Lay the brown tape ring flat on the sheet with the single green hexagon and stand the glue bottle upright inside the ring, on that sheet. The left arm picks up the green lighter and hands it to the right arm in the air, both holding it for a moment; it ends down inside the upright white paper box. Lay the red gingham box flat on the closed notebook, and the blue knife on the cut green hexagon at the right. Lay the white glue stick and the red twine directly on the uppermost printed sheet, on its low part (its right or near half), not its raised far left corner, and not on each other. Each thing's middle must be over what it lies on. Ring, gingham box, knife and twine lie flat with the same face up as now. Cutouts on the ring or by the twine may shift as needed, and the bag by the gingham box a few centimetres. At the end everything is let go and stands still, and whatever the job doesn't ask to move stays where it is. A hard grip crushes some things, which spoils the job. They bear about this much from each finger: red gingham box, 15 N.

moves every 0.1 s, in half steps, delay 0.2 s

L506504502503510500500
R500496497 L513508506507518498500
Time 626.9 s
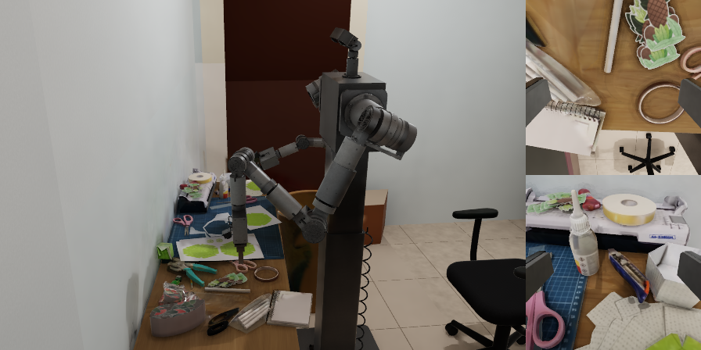C520 R480693803408539494493498600080e630666822 L481693589502600500495500600080e539669585

R498494496 L523516510514536496492
R498496499 L532524515518554494492
R498496499 L539528513520562499489e537506442
L539528513521564500491e544504435
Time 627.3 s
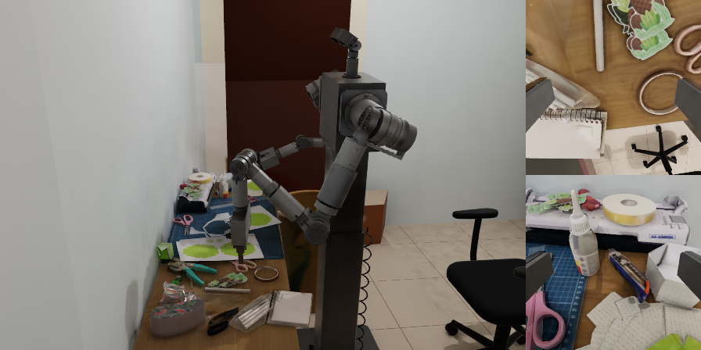C520 R480693802408539494493498600080e630666822 L484696592504600508521491597074e543670581

L543530508523562501490
L542530510523562504492
L543530511523562507490
L542528513525562508492e545498452
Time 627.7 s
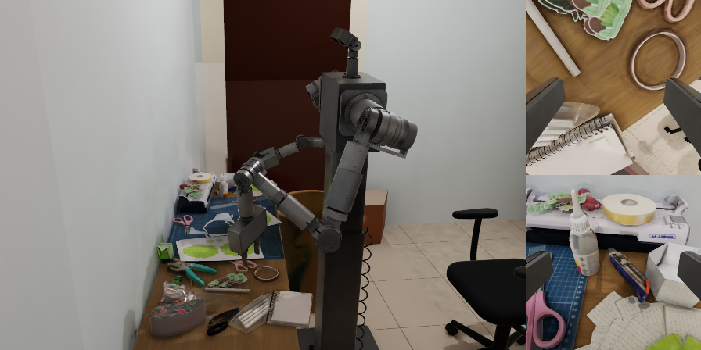C520 R480693802408539494493498600080e630666822 L492702595509597522565478573060e550670571

L540528511526560510489e545498454
L542530510526560512491
L542530513527558515490
L542530513528558516492
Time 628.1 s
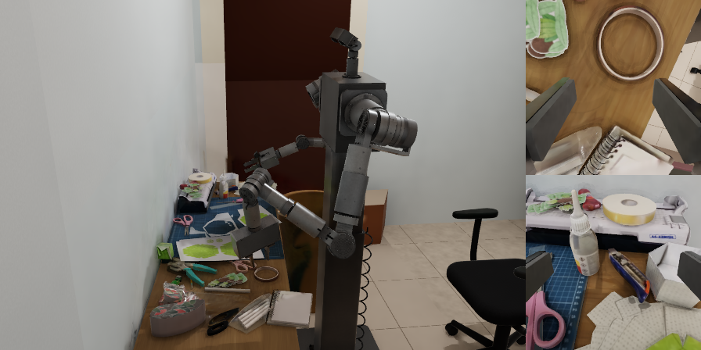C520 R480693802408539494493498600080e630666822 L500708600513592537595477523044e560671562

L540528511527554518490
L539526510528550519492
L533522508522540517493
L527520505518532513495
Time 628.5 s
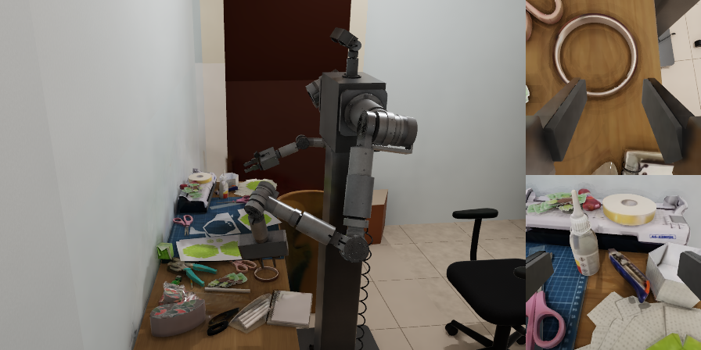C520 R480693802408539494493498600080e630666822 L507713603517585549598492480031e568671558

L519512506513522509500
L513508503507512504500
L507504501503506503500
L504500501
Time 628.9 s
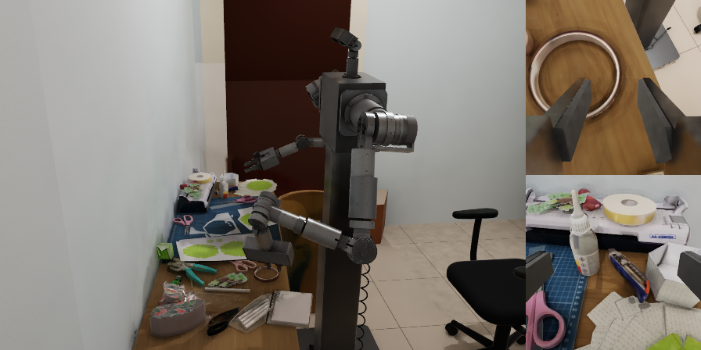C520 R480693802408539494493498600080e630666822 L510715604519583553594500466029e571671556

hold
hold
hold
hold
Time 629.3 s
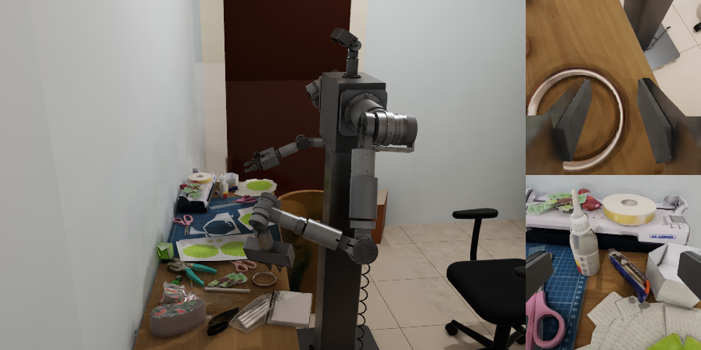C520 R480693802408539494493498600080e630666822 L510716604519583553594500465029e572671556

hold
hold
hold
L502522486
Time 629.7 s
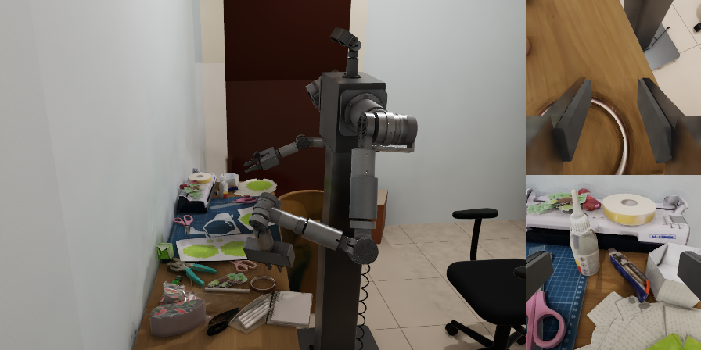C520 R480693802408539494493498600080e630666822 L510716604519582553594501465029e572671556

L504544471
L506542484
L507532504
L505516507
L503504503
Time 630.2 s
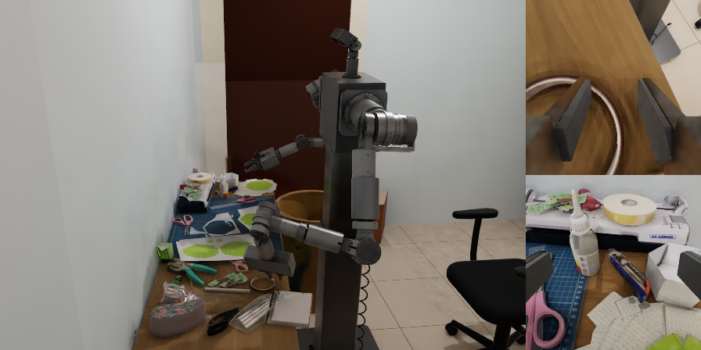C520 R480693802408539494493498600080e630666822 L511723601519583553594501465029e574671556

hold
hold
L500500494
L498498487
L494498476
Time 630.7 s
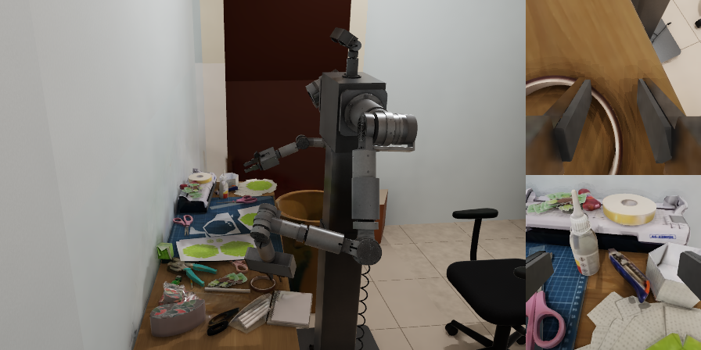C520 R480693802408539494493498600080e630666822 L511723601519582553594501465029e574671556

L492500467
L492502472
L494502482
L497502492
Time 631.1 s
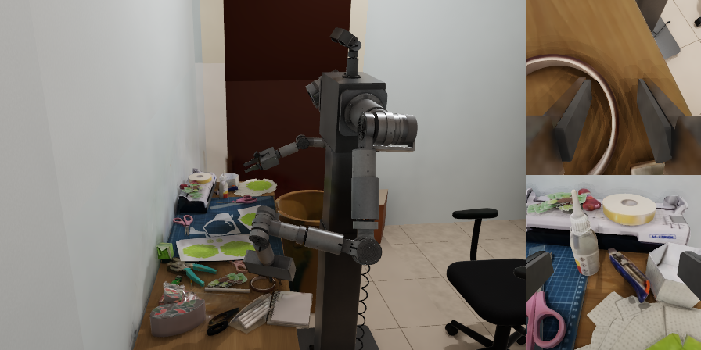C520 R480693802408539494493498600080e630666822 L510724597519582553594500465029e574670554

hold
hold
hold
L500498500500500500472
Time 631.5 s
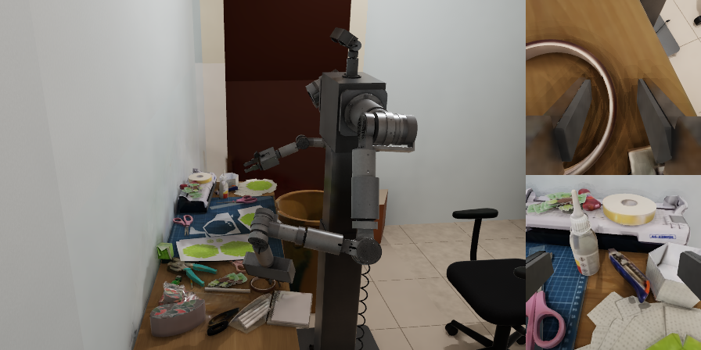C520 R480693802408539494493498600080e630666822 L510724596520582553594500465029e573670554

L500498500500500500472
L498500499500500500491
hold
hold
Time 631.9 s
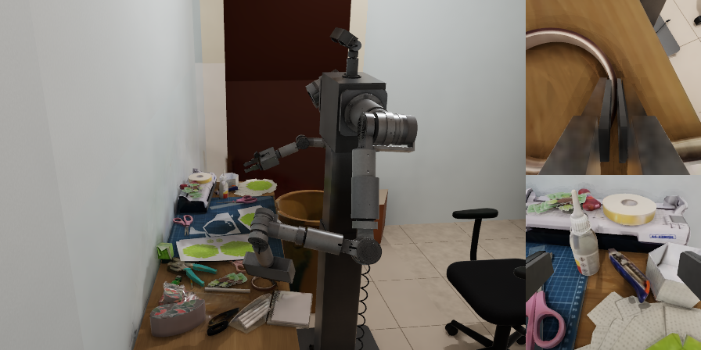C520 R480693802408539494493498600080e630666822 L510724595520582553594500465003e573670554

hold
L500482500
L500464500
L495444530
L490432563
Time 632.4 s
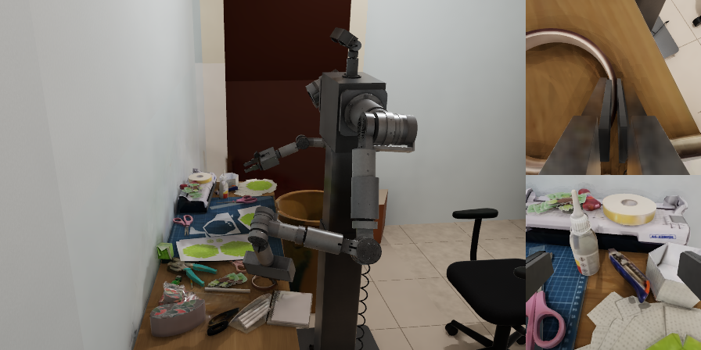C520 R480693802408539494493498600080e630666822 L510721595520582553594500465003e572670554

L483456599
L480484623
L482492636
L482492636
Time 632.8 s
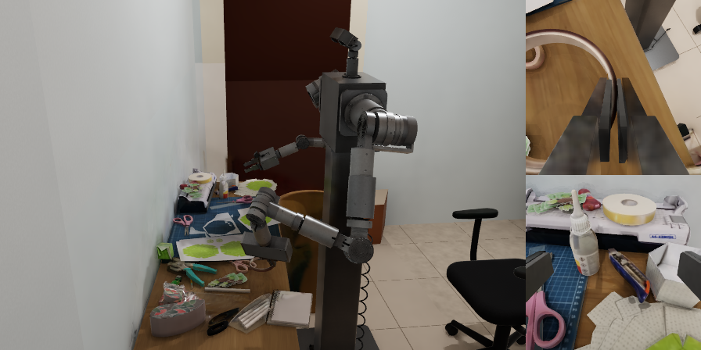C520 R480693802408539494493498600080e630666822 L507712616520583553594499466003e566673562

L483494639
L486496639
L488496638
L491496638
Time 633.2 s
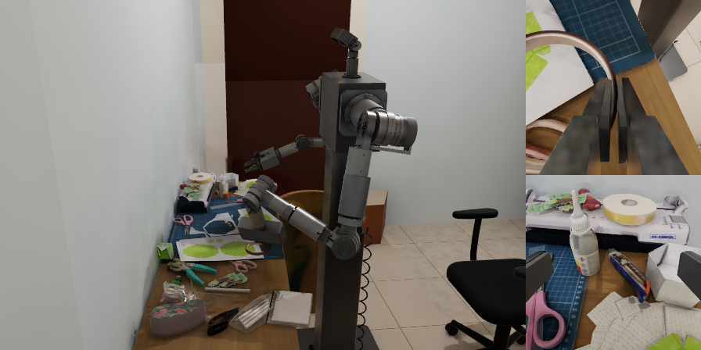C520 R480693802408539494493498600080e630666822 L504711644519583553594500466003e558677578

L494498638
L495500639e477506599
L498502639e477502597
L500502640
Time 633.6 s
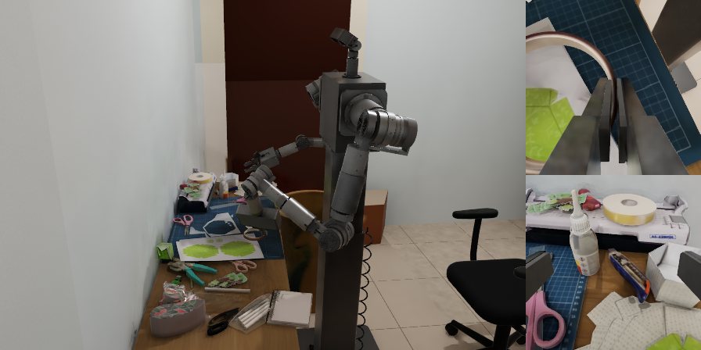C520 R480693802408539494493498600080e630666822 L502712671519583553594500466003e552679596

L502504637
L505502637
L506504633e464478559
L505504629e458472548
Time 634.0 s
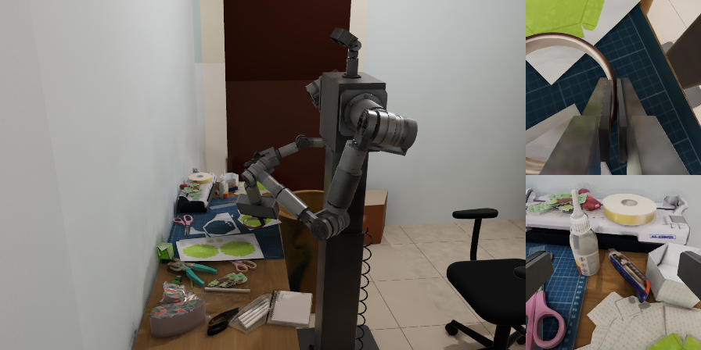C520 R480693802408539494493498600080e630666822 L502714696519582553594500466003e548677611

L501506599
L503502582
L503500558e476480522
L503500537e473484500
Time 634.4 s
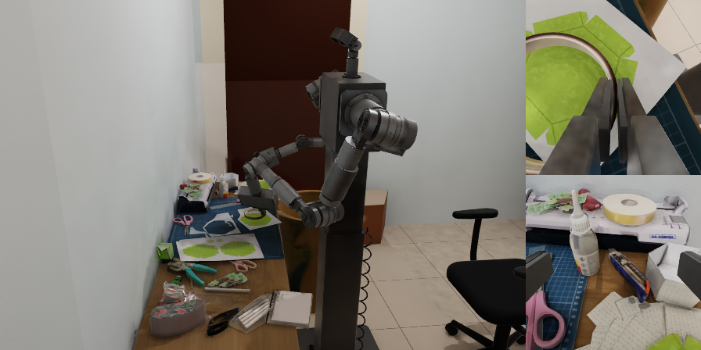C520 R480693802408539494493498600080e630666822 L502715718519582554594500465003e542673621

L498502509
hold
hold
hold
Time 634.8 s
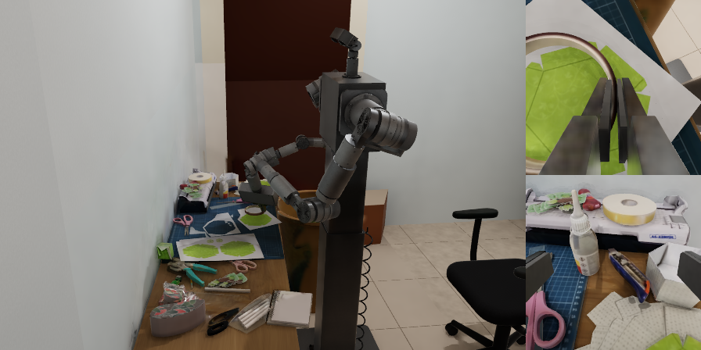C520 R480693802408539494493498600080e630666822 L503714723519582554594501465003e539671624

hold
L497514495
L495526488
L498532487
L499534492
L500524497e495500485
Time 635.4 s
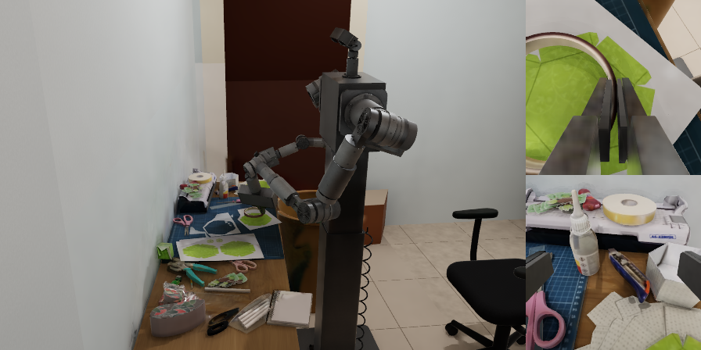C520 R480693802408539494493498600080e630666822 L502718721519582554594501465003e539671622

L501516498e491496486
L498508496500500500524
L500502497500500500524
L498500499500500500510
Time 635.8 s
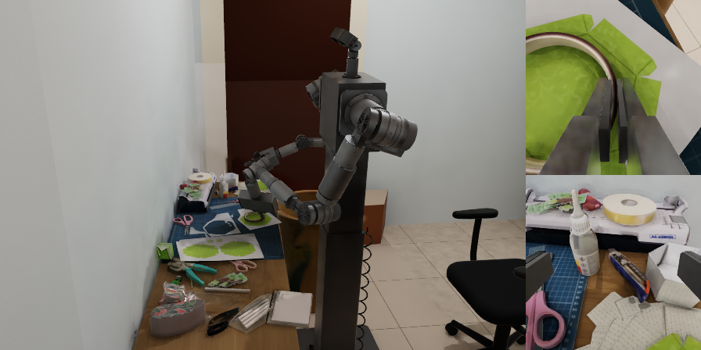C520 R480693802408539494493498600080e630666822 L502722721520582554594501465021e539671621

hold
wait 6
R495504496501496498500 L500480500
R490508494501494496500 L500462500
R476514487501488493500 L492442467494488495500
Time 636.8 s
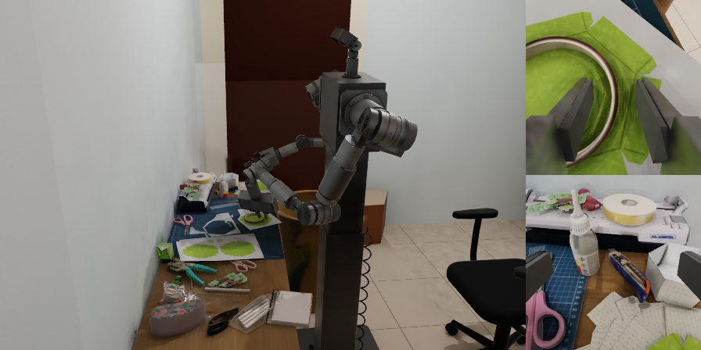C520 R480693802408540493491498600080e627667826 L502720720520582554594500465026e538671619

R468520482502480491500 L485430432485478490500
R460522481502476491500 L474456395479468487500
R459522483502476491500 L469482375478458486500
R458520484502476494500 L469496365476454485500
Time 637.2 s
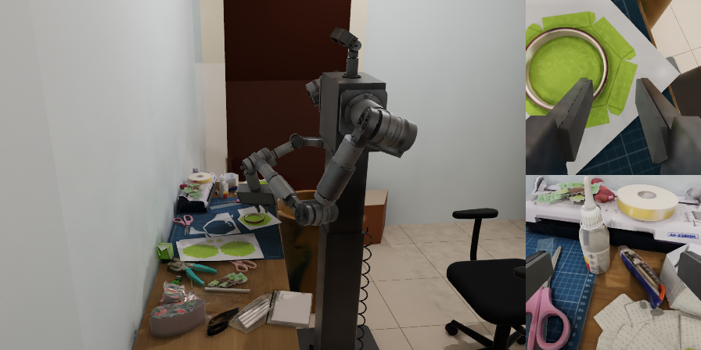C520 R475697798413545482479499598080e618668836 L500709708518585549598491480026e537670615

R461520484502476494500 L472496364476454485500e495498427
R465518488501480496500e433492556 L471496363476454485500e495494427
R470514492501484498500e446492541 L466498359476454487500
R480510496501490498500 L468500363477454490500
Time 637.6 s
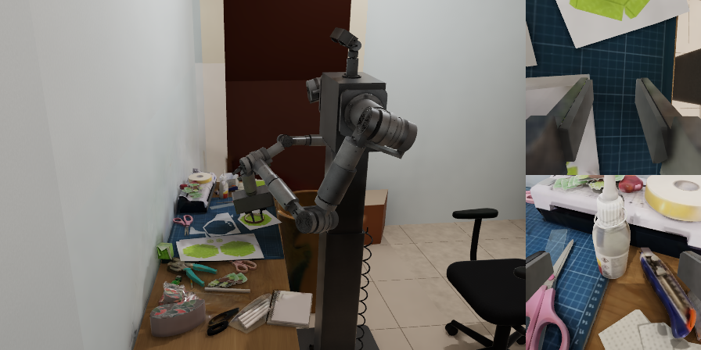C520 R467702794420549467462501593080e603667851 L493709676514592537595477522026e537671601

R489504498501494498500 L471502363477452490500
R493500499 L472504364478452492500
L471506363480450493500
L472510362480450496500
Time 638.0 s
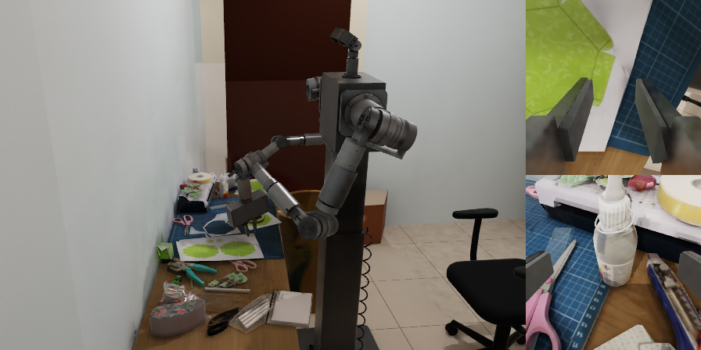C520 R464703793421550464459501591080e598666855 L487709648509596525578477558026e539670589

L473512363480450496500
L473514363480450496500
L472514364480450499500
L474514366482450500495e520500467
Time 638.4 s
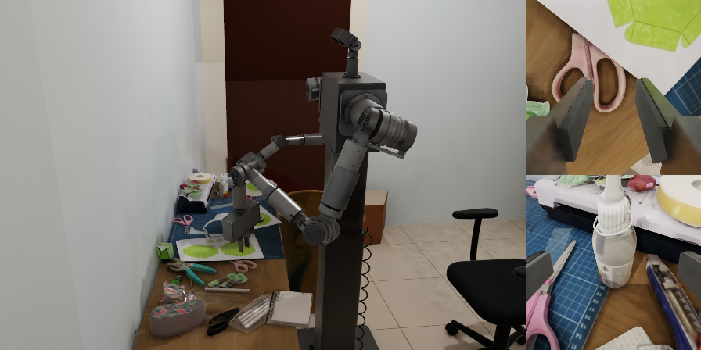C520 R464703793421550464459501591080e597666855 L481711620504599514550486585026e542670580

L477514368483450501495e519500472
L481514394487458502500
L484512412487468502500
L490508441492480501500
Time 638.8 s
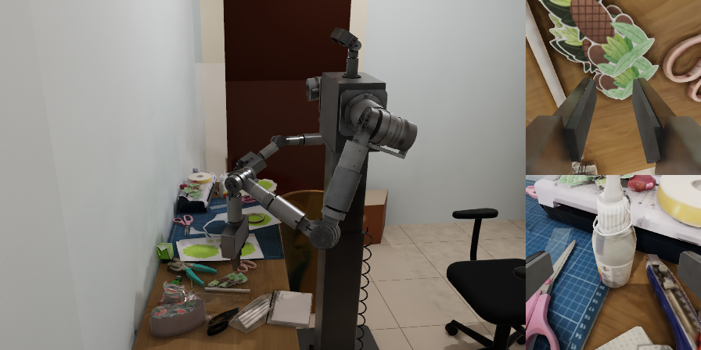C520 R464703793421550464459501591080e597666855 L476714595500600503520497598022e545669574

L495504464496488502500
L498502485499494502500
L501500496
hold
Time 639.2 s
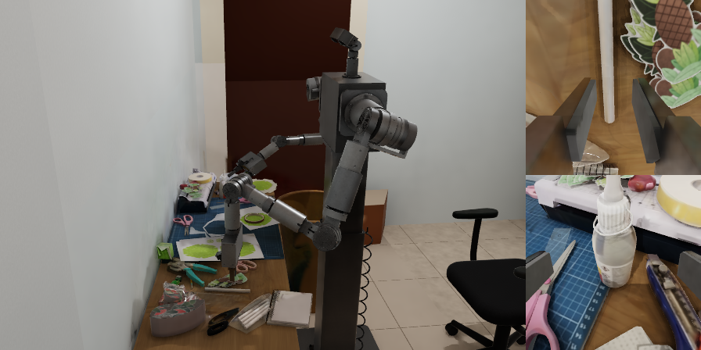C520 R464703793421550464459501591080e597666855 L475714589499600500512500599022e546669571

hold
R496504499
R491508495
R478516489
R466520484
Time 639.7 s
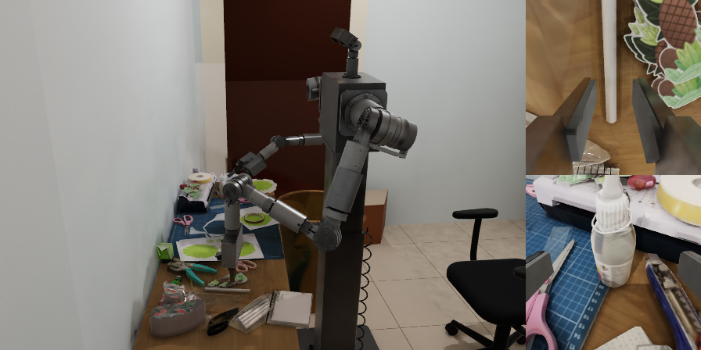C520 R463705793421550464459501591080e595668854 L475714588499600500512500599022e546669571

R462522483
R462522480
R468520482
R472514486
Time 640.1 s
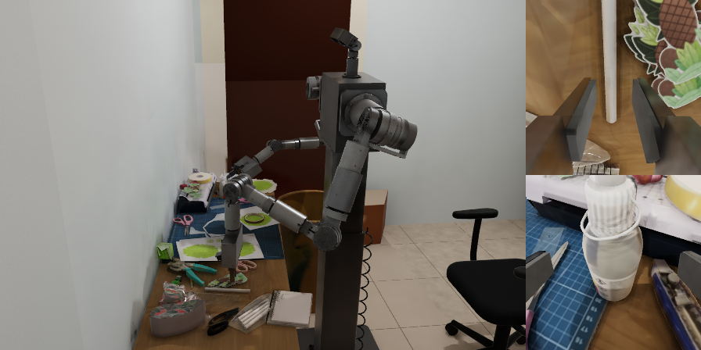C520 R457709790422551464459501591080e591671851 L475714588499600500512500599022e546669571

R481510491
R490506494
R495502496
hold
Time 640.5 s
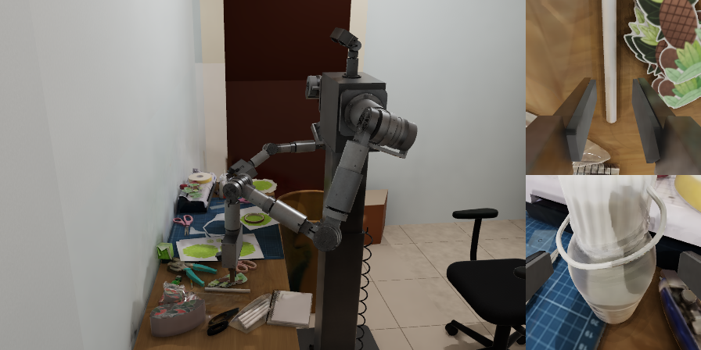C520 R453712788421550464459501591080e587674848 L475714588499600500512500599022e546669571

hold
hold
hold
R500500500500500500460
R500500500500500500460
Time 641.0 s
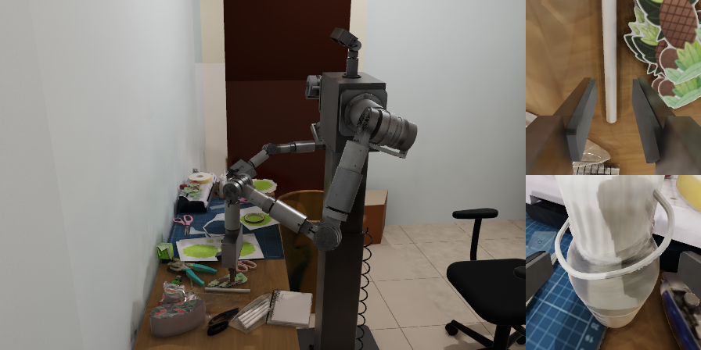C520 R452712788421550464459501591080e586674848 L475714588499600500512500599022e546669571

R500500500500500500460
R500500500500500500460
R500500500500500500460
R500500500500500500460
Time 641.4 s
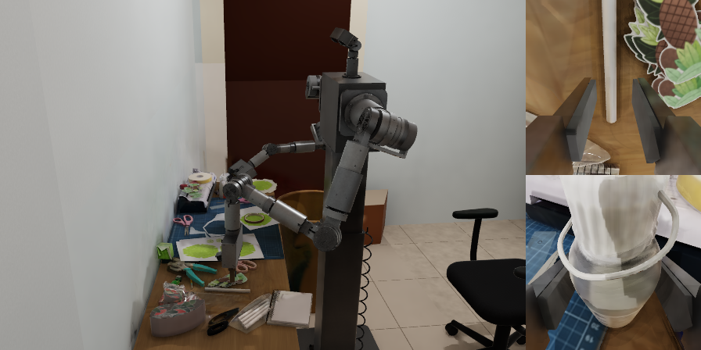C520 R452712788421550464459501591041e586674848 L475714588499600500512500599022e546669571

R500500500500500500460
R500482500
R500462500
R518442470501490498490
R534430440504478495490
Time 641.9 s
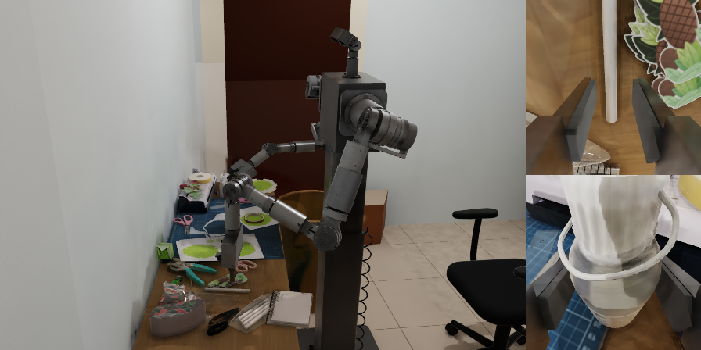C520 R454707786423551463457501590041e585673849 L475714588499600500512500599022e546669571

R550452409504466495490
R560480391503460497490
R567496383501458498490
R566494382499458502490
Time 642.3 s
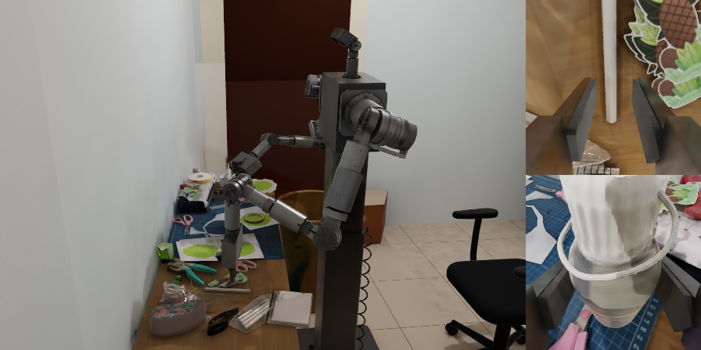C520 R465700767436555446436501577041e580673850 L475714588499600500512500599022e546669571

R567498383497458503490
R567500383495460503490
R566508385495466503490
R563516388496470502490
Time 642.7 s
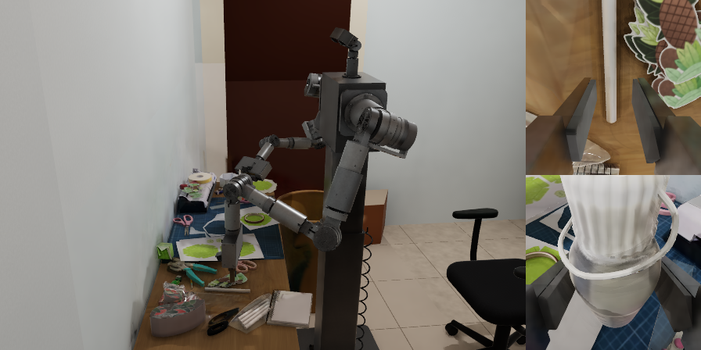C520 R478699745452552430418501557041e575674849 L475714588499600500512500599022e546669571

R553520406497478500490
R540520424497486500490
R529514448497490500490
R518508468500494500490
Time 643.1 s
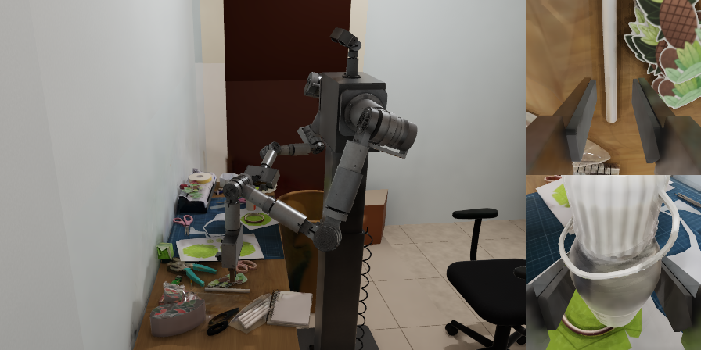C520 R489704726464551422409501542041e572678842 L475714588499600500512500599022e546669571

R507504485e505508486
R502500494
hold
hold
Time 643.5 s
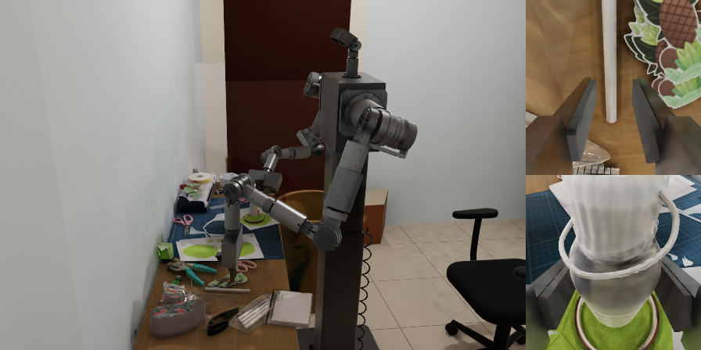C520 R491705721466551421408500540041e572680839 L475715588499600500512500599022e546669571

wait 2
R500506500
R500512500
R499522502
R497530503
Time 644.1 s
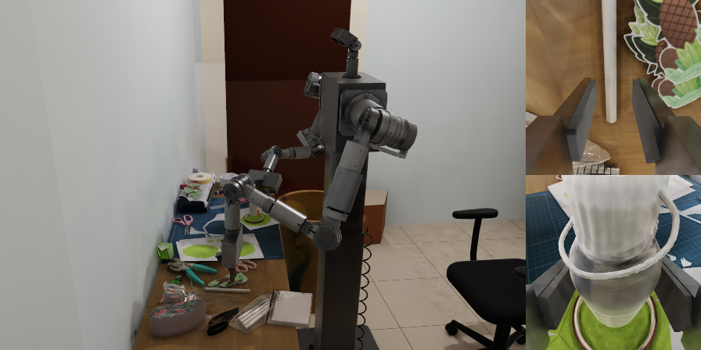C520 R490706722465550421408500540041e573680838 L475715588499600500512500599022e546669571

R500526503
R502520501
R500510500498500499540
R500504500498500499540
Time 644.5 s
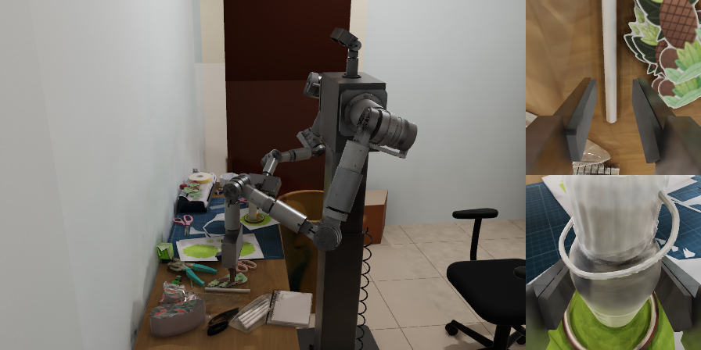C520 R490711722465550421408500540045e573680839 L475715588499600500512500599022e546669571

R502500501500500500531
R500500500500500500507
hold
hold
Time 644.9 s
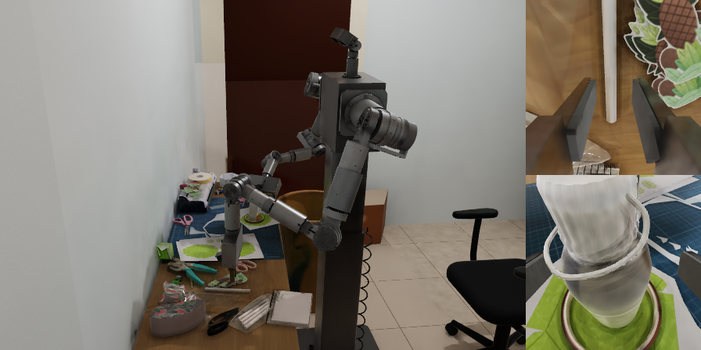C520 R490711722466550420408501540081e573680839 L475715588499600500512500599022e546669571

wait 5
L500516497
L500532494500498500500
L504544495
L504548498
L504536498
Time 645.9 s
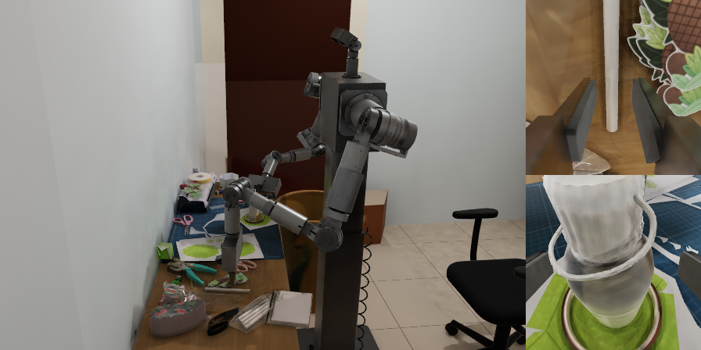C520 R490711722466550420408501540081e573680839 L474720588499600500510500599022e548670571

L503522500
L500510500
hold
hold
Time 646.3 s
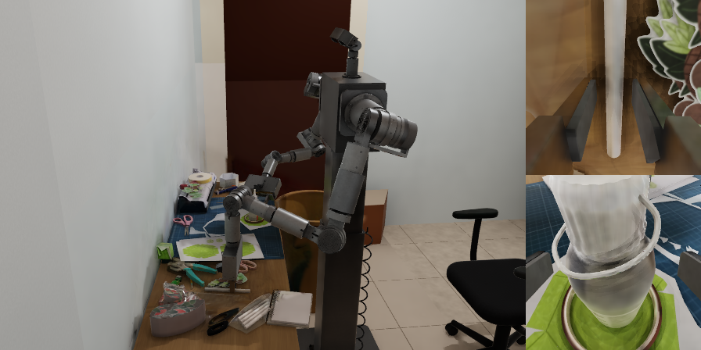C520 R490711722466550420408501540081e573680839 L475725587499600500510500599022e549671571

hold
L503500500500500500478
L500500500500500500478
L500500500500500500491
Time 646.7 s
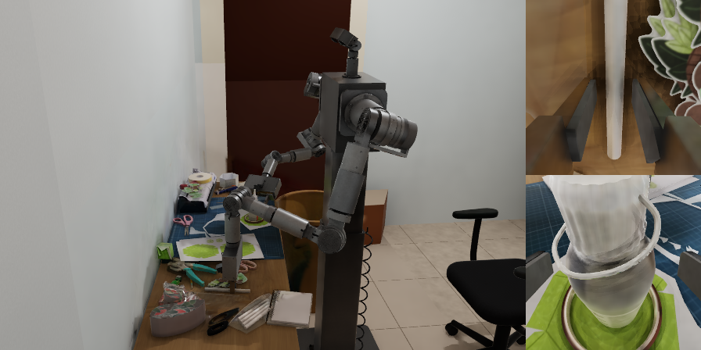C520 R490711722466550420408501540081e574680839 L475725587499600500510500599010e549671571

L500500500500500500491
L500502500500498500491
R507490514 L500482500
R512482529 L500464500
R519468567504502498500 L502442528500516500491
R522458596507502495500 L507426556500530500491
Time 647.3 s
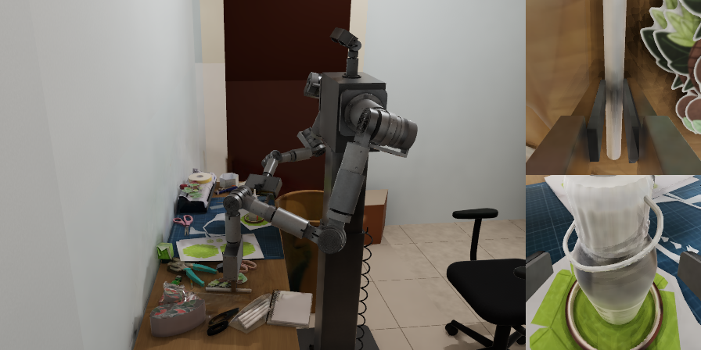C520 R491709724466550420408501540081e574678842 L475722587500600500510500599010e548670572

R488476617516508485494 L509452593499548502491
R455498625528516474494 L514484621499562502491
R433500622531520474491 L520500632498568499491
R426496619532520475493 L520500632498568499491
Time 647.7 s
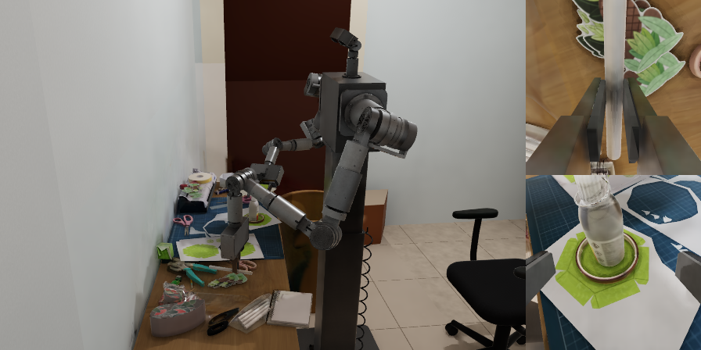C520 R490706749470566431413510548074e570670854 L479713607500600498548501588010e542668577

R424498617532522475491 L519500631498566499491
R422496617532524478493 L519500631498566499491
R424498617532524478492 L519498628498564499491
R424496614533524481493e418482487 L517498624498562499491
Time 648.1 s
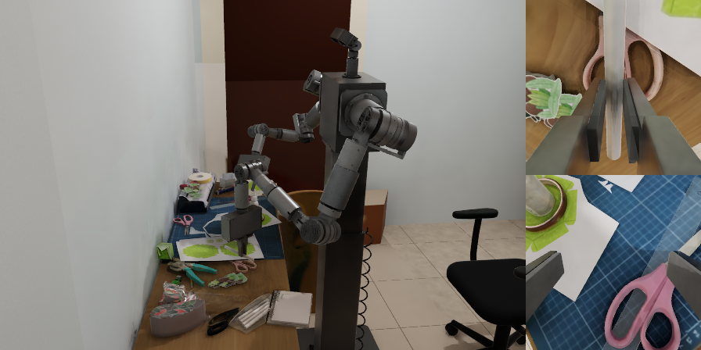C520 R478707771475584451423514562065e556666857 L483713631501600497581501559010e537668585

R428496610533526484491e424482484 L514498603498552499491
R432496603530526484493 L512498584498542499491e491502572
R444498586525522487494 L507498556500526500491e503510561
R452496567521518491495 L509500542501514498491
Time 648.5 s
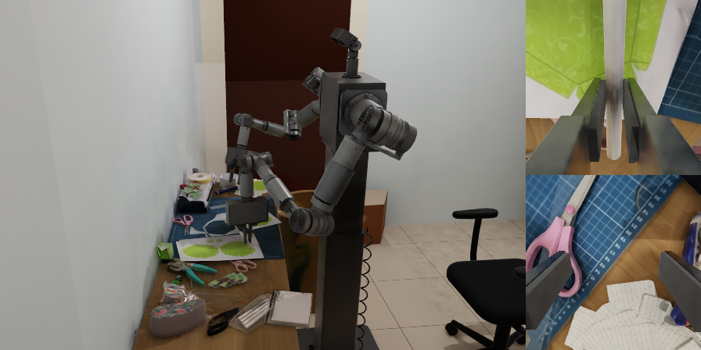C520 R465708796483596478438507578054e541662855 L485713652500600495598501522010e531666596

R469498545514510496500 L504500517501506498491
R481496525507506498500 L499498504
R492498512 Le509508514
R495498503 Le509508514
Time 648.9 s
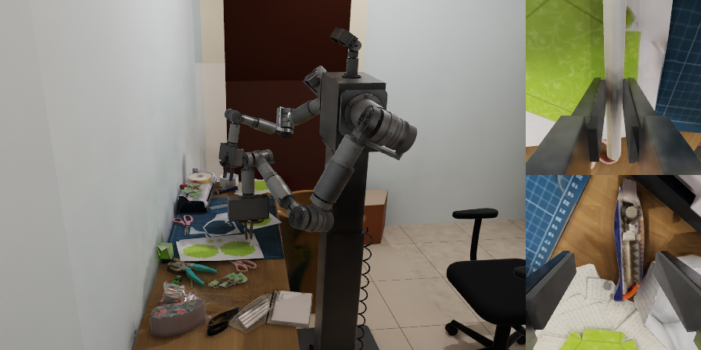C520 R458708806485598489445501584050e533659854 L487714657501600495599500517010e531667602

L503502505
hold
hold
hold
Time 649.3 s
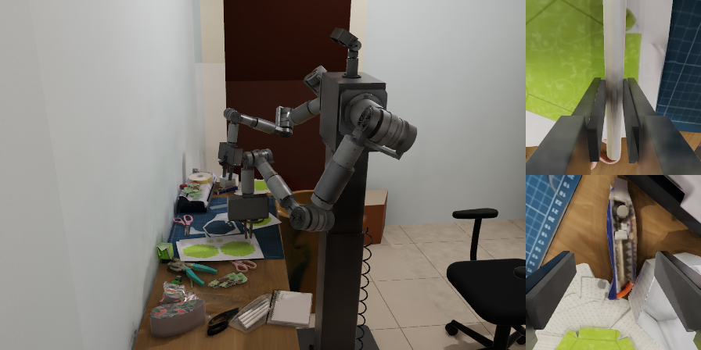C520 R457708806485598490446501584050e533659854 L486713657501600496599500516010e532667604

L500506500
L500510500
L501522498
L501532498
L503534500e522518511
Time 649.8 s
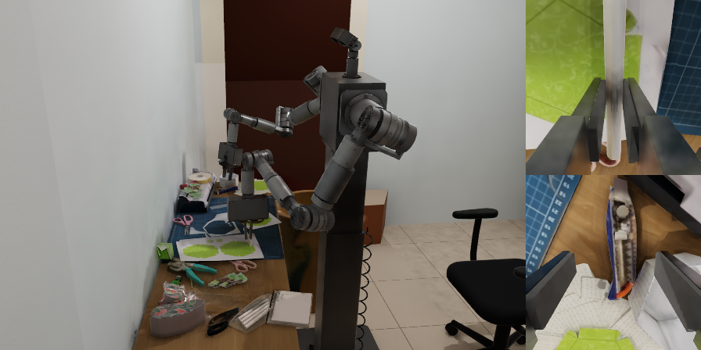C520 R457708806485598490446501584050e533659854 L486716658500600497599500517010e534668604

L501532498e524518515
L505522504
L504514501
L500506500500500500519
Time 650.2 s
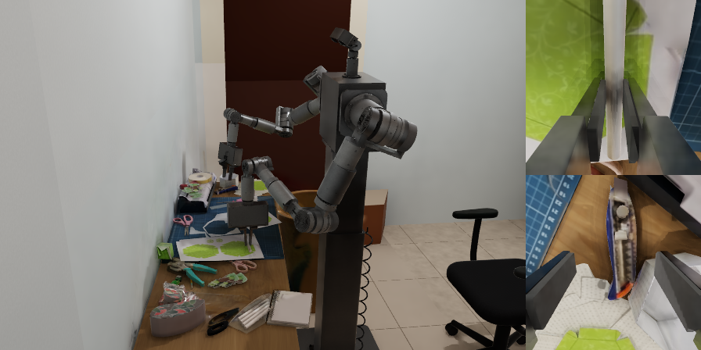C520 R457708806485598490446501584050e533659854 L486721657500600496599500517010e536670605

L501502498500500500519
L500500500500502500509
hold
hold
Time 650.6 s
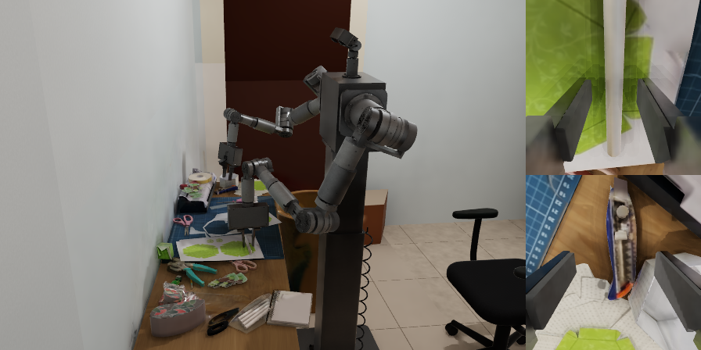C520 R457708806485598490446501584050e533659854 L486722657501600496599500516028e536671605

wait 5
R496502499499500504500
R490504496495500509500
R480512493490498515500
R471520493484498521500
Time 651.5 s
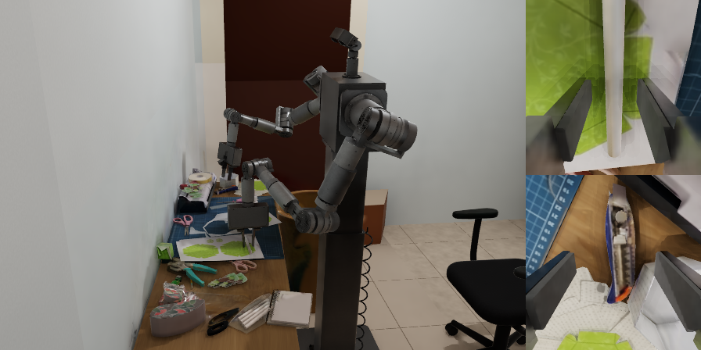C520 R456708806482598488446500584050e534659854 L486722657501600496599500516028e536671605

R481536497490500515500
R494550500496502505500
R495550496
R497548495
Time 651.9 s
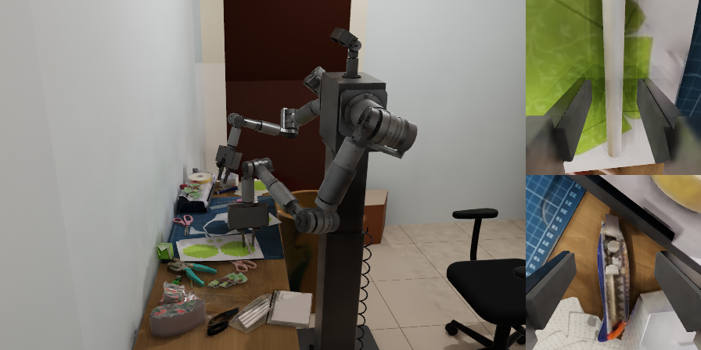C520 R450713805471594481445500584050e540661856 L486722657501600496599500516028e536671605

R498538496
R500530497
R500520497
R500512497
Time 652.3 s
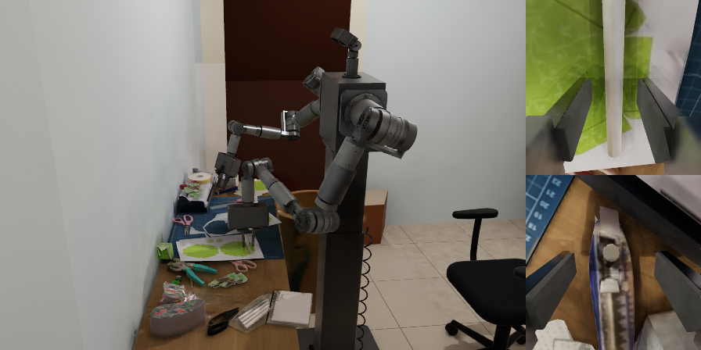C520 R449722804471594481445501584050e542664854 L486722657501600496599500516028e536671605

R500506497
hold
hold
hold
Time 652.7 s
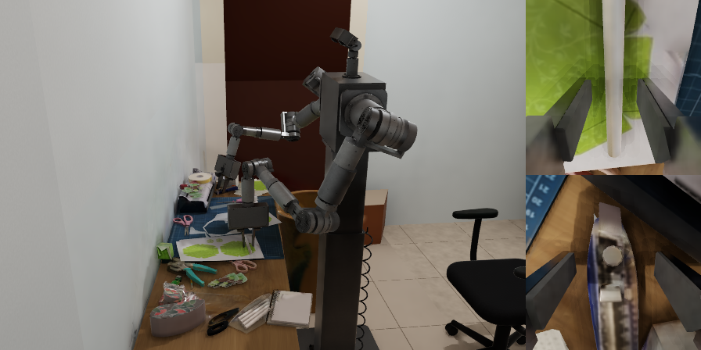C520 R449723804471594481445501584050e542664853 L486722657501600496599500516028e536671605

R502500501500498500460
R500500500500500500460
R499500502500500500469
R500500500500500500471
R502500501500500500471
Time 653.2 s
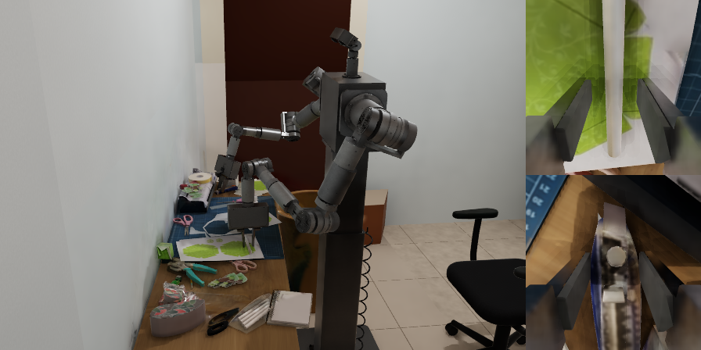C520 R449723803471594480445501584030e542664853 L486722657501600496599500516028e536671605

R500500500500500500471
R503484497 L500484500
R508470491 L500468500
R511432491 L489440482502492504500
R511400491 L479420466503484508500
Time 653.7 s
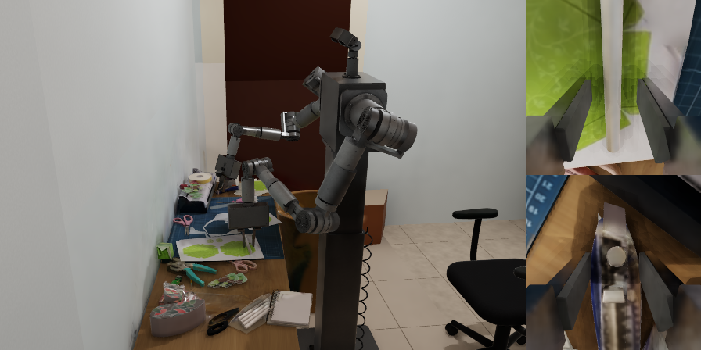C520 R451721803473594481445501584030e542663854 L487720656501600495599500515028e536670604

R544422517 L458436432510470516500
R581460541 L445460405513458522500
R608492562 L444474388514454520500
R615506566 L446476389515456519500
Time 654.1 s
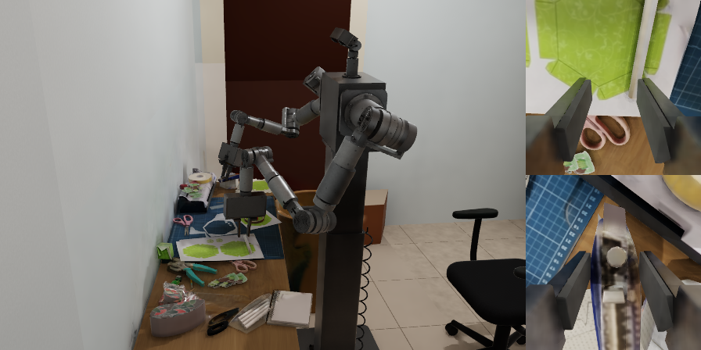C520 R463706806471594480445501583030e550658863 L477705642489599502591509540028e537670596

R613522562 L444476388517454517506
R609532558e620448557 L446476389518454519506
R593536546e599454541 L446476389521456518500
R576536534 L447476387524458515500
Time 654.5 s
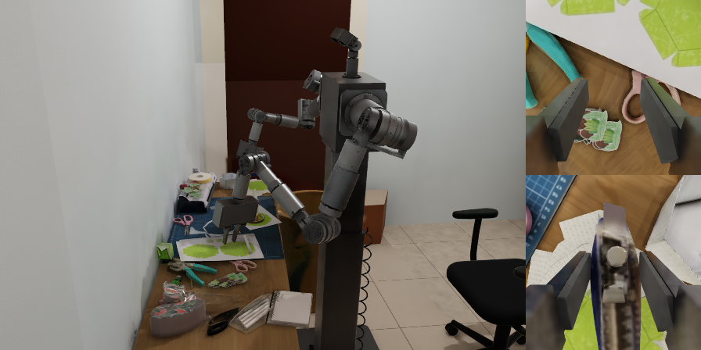C520 R484709817471594480445501584030e569650875 L465700620473596510571513569034e543672585

R551526521 L449476392524458513500
R534518513 L450476396524460513500e516502485
R515508507 L460482418519470511500
R506504502 L469486436516476509500
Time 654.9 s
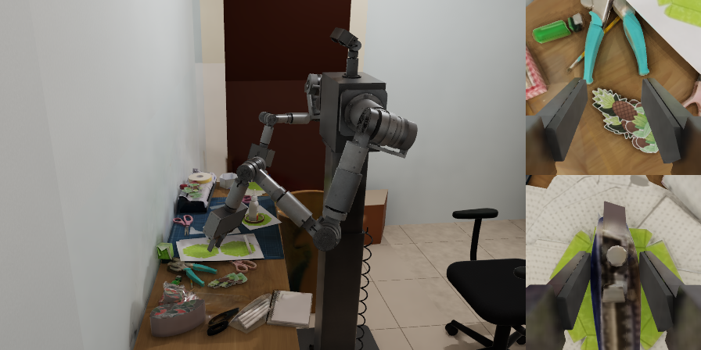C520 R492714820472594481445501584030e580644879 L455695600461591516550506587034e548672579

L479490458510484504500
L487494473507490501500
L494496489504496501500
L500500494
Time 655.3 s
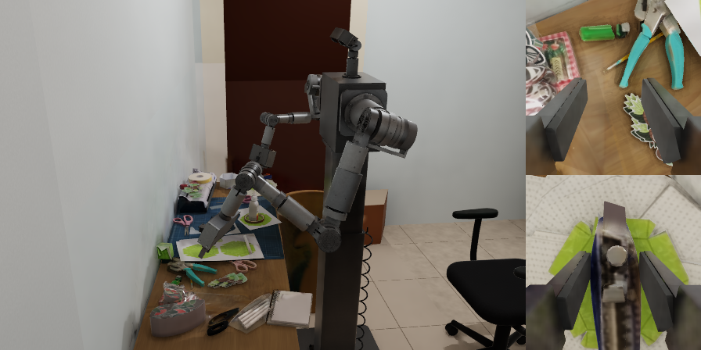C520 R493714821472594481445501584030e581643880 L450693591455588519539500592034e549672578

hold
hold
R493512499
R489524498
R490532496
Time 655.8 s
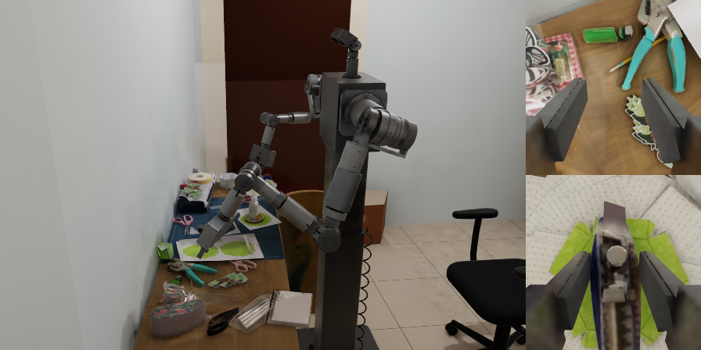C520 R493715821472594481445500584030e581644879 L450693590455587519538500592034e549672577

R493532496
R497522497
R500514497
R501506498500500500517
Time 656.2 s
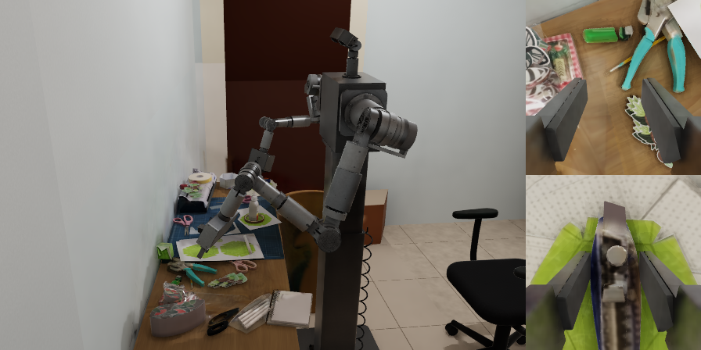C520 R491720820472594481445501584030e581647877 L450693590455587519538500592034e549672577

R500502500500500500517
R500500500500500500512
hold
hold
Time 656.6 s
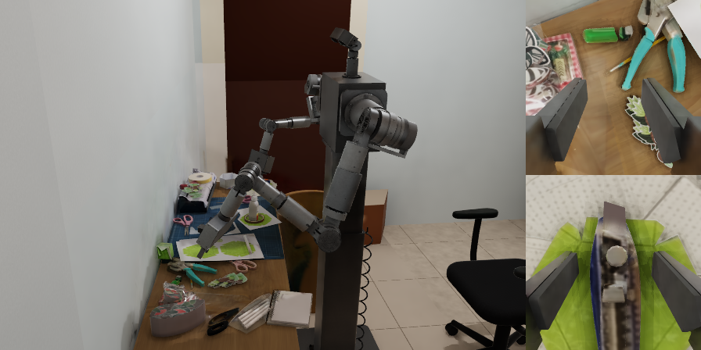C520 R491721820472594481445501584047e581648877 L450693590455587519538500592034e549672577

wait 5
R500484500
R500468500
R482436490502502501500
R463412481500506503500
R423420457498510506490
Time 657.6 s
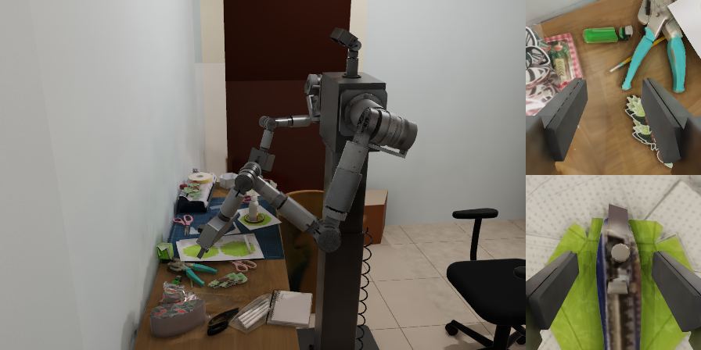C520 R490713819473594482447501585047e574650875 L450693590455587519538500592034e549672577

R399442439499516507490
R387450423495516509489
R388452421495514509492
R391458421496512507489
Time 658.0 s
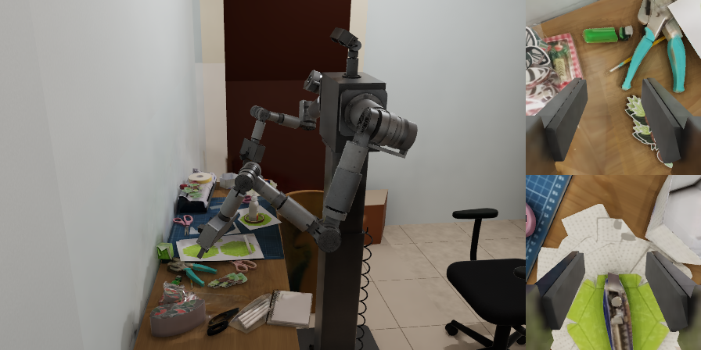C520 R474702810468593484455500589034e559656867 L450693590455587519538500592034e549672577

R391462418495508506491
R391470418495502506488
R391476418496496505490e403508408
R392488417497490503489e410500411
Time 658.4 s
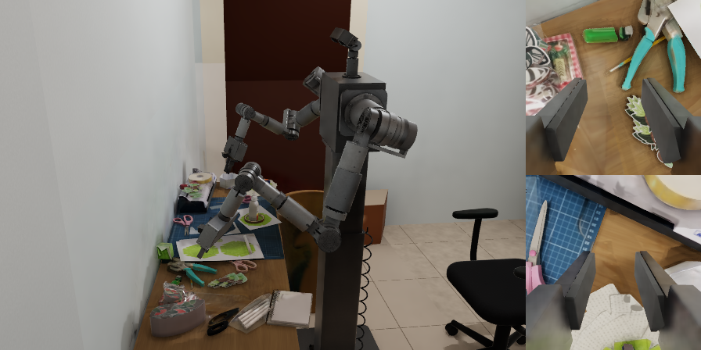C520 R452696795463592485462500592019e536662850 L450693590455587519538500592034e549672577

R395494414496484502492
R407506430497484503490
R418512442497488503492
R448520463500494500500
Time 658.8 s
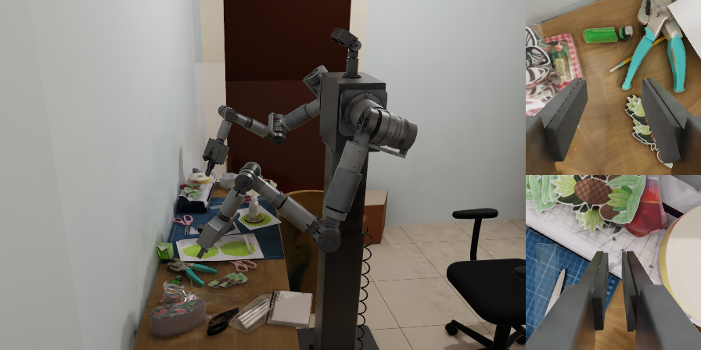C520 R429696779463591479452501588000e519661834 L450693590455587519538500592034e549672577

R467522480
R484518491
R493512496
R497504497
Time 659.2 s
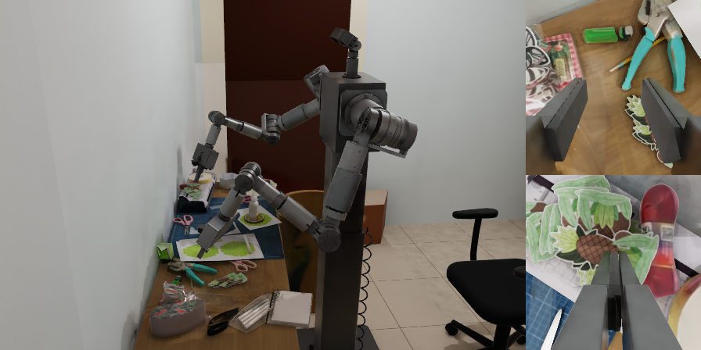C520 R423700775464591479451500587000e515660829 L450693590455587519538500592034e549672577

hold
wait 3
R483508501
R468514504
R475516502
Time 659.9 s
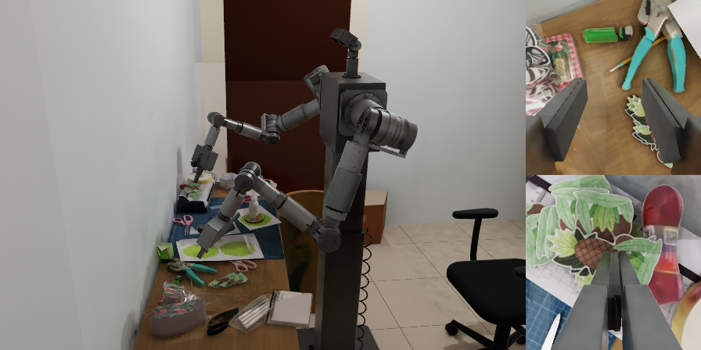C520 R420702775464591479451500587000e514660827 L450693590455587519538500592034e549672577

R487514499
R496510499
hold
hold
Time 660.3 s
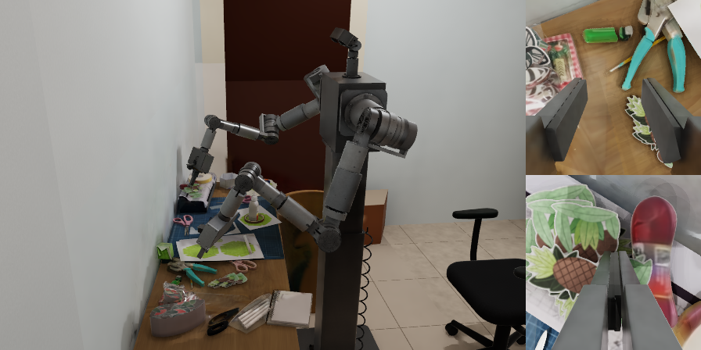C520 R417704775464591479451500587000e513659826 L450693590455587519538500592034e549672577

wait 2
R500504500
R500504500
R502504501
R500504500
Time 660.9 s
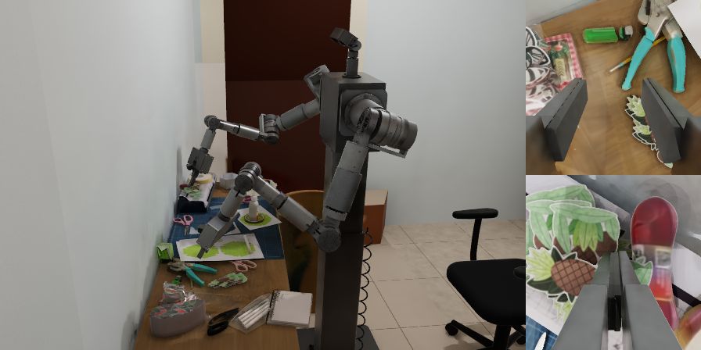C520 R417704775463591479451500587000e513659826 L450693590455587519538500592034e549672577

R500506500
R500506500
R500504500
R500504500
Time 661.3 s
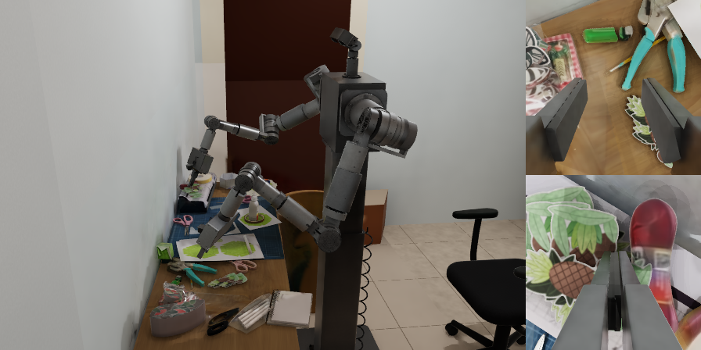C520 R417705775463591479451500587000e513660826 L450693590455587519538500592034e549672577

R500506500
R502506501
R502506501
R500500500
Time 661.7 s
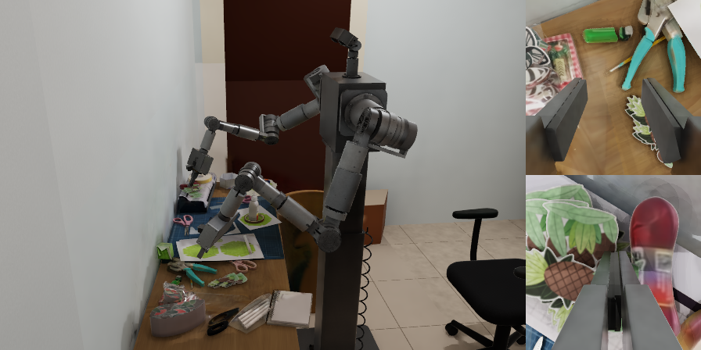C520 R416705775463590479451500587000e513660826 L450693590455587519538500592034e549672577

R500500500
R500500500
R500498500
R500496500
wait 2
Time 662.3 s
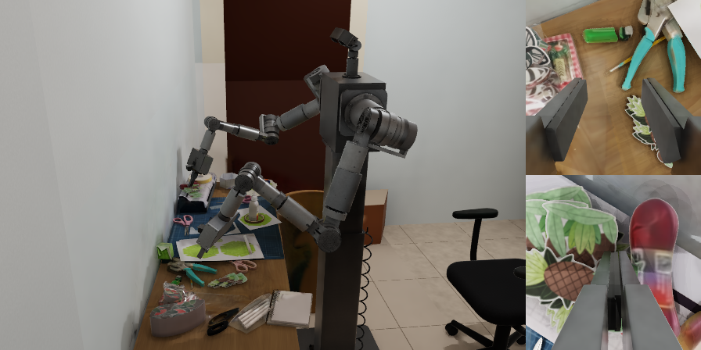C520 R416705775463590479451500587000e513660826 L450693590455587519538500592034e549672577

hold
R503502497
R505502491
R510502479
R513502469
R516502463
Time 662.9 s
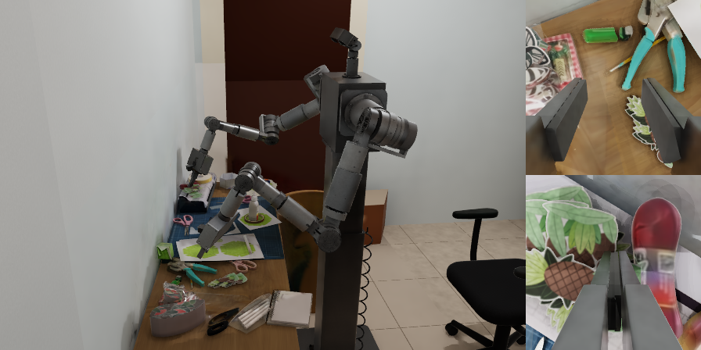C520 R417705774463590479451500587000e513660825 L450693590455587519538500592034e549672577

R517502459
R511480475499500502514
R505458491497502503506
R493464520496506510510
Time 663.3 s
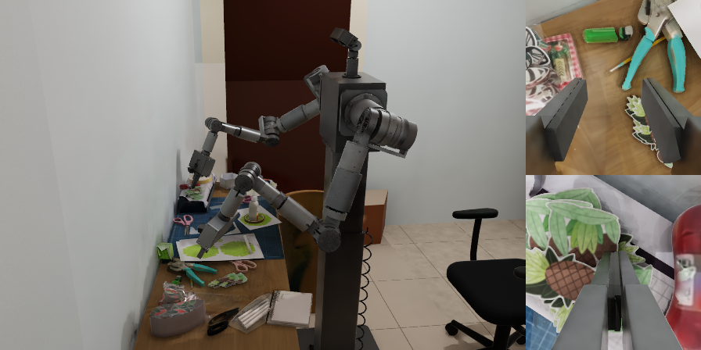C520 R421703766463590479451500587007e514661824 L450693590455587519538500592034e549672577

R483478544495510514511
R484488555493512515518
R485490553493512515514e538518530
R489494546494510510512e533516520
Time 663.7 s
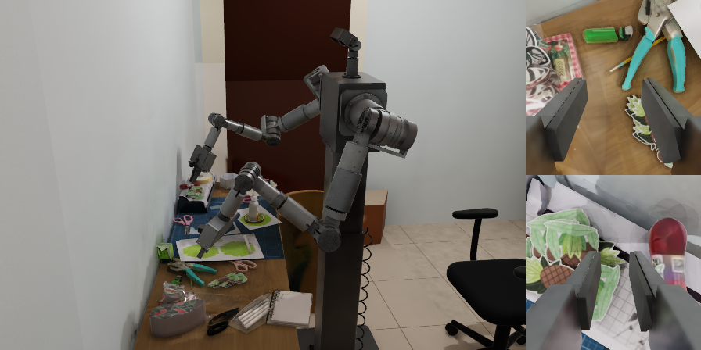C520 R418698773454586478456500590027e517662827 L450693590455587519538500592034e549672577

R493496536495506509508
R495498524498504506506
R497500516497504503500
R498500506
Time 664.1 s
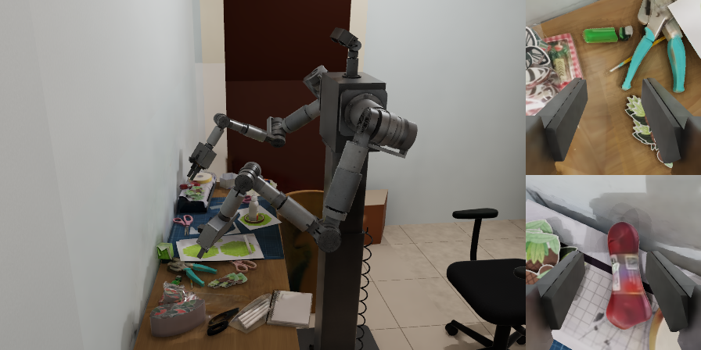C520 R416697780447582477461500592041e522665831 L450693590455587519538500592034e549672577

hold
hold
hold
R505516504
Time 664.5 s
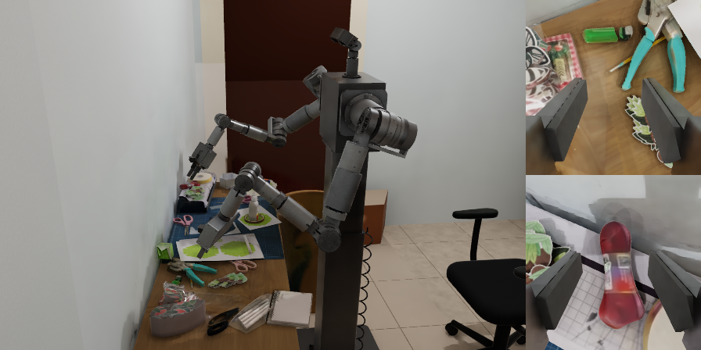C520 R415697781446581477462501592042e523665832 L450693590455587519538500592034e549672577

R508530507
R502544504
R491550498
R491538495
R492522493
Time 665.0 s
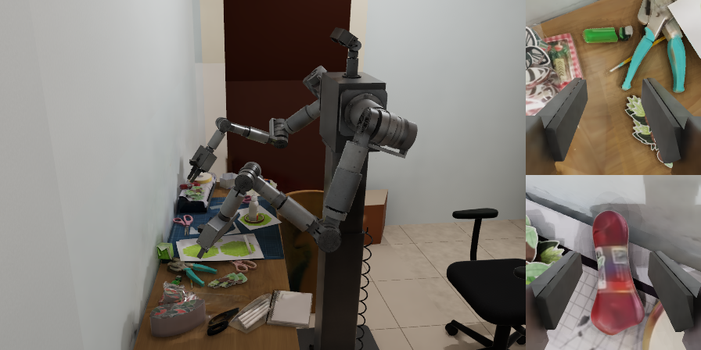C520 R414703782445580477462501593042e525667832 L450693590455587519538500592034e549672577

R495508496
hold
hold
hold
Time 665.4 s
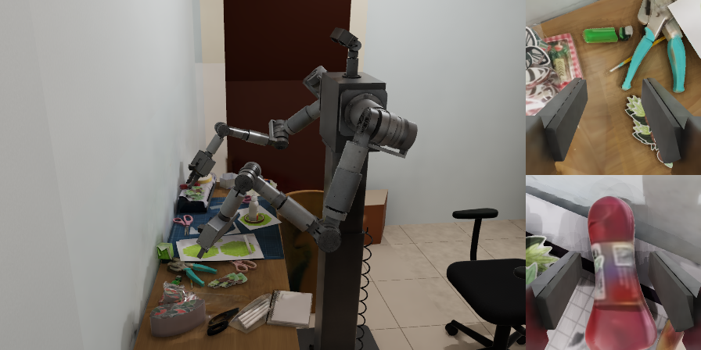C520 R414707781446581477462501593042e525667831 L450693590455587519538500592034e549672577

R500500500500502500460
R500500500500502500460
R500500500500500500477
R500500500500500500484
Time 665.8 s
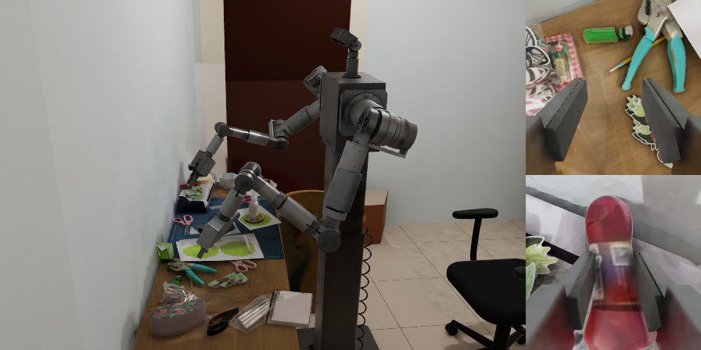C520 R414707781445581477463501593017e525667831 L450693590455587519538500592034e549672577

R500500500500500500484
R500500500500500500484
R506484500 L494504500499498502500
R513468498 L490508502497496503500
R529446475503492500490 L482522503495494506495
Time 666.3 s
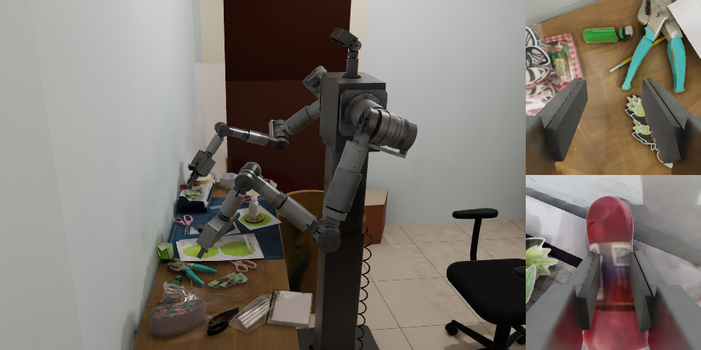C520 R415705781446581477463501593017e525667831 L449693590454587517537501593034e550673578

R545430454505484497490 L475532502493492508495
R548454417505470494490 L475538505493490508490
R548484390505460494490 L471540506495490509491
R551500377505458494490 L469542508494490510488
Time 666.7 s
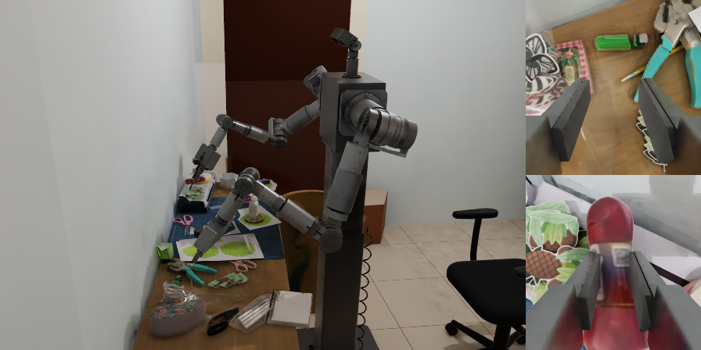C520 R425696768453584472448499585017e522666828 L443698589447584510530508595024e552675581

R551500380504458495490 L471542506494490510491
R552504376501458496490 L471540506495490509491
R552508376501460496490e486506434 L475538505495490509493
R552510376500462497490e491508431 L479530506496494507500
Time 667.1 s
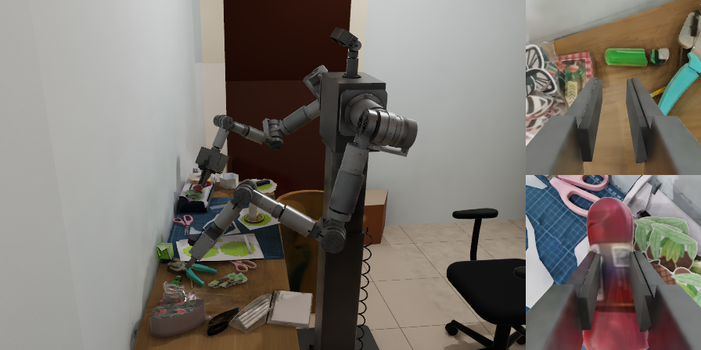C520 R434697746465586463427499568017e517665820 L437705589441580502523514596009e554678586

R553512372496464499490 L485528505496496505500
R552518376493466499490 L487518502497496503494
R554520377493468499490 L493512505499498502494
R554524377494470500490 L499504502
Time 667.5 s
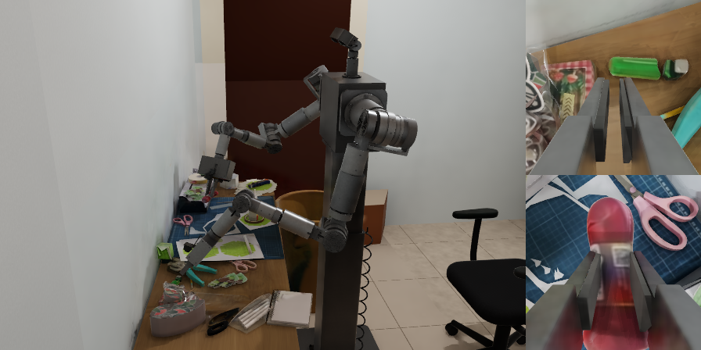C520 R446700718478585453410501543017e516666805 L433710590437577497518518597000e556679590

R554524377494472500490
R554526380492474501490
R554526377490474502490
R551528383492476501490
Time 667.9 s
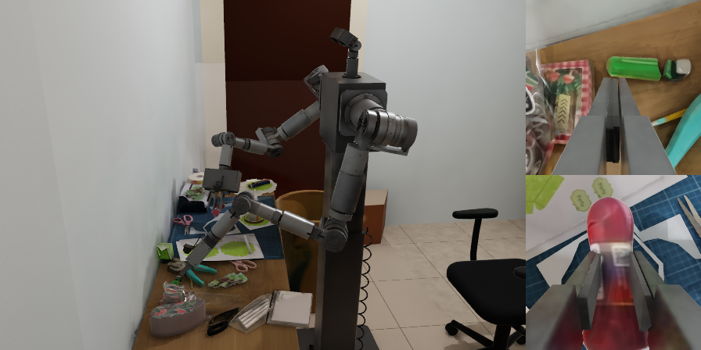C520 R456705693487582445403501524017e517667792 L433711590437577497518518597000e556679590

R550526387492476501490
R543522405493482502490e518500436
R536518422493486502490e516500448
R525510447494490500490
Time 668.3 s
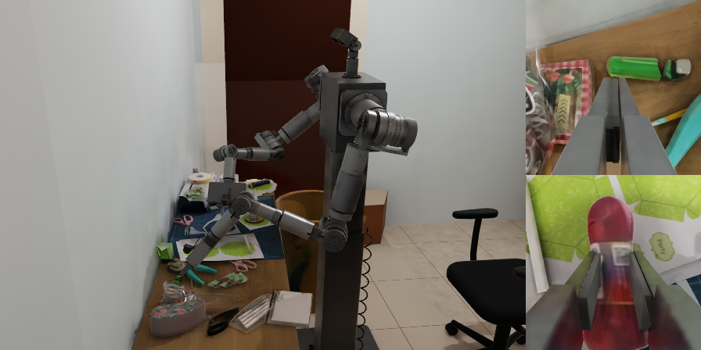C520 R464710674494580440401500510017e518667782 L433711590437577497518518597000e556679590

R515506471497494500490
R506502487
R502500494
hold
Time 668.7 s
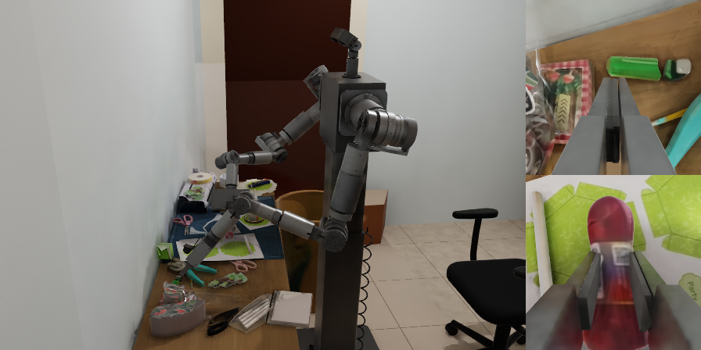C520 R468712667497578437400500506017e520667776 L433711590437577497518518597000e556679590

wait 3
R500506500
R500510500
R502520501
R500530500
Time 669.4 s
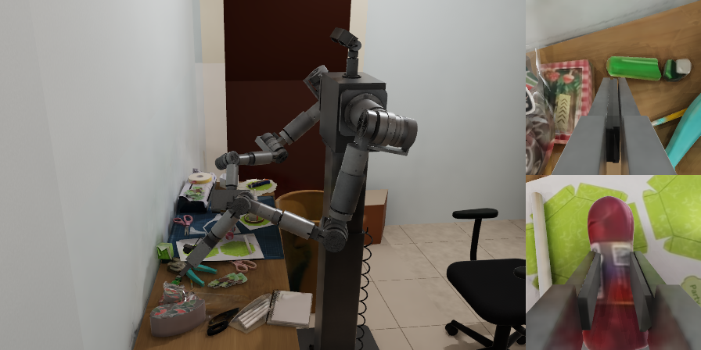C520 R467712667496578437400500506017e520667776 L433711590437577497518518597000e556679590

R502534501
R502530501
R502520501
R503512500
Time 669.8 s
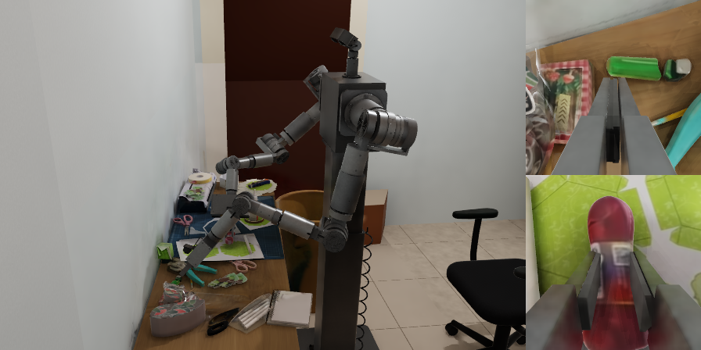C520 R467718667496578437400500505017e521668776 L433711590437577497518518597000e556679590

R501506498500500500528
R500502500500500500528e493498505
R500500500500500500517e492498506
hold
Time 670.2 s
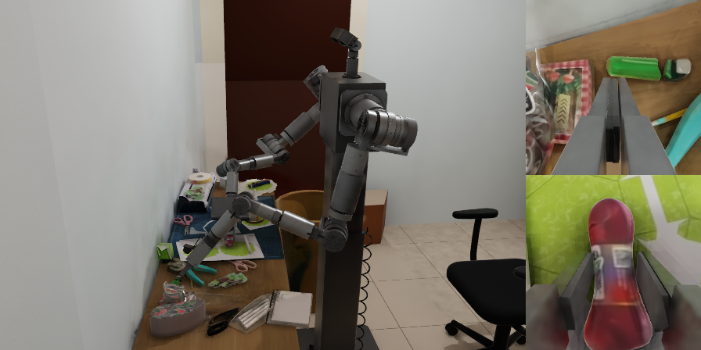C520 R469720666497578437400500505045e522668776 L433711590437577497518518597000e556679590

hold
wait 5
L489502504
L481506507
L461508514
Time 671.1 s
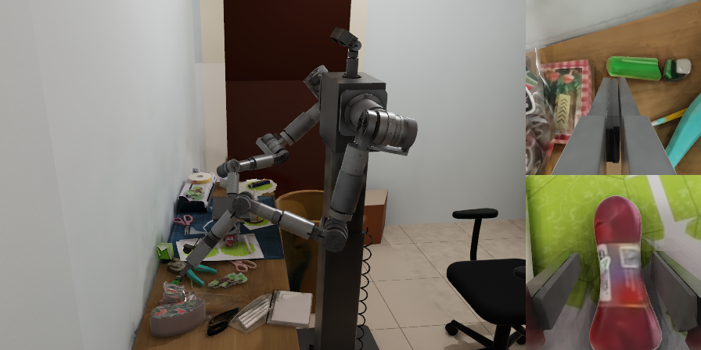C520 R468720667497578437400500505045e522668776 L432712590437577497518518597000e555679591

L446512519
L438512523
L435516523
L454524516
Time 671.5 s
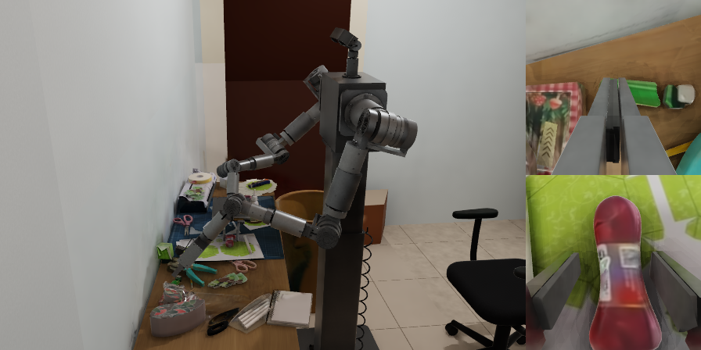C520 R468720667497578437400500505045e522668776 L421715594437577497518518597000e548676593

L475530510
L492532503
L497528500
L498518499
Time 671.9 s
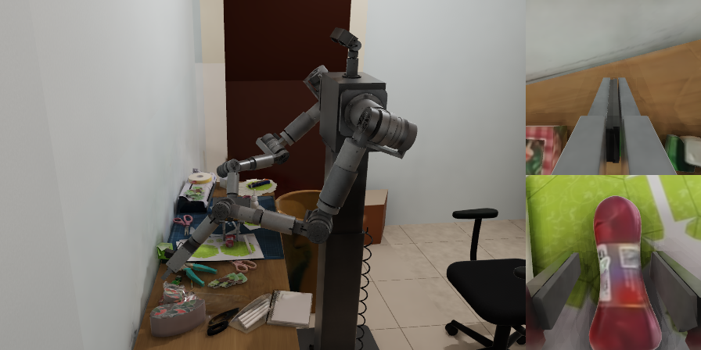C520 R468720667497578437400500505045e522668776 L416721596437577497518518597000e544674595

L500512500
L500506500
hold
L505500497
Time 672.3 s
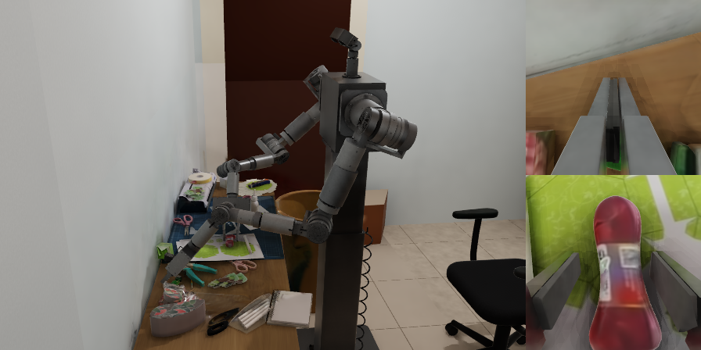C520 R468720667497578437400500505045e522668776 L415723596437577497518518597000e544674595

L511500496
L522502493
L530502489
L529478488497510495500
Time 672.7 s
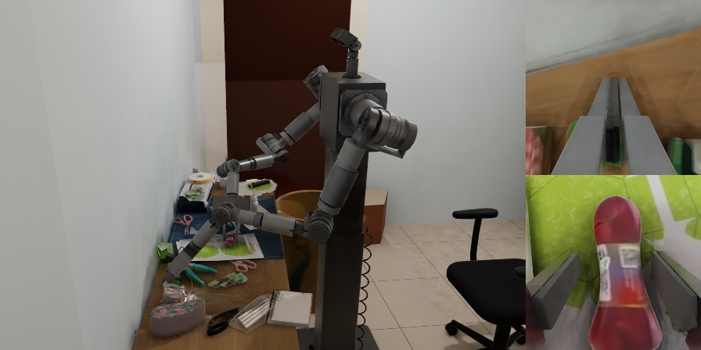C520 R468720667497578437400500505045e522668776 L417723596436577497518518597000e545674594

L523452488492522488500
L512456484486542483514
L506472481484558478512
L505482473486562480514
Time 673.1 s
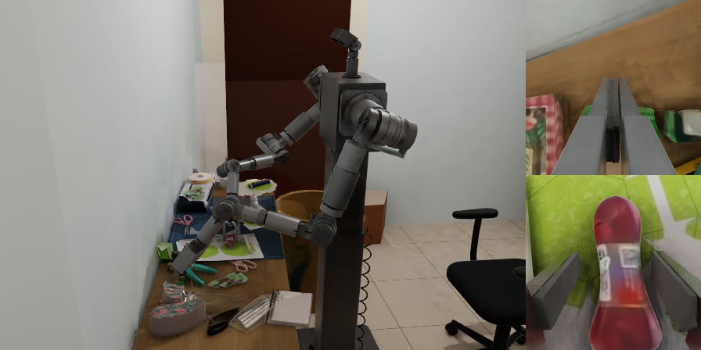C520 R468720667497578437400500505045e522668776 L423717596444583505537520591008e544671586

L504484471487562481508
L507488471490562484511
L504486474493564486509
L505486476498562490511
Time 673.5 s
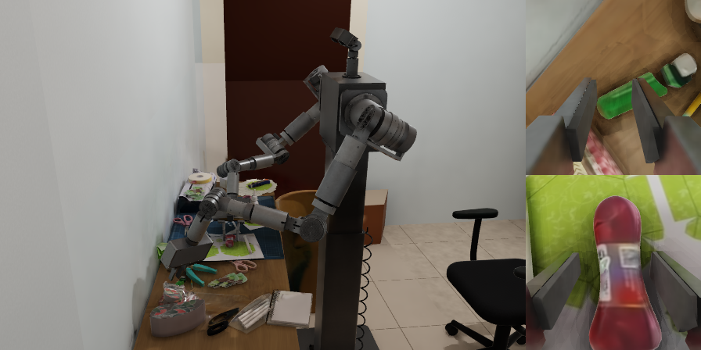C520 R468720667497578437400500505045e522668776 L426716593463591520578518560027e533658572

L503484479502560491509
L503490481504548493507
L499486486505538497505
L501492493504526498500
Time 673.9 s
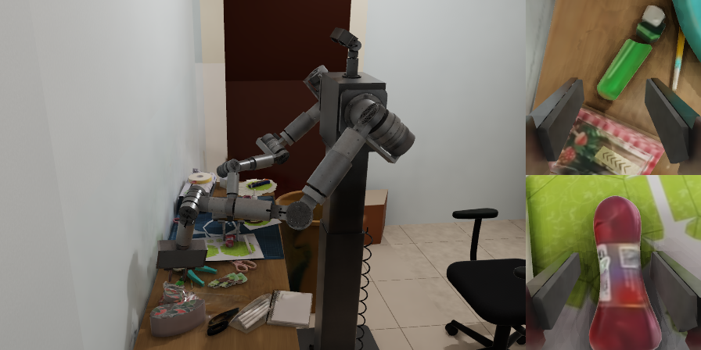C520 R468720667497578437400500505045e522668776 L428715588482593532597512520041e523644567

L498492496503514500500
L498496499500506500500
hold
hold
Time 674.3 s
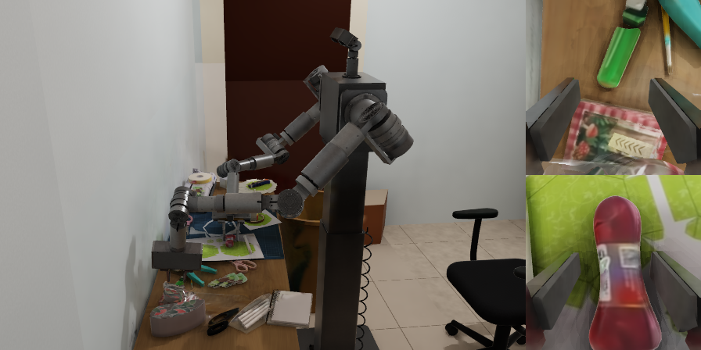C520 R468720667497578437400500505045e522668776 L429714587487592536599511507043e517637567

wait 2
L499510510502510504500
L500522518501520508500
L499536523500516506500
L496548526500512503500
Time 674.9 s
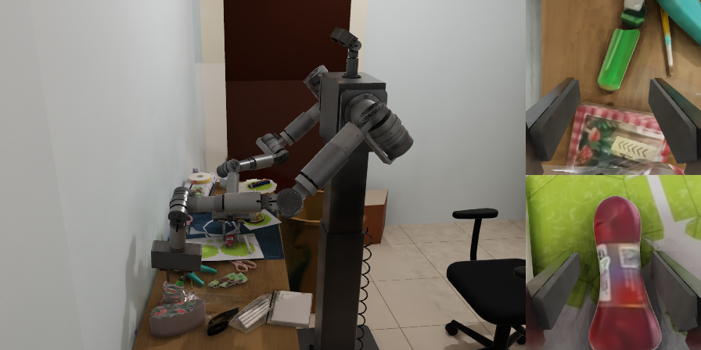C520 R468720667497578437400500505045e522668776 L428717589487592537599515498043e516637569

L497536521500506503500
L497520516
L500512506
L502504501
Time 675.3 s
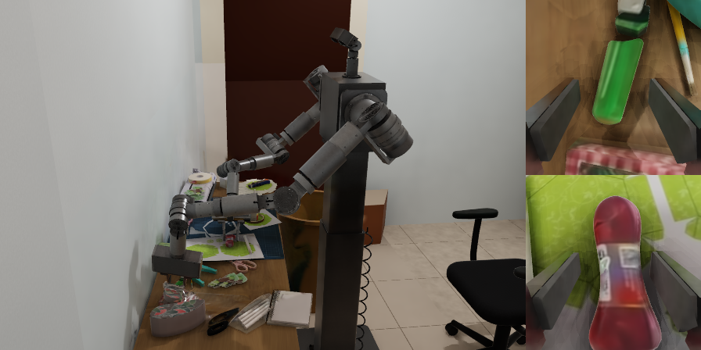C520 R468720667497578437400500505045e522668776 L427723593487592538598517494043e515637572

hold
hold
L500500500500500500460
L500500500500500500460
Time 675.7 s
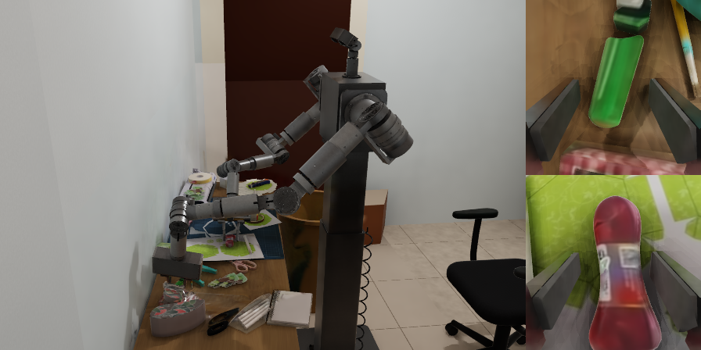C520 R468720667497578437400500505045e522668776 L428724592487592538599516494033e515638572

L500500500500500500477
L500500500500500500479
L500500500500500500479
L500500500500500500479
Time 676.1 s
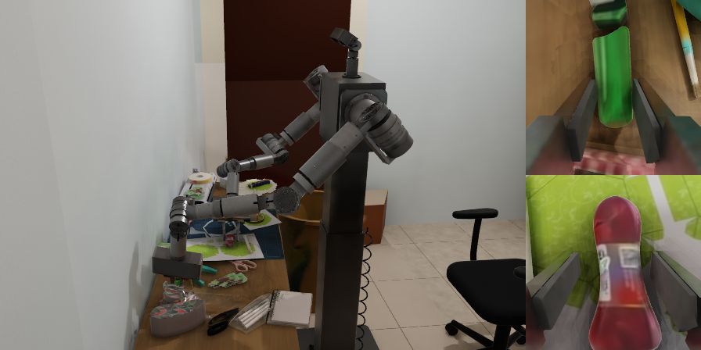C520 R468720667497578437400500505045e521668776 L428724592487592538599516494022e516638571

R500484500 L507482495
R500468500 L512464489
R495438512497498500500 L529442509500498500490
R493416526 L543422532500494500490
R482426548494496500500 L553440573499494502490
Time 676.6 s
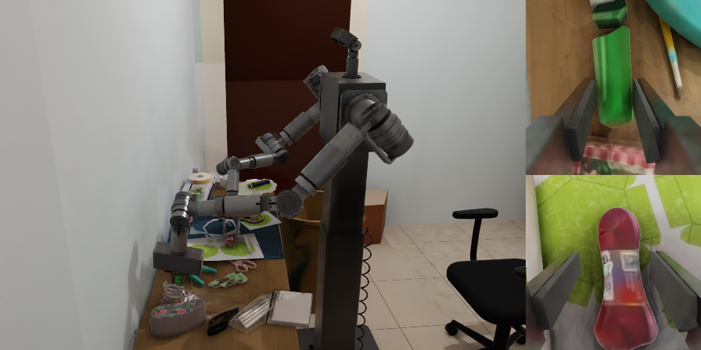C520 R469712668498577437400501504045e519667779 L432714595487592538599516496022e521643569

R477444563493494502500 L555460604499490502490
R477456575492494501500 L555472622500492500490
R477458575492494501500 L551472627500494500490
R474462578493496499500 L547472631502494501490
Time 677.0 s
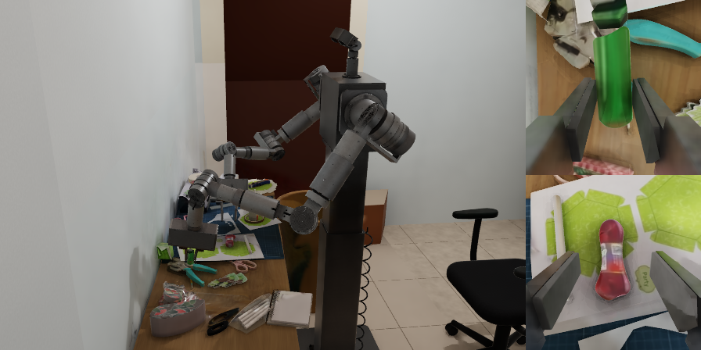C520 R465699680501574432400501499045e516666788 L442704615484592536599516504022e528654570

R477460578492494501500 L543474636502496501490
R478460574492494501500 L539480638
R479462569494496500500 L535480639503500500490
R483470556494496500500 L532482640
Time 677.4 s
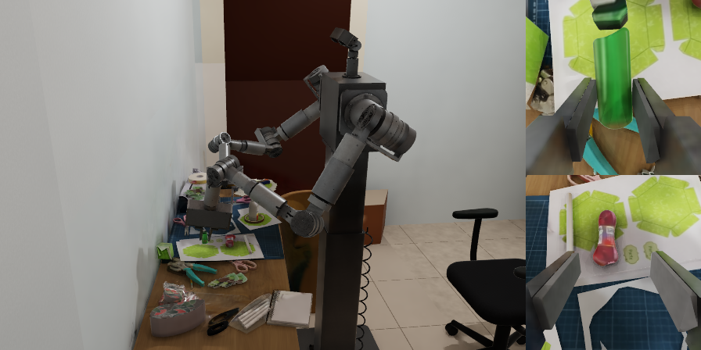C520 R462691695505569428400501494045e514666799 L450699642482592535598516508022e529660582

R483476547 L531484641
R489484531497498500500 L528484638
R493490518 L528486636
R498498509 L523488613
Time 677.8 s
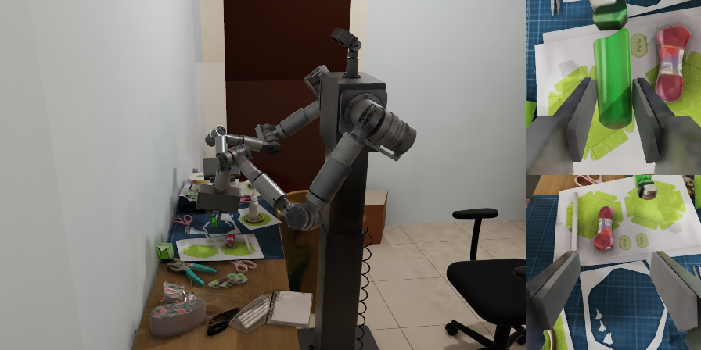C520 R459686703506567426400501492045e513665804 L456696669482592536598516509022e527662598

L519488594
L510492562e483484522
L507496538e482484500
L501498511
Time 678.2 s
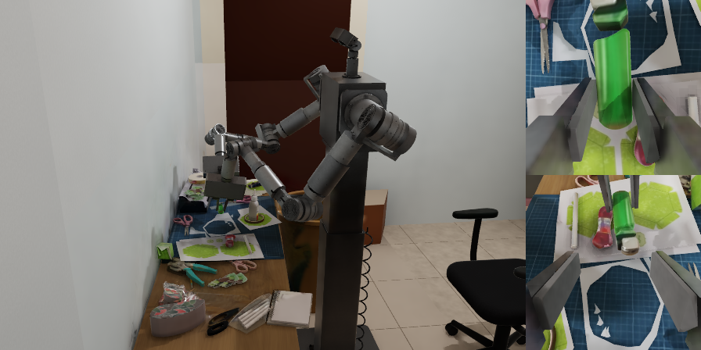C520 R459686704506567426400501492045e513665805 L460694686483591537598516508022e525661608

hold
hold
hold
R498508493
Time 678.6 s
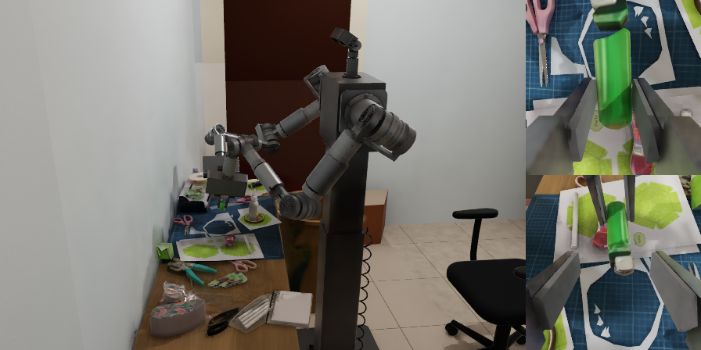C520 R459686704506567426400501492045e513664804 L460694688482591536598516508022e523659609

R498516485500496500500
R498528472500492500500
R499538462500492500500
R503534463
R506526468
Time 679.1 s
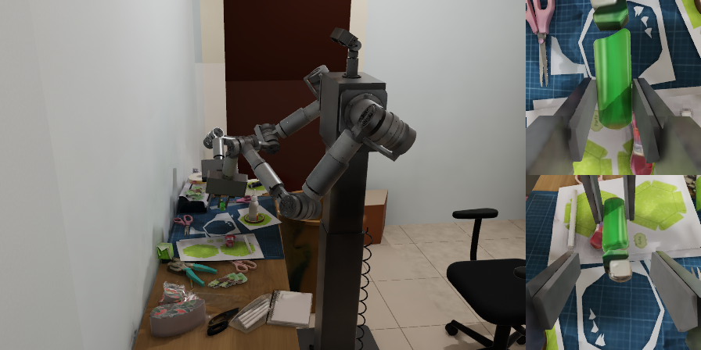C520 R458691699509567426401500488045e513664801 L460694688482591536598516508022e523659609

R506516478
R503510487
R500504494498500499460
R500502497498500499460
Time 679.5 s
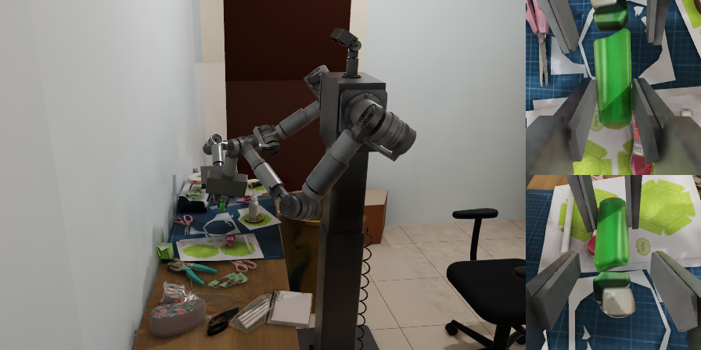C520 R458695695509567426401500487035e513664797 L460694688482591536598516508022e523659609

R500502500500500500475
R500500500500500500480
R500500500500500500480
R500500500500500500480
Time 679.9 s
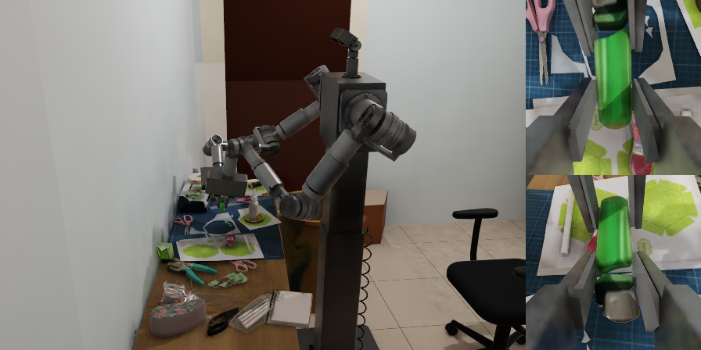C520 R458695695510567426401500487022e513664797 L460694687482591536598516509022e523659609

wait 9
L500500500500500500519
L500500500500500500520
L500500500500498500512
hold
hold
hold
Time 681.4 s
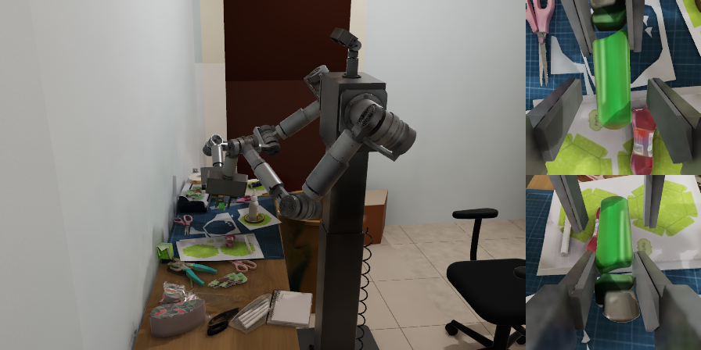C520 R458695695510567426401500487022e513665798 L460694688482591536598516508040e523659609

R498498517 L504484493
R497498537 L506466487
R496498578506502500490 L498458451501486498500
R494496611508506499490 L491456416503472497500e498496445
R493498629514510499490 L481480388504458495500e512508431
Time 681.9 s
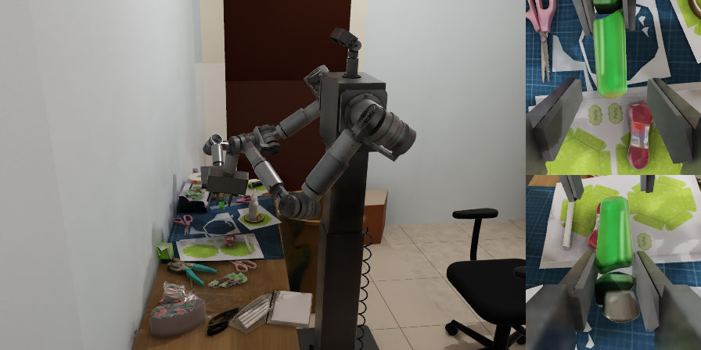C520 R458695702510568427401501487022e513665803 L461689683482592536598515512040e523659605

R500504638520514496490 L471504372504448495500
R498502639521516497490 L471518369507446492500
R498504639523516498490 L473520370507446492500
R500502638523516498490 L471522369505446494495
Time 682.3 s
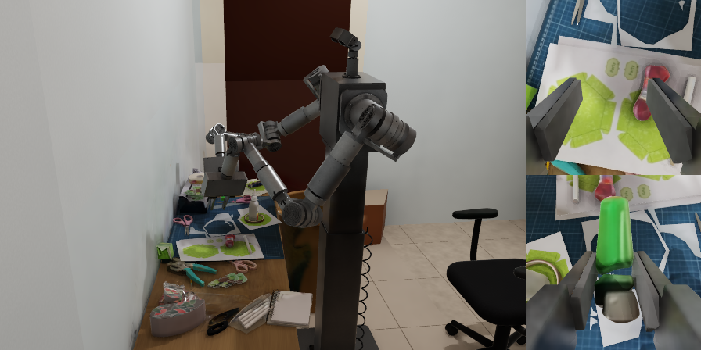C520 R458694729506576435400504496022e516664819 L456687659474591532588509546040e527662594

R501502639520516499490e526492570 L470526370505446494495
R500502640520516499490e529490567 L467532373501448493500
R502502637520516499490 L464536376497450495500
R501500639521518500490 L459540380494450495500
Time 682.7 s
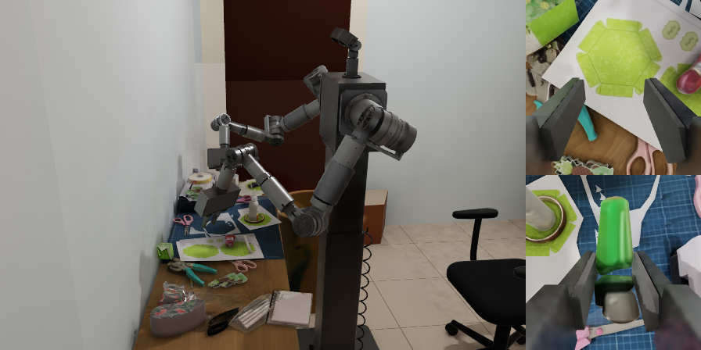C520 R459695757501585447401506508022e521662835 L449692632467591523564504577036e533665586

R501502639521518500490 L458546381491452495500
R501502639520516501490 L457550385487454497495
R501504639517518502490 L455554387483454498496
R503508640514516502490 L453556390482456500500
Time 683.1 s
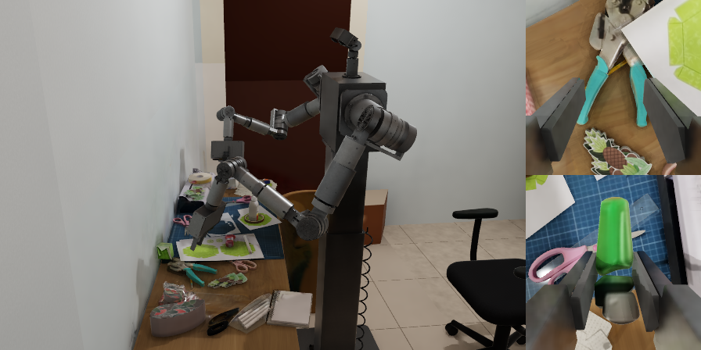C520 R459695785495592460402504520022e527658849 L440701607464593504532508594034e534665583

R503510640513512501490 L453558393483456501500
R502514635510508501490 L466554420487470502500
R500518628506506500490 L481550449492486501500
R502518608 L491542471497494500500
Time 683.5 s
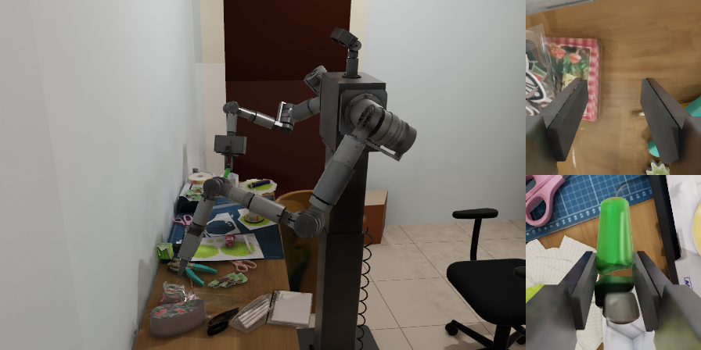C520 R459697815491595469404500528022e536653862 L430714584465592482502520598033e532663583

R500516588 L496534480
R501510557e518498510 L499522489
R501506535e512502505 L500514494
R501504514 L500506497
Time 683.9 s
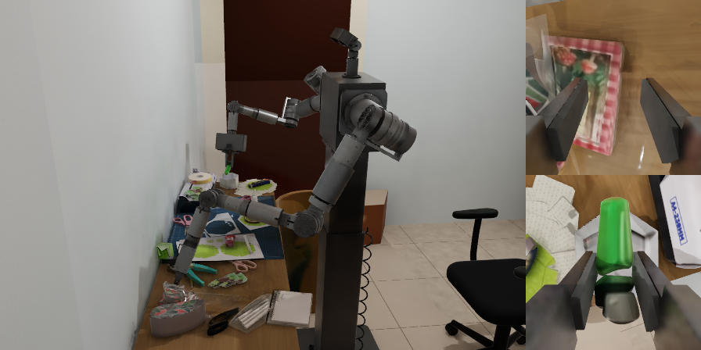C520 R459700831491595470405500530022e541650867 L428720582465592481501521598033e532663583

R502502504
hold
hold
hold
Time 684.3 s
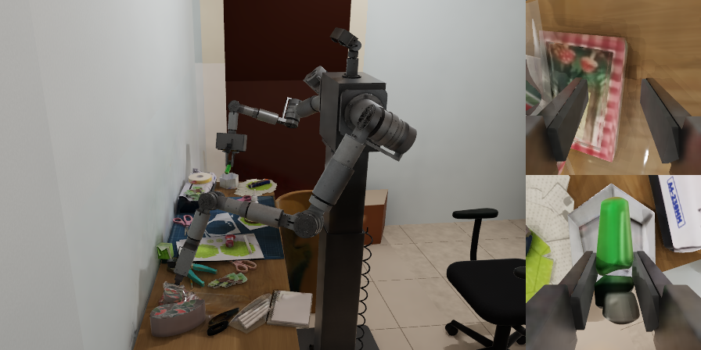C520 R459700832491595470405500530022e542650867 L428720582465592481501521598033e532663583

R501512498500498500490
R502524494502496501490
R504540490
R501550487
R499550486
R499544486
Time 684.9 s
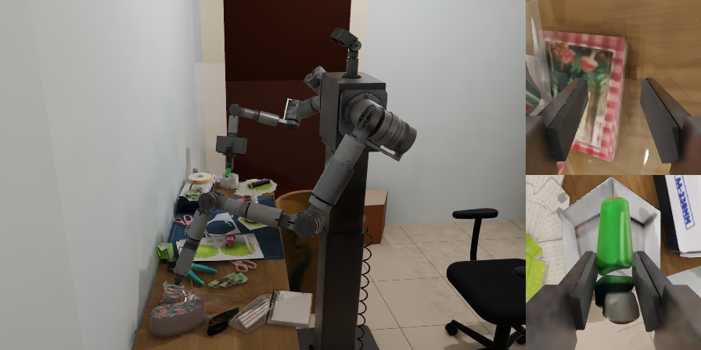C520 R459707831490595471404499529022e543652867 L428720582465592481501521598033e532663583

R499534489
R501526493
R501516496
R501510498
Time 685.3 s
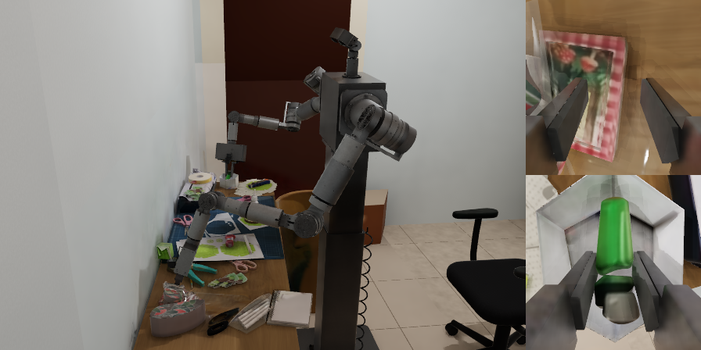C520 R459715829490595471404499529022e543655865 L428720581465592481501521598033e532663583

R500506500498500499514
R500502500498500499511
R500500500500500500505
hold
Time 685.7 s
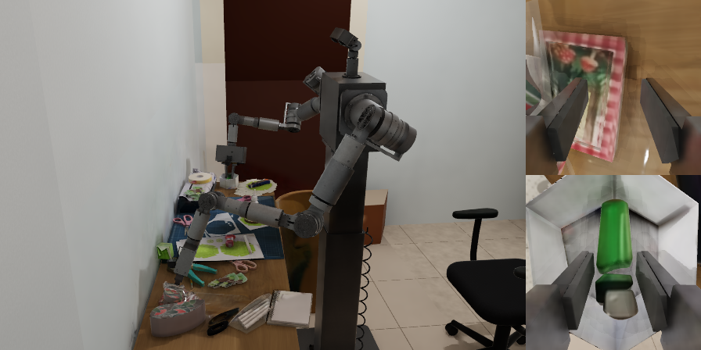C520 R459716829491595470404500529034e544655864 L428720581465592481501521598033e532663583

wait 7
L500502500
L500504500
L498504499
L500504497
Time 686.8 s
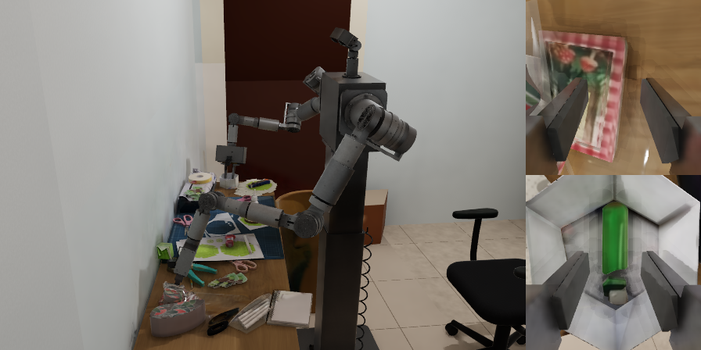C520 R459716829491595470404500529033e543655864 L428721581465592481501521598033e532663583

hold
L501504498
L501504498
L501504498
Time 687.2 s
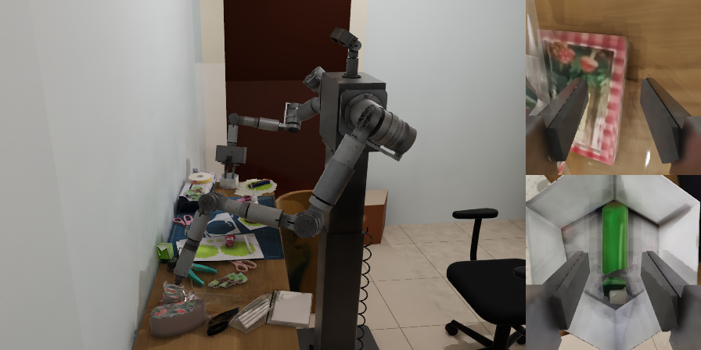C520 R459716829491595470404500529033e543655864 L428721581465592481501521598033e533663582

L498504499
L498504499
L500504500
L500504500
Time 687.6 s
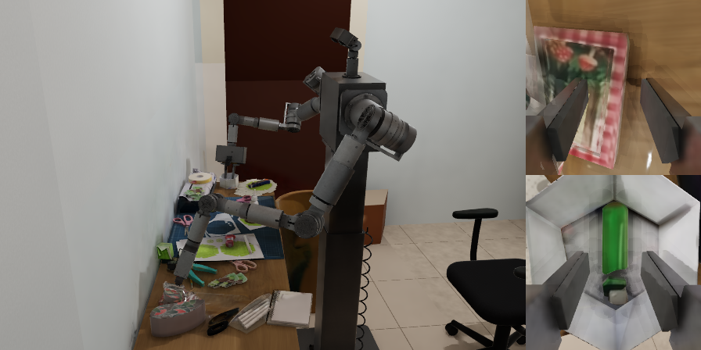C520 R459716829491595470404500529033e543655864 L428722581465592481501521598033e533663582

L500504500
L501504498
L500504500
L500500500
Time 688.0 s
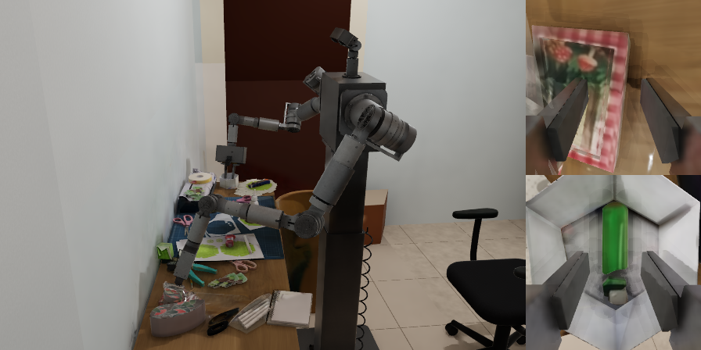C520 R459716829491595470404500529033e543655864 L428723581465592481501521598033e533663582

hold
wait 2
R500482500 L496500507
R500464500 L495502514
R504428498 L492502527
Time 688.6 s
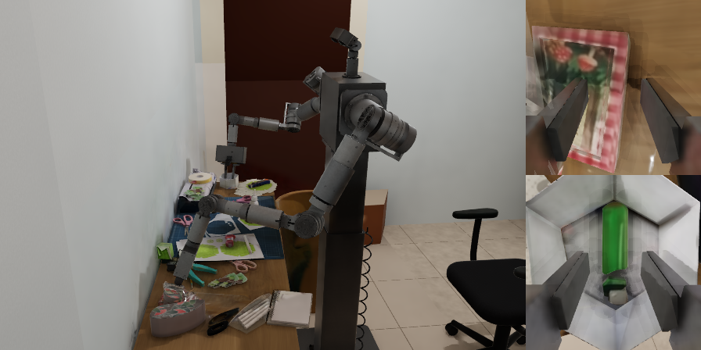C520 R460715829492595470404501529033e543654865 L427723581465591480500521598033e532663583

R510396498 L486500538
R521396497 L483500547
R532412496 L485500548
R528442498 L485500548
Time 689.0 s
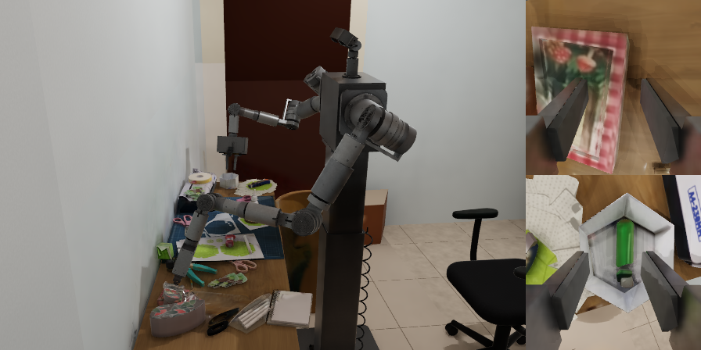C520 R463698827492595470404501529033e542651867 L425723586465591480500522598033e530662587

R517466499 L482498548
R508484499 L486480541
R503496500 L491464532
L502464504509504502514
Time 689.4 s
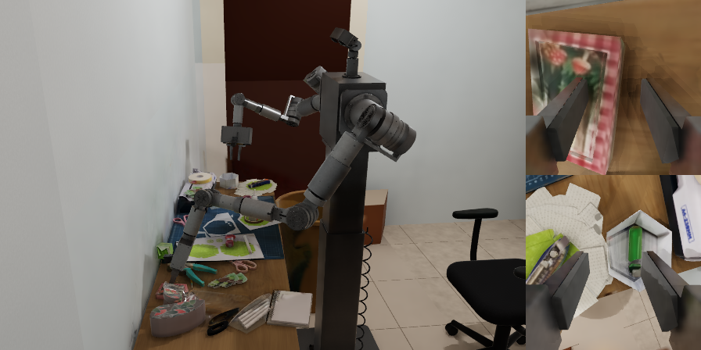C520 R467690827492595470404501529033e543648870 L423722595465592480500522598033e527661591

L512468484517508502514
L520478462519508503521
L521482457519506503517
L522488463517504502515
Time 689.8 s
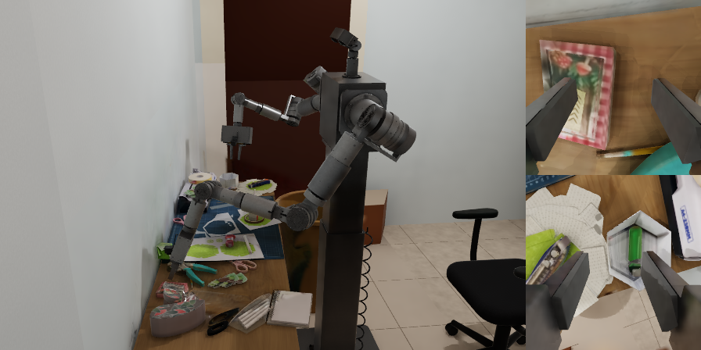C520 R467689827492595470404501529033e543648870 L424715595463593492505511599059e529661588

L515490471514504502510
L510494479507504501507
L506496484504502501500
L502498494
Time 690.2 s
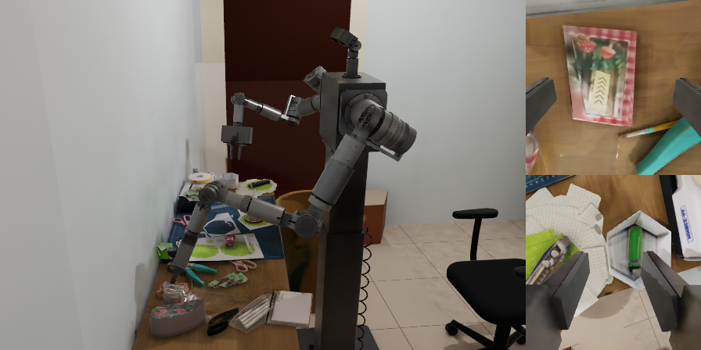C520 R467689827492595470404501529033e543648870 L428713589462593503509501600077e533663580

hold
hold
hold
L498506499
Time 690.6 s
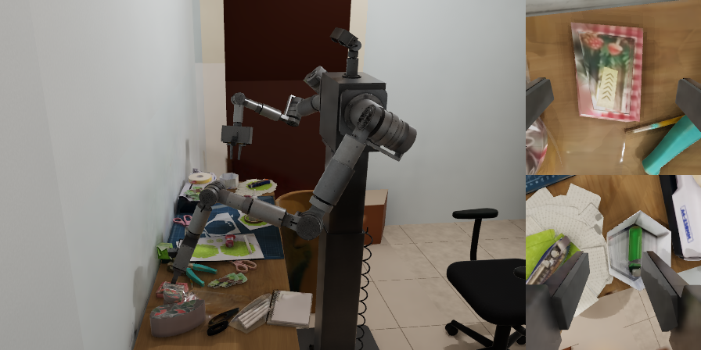C520 R467689827492595470404501529033e543648870 L428713589462593503509500600077e534663579

L494512500
L490526502
L486536504500498500500
L486538504
L488536505
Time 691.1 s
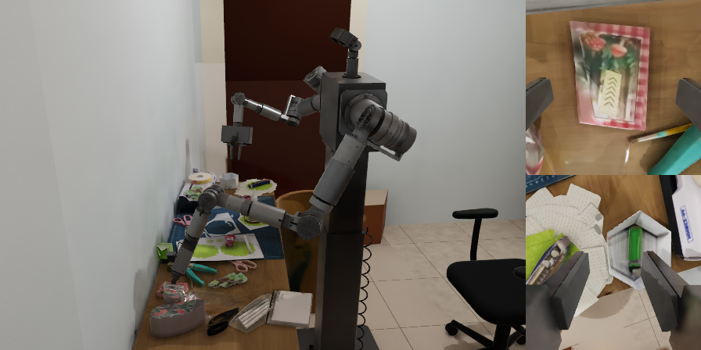C520 R467689827492595470404501529033e543648870 L426719588462592503508500600077e533663580

L490526502
L494516500
L497506500
hold
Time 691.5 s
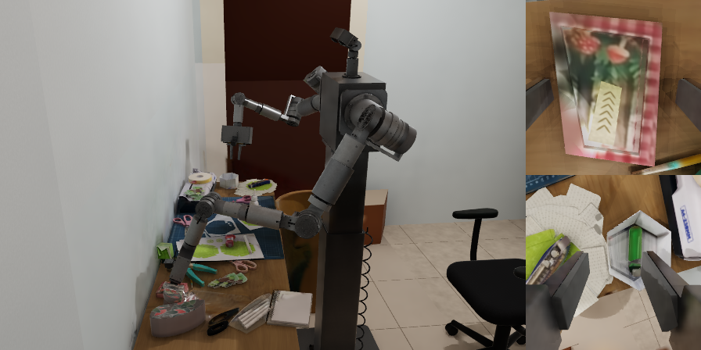C520 R467689827492595470404501529033e543648870 L424723589462592503508500600077e533663581

hold
hold
L500500500500498500495
L500500500500498500495
L500500503500500500495
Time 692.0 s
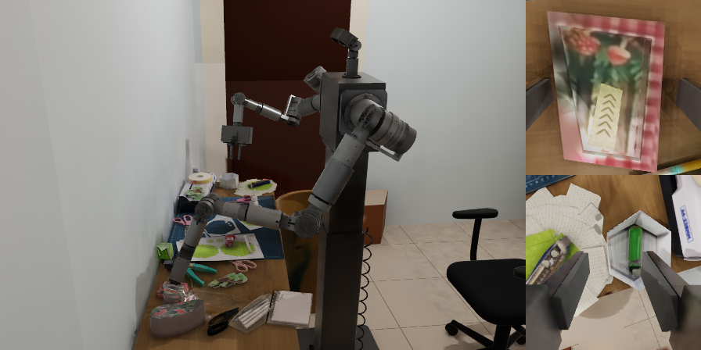C520 R467689827492595470404500529033e543648870 L424724589462592503508500600074e532663581

L500500500500500500495
L500500500500500500495
L500500500500500500495
L500500500500500500495
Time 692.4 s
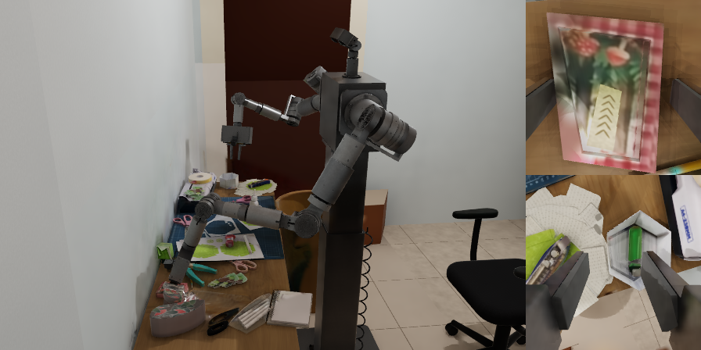C520 R467689827492595470404500529033e543648870 L424724589462592503508500600067e532663582

L500500500500500500495
L500500500500500500495
L500500500500500500495
hold
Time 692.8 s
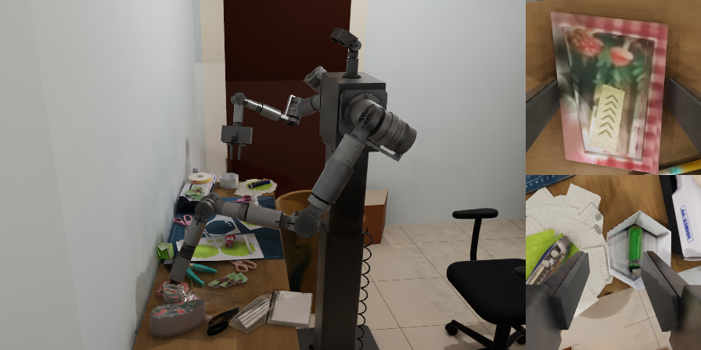C520 R467689827492595470404500529033e543648870 L424724589462592503508500600061e532663582

hold
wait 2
L500500500500500500495
L500500500500500500495
L500500500500500500495
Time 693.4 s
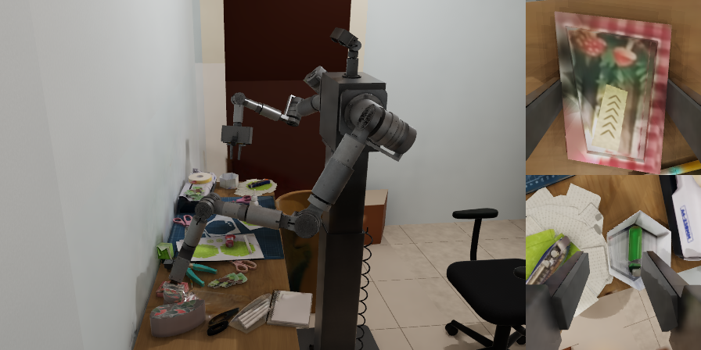C520 R467689827492595470404500529033e543648870 L424724589462592503508500600056e532663582

L500500500500500500495
hold
hold
hold
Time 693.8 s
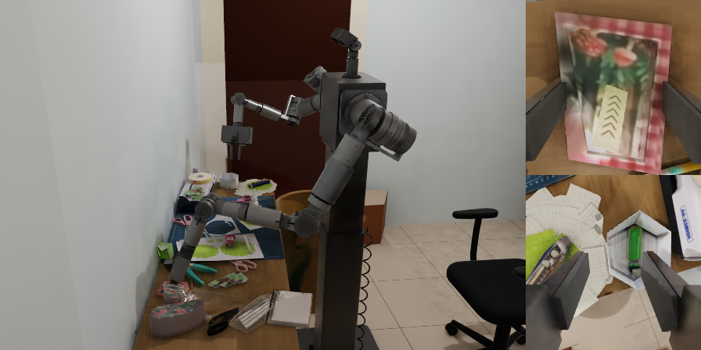C520 R467689827492595470404500529033e543648870 L424724589462592503508500600054e532663582

L503482500500500500508
L504462501
L528432501500508500500
L552412501500514500500
L589436492499530502500
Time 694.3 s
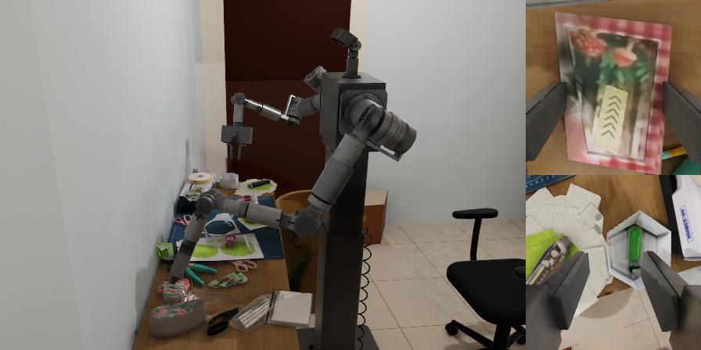C520 R467689827492595470404500529033e543648870 L427716590463593504510500599054e535663579

L620472493500542500500
L637494479497550497500
L636496472495556496500
L632500458495562496500
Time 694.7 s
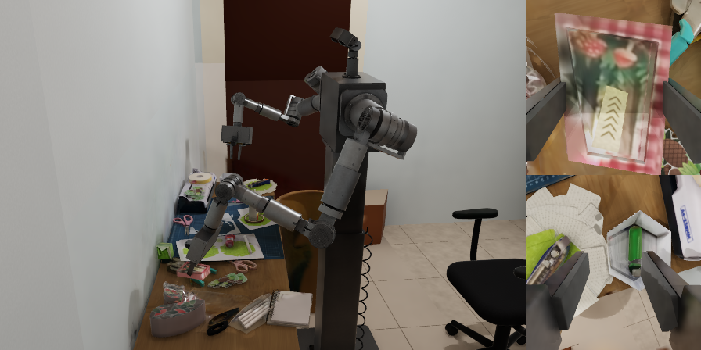C520 R467689827492595470404500529033e543648870 L453706589467593516544500590054e549666565

L628502450495568496500
L622504442495568496500
L613504440497568497500
L613506440501568498500
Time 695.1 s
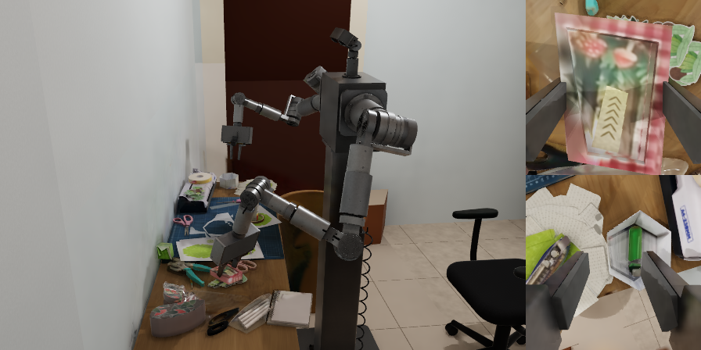C520 R467689827492595470404500529033e543648870 L476706582479594527580501560054e564664550

L615510438503568500500e574464442
L615520438503560500500e578472456
L615528444503552500500
L599530451501540498500
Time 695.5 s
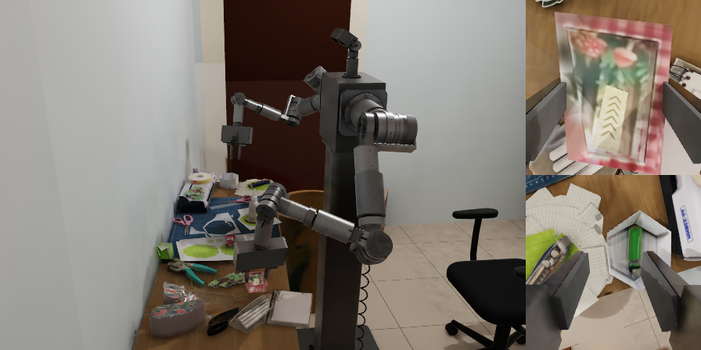C520 R467689827492595470404500529033e543648870 L502709570496593537600502508054e581656537

L581530459500528497500
L552520474498516499500
L534514485498510499500
L515506495
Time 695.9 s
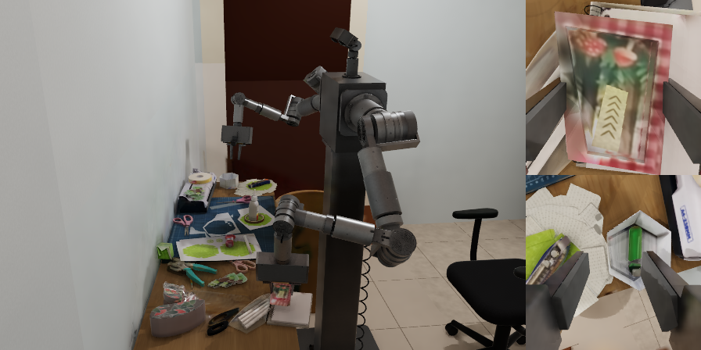C520 R467689827492595470404500529033e543648870 L515713563504593537599500490054e590653533

L505502497
hold
hold
L502506501
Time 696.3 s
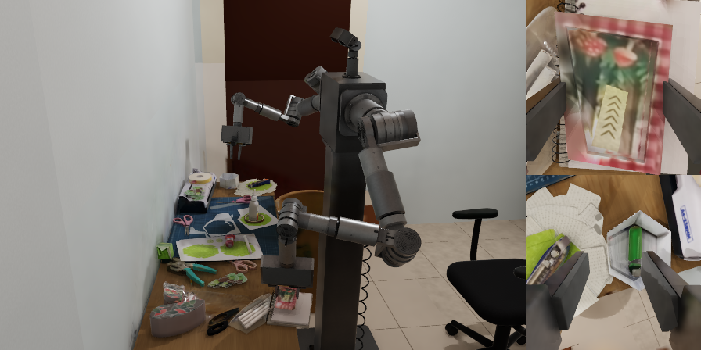C520 R467689827492595470404500529033e543648870 L517714562504593537599500487054e592653532

L500512500
L500524500
L502532501
L503526503
L502518501
L500508500500500500515
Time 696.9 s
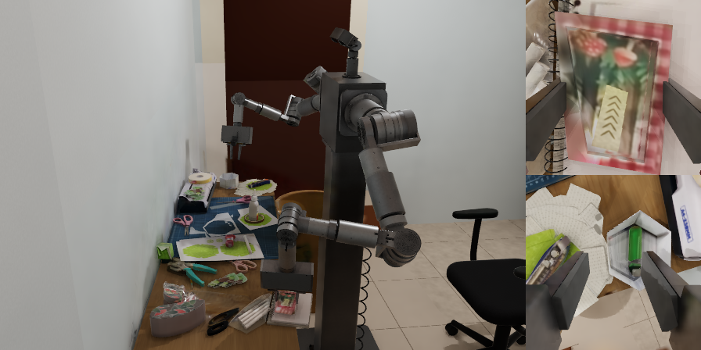C520 R467689827492595470404500529033e543648870 L517719562504593536599501487054e593654533

L500502500500500500515
L500500500500500500505
hold
hold
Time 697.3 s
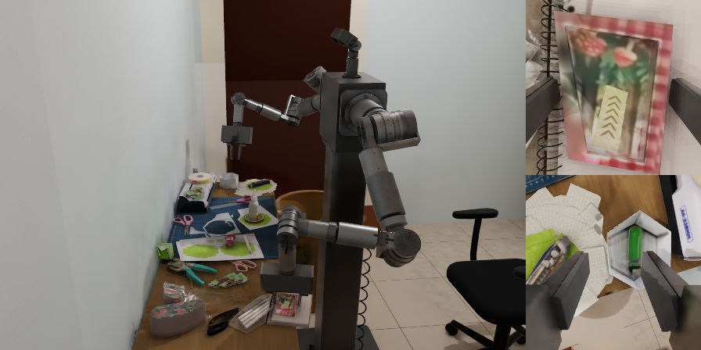C520 R467689827492595470404500529033e543648870 L517720562504593536599501487068e593654534

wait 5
L500488500
L500476500
L497444500
L493418499
L483412496
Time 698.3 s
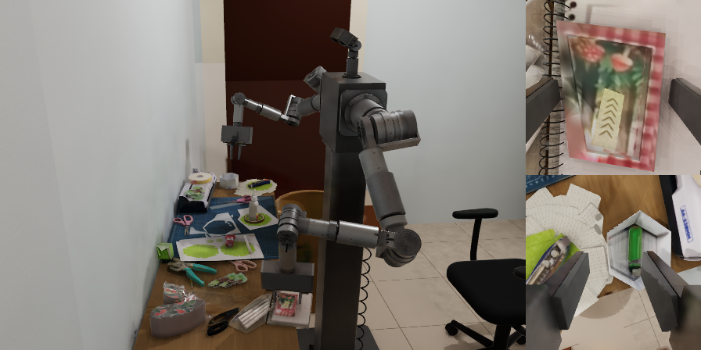C520 R467689827492595470404500529033e543648870 L518713563505593537599500487068e591652532

L477418493
L481442494e471488493
L486462495e479496500
L490482502
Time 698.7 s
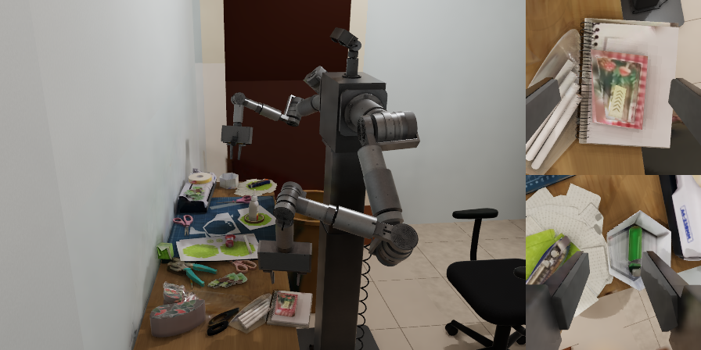C520 R467689827492595470404500529033e543648870 L515699561505593536599500487068e588648529

L494494500
hold
hold
hold
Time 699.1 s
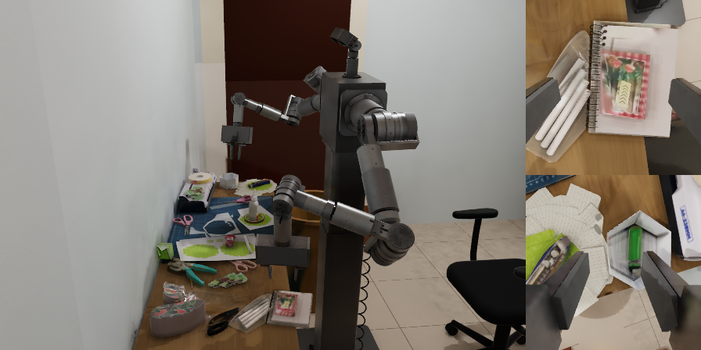C520 R467689827492595470404500529033e543648870 L513697562504593536599501487068e586648529

hold
hold
hold
hold
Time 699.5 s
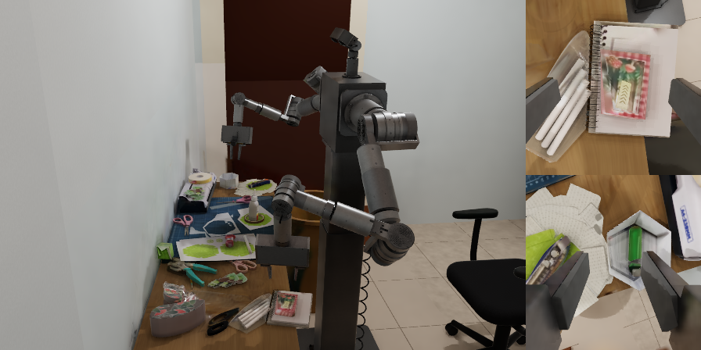C520 R467689827492595470404500529033e543648870 L513697562504593536599501487068e586648529

hold
hold
hold
hold
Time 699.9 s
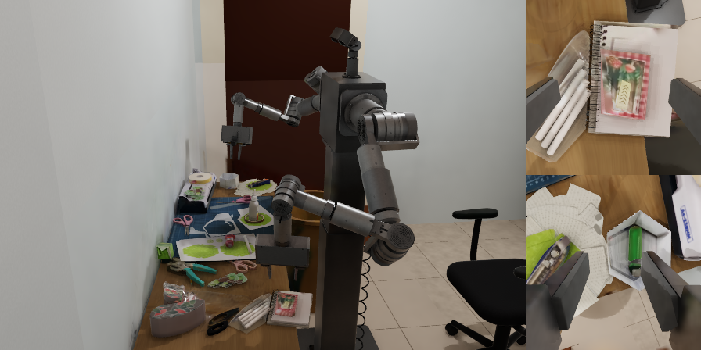C520 R467689827492595470404500529033e543648870 L513697562504593536599501487068e586648529

hold
hold
hold
hold
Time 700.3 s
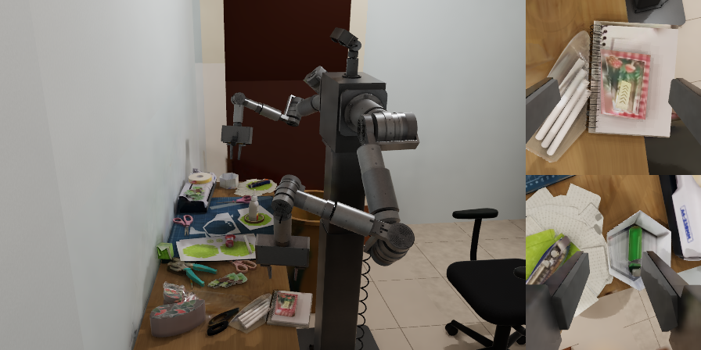C520 R467689827492595470404500529033e543648870 L513697562504593536599501487068e586648529

done
